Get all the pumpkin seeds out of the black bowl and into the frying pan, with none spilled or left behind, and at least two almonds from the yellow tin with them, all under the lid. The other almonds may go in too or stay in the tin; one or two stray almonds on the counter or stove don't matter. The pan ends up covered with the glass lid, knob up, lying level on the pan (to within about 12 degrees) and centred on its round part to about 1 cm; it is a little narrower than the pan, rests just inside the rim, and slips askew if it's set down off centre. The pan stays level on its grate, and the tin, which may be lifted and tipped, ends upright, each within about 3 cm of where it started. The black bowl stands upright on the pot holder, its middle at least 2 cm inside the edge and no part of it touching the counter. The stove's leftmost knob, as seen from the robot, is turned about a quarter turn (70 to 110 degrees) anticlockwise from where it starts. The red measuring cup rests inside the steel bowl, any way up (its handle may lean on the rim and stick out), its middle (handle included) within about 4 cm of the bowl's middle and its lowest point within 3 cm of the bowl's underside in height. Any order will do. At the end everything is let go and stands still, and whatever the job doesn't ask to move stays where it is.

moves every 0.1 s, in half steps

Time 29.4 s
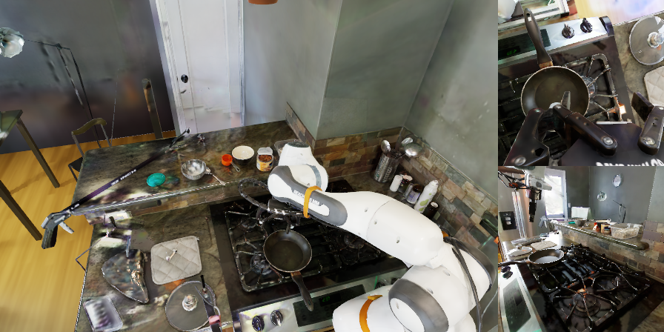C541 R527718405484597479401485506088e598640316

R491522474510492497474
R484542447519484496474
R471572410534474492476
R468590379544466489487
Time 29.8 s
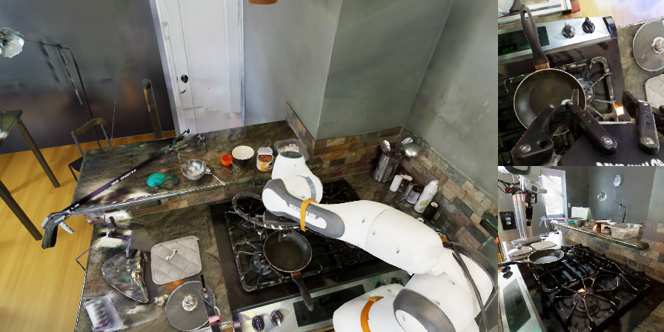C541 R523725398488598485401487497063e600642311

R469602361554462490500
R475604359557462490500
R479606361558464492500
R478604367560466493500
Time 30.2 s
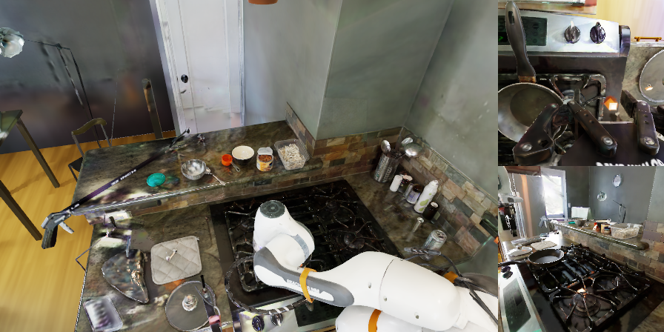C541 R516741376496600508404498472062e609649297

R479608374556466496500
R479610381552468496500
R493626400539476499500
R505640419527484500500
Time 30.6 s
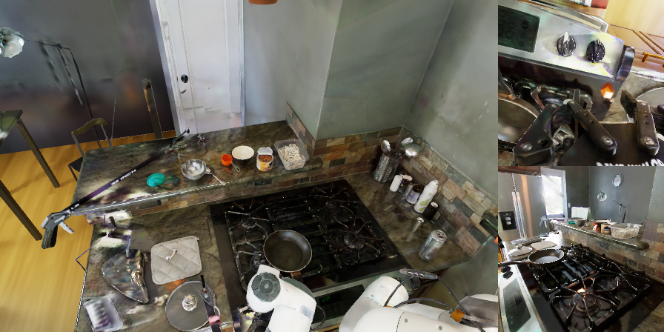C541 R512759357496595532410511457062e616655290

R514640445514492502500
R519638461
R511624482e402462525
R504612499494504502500e374460528
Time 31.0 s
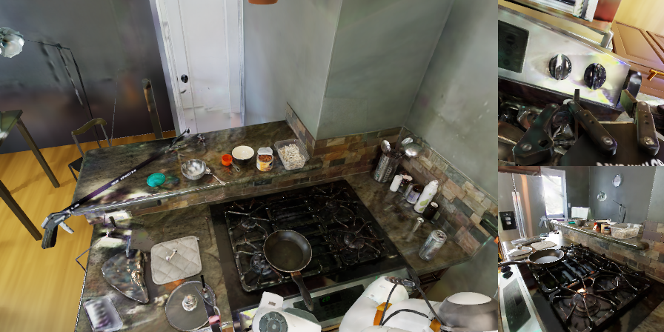C541 R515778352494592539412514454062e609653290

R497590512493504500500
R494574515493506500500
R492558509491504502500
R488548504494504502500
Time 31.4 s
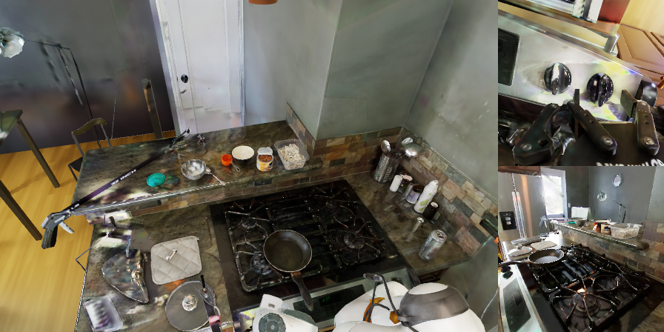C541 R516788355495593538412514455062e594650293

R489530498
R489518496
R488506494
R488502494
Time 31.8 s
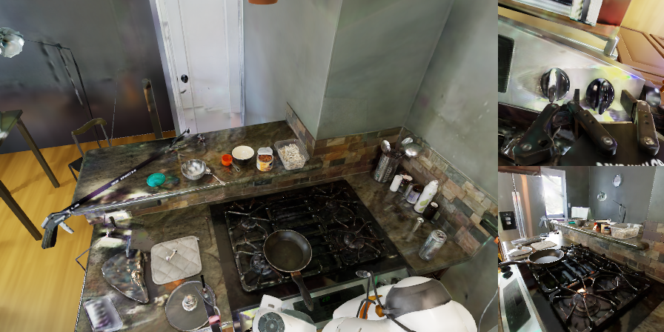C541 R516791355496593536411513456062e589649295

R488500497
R489500498
R492502499
R494502499
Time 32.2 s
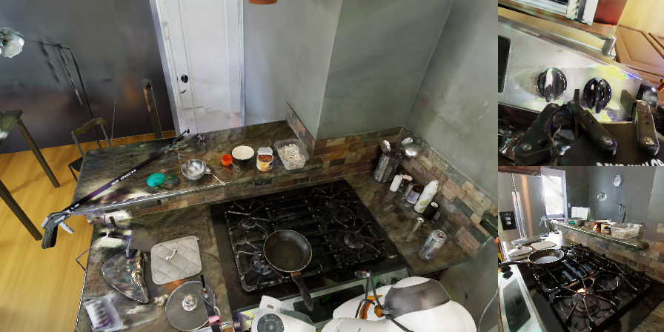C541 R515791355495593537411513456062e589649295

hold
hold
hold
hold
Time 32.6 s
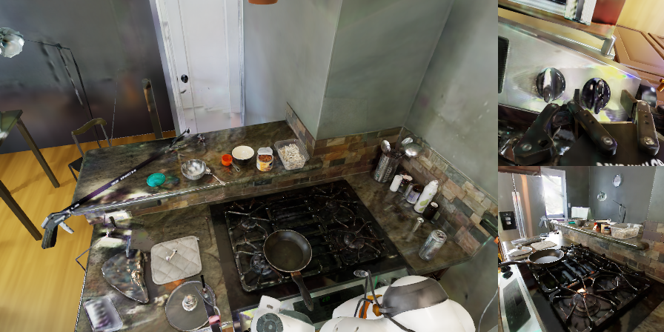C541 R514791354495593536411512456062e588649295

hold
hold
R501500502500500500460
R501500502500500500460
R501500502500500500460
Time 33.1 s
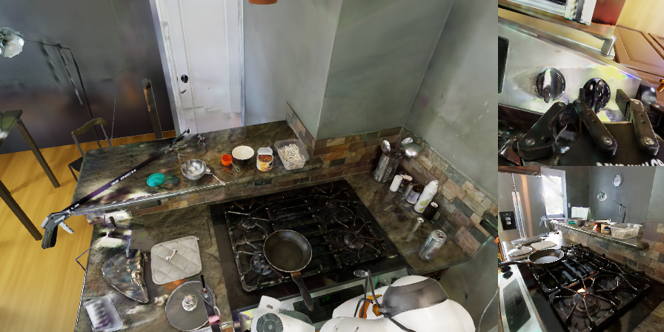C541 R514791354495593536411512456049e588649295

R501500502500500500462
R501500502500500500472
R501500502500500500482
R501500502500500500492
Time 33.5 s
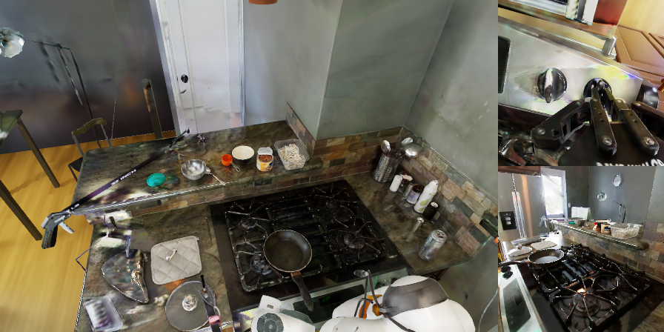C541 R515791355495593536411513456013e588649295

hold
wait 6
R497498500502484493500
R499498498504472485500
R499498498505454474500
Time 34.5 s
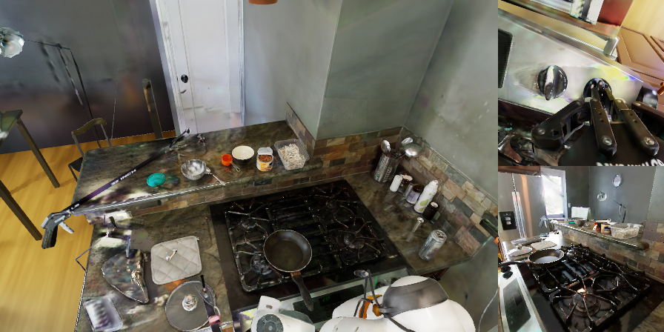C541 R515791355496593538415516450013e588649295

R499498498507442465500
R500498500509434458500
R500498500509430456500
R500498500510428453500
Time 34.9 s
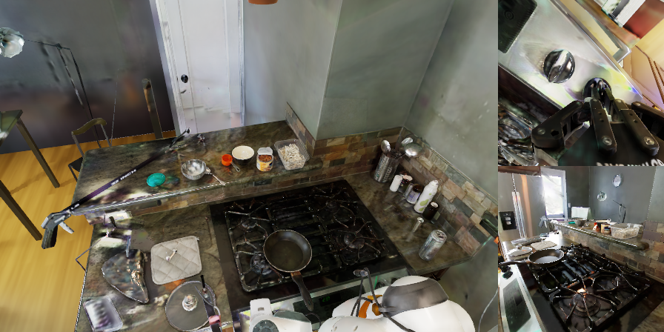C541 R515791355499591542440533427013e587649295

R500498500510426453500
R500498500510426453500
R500498500510428453500
R500498500513428453500
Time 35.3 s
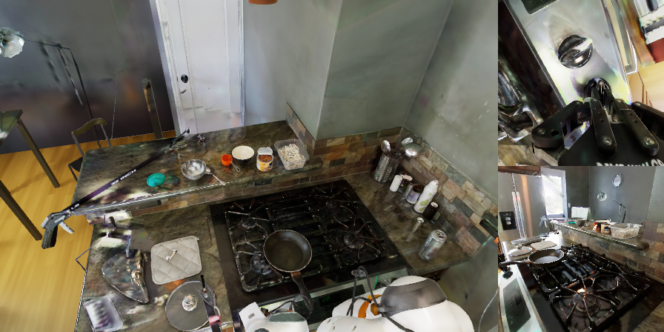C541 R516791356502588547480547414013e587649295

R500498500513428453500e496508488
R499498498512432456500
R499498498512436459500
R500498497509448466500
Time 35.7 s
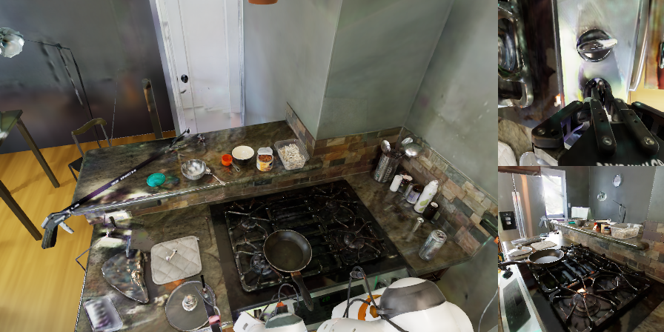C541 R516791356502585553519551416013e586649295

R500498497507460472500
R500500497506474481500
R500500497503486488500
R500500497504492492500
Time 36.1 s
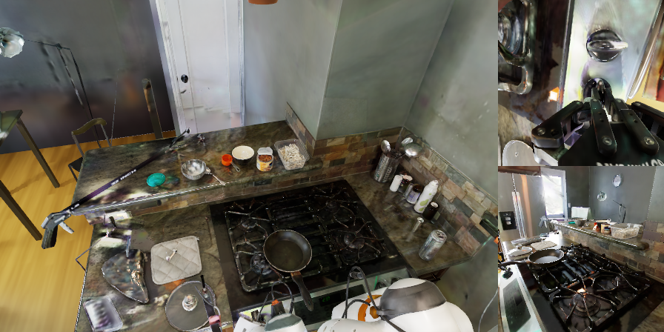C541 R516791356502584555534551421013e586649294

R500500497502496493500
R500500497504498495500
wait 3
R500500497
R500500497
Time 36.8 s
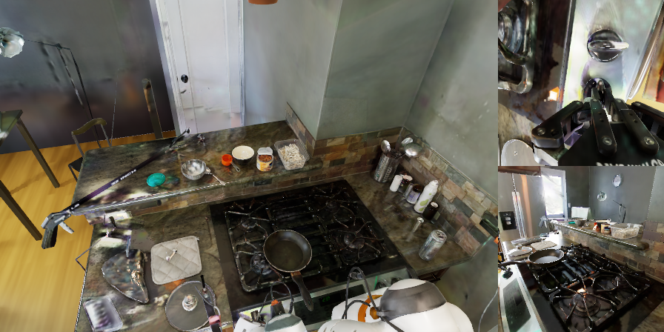C541 R516791356502583555535551421013e586650294

R501500494502500496529
R501500494502500496529
R502498496502500496527
R506496501502500496517
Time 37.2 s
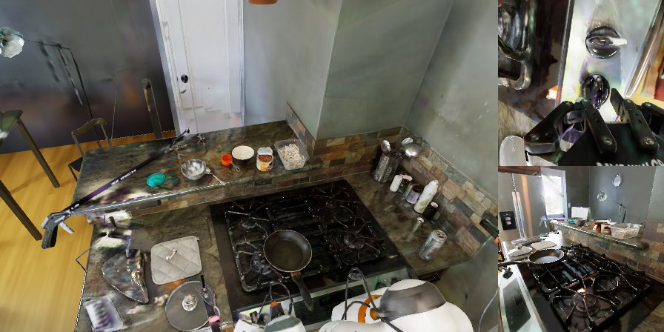C541 R515791355501584555536551422034e586650294

R516464495489502496508
R523432488475502496500
R526388501458502497500e651460580
R534364512442500496500e675472582
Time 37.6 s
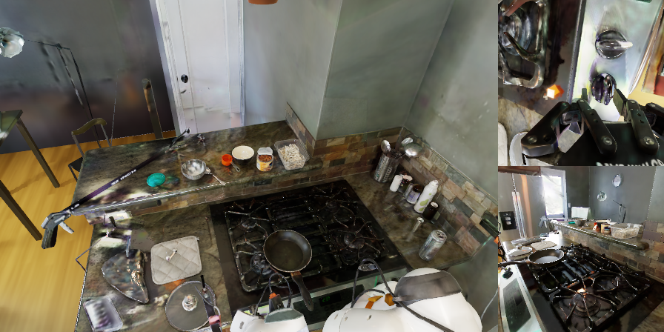C541 R514782357502587549535545418042e595647299

R541354549449500495500e666494553
R543344585459498498500e651514523
R541344612472500503500e622524497
R536352620485502506500
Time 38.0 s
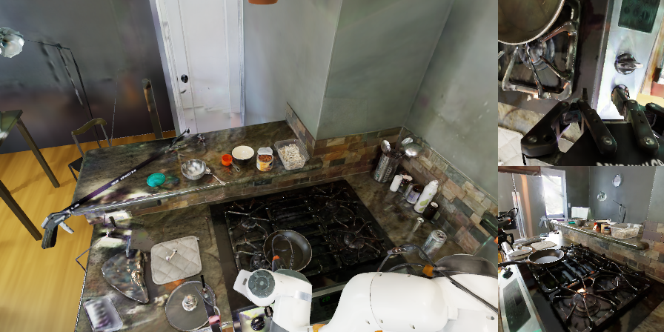C541 R519761371505594533534530411042e610645305

R532378623492514509500
R528398631496524508500
R525416651497538510500
R520430662494550512500
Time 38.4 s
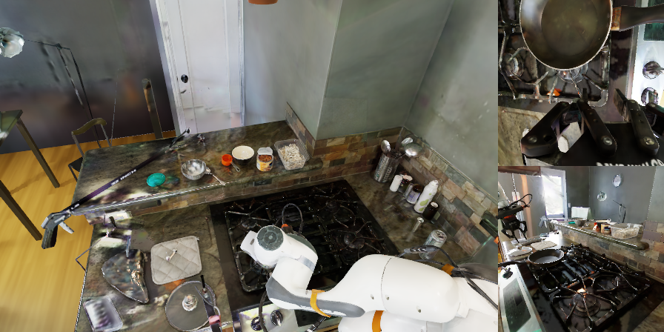C541 R522745392502595532519531407042e610646303

R515442668492558513500
R509450670491562514500
R505456671491564514500
R500458672490566517500
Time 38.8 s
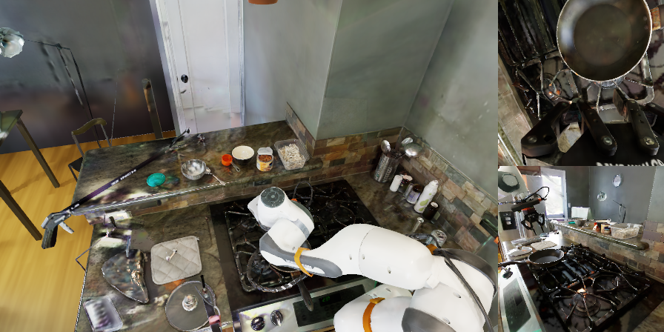C541 R525736418503595531487531406042e598642312

R499462673490566517500
R497464674490564517500
R497468677490562517500
R495470678490560517500
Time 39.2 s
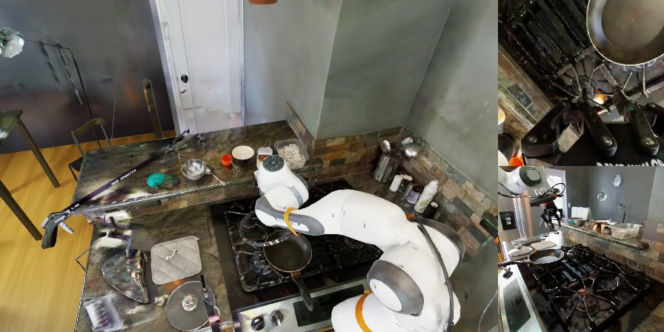C541 R526730441503596528458527413042e590638327

R496474680490558517500
R496478682490556517500
R494482684490552517500
R495486685490550517500
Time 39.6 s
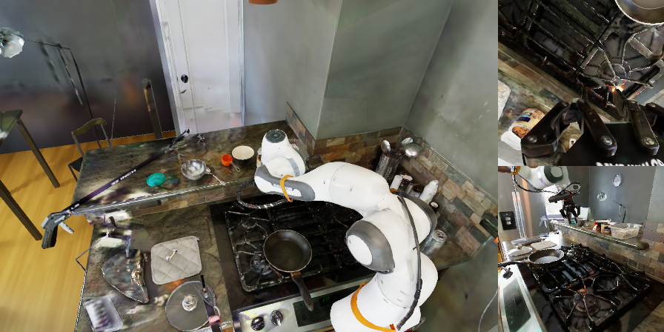C541 R527725471500597526431519430042e586640351

R494490686491548519500
R492492688491548519500
R492494688493546518500
R490494689492546516500
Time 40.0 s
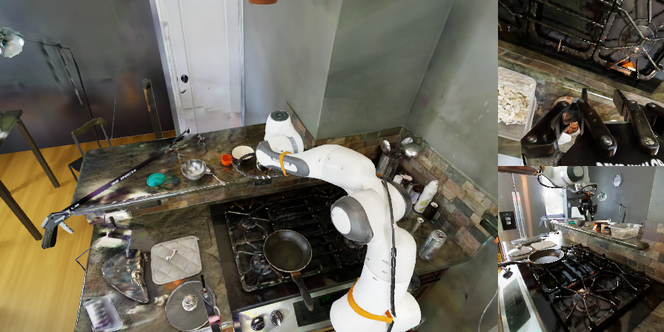C541 R529723494496597525416510446042e584646371

R490496674492542516500
R486496662494538515500
R482500627496528511500
R477500597496522508500
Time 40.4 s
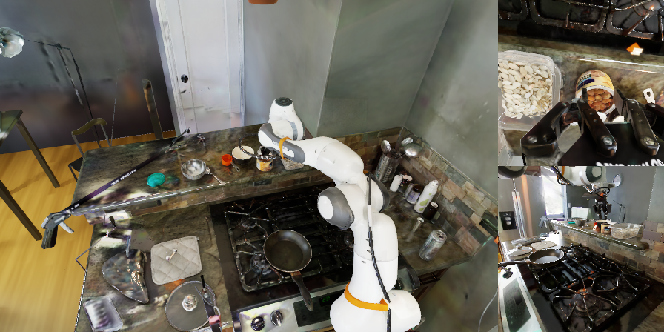C541 R531721520492597524406501465042e581661392

R472502556495512504500
R469500528496506501500
R470498510
R474498499
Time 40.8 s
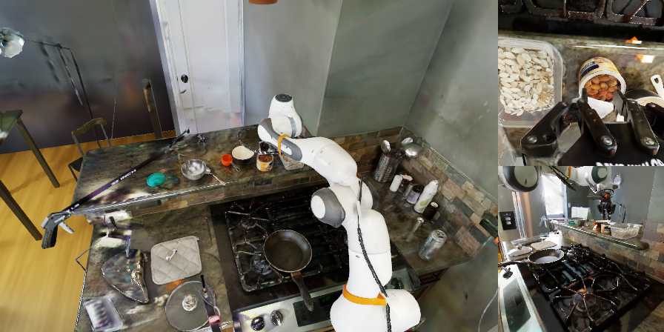C541 R530722526491597523405498469042e579669399

R478498494
R481500491
R484502492
R489502496
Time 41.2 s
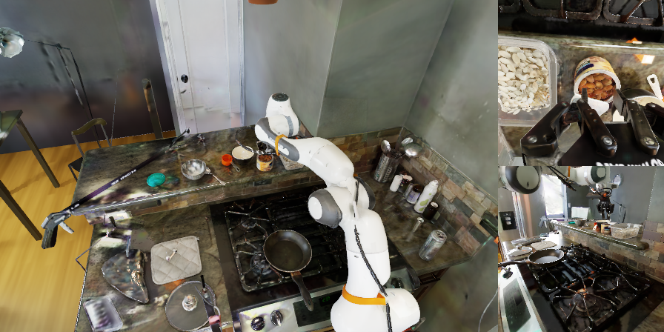C541 R528721525492597523405499469042e577671400

R496504498
R503502500
R506502501
hold
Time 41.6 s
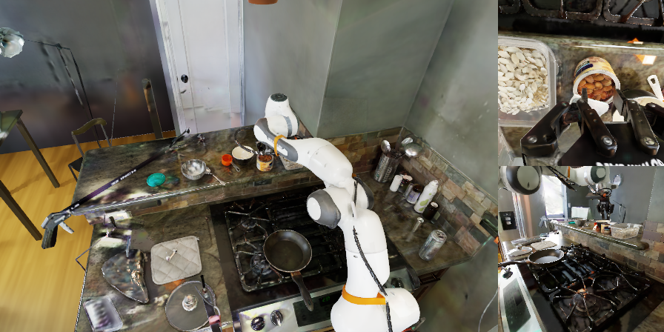C541 R527722526493597523405500469042e576671400

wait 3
R496512511
R492526523501500502500
R489540536
R487548542504500502500
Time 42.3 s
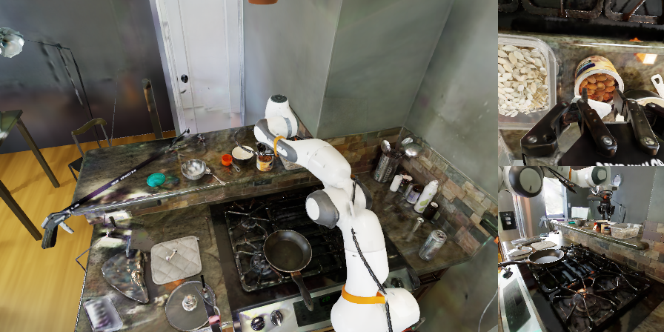C541 R528725528492597522405499470042e576674402

R486546538e487548527
R485542531
R489536523507498500500
R492532516507498500500
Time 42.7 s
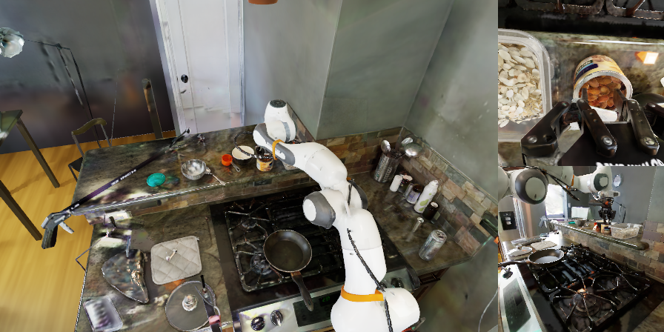C541 R526732530492597522405498470042e575679404

R494528509507498500500
R498530504506498498500
R500524500
R502522496
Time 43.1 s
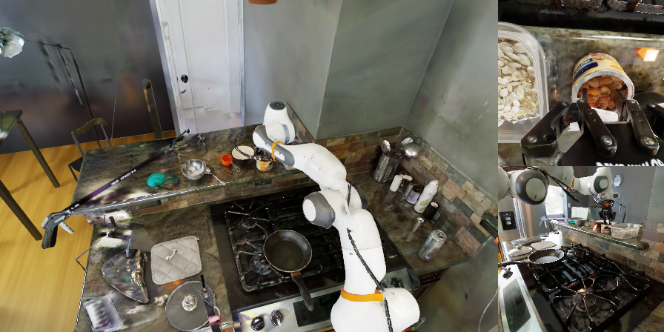C541 R525733532491597524405498470042e575679405

R504522495
R504522495
R505522494
R505522494
R505522494
R505522494
R505522494
R505522494
R505522494502500496460
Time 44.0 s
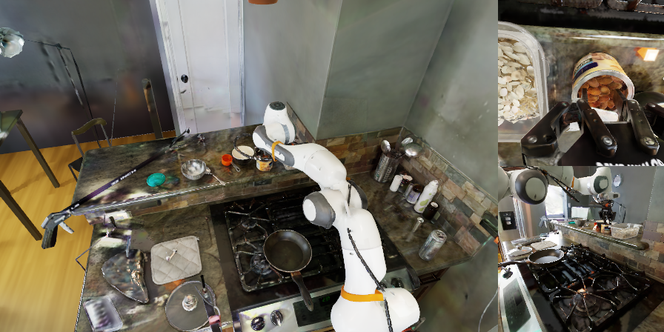C541 R525733532491597524405498470042e575679404

R505522494502500496460
R505524494500500497460
R504524492500498497471
R504524492500498497471
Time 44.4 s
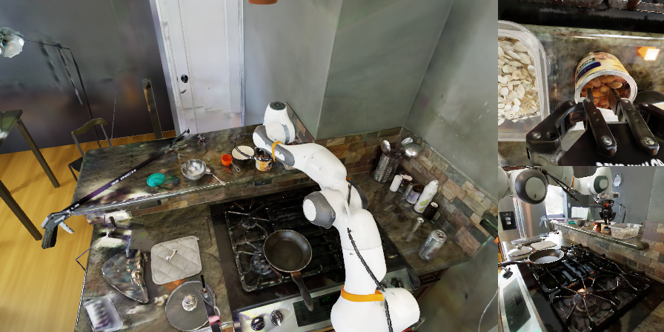C541 R526733532491597524405498470028e575679404

R504524492500498497472
R504524492
R504524492
R504524492
R504524492
R505494484
R509462476
R483430477507496500474
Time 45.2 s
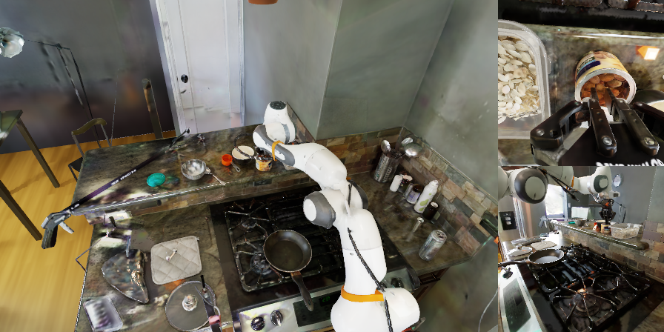C541 R525731532490596525405498470012e575678404

R456404478514492502483
R408422496525488507492
R369450515533484508500
R363490530534484509500
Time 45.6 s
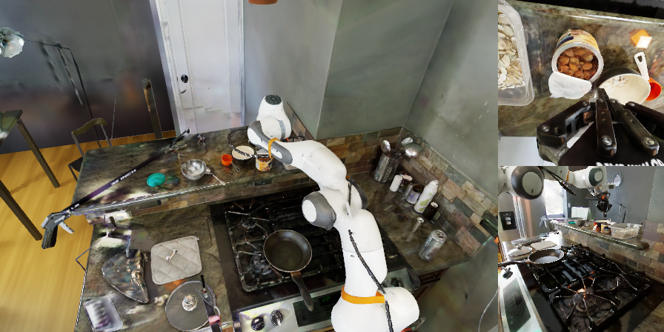C541 R513719532484592535407498464000e572675401

R373518537533486508500
R409546535526490505500
R441560534521494505500
R470570527514498502500
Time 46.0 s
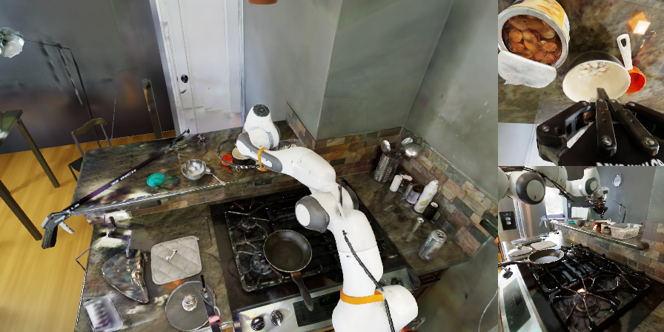C541 R498725536479587544409499459000e568680402

R487574520508500501500
R495566514507500500500
R498556511507500500500
R500534507506500498500
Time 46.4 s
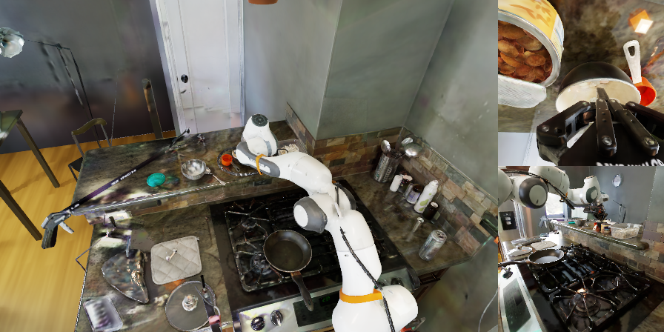C541 R496735538478587545409498459000e567683404

R504516505
R504504502
R504498502
R504498502
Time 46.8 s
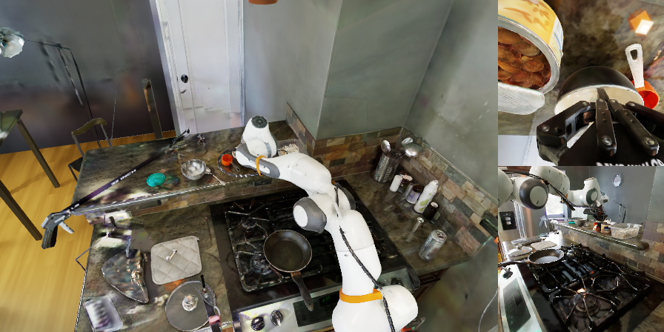C541 R496737538478587545409499459000e567684404

R504498502
hold
R503500498
R505498496
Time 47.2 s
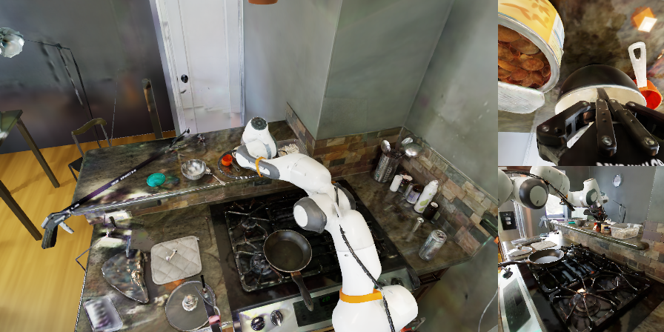C541 R496737539479586547409500459000e567683404

R504496495
R504496495
R502496496
hold
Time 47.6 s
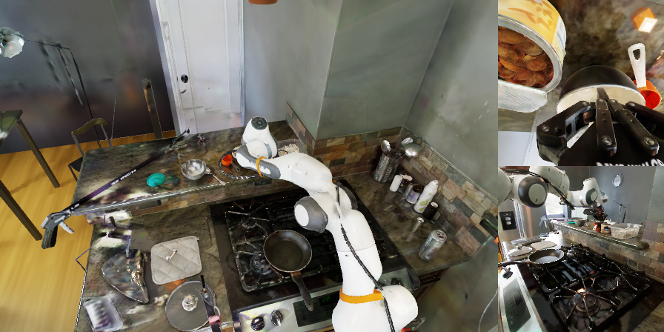C541 R497736538479586547409500459000e568682403

hold
hold
R498502501
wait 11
R502470496501500502540
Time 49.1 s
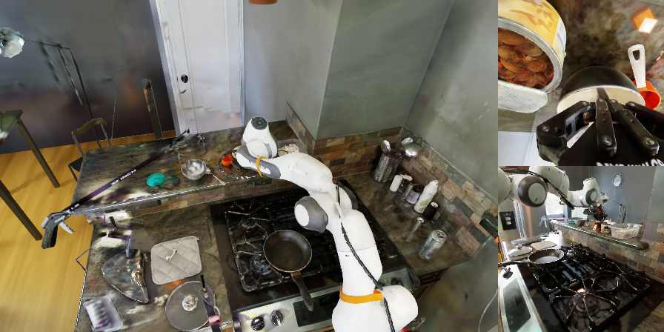C541 R497736538479586547409500459000e568681403

R504440489501500502540
R528404474494502499540
R551382458488504497530
R596412441474510492521
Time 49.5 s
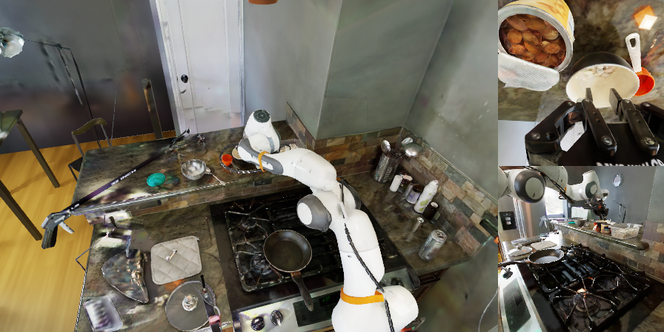C541 R501724537481586547408501460035e570677401

R627448433463512487511
R633486434459512488500
R625510437460512490500
R591518445467506492500
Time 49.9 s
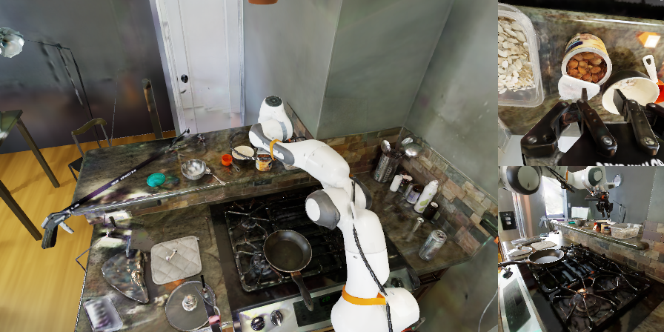C541 R521720531490594534405501469042e575671399

R564516452474502495500
R530510460480498497500
R511502467487496500500
R500498473491496502500
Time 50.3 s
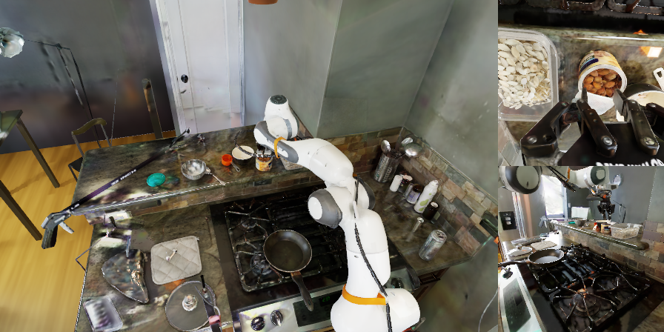C541 R528722529493596528404502471042e577671399

R497496475491496502500
R498496474491494502500
R497496475491494502500
R499494481494496502500
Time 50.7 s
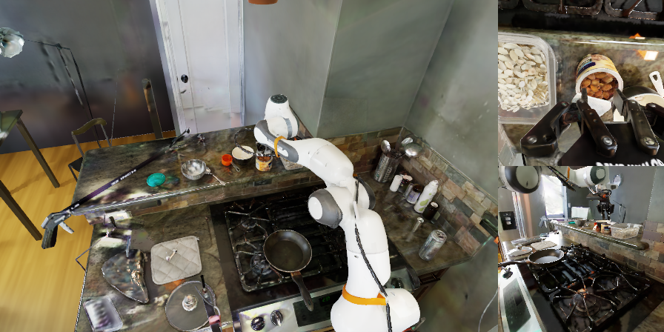C541 R527722527492596525405500470042e577670399

R502496489
R504500495
R503504498
R503504500
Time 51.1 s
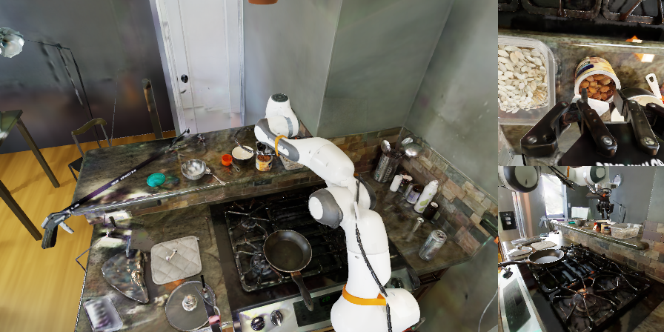C541 R527721525491597524405499469042e577670399

hold
hold
hold
hold
R495514514502500499481
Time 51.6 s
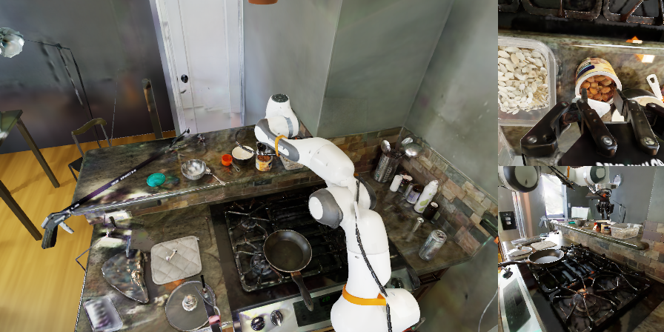C541 R528721525492597524405499469042e577670399

R490530527502500499481
R489544538502500499483
R486554548503500500494
R487554547
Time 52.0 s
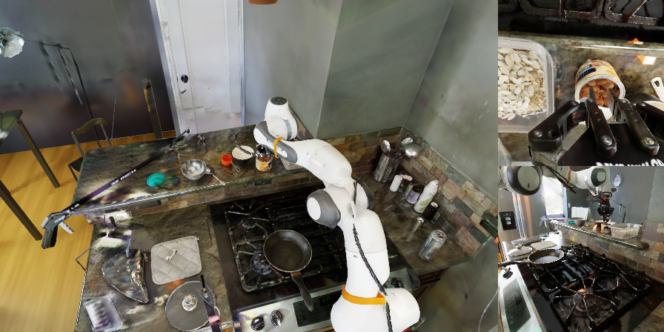C541 R527727527492597522405500469023e576672400

R488550541
R492542533
R492538526
R494536519
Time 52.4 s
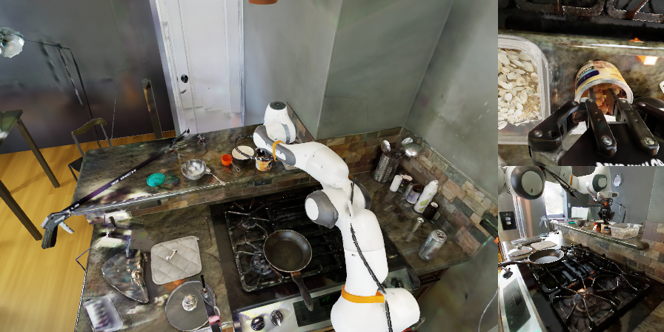C541 R526733529492597522405499469023e576675402

R498536514
R498532511
R500530507
R502530506
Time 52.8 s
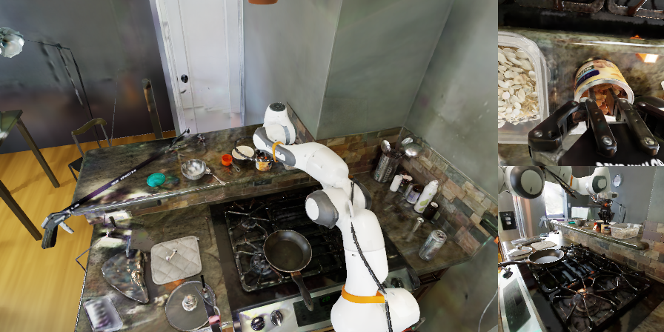C541 R526733530491597524405499469023e576675402

R502530506
R502530506
R502530506
R502530506
R502530506
R502530506
R502530506
R502530506
R502530506
R502530506
R502530506
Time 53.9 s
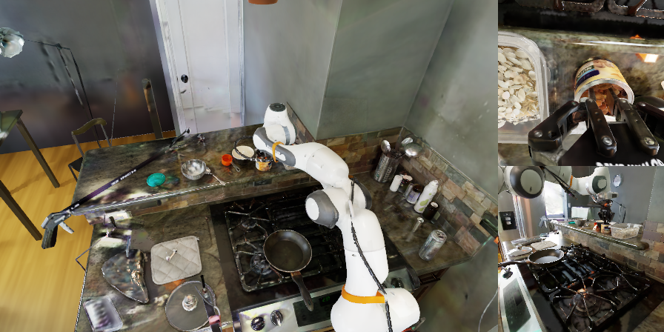C541 R526733530491597524405499469023e576674402

R502530506499502498477
R502530506499502498477
R502530506499502498479
R499530506499502498484
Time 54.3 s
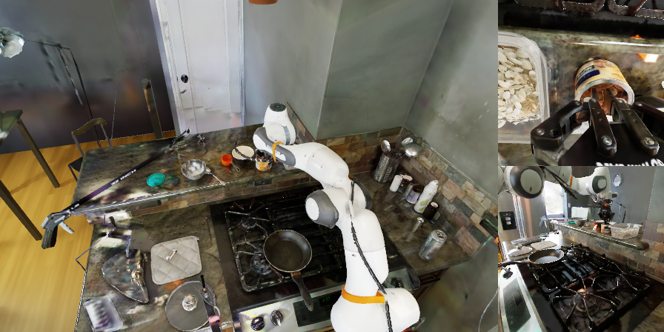C541 R526733530491597525405499469016e576674402

R499530506499502498484
R499530506499502498484
R499530506
R499530506
R499530506
R499530506
R499530506
R499530506
R499530506
R499530506
R499530506
R499530506
R499530506
R499530506
R503498500
R505466494
R480430497506498501490
R456398501514496505490
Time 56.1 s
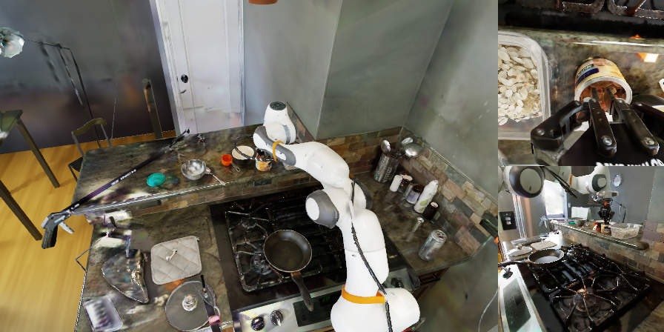C541 R526731529491597525405500469016e576674402

R404408519524490509490
R367434532534486512490
R357474546537486513490
R366502554537488513490
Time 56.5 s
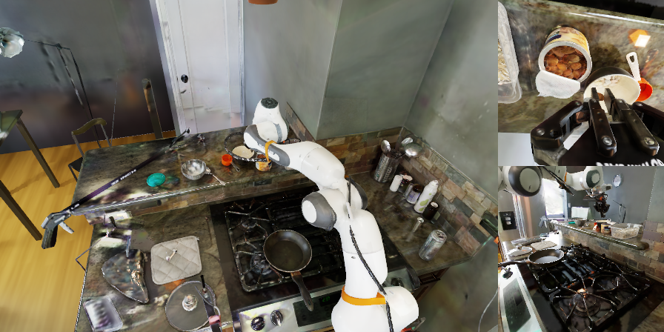C541 R508720531483591537408499461016e572673400

R404532551527492510490
R437550549520496507490
R467560542514500505490
R483562537512502503490
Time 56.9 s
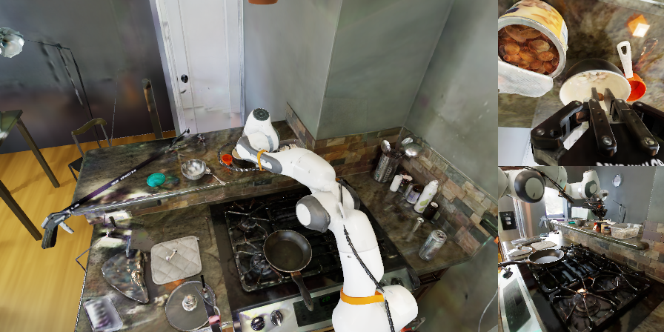C541 R498729535479588543409499458016e568678402

R490556530510504503490
R493548525508504501490
R497526520506504501490
R500506517506504501490
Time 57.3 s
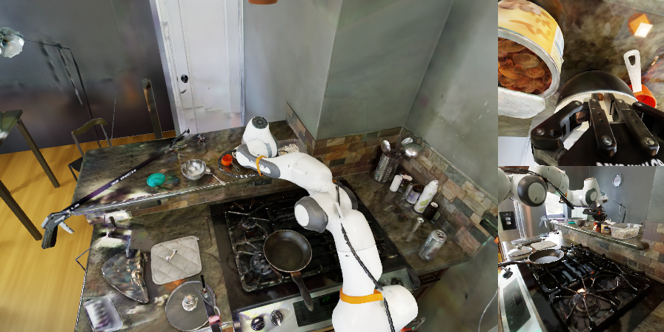C541 R497737537479587544409499457015e568681403

R500494517508504501490
R500488517508504501490
R502490516507504500490
R501490514506504501490
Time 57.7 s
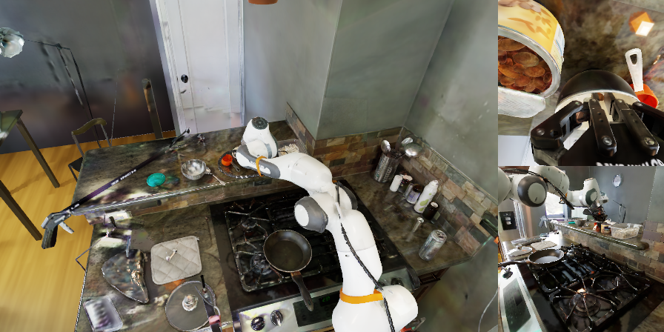C541 R497737537479587545409500458015e568681403

R501492512
R499494508
R498496507
R498498504
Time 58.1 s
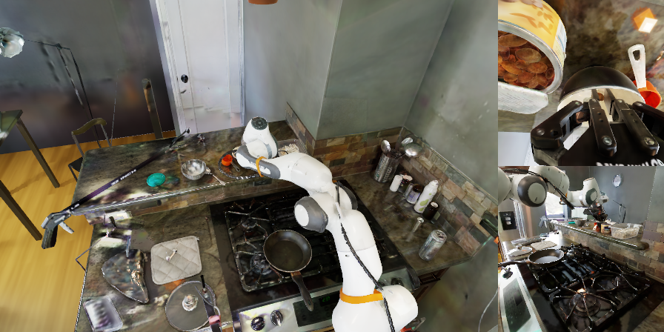C541 R497736538479586547409500459015e568681403

R497500502
R497500502
R497500502
hold
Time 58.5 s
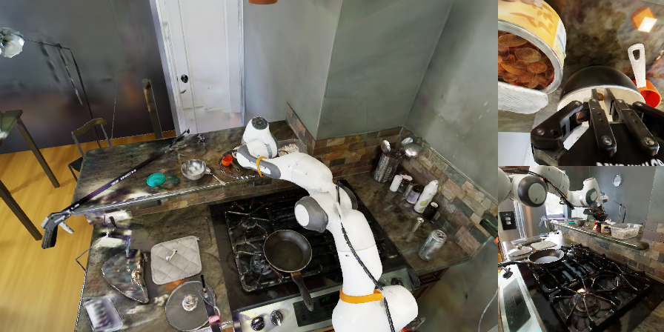C541 R497736538479586547409500459015e568681403

hold
hold
hold
hold
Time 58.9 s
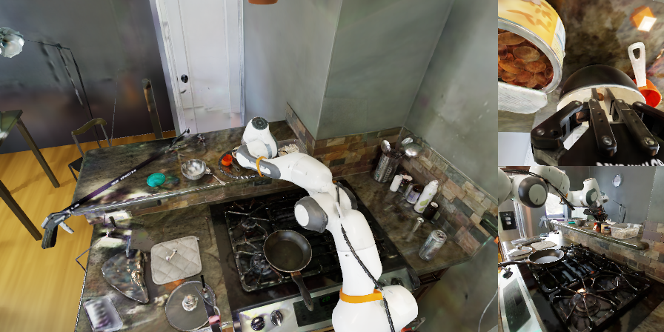C541 R497736539479586547409499459015e568682404

hold
hold
R500500497499500498518
R500500497499500498518
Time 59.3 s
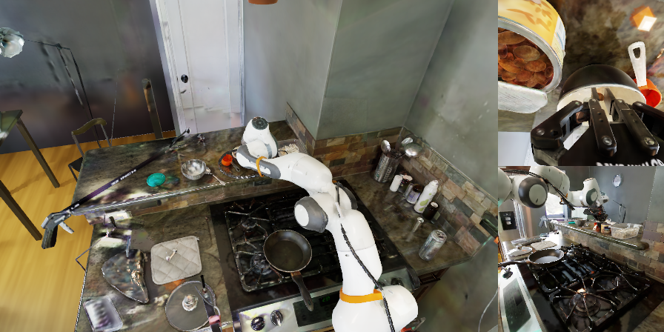C541 R497736539479586547409499459019e568682404

R500498497499500498518
R500498497499500498510
R500472487499498498500
R498446477496496498500
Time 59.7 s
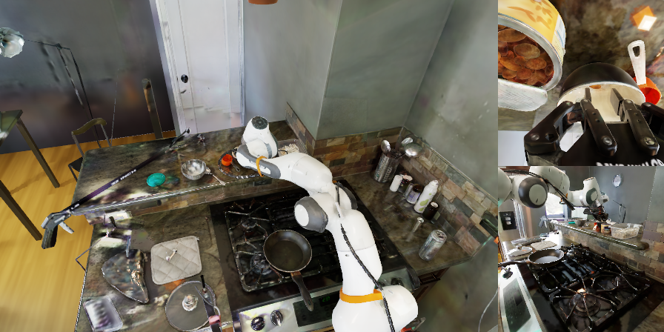C541 R496735539478586547409499459034e568682403

R499422468495494496500
R500404460494494495500
R504414462494494495500
R502432466495494496500
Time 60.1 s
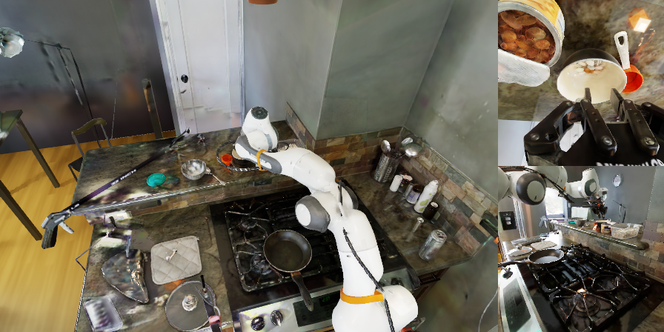C541 R496724536479587545409500458034e568679402

R501462474496494498500
R501486482
R499498486
R500502487
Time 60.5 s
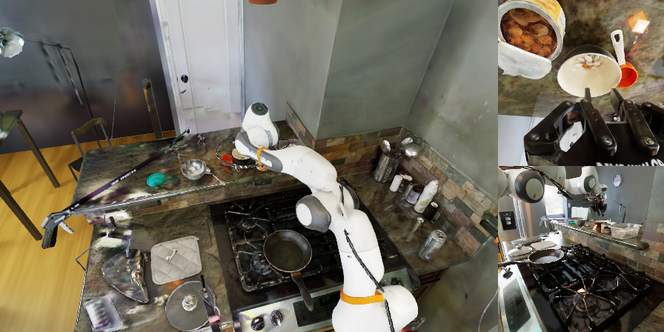C541 R496719534479587545410500457034e568678401

R500500487
R500500487
R500500487
R499500488
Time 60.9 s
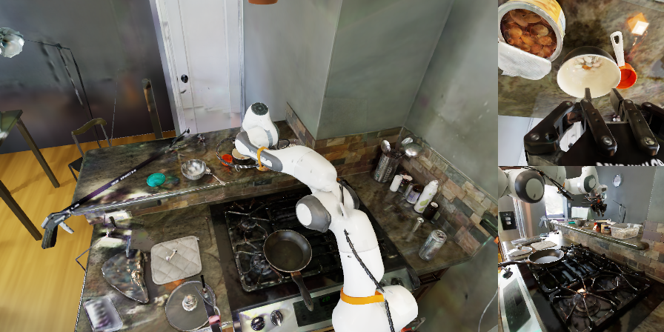C541 R496720534478587544410500456034e568677401

R500498490
R502498493
R504500495
R505500496
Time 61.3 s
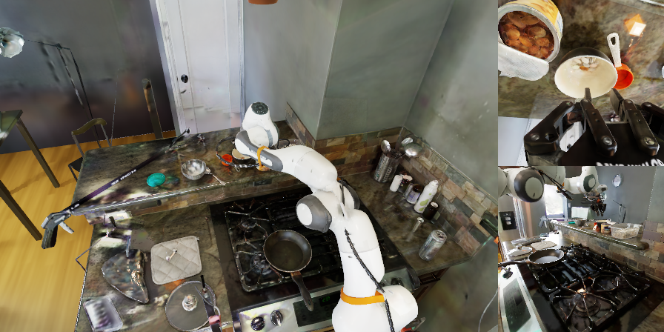C541 R496719533478587543411499455034e568677401

R504502499
R506502501
R505500504
R502500503
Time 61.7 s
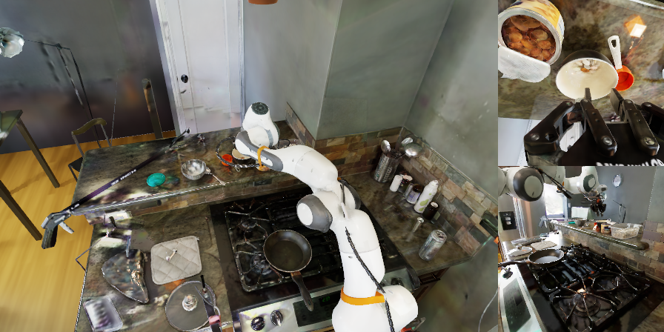C541 R496719532479588543410500455034e568676400

R500500503
hold
R497500502
R498498504
R498498504
R498498504
R498498504
R498498504
R498498504
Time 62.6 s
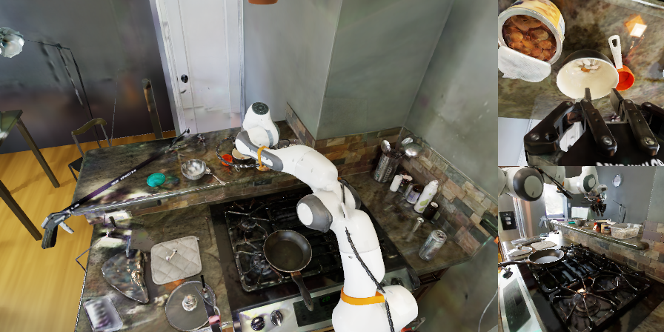C541 R497719532478588543410500455034e568676400

hold
hold
R526502501496504498491
R554502500490508497491
R590504498485514494493
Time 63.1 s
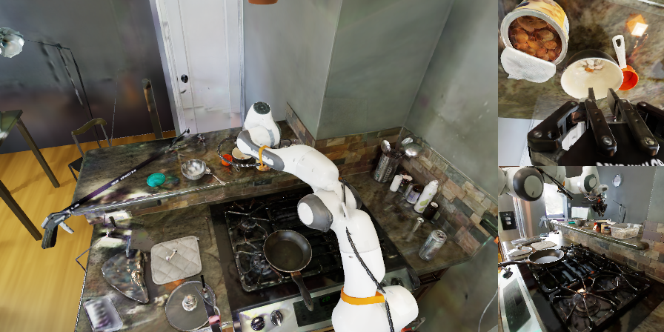C541 R500720534479588543410500457024e570676400

R618506492478516491500
R629504486476518491500
R629504482474518489500
R607512483477514489500
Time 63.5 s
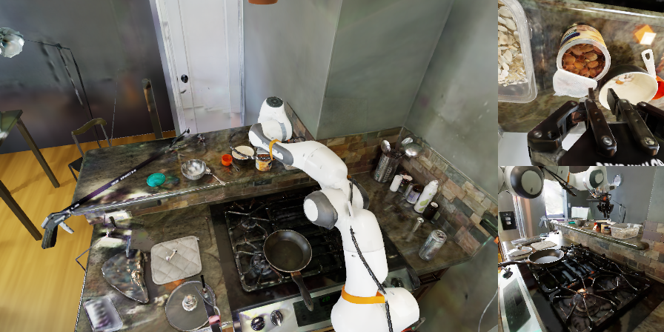C541 R519720534486592535406499466024e574674401

R583522488478512491500
R543538498485506494500
R513552508489504496500
R494556509492500499500
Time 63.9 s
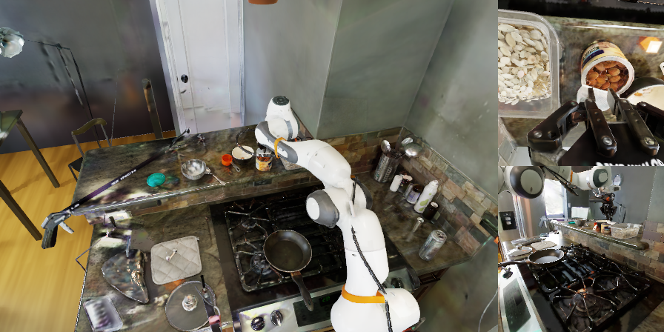C541 R527725534490595530405500470024e576675402

R489558508493500498500
R486552505
R485544504
R485538504
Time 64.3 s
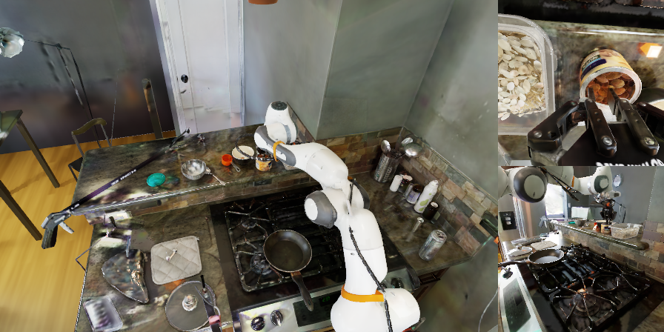C541 R527732534491596527405499469024e576678404

R488536501
R490530500
R493526498
R495526494
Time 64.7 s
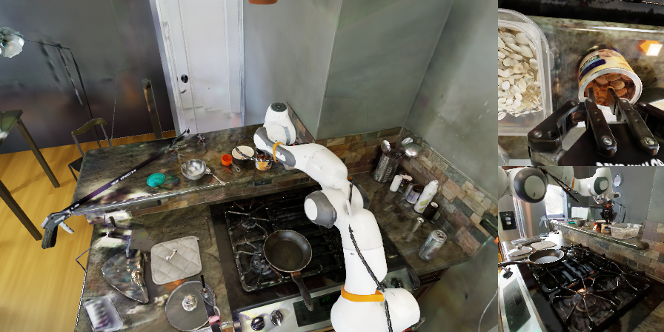C541 R526733535490595528405499469024e576678404

R495526494
R495526494
R495526494
R495526494
R495526494
R495526494
R495526494
R495526494498502497476
R495526494498502497476
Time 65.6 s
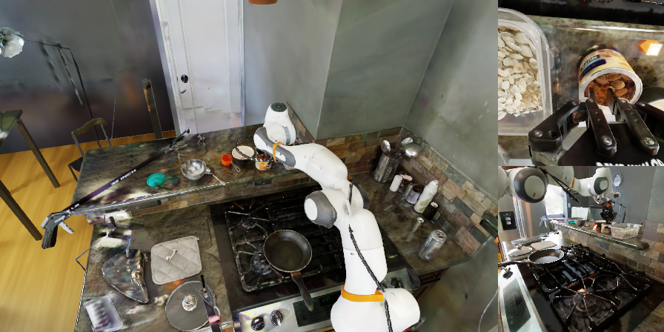C541 R526733535490595529405499469017e576678404

R497528492498502497478
R496528491498502497488
R498528491
R501526492
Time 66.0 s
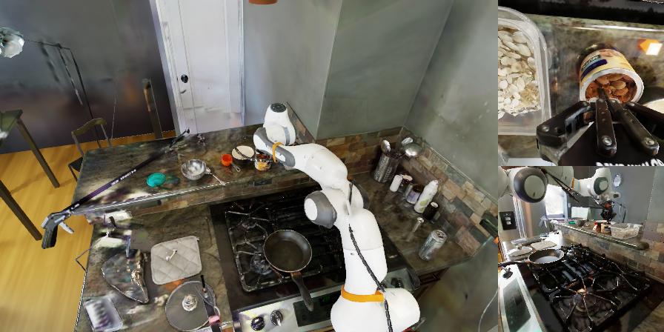C541 R525733535490595529405499469000e576678404

R501526492
R501526492
R501526492
R501526492
R501526492
R501526492
R501526492
R501526492
R501526492
R501526492
R501526492
R501526492
R501526492
R501526492
R501502492496502498532
R500476493496502498532
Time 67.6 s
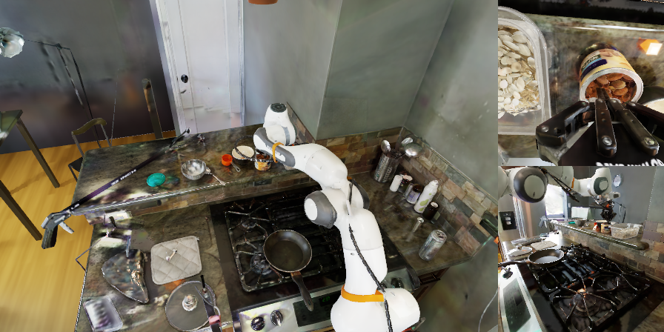C541 R525733535490595529405499469002e576678404

R497460480493500498530
R492444466492500496520
R487444462492498496510
R486450461492498496500
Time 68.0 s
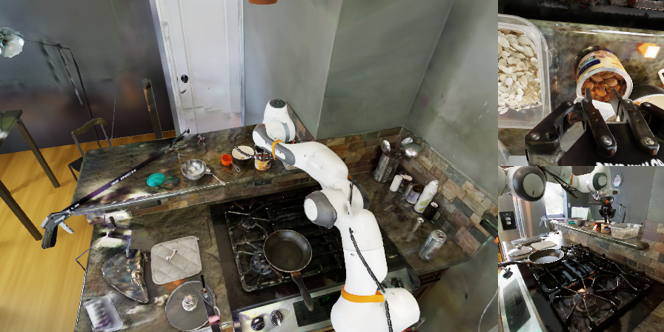C541 R525728532491596527405500468032e575676403

R489466471493500498500
R494480482493500498500
R499488488
R500490493
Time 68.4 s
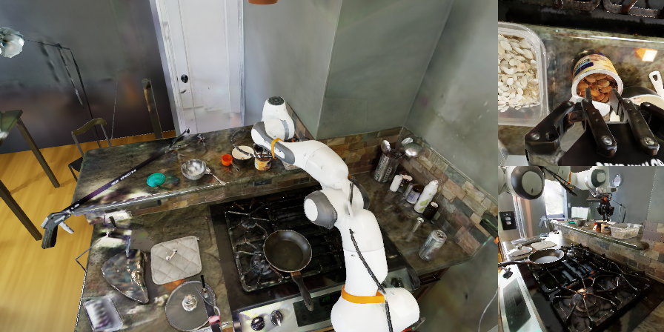C541 R524725529491596525405500467032e575675402

R498490497
R498490497
R496492501
R495496504
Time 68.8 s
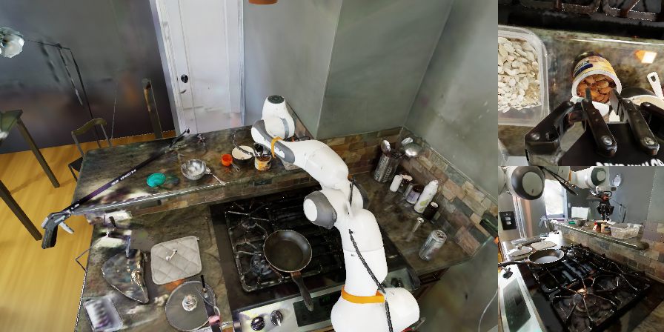C541 R524724528492597524405500468032e574675402

R495500504
R498502504
hold
hold
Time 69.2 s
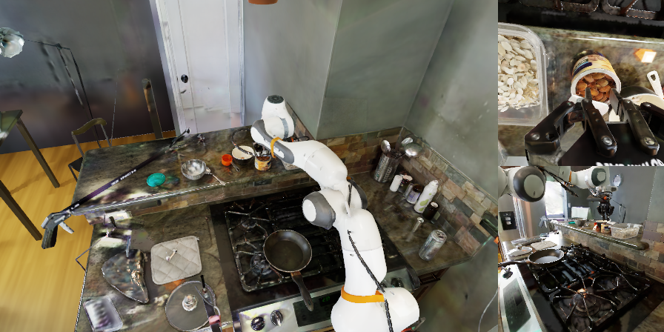C541 R524724529492597524405500468032e574677403

hold
hold
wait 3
R498504501500508500494
R494508502500514500494
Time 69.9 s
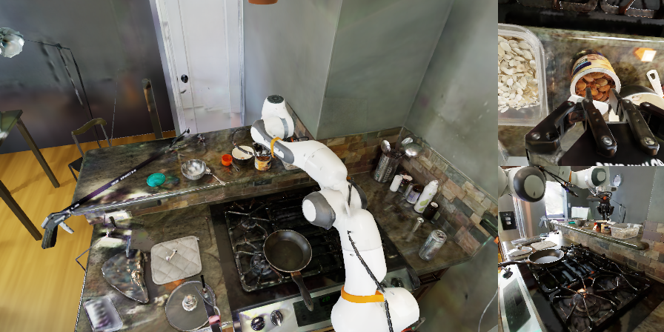C541 R523724529492597524405499470028e574677403

R491512504502520499500
R488514507502524499500
R490520510502524496500
R492522513504522495500
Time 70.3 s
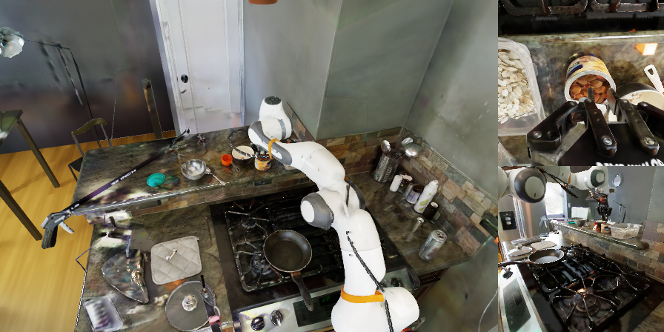C541 R521726528492597523402497480026e572678403

R500528513504514495500
R504534512504508495500
R510536513505504494500
R512538513505502494500
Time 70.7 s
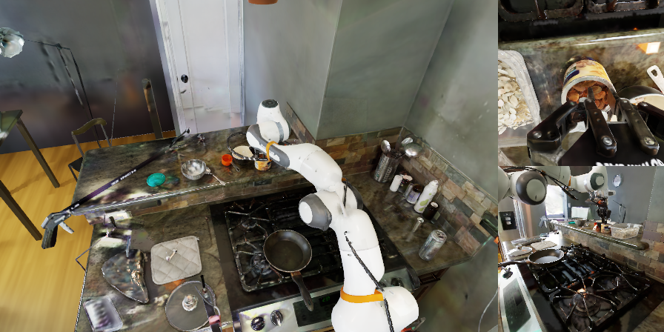C541 R520730528494597523401497485026e571680404

R511538512506502495500
R510540510506502495500
R509530508506502495500
R511520504506500495500
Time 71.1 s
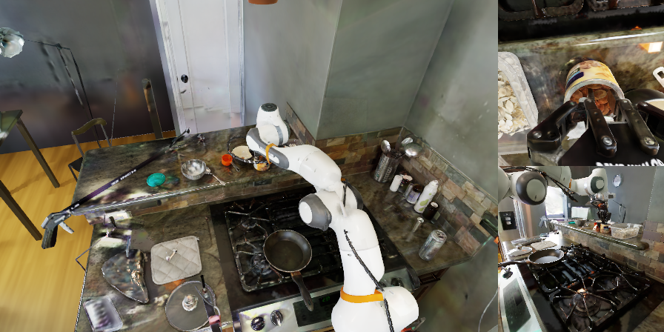C541 R520734529494597524401497485026e571680404

R512516503504500495500
R511516502504500495500
R513516500504500495500
R513516500504500495500
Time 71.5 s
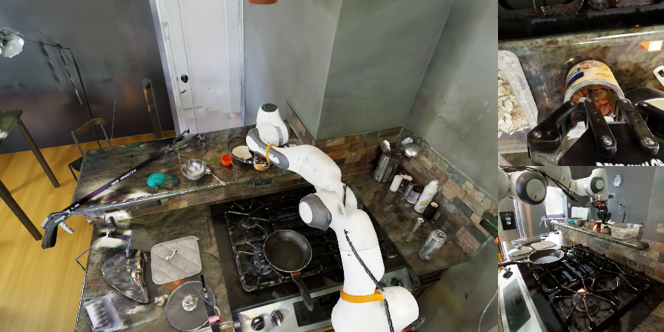C541 R520734530494597525401497485026e572680404

R513516500
R512516496
R510516493
R507514492
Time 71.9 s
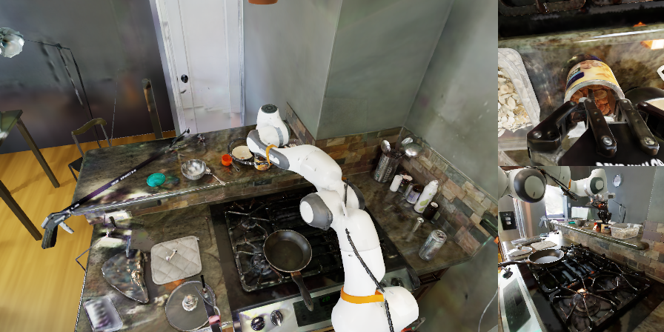C541 R521734530495596527401499485026e572678403

R505514494
R504514495
R504514495
R504514495
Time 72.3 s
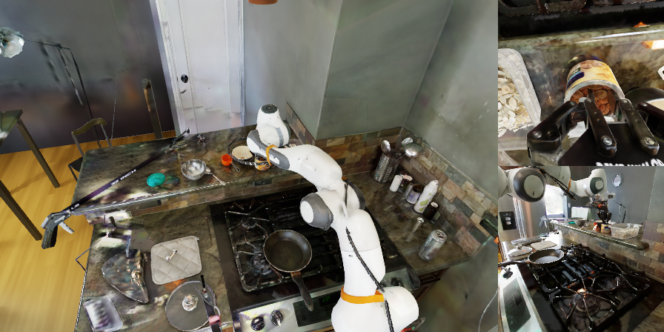C541 R521734530495596527401499485026e572678403

R504514495496500498474
R502514496496500498474
R502516496496500498476
R501516494496500498481
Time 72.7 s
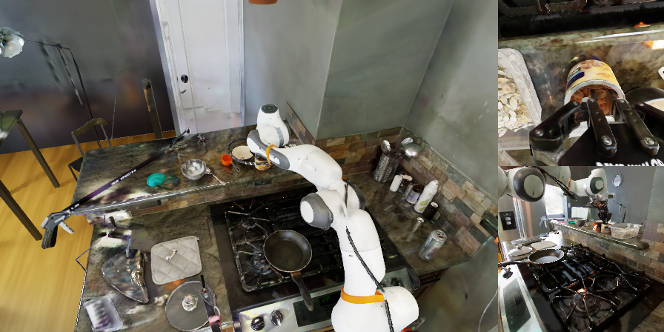C541 R521734530495596527401499485020e572677402

R501516494496500498481
R501514494496500498481
R501514494
R501514494
R501514494
R501514494
R501514494
R501514494
R501514494
R501514494
R501514494
R501514494
R501514494
R501514494
R501480492499494498490
R502444486499486498490
R468416497511474502490
R432392508522464506490
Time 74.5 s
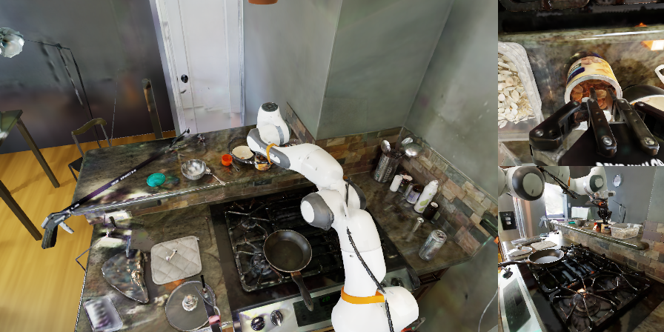C541 R521731530495596528402500482020e572676402

R390412529533460511490
R363444544540462513490
R380496546534470512490
R405534543527476510490
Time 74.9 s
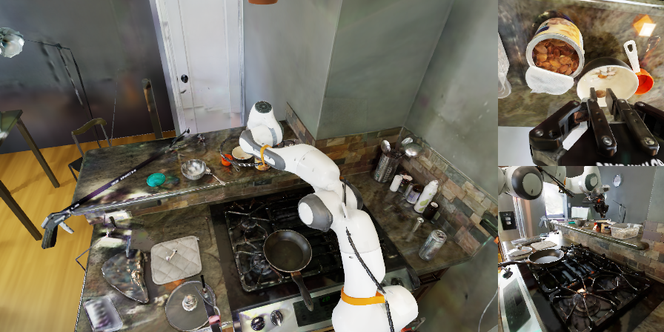C541 R503722534484589543406500465020e569676400

R443560537518484507490
R468568531511488504490
R482560523505492504490
R489548518504494502490
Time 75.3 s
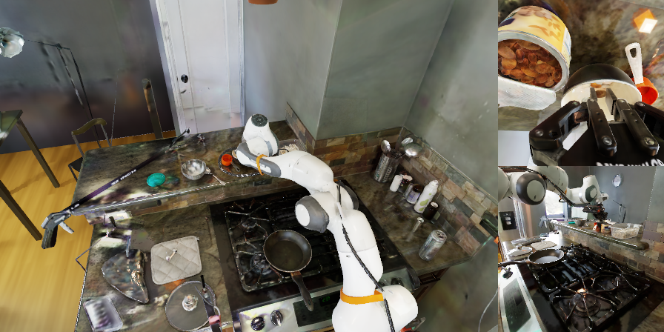C541 R498734537481587546408500461020e568680402

R492522516504496502490
R496502515504496502490
R498488514
R498486511
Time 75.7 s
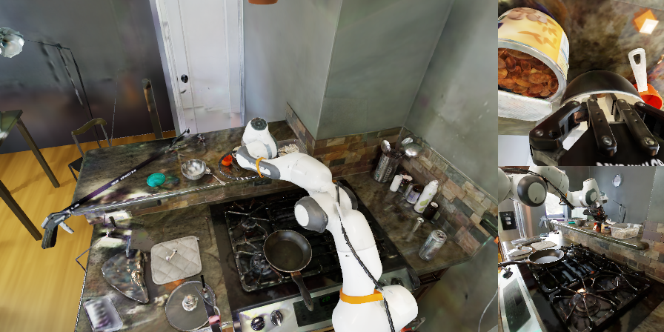C541 R498738538481587546408500461020e568681403

R498486511
R498486511
R498486511
R497488510
R495490506
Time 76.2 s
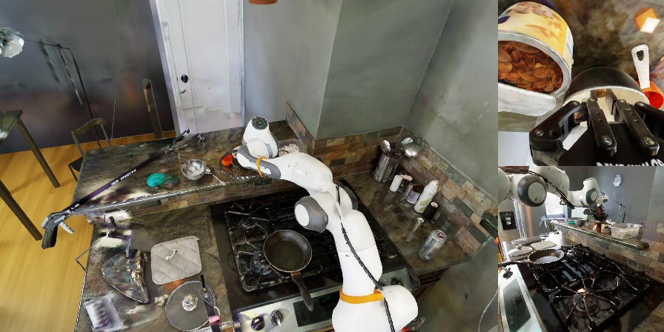C541 R498736539480586547408501460020e568681403

R492496503
R494500502
R496504501
R498506501
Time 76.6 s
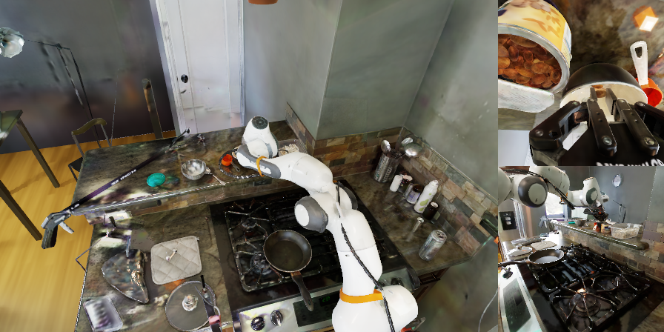C541 R498736539479586547409500459020e568682404

hold
hold
hold
R500498497
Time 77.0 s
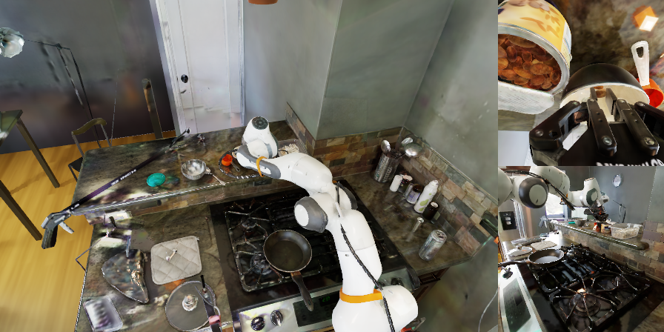C541 R497736540479586547409500459020e568683404

R500498497
R502500496
R502500496
R502500496
R502500496
hold
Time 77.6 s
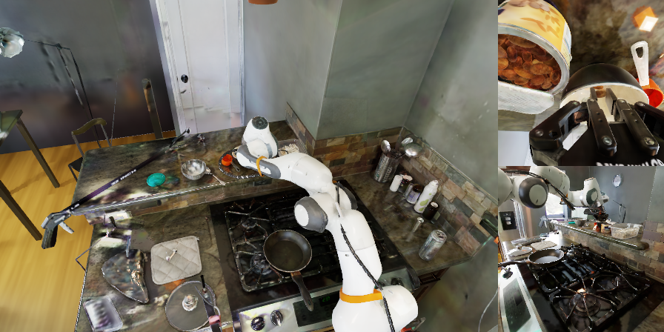C541 R497736539479586547409500459020e568683404

hold
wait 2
R500498497500500500515
R500498497500500500515
R500496497500500500515
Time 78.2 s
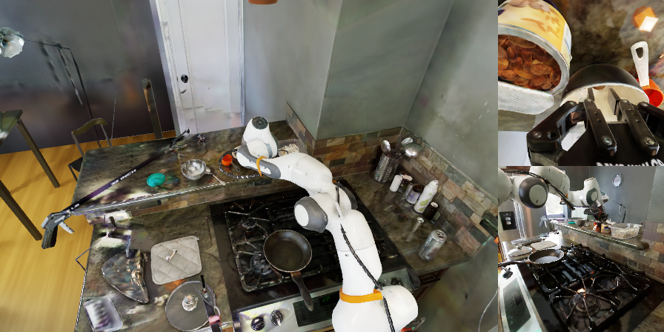C541 R497736539479586547409500459026e568683404

R500496497500500500507
R500470487497498500500
R499444478
R497420470494496499500
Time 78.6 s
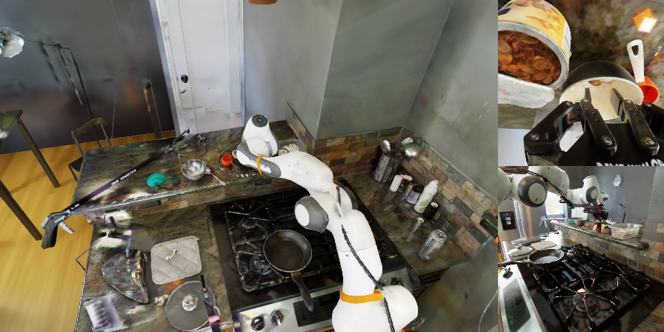C541 R497734538479586546409500459034e568681403

R498408467494494499500
R499420471494494499500
R499440478496496501500
R497470490
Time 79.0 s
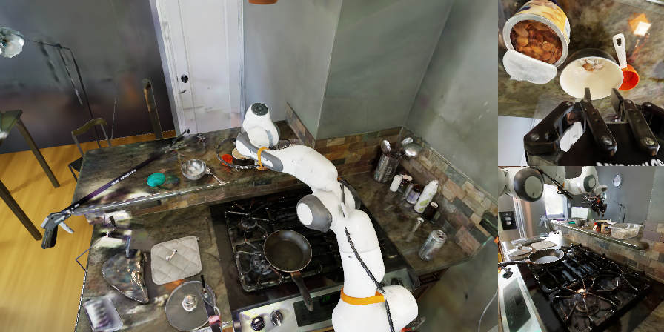C541 R498719533480587544410502457034e568676400

R498492497
R496504501
R494508502
R495508504
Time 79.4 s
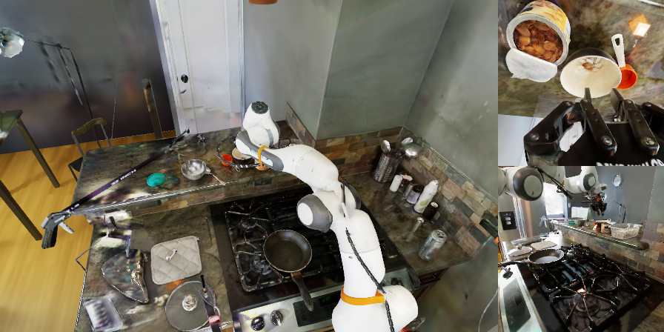C541 R498718533480588544410502457034e568676400

R495506504
R495506504
R498506504
R498504504
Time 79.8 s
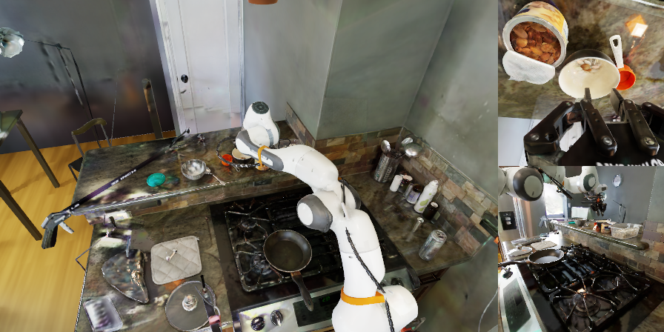C541 R497719533479588543410500456034e568676400

R499500506
R499498506
R498498504
R498498504
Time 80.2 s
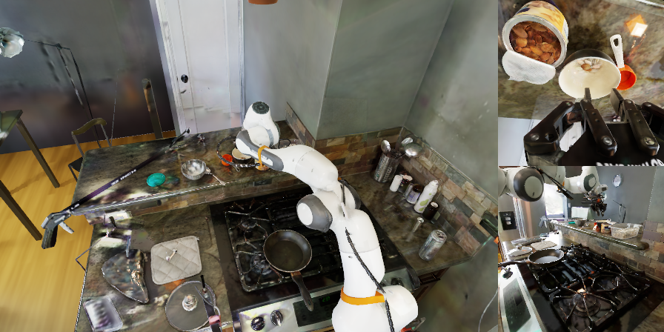C541 R497719533479588543410500456034e568676400

hold
hold
hold
hold
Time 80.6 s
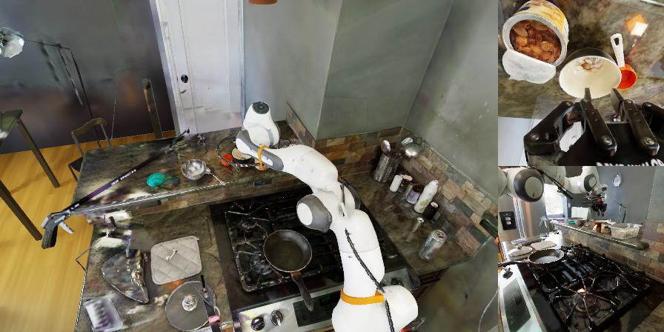C541 R497719533479588543410500456034e568677401

hold
R485506496512498499500
R472514493525496497500
R462526486539494496500
R463534473547494490500
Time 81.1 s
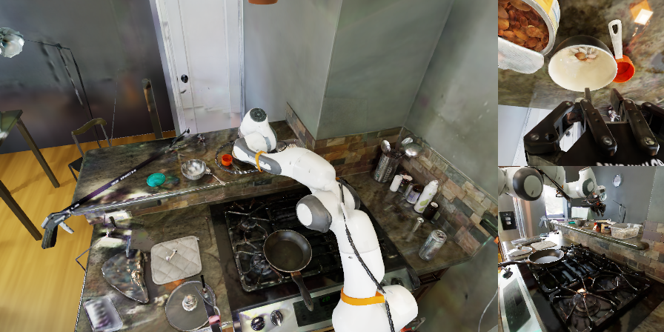C541 R492720536476582551411502454034e568676400

R472536466544498489500
R483536460540498490500
R499536471528500494500
R509538481519502496500
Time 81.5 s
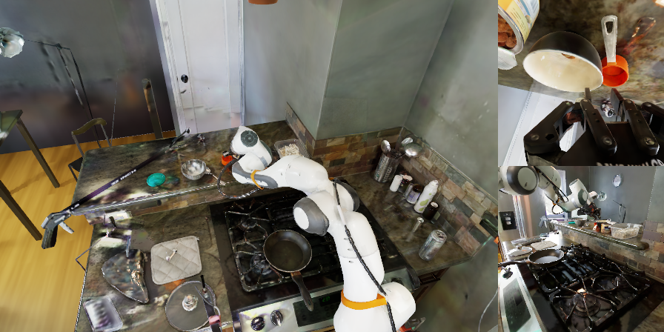C541 R484726535476570567413516453034e565672396

R515538494510502497500
R514538502506502498500
R509536506
R503536508
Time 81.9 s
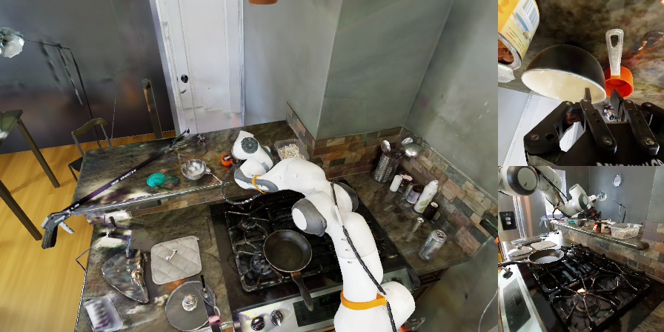C541 R485732536477568569413518454034e564673396

R501526504
R500514503
hold
R500496503
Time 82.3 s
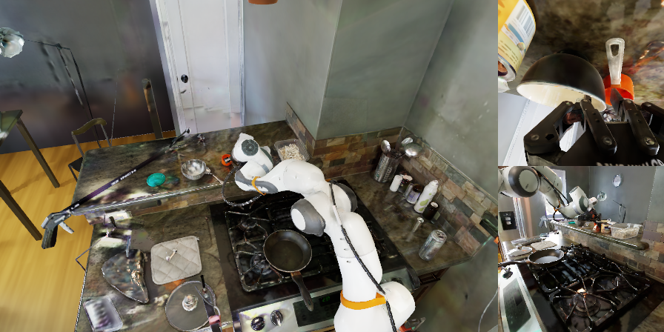C541 R485735536477568569413518454034e564675397

R498496501
hold
hold
hold
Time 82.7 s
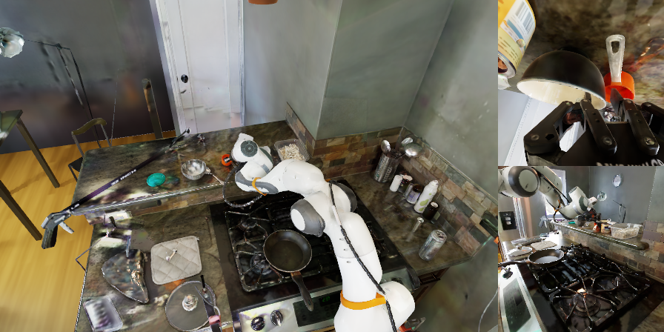C541 R485735536478567571413519455034e563675397

hold
hold
hold
hold
R502500499500500500466
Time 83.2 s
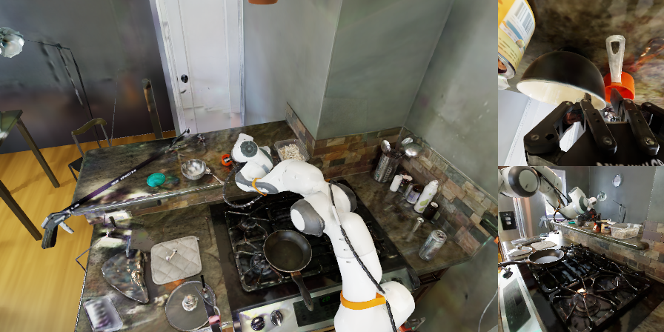C541 R485735536478567571413519455033e563675397

R502500499500500500466
R502500499500500500469
R502500499499500498479
R500500497499500498489
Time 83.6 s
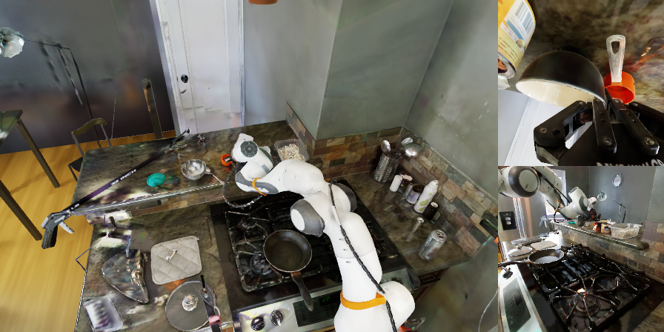C541 R485735536478567571413519455007e563675397

R500500497499500498493
R500500497499500498493
R502500499499500498493
R502500499
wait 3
R503468488
R506434478
R514400442496502501493
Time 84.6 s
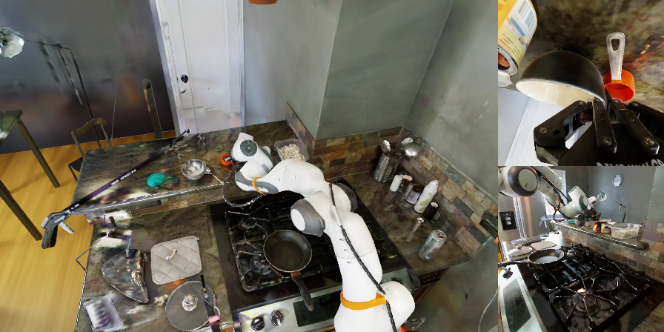C541 R485734536478567571413519455007e563674396

R524374408493502500493
R538394360486504501493
R549426324478506501493
R557462298472510503493
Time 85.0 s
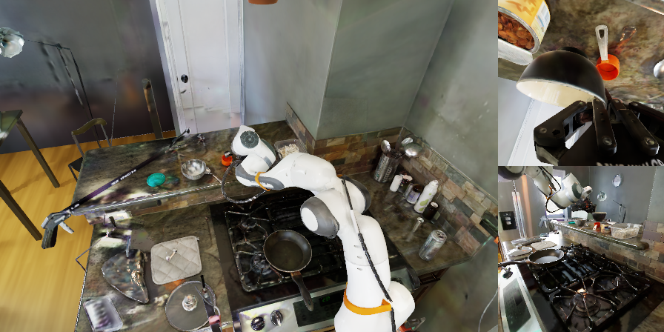C541 R488717522480570569412518456007e569659384

R563484286471510504493
R568498283470512507493
R572504285470514507493
R577512288467520509493
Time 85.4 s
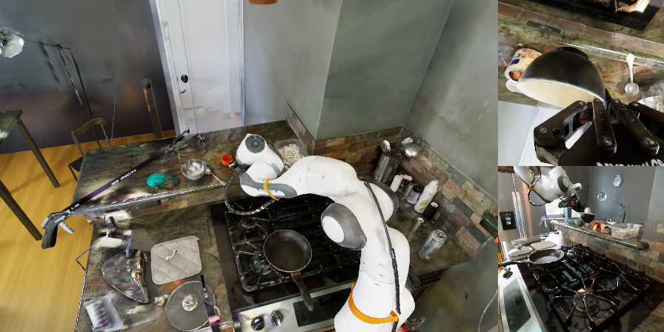C541 R495717495482579559409510459007e577646366

R579516294467522512493
R581524300465526513493
R583530306465528516493
R583536309463530517493
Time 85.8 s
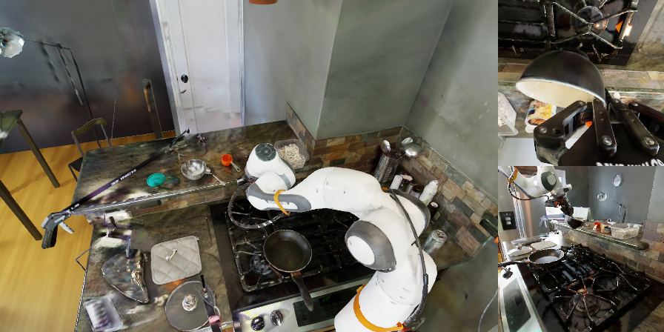C541 R506723468485588546404499470007e586639348

R581536313463532517493
R579536317464532519493
R578534320464534519493
R577534321464534519493
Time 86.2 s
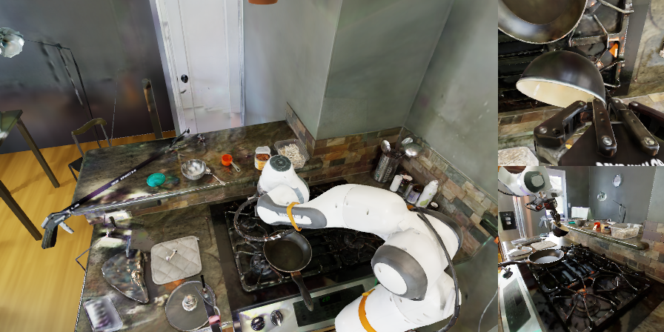C541 R517731443485594529401489487007e595638332

R575534322463534520493
R557536341454528529493
R538538357446524535493
R511538394439516542493
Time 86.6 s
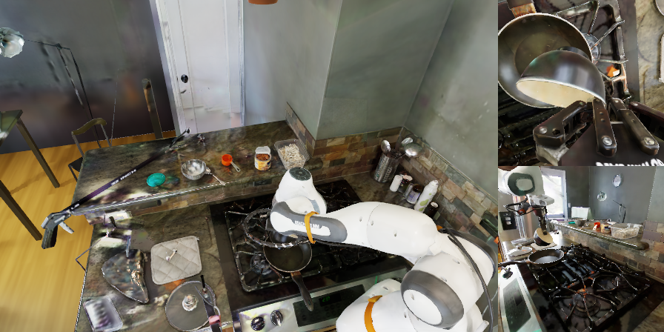C541 R527739419478597507403477507007e605639322

R489536428437508546493
R482528466439504548493
R482522496440502547493
R488516524442502546493
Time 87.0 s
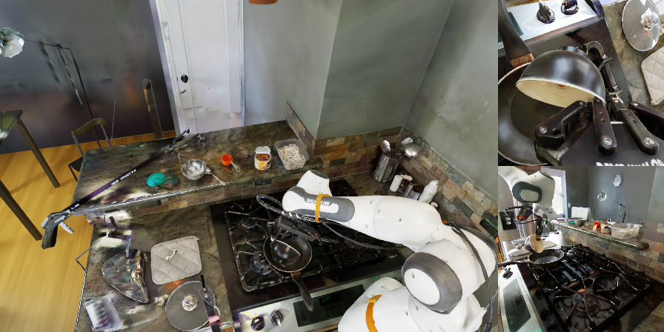C541 R528745410459589481409463518007e608639327

R492508546443502544493
R494504559447502542493
R495502564449502538493
R496502565452500536493
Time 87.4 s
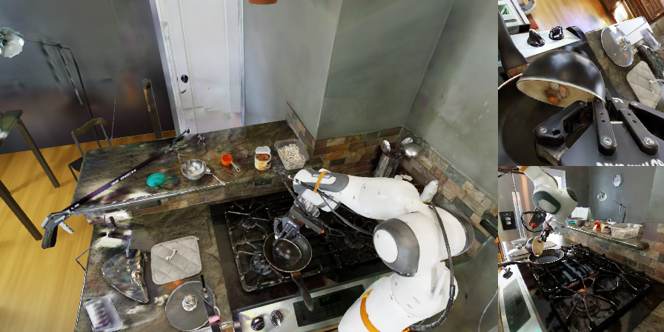C541 R530747413441567455419451533007e599638346

R497504567453500535493
R500502567453502535493
R504502569453502535493
R508502568452502536493
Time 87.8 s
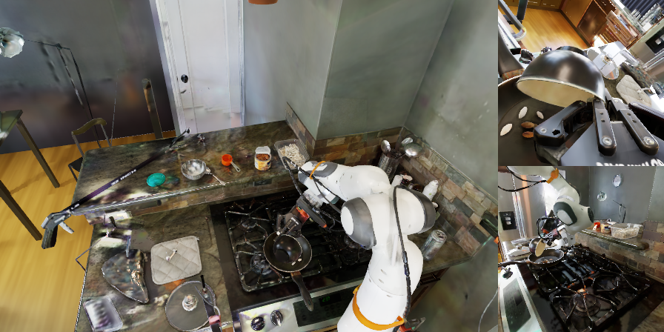C541 R532747417432544441427449545007e588643364

R508502568452502536493
R510502567452504536493
R509500566455504536493
R507498560461502531493
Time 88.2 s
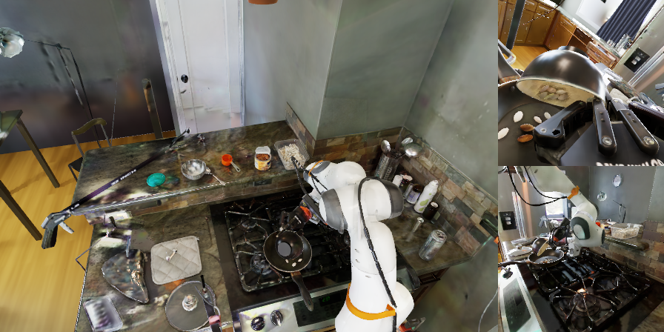C541 R534747421427521435435451557007e581652381

R505498554466502528493
R499496543478502521493
R495494536488502514493
R493490530496502511493
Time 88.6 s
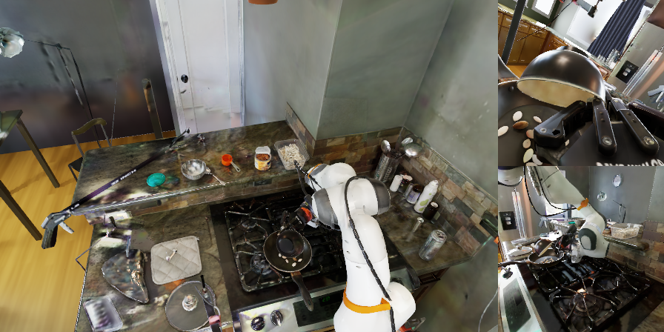C541 R536749425426504433439454564007e579662392

R492486526499502508493
R491484524500504507493
R492486523499504506493
R496490518499504506493
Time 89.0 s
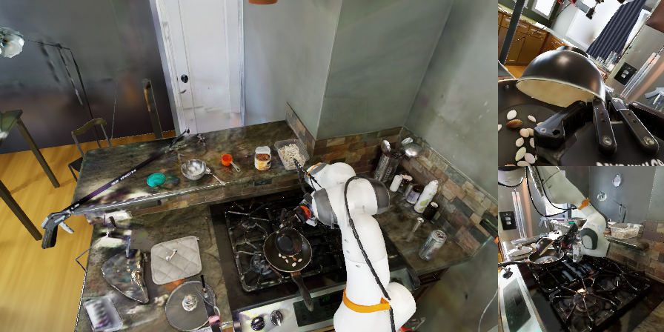C541 R535747427426503433440452564007e580662393

R500494513
R499500508
hold
hold
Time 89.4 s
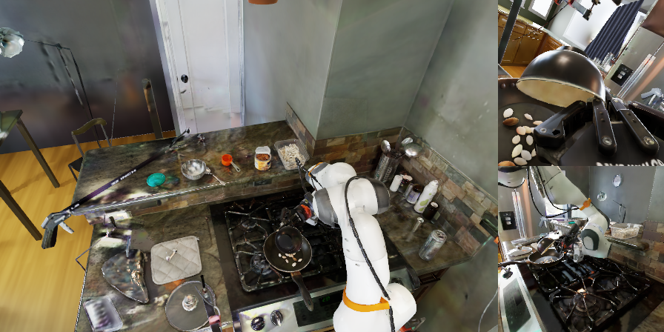C541 R535747428425501434442451565007e580663394

hold
hold
hold
hold
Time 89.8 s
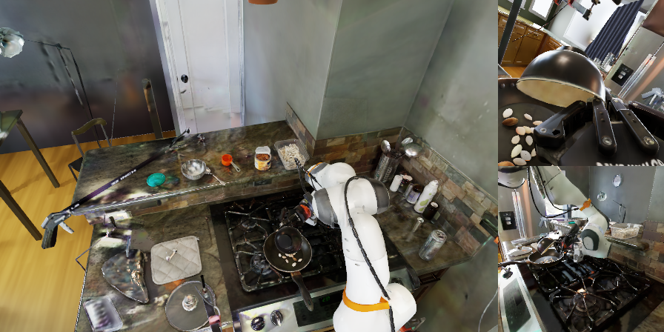C541 R535747428425501433441451565007e580663394

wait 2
R492480489513500490493
R483462480524500482493
R472436469545500469493
R466416451559500459493
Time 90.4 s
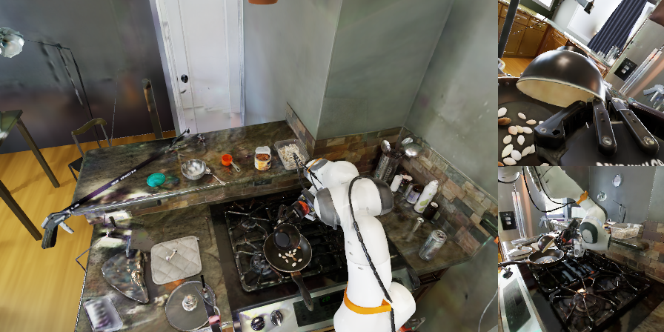C541 R532743429426513434438450560007e581657387

R451414437569498456493
R438418429573494458493
R419446431577490463493
R404474437577484466493
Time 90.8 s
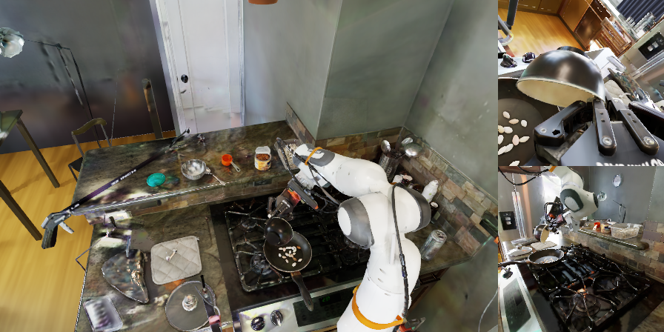C541 R520730424435549442425446539007e588642361

R394496444576478468493
R391508454576476468493
R391512464576474468493
R393508473576474468493
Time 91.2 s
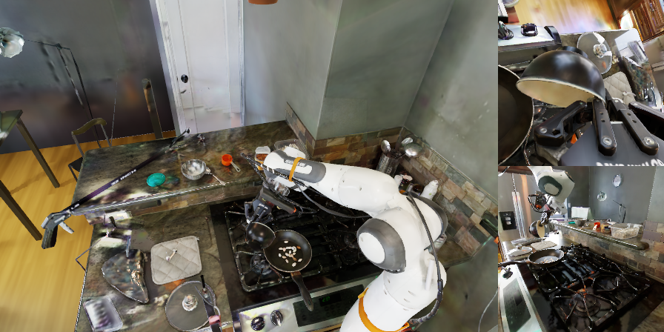C541 R501729416452577458413451511007e592638348

R393508483579472472493
R393508490579468476493
R392516503579464486493
R391524514577458493493
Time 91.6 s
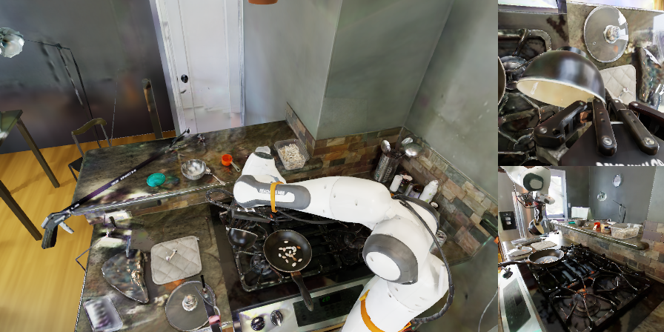C541 R484730412466593483409463482007e589638344

R395538526573452501493
R398554533570448508493
R400566539568442512493
R403570540567436513493
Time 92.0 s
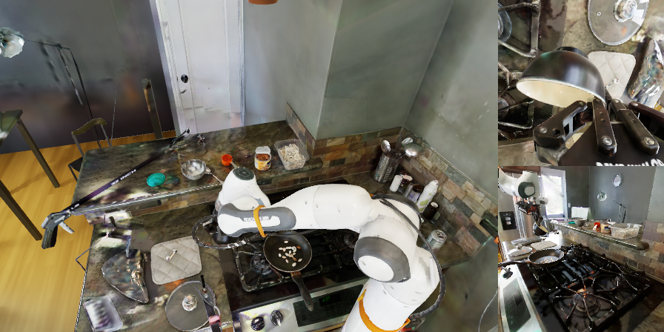C541 R468737415464593505417471453007e582639346

R401570538568434514493
R399566535568432514493
R397562532568432514493
R396560527568430514493
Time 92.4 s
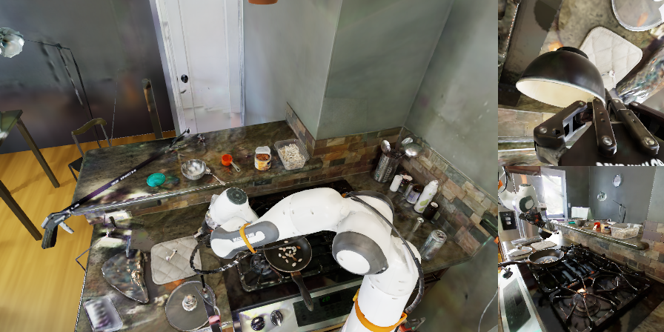C541 R454748420454586520435482426007e571643353

R393558527569430516493
R391556528569430516493
R394554531566436516493
R399550535561440515493
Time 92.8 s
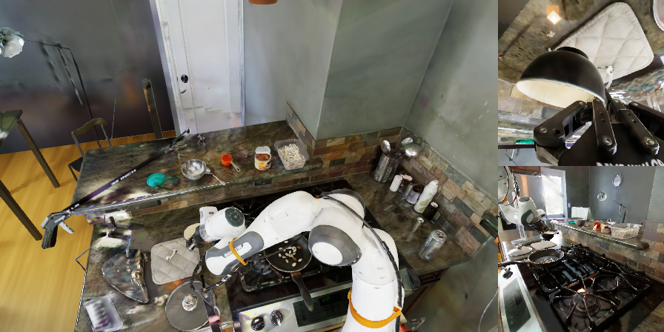C541 R441758423441576527460502408007e560651362

R415556530550454513493
R432560523537464510493
R448558514528474507493
R459552505522480506493
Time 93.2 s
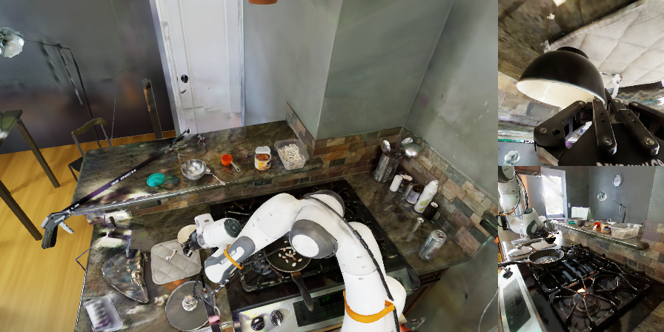C541 R435770426436571529471512405007e551660372

R467534502519482506493
R473520500519484506493
R476508498518486504493
R479504498518486504493
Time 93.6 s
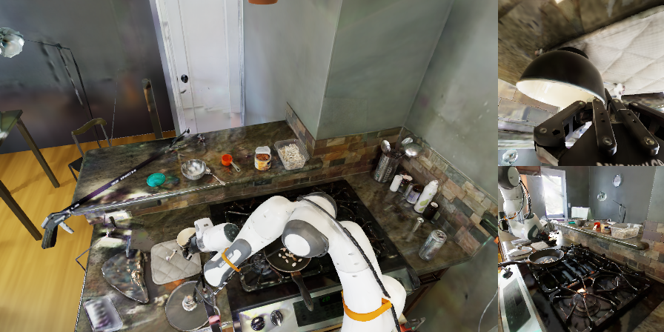C541 R433775427435570529471513405007e548665375

R481502494517486503493
R484502492516486501493
R486502491514486502493
R487502490514486502493
R487502490514486502493
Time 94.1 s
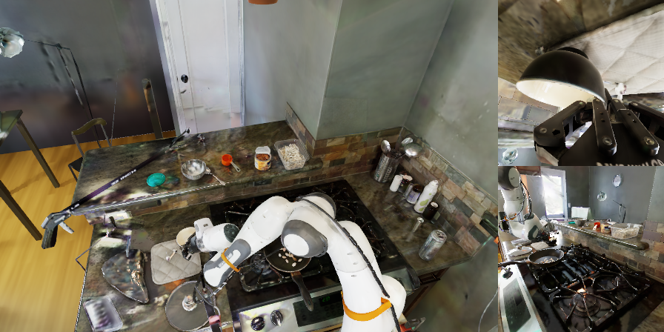C541 R432776428434569529472514405007e547666375

R487502490513486500493
R490500493513490500493
R492498496508494501493
R495496496506496501493
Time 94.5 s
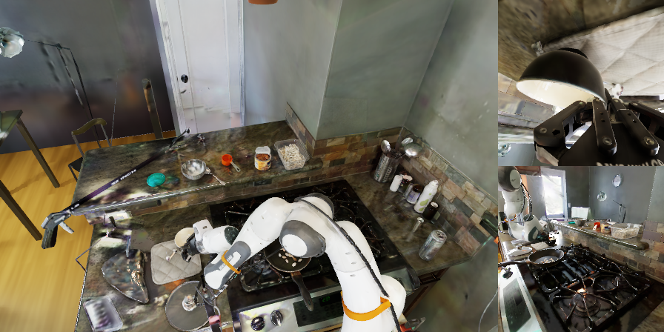C541 R431776426432567529477518404007e547667376

R497496500
R500496503
R500496503
R501496502
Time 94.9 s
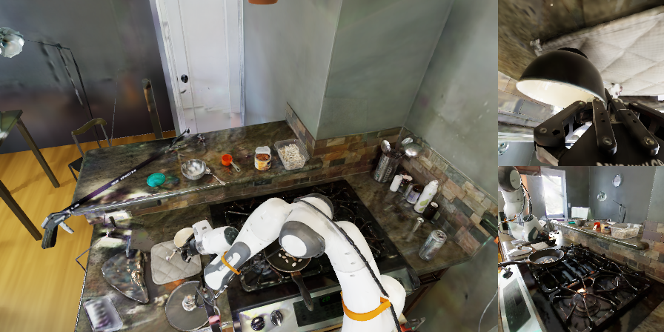C541 R431776426432567529478519404007e546667376

R501496502
R501496502
R501496502
R501496502
R501496502
R500496500
R500496500
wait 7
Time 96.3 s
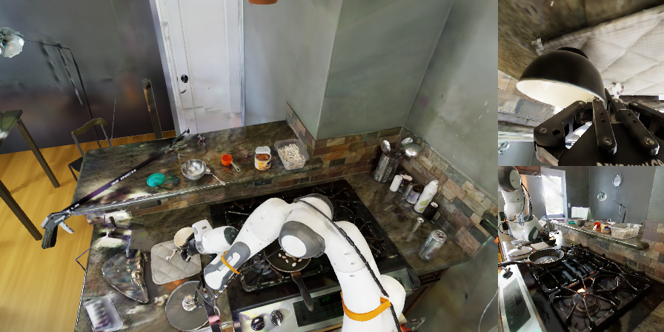C541 R431776427432567530477519405007e546667376

R502498499500500500540
R502498499500500500540
R503498498499500498540
R505502496499500498540
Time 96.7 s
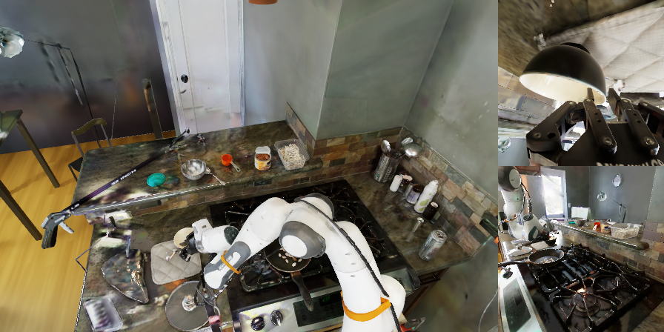C541 R430774427431566530477520405032e547666375

R516476491498500497533
R525450487498500497524
R544414465496494495514
R564394442493486490505
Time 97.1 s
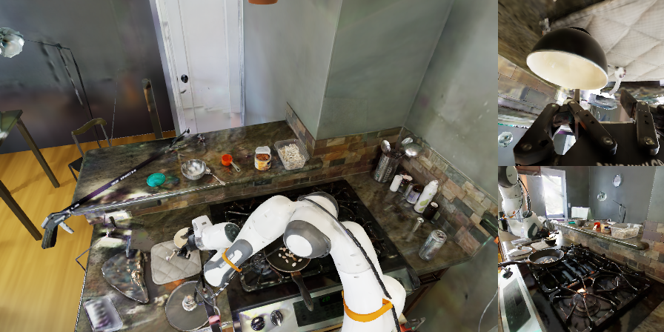C541 R430766426430565530477519405061e551662374

R582416399489468481500
R594450385487460475500
R589482399492462476500e627452518
R590506383489458476500
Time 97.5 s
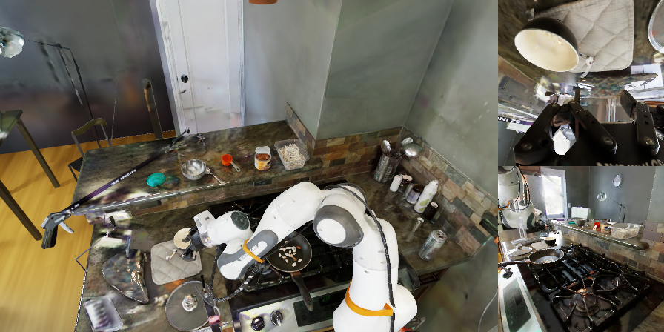C541 R439755411431571514495515401061e568652374

R586518364488454474500
R583530349487456475500
R576534347486458478500
R563538364487466482500
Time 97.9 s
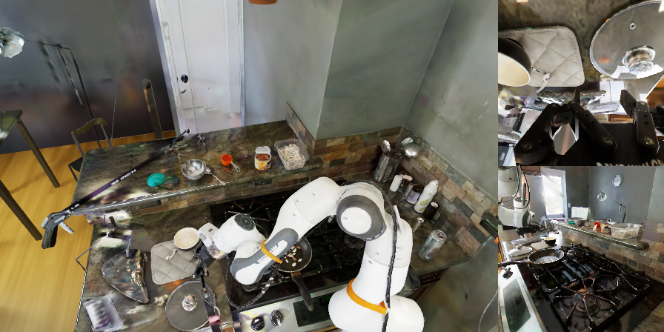C541 R450760390441581496516507402061e581650377

R555536380486472485500
R539524411490478490500
R530514436492482493500
R515502466496488498500
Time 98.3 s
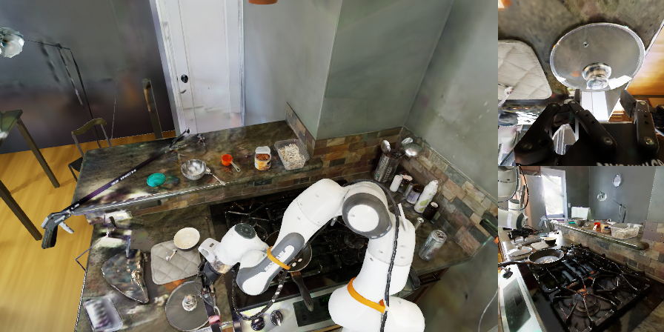C541 R456766376448584487525500403061e583650378

R508496487498492501500
R502490499500494503500
R500488503501494502500
R498488501501494502500
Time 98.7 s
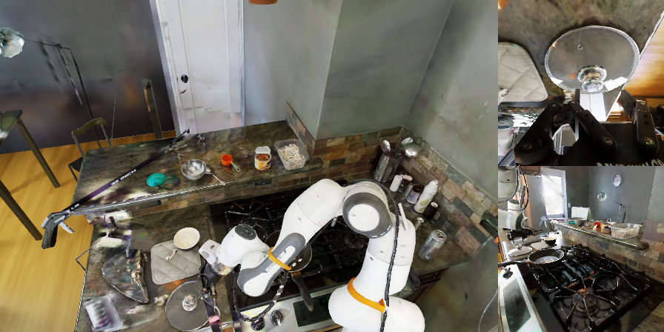C541 R458767374448584486526499403061e584650379

R498488501501494502500
R497490502
R497492502
R497494502
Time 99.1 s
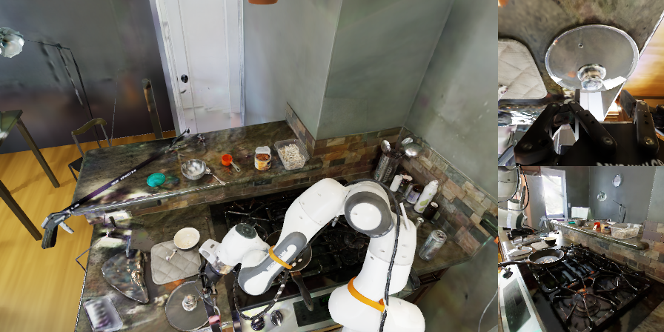C541 R458766374448584485528500404061e585650379

R497496502
R496498501
R497498502
hold
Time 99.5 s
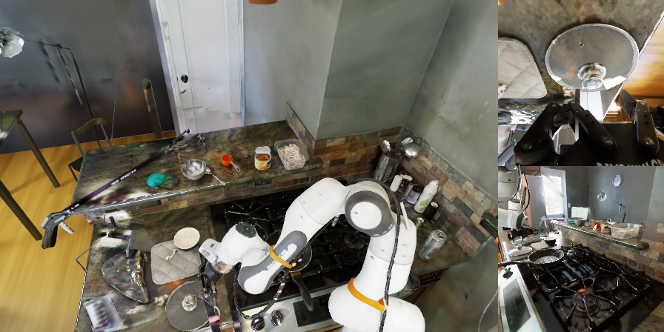C541 R458765374448584484528500404061e585651380

hold
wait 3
R488518497
R476536495
R465550493
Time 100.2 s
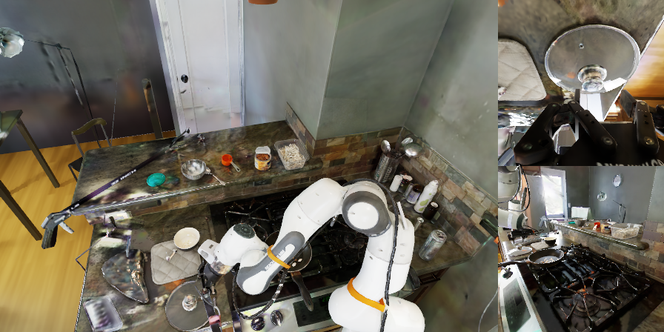C541 R457767374449585484529499404061e584651380

R457556492
R452554493
R454554495499502506500
R458546497499504506500
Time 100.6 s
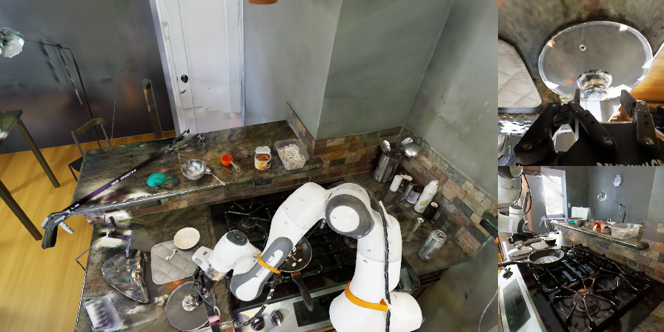C541 R452776373450585484530500405061e573655381

R464540499499504506500
R474524499499504506500
R481512501498506504500
R488504504498506504500
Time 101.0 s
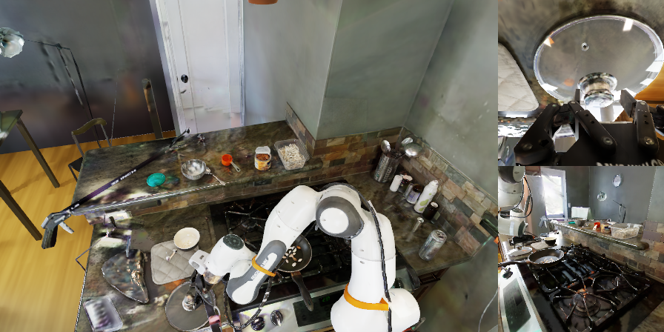C541 R449780372450585484531500405061e568657382

R491502504498506504500
R494502502498506504500
R494504502498506504500
R496504501
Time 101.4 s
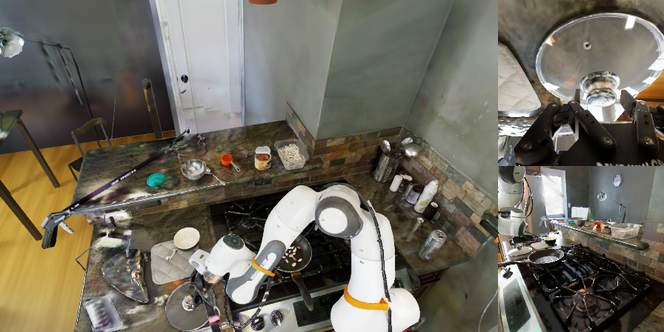C541 R448780373449584484529500404061e568657382

hold
hold
hold
hold
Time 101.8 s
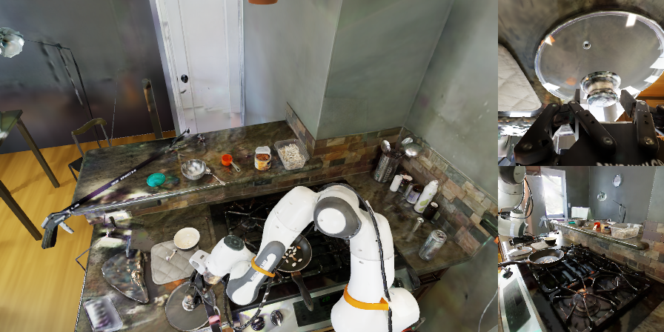C541 R447780373448584484528499404061e567658382

hold
hold
R503500500502498499460
R503500500502498499460
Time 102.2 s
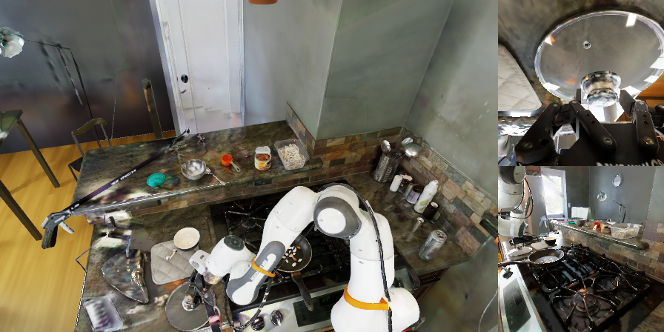C541 R447780373448584484528499404058e567658382

R503500500502500499460
R503500500502500499460
R503500500502500499460
R503500500502500499460
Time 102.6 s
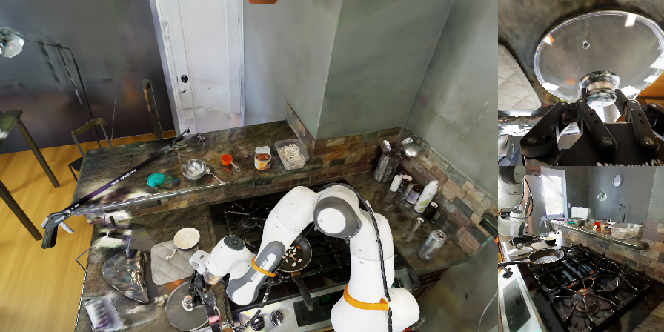C541 R447780373448584484528499404044e567658382

R503500500502500499460
hold
hold
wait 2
R522474509
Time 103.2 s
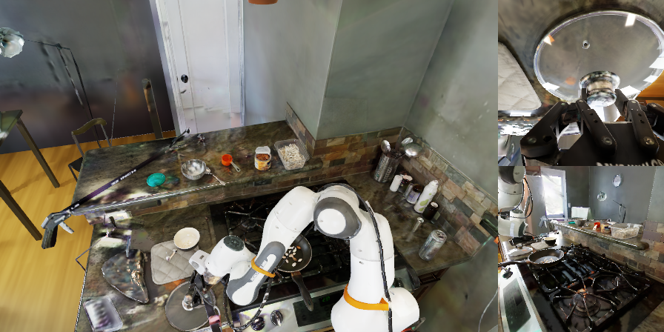C541 R447780372448584485528500404044e568657382

R537448517
R561412529
R553416531
R563402538
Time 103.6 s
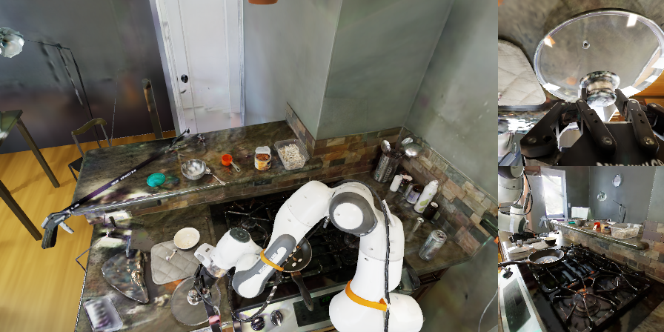C541 R454772375448584484527499404044e578654382

R547426527
R555406527
R538420521
R548394531
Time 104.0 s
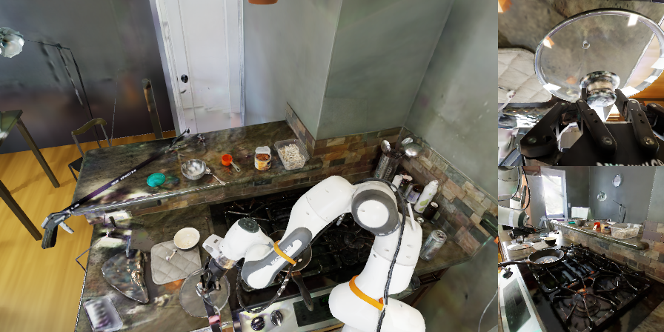C541 R463763378451586485527499404044e592650380

R571384545500500507490
R593372558499502508490
R616390573498506511490
R631406580499508516490
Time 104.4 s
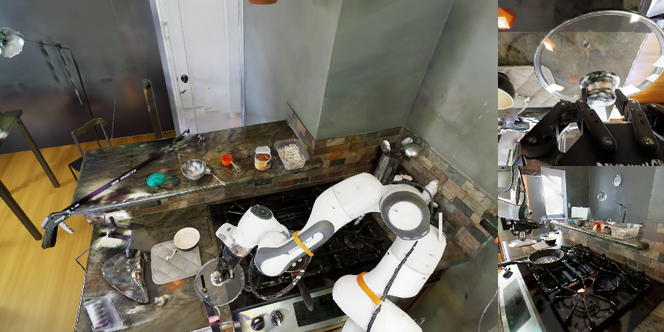C541 R478755386454588488523498403044e610649375

R640424581499510518490
R643434576500510520490
R642436574500510520490
R640436575503510520490
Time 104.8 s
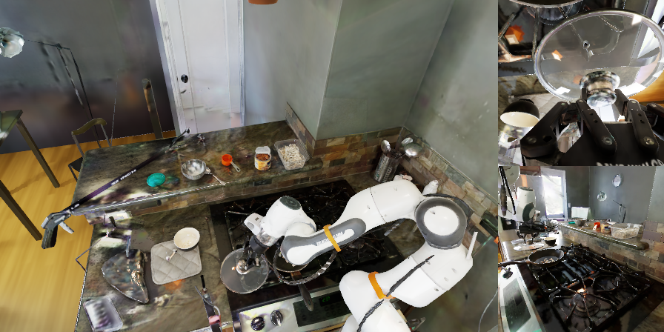C541 R498756395454588489516496401044e631654371

R640436578504512519490
R641436582507512520490
R645440582509514518490
R649446584509514516490
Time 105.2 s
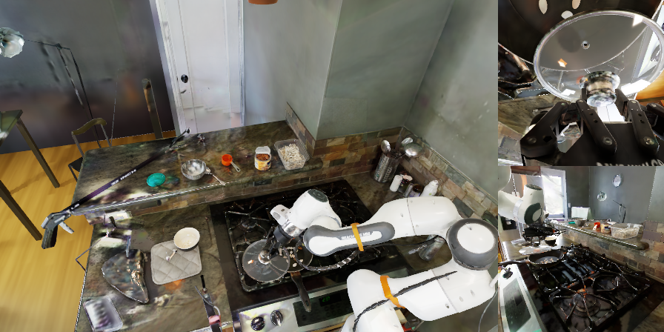C541 R523754407451587492508495400044e652665357

R639452576510512513490e607600379
R625456572510512513490e586592391
R594456557510508513490
R573458548510506513490
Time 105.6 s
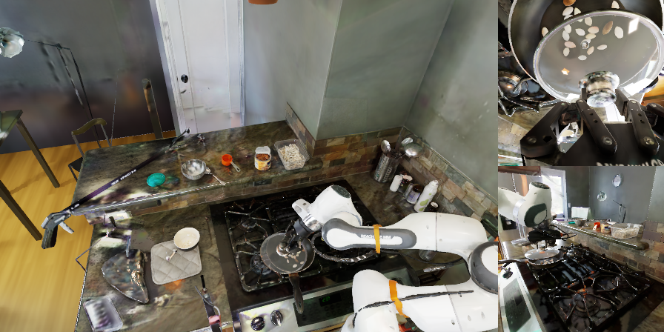C541 R540754414449586495501495400044e663674344

R546458538510502510490
R527456533512500509490
R517456530513500508490
R513454530513500508490
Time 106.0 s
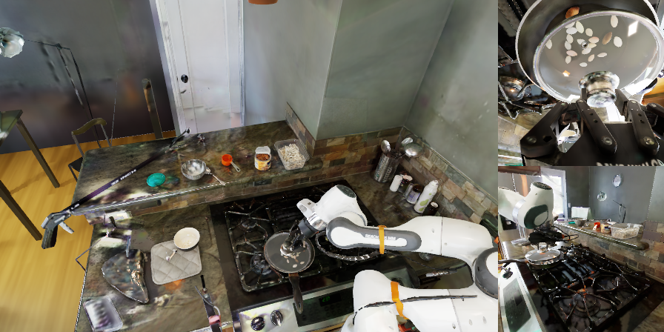C541 R543755415448586495500494400044e665676341

R513454530513500508490
R513454530513500508490
R511456529512500506490
R511464522509500506490
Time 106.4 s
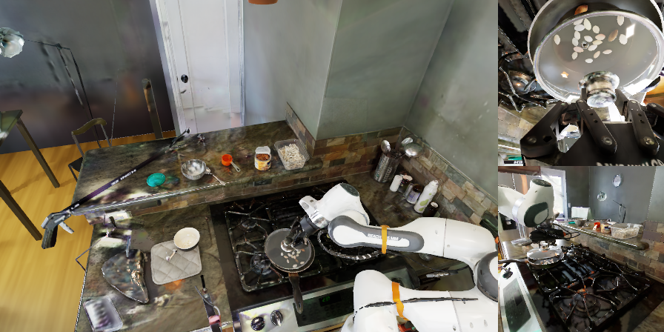C541 R544751418446584498501498400044e666678340

R507478512
R501492504
hold
R496504498
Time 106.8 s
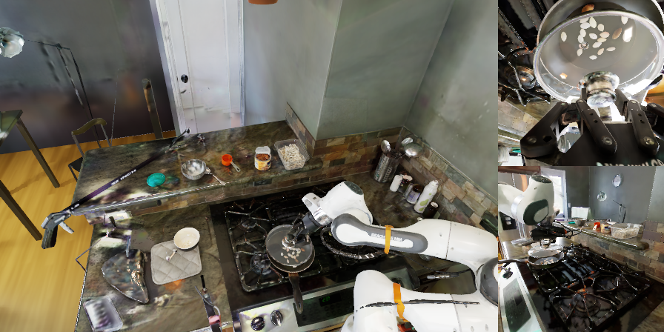C541 R545748419445583500501500400044e667680338

R496506498
R496504498
R496504498
R496504498
R496504498
R497504500
R498504501
hold
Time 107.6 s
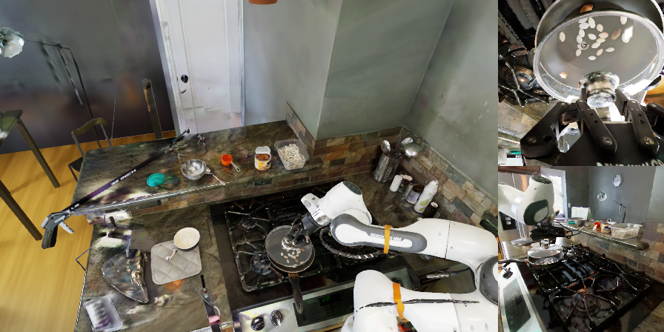C541 R545749418446584499501500400044e667679339

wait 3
R498498504
R498498504
R498498504
R498498504
R504508502
R512520499
R514528499
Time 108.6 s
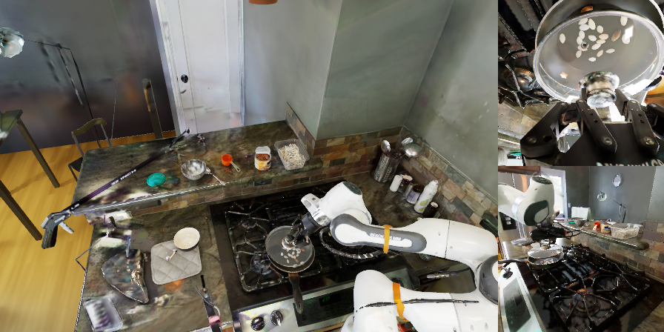C541 R545750419446584499501499400044e666679339

R516532498
R513530498
R509530496
R507528492
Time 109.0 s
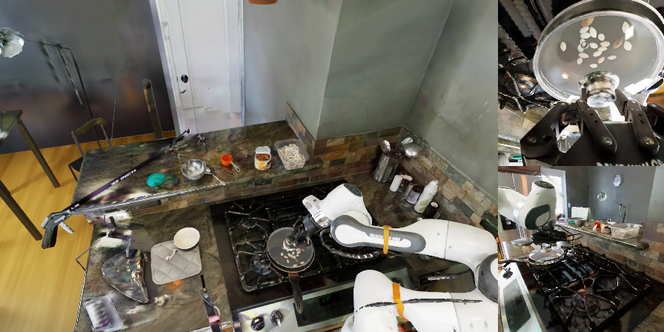C541 R546753419446584499500498400044e666679339

R504528492e505508496
R503528490e506510498
R501526492
R497518490
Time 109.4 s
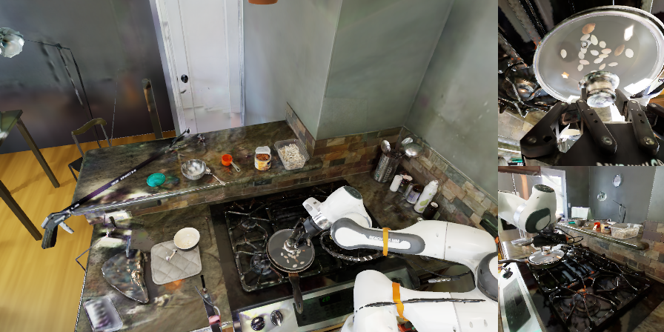C541 R547756420446584499500499400044e667679339

R496512491
R496510491
R496510491
R496510491
R496510491
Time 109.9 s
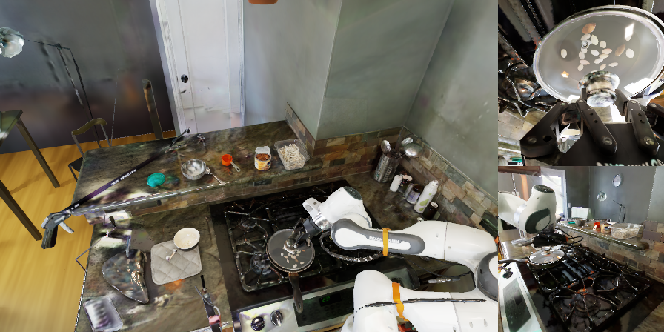C541 R547756420446584500500500400044e667679339

R497510490
R497508490
R500508490
R500508490
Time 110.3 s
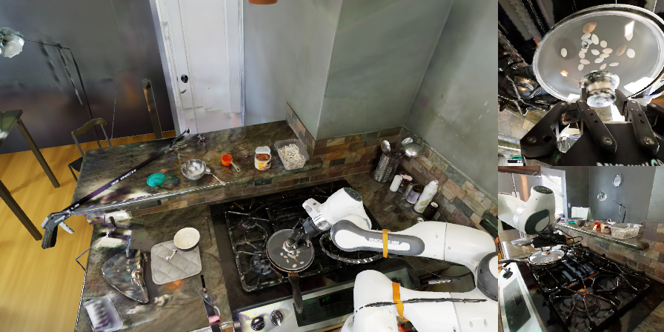C541 R547757420445584501500501400044e667680339

R502508489
R502508489
R503508490
R503508490
R503508490
R503508490
R503508490
R503508490
R503502490
R503496490
R503492490
R503488490
R504488492
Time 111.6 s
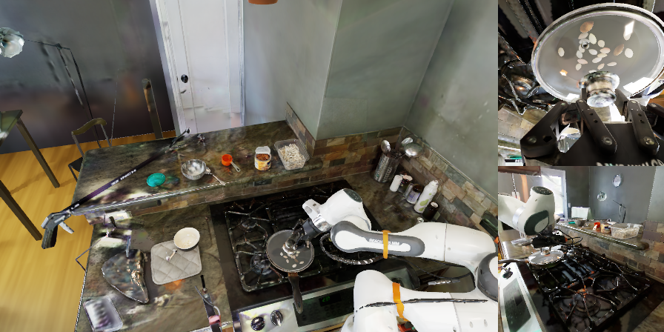C541 R546757418445583500501501400044e667680339

R506486495
R506486498
R506486498e507512492
R506486498e507512492
R506486498
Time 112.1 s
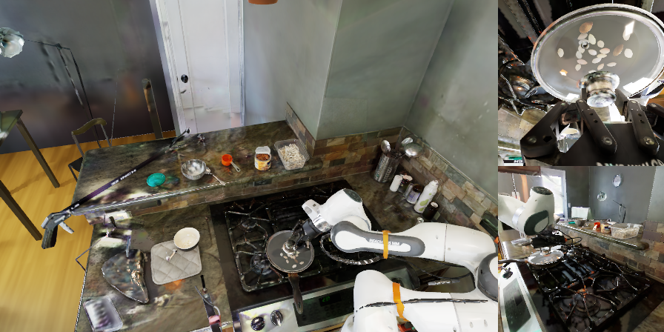C541 R546757418445584499502500400044e667681339

R507486500
R505486504
R505486506
R503490508
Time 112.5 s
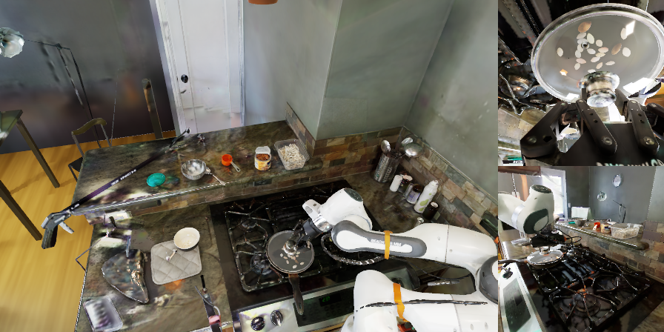C541 R547756417445584499502500400044e668682338

R503494508
R502498506
R501500504
hold
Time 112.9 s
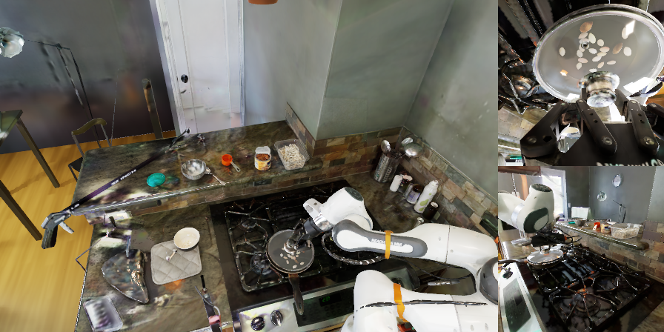C541 R547755418445584499501500400044e668682338

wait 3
R497500500
R495500496
R494502495
R495504494
R495506494
R495508494
R495510494
R495512494e503508508
R495514494e506510508
R495514494
R492514493
R491512492
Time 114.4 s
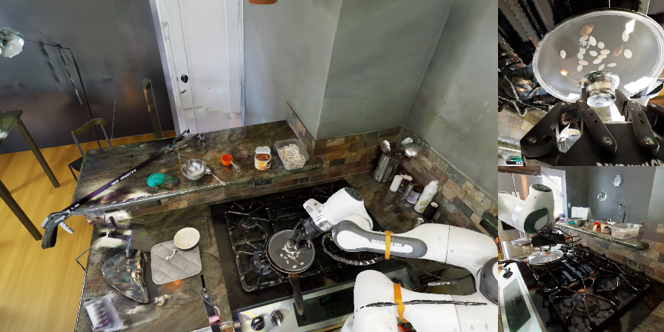C541 R548756418446584500500500400044e668682338

R490512493
R490510493
R490508493
R490508493
R490508493
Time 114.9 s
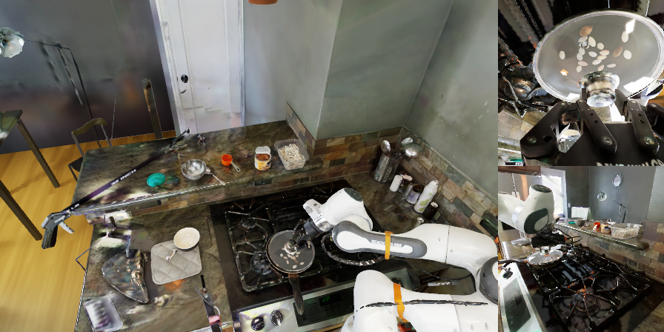C541 R547756418446584500500500400044e668682338

R491506494
R492504496
R495504496
R496502498
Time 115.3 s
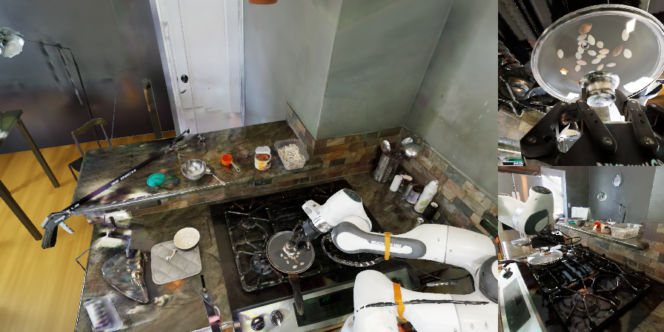C541 R547757417446584499501500400044e669683339

hold
hold
hold
hold
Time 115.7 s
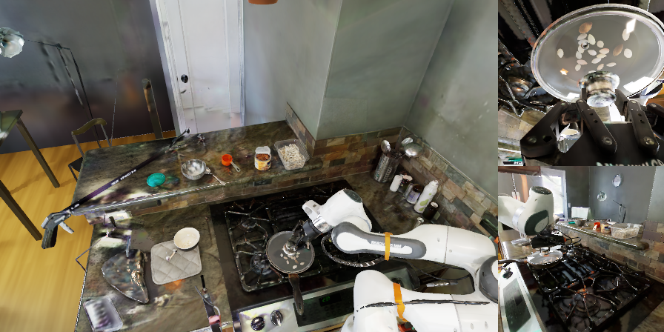C541 R546757417445584499501500400044e669684339

R500500500500500500522
R500500500500500500522
R502498499500500500522
R504498499499500498516
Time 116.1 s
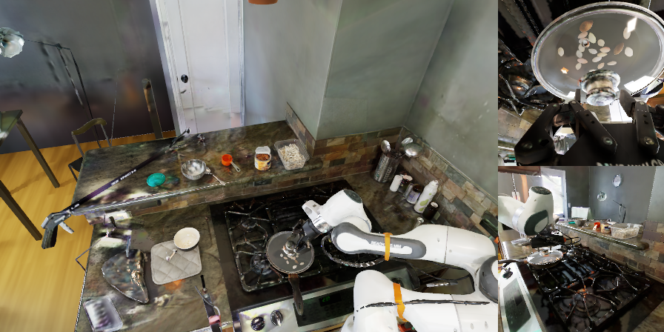C541 R546757417445583499501500400063e669684339

R512468499499500498507
R522438499
R527394510499502498500
R535366521499504498500
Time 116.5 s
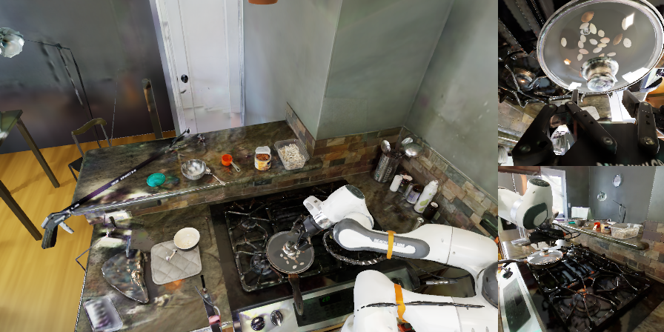C541 R546748418444583501500502400066e670685338

R510376560501512502500e500504517
R479400593502518506500e485478561
R448432618502522509500
R424450636502524509500
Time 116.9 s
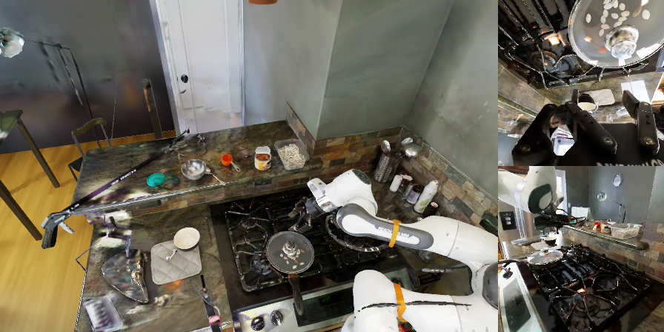C541 R543732430439579510490504401066e669685342

R414466653505526506500
R415476665507528502500
R419482670510530500500
R423484674510532500500
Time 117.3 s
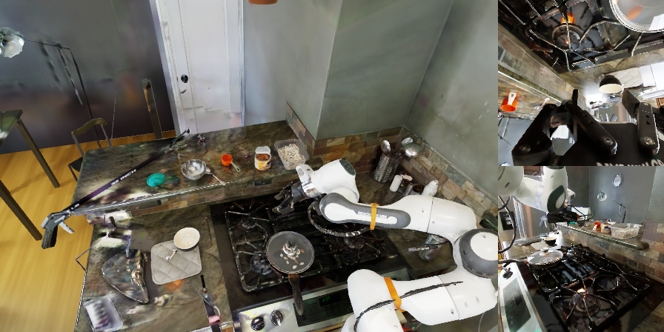C541 R529727450434573519476505403066e660676360

R424488676512534499500
R423490679513536500500
R423494682514536499500
R423496682516538501500
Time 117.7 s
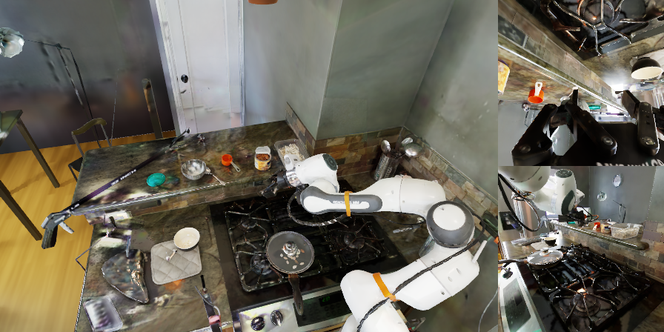C541 R516726472433567532461505408066e644667376

R423498682516540501500
R423496682518540501500
R425494680518542501500
R426490679520542503500
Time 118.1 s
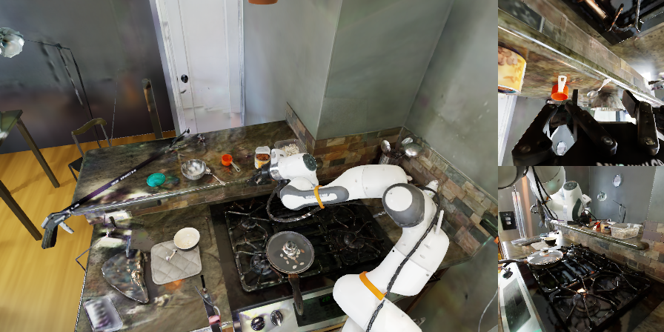C541 R503730495436561546445506417066e620663389

R434484663520538503500
R442478647520534503500
R460474617516528501500
R475478593510522500500
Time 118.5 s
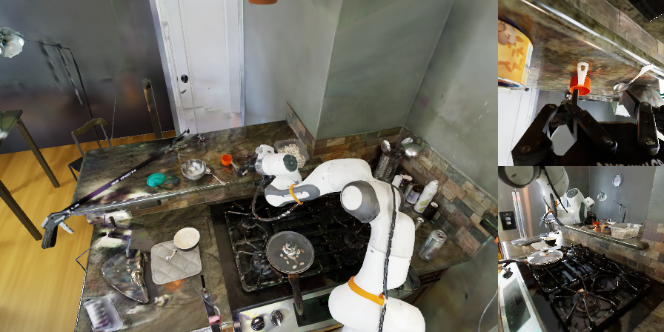C541 R493731513442555560433509426066e597664396

R492480563507516500500
R507484542505510496500e467500499
R513490528502508496500
R514494519500506497500
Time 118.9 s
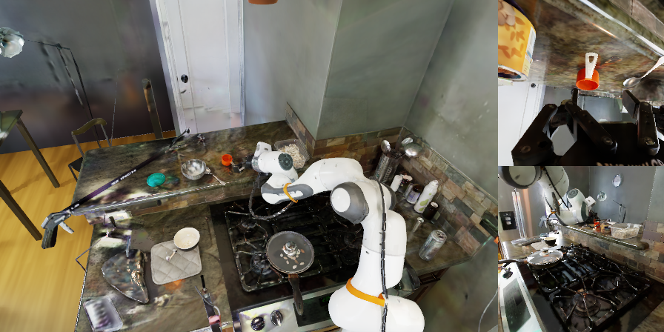C541 R491729518443553563430510429066e592665397

R512496516500506497500
R510496513499504496500
R507496510
R504496505
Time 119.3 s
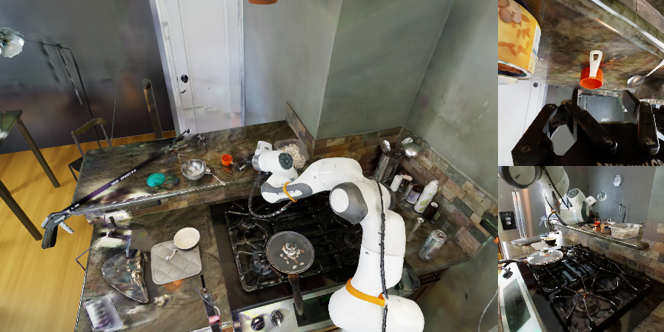C541 R492728519444553564429510430066e591665397

R505502504
R506506501
R503506500
R502504499
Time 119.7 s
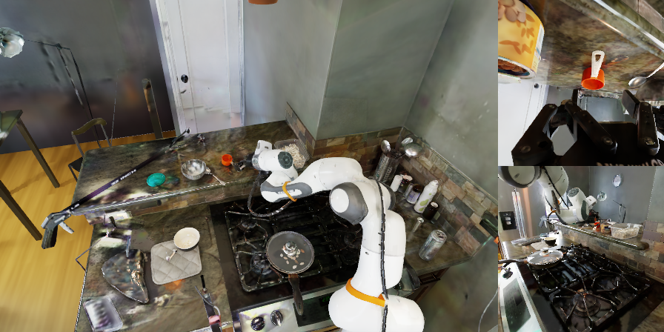C541 R492728520445554564429511430066e591664397

hold
hold
hold
hold
R490514513500500500470
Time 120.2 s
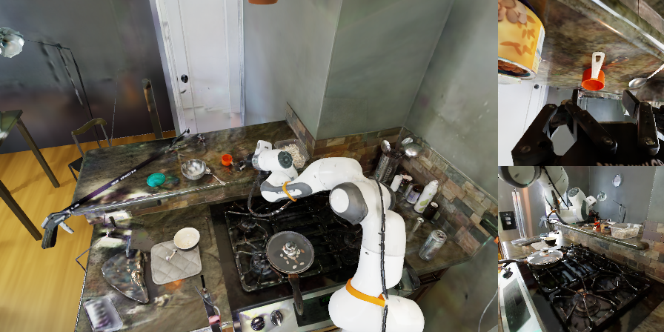C541 R493729520446555564429511430065e590664397

R479528525500500500470
R469542538501500502472
R460552547500500503483
R456558552501500504493
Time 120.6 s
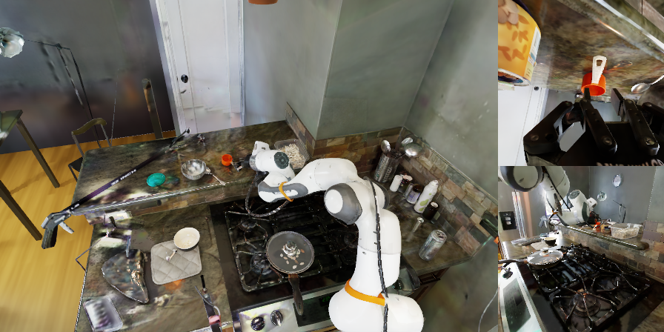C541 R490732522447555564429512431035e588667398

R457558557
R462550553
R469542548
R477530537
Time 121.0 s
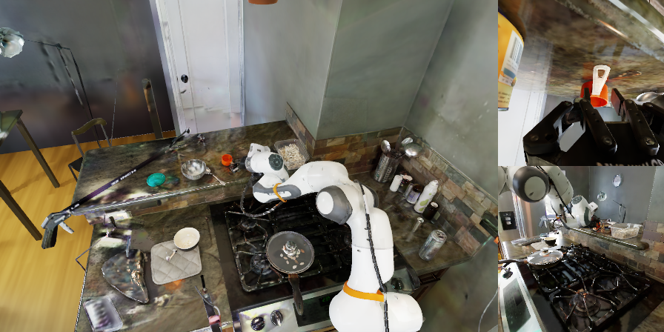C541 R485739528446555564429512430036e584675404

R487520527
R493514520
R496510515
R497510512
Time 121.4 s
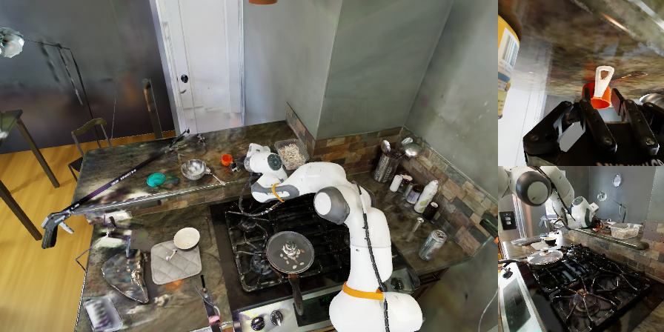C541 R484740529446555564429512431036e583677405

R497510510
R497512510
R498510507
R498504504
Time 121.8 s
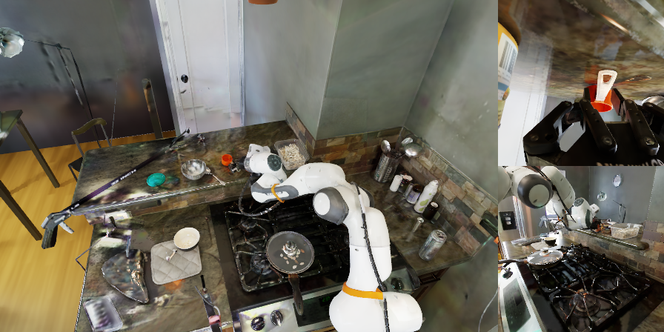C541 R484741530446555564429511431036e582679406

hold
R500496500
R500496497
R500496497
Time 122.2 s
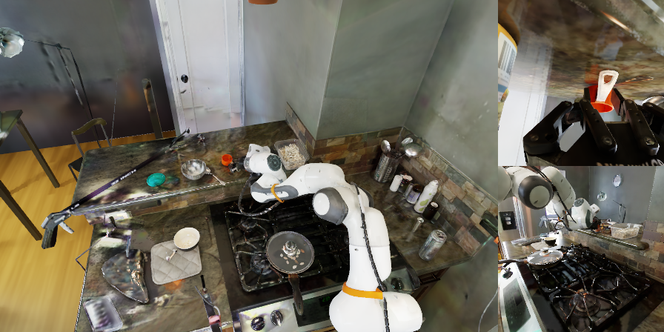C541 R483741531446554564429511431036e582680406

R500498497
R500498497
R502498496
R502498496
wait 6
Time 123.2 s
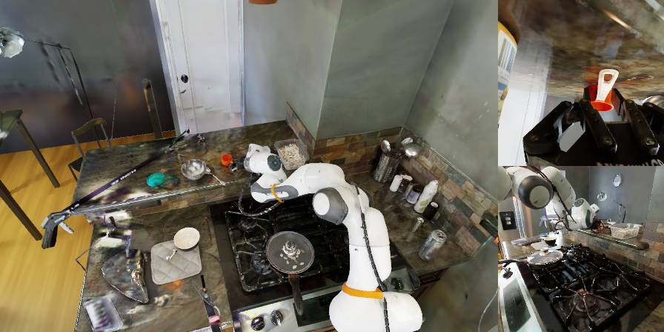C541 R483741531446554564429511431036e582680406

hold
hold
hold
hold
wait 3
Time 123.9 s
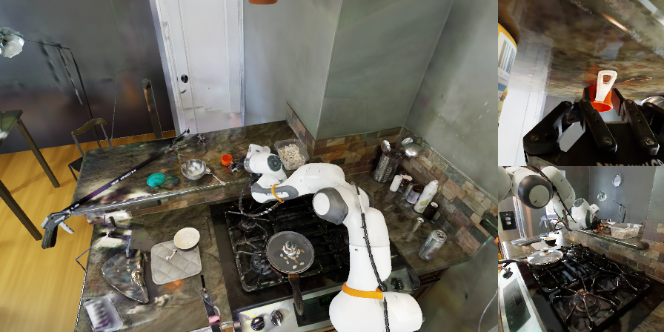C541 R483741531446554564429512430036e582679406

hold
hold
hold
hold
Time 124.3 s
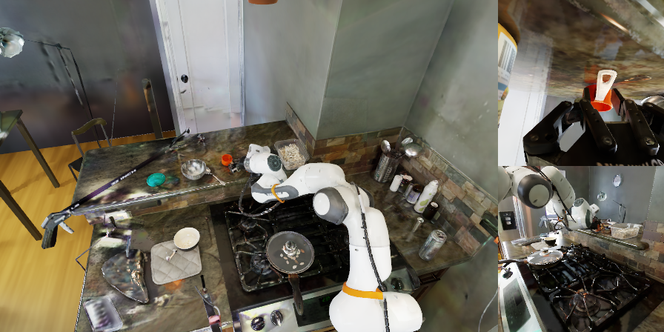C541 R484741530446554564429511431036e582679406

R501500502498502501464
R501500502498500501464
R501500502500500500466
R498500501500500500477
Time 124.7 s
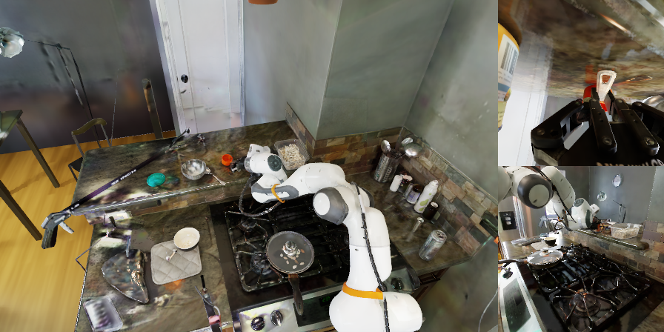C541 R484741531446554564429511431015e582679406

R497500500500500500485
R497500500500500500486
R497500500500500500486
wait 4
R498466497
R498432491
R494384482497500500490
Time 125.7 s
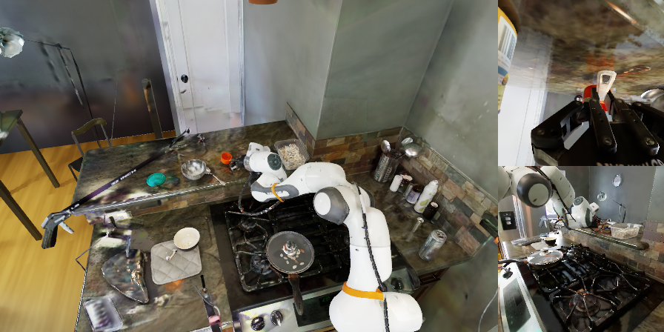C541 R483736530445553565429511431014e583677405

R495354474495502496490
R460368450483506490490
R426396430474508485490
R386438410464510482490
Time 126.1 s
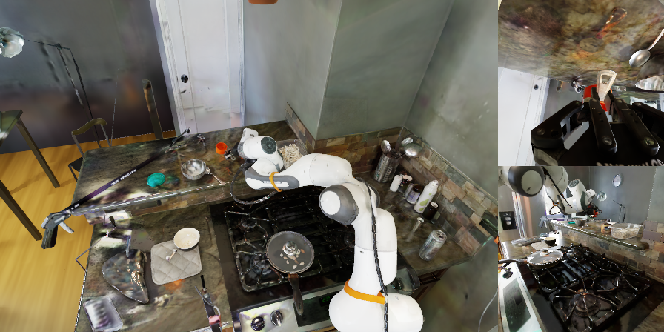C541 R476717523449559562427510432014e582669399

R359462408460512483490
R351478416459514485490
R355484428460514487490
R379506458467514489490
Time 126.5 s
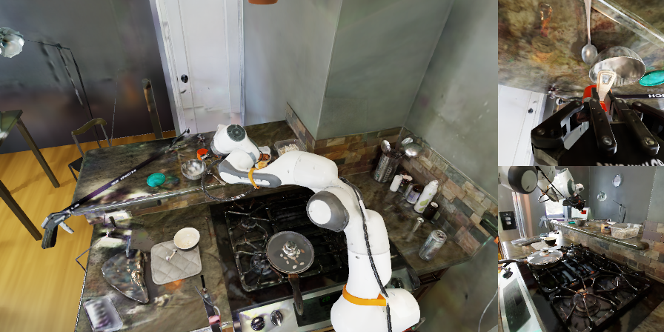C541 R455712506460575553424505435014e569668394

R396528480472512493490
R424560509479508498490
R445580526483504500490
R465590536486502501490
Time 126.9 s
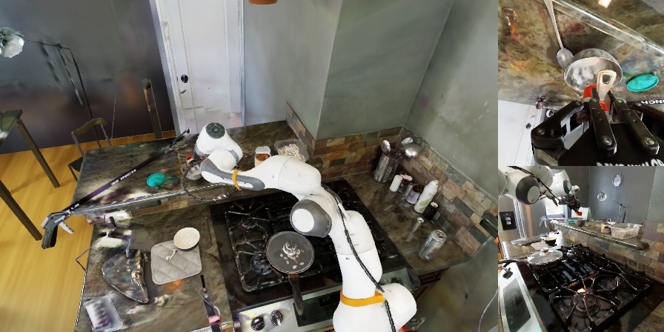C541 R444718502465581547422503438014e557677395

R476590538488502501490
R481580534493500500490
R481570529494498499490
R487546522
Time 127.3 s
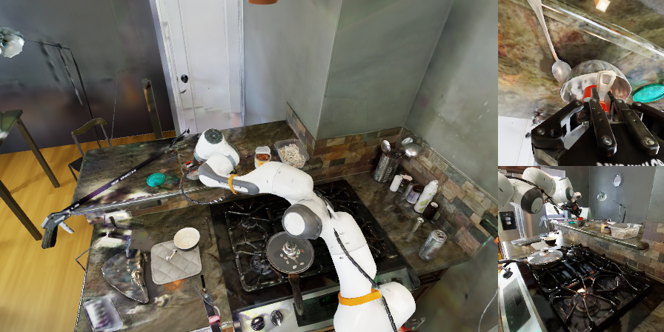C541 R442729506466582545421500439014e553685397

R490526517
R495514514
R498510511
R500510510
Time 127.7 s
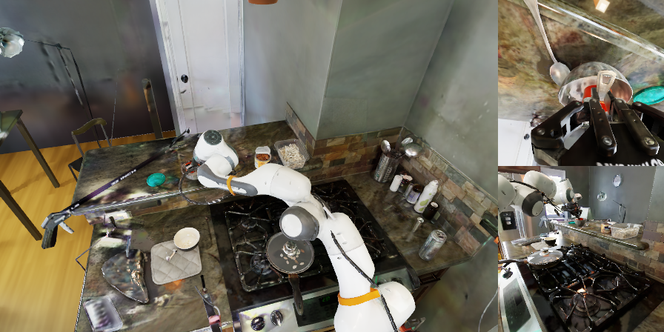C541 R441731506466583544421500439014e551688398

R498508511
R500500513
R501492512
R500488507
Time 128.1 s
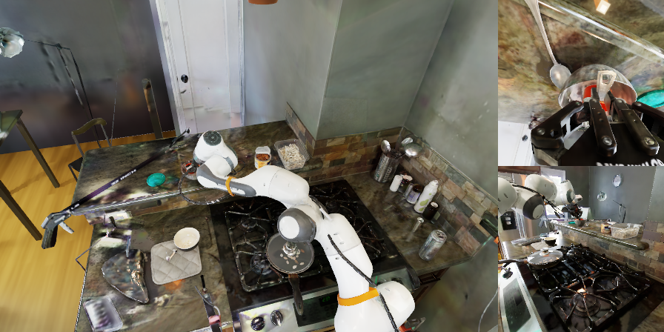C541 R441732508466583544422501438014e550691398

R501488502
R500492497
R500498497
R502502496
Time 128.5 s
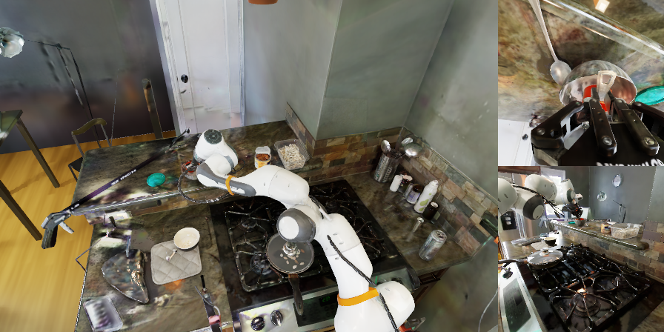C541 R441731508465583544421500438014e550691398

hold
hold
hold
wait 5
R503496500
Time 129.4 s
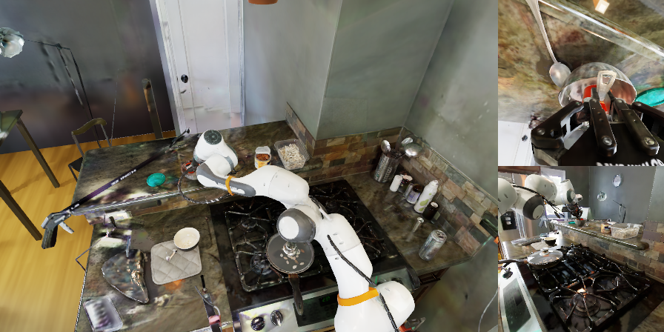C541 R441732508466583544422500438014e550691398

R503496500
R503496500
hold
hold
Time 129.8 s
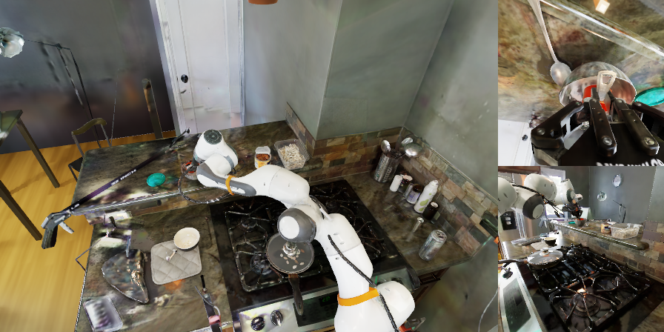C541 R441731507466583544422500438014e550691398

hold
hold
hold
hold
hold
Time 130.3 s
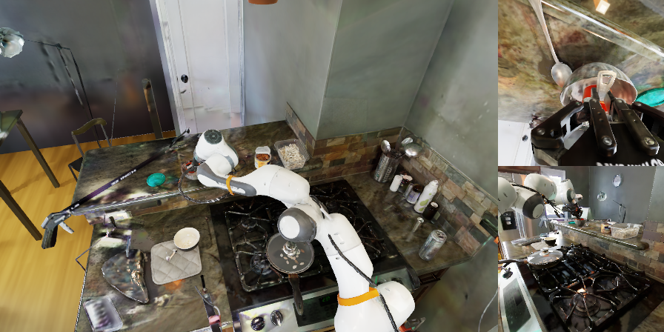C541 R441731508466583544422500438014e550690398

R497498500500500503528
R497498500500500503528
R497498500501500502527
R499498498500500500519
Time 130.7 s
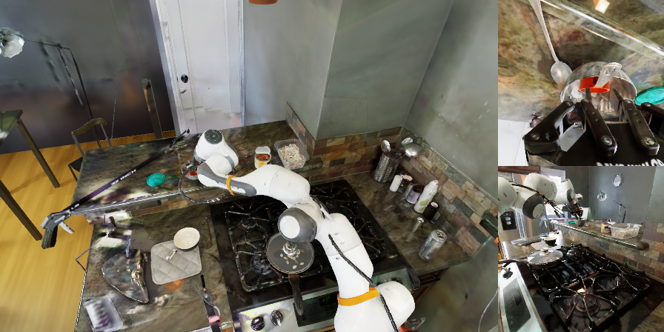C541 R441731508465583544421500438033e550690398

R506468491501500502509
R512436486
R529410469504500502500
R543396451504500502500
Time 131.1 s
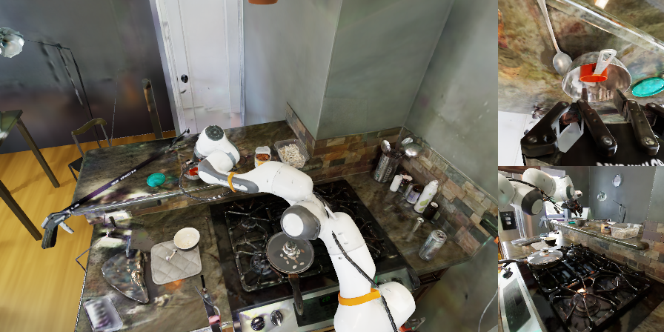C541 R442722506464581546421499438042e554684397

R553420441
R557446436
R545480449
R529500466
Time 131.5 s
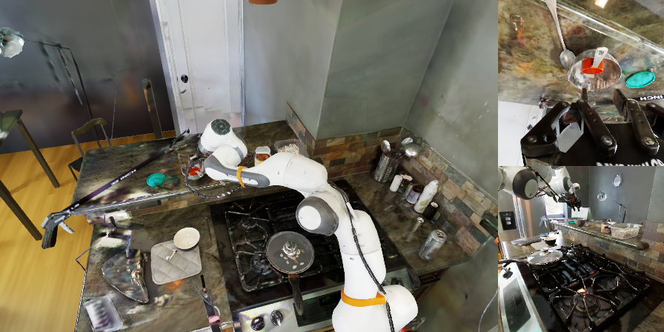C541 R449712500464581546421500439042e562671393

R513506480
R502506489
R495500494
R495496496
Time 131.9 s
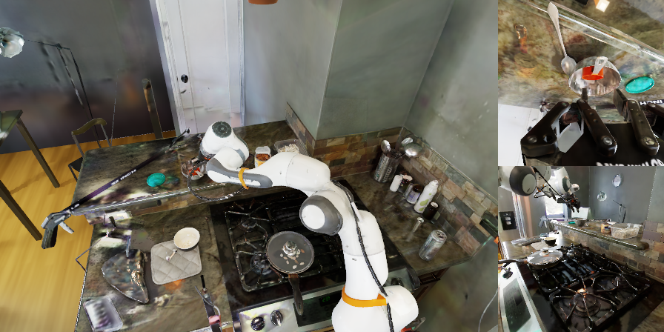C541 R450714498465581546421500438042e564668392

R496492498
R498492501
R498494501
hold
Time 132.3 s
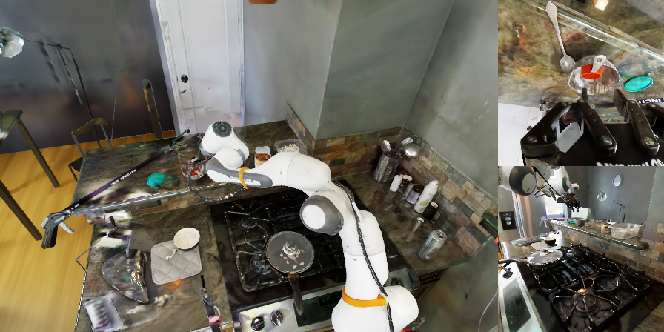C541 R450713498464581546421500438042e565668392

hold
hold
hold
hold
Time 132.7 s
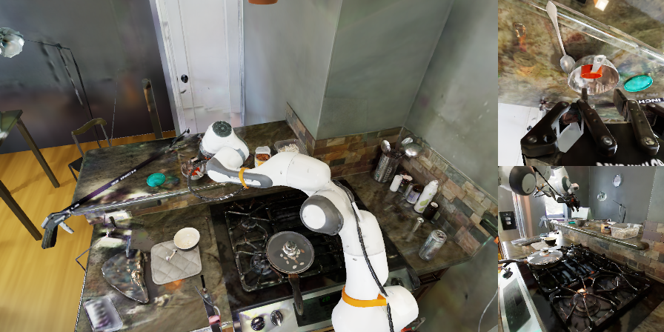C541 R450713498464581546421500438042e565668392

hold
hold
hold
hold
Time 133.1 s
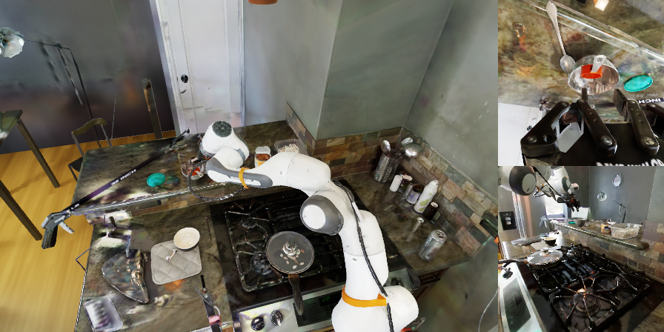C541 R450713498464581546421500438042e565668392

hold
hold
hold
hold
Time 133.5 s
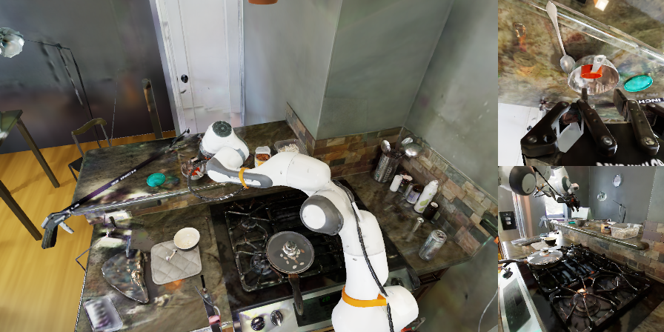C541 R450713498464581546421500438042e565668392

done
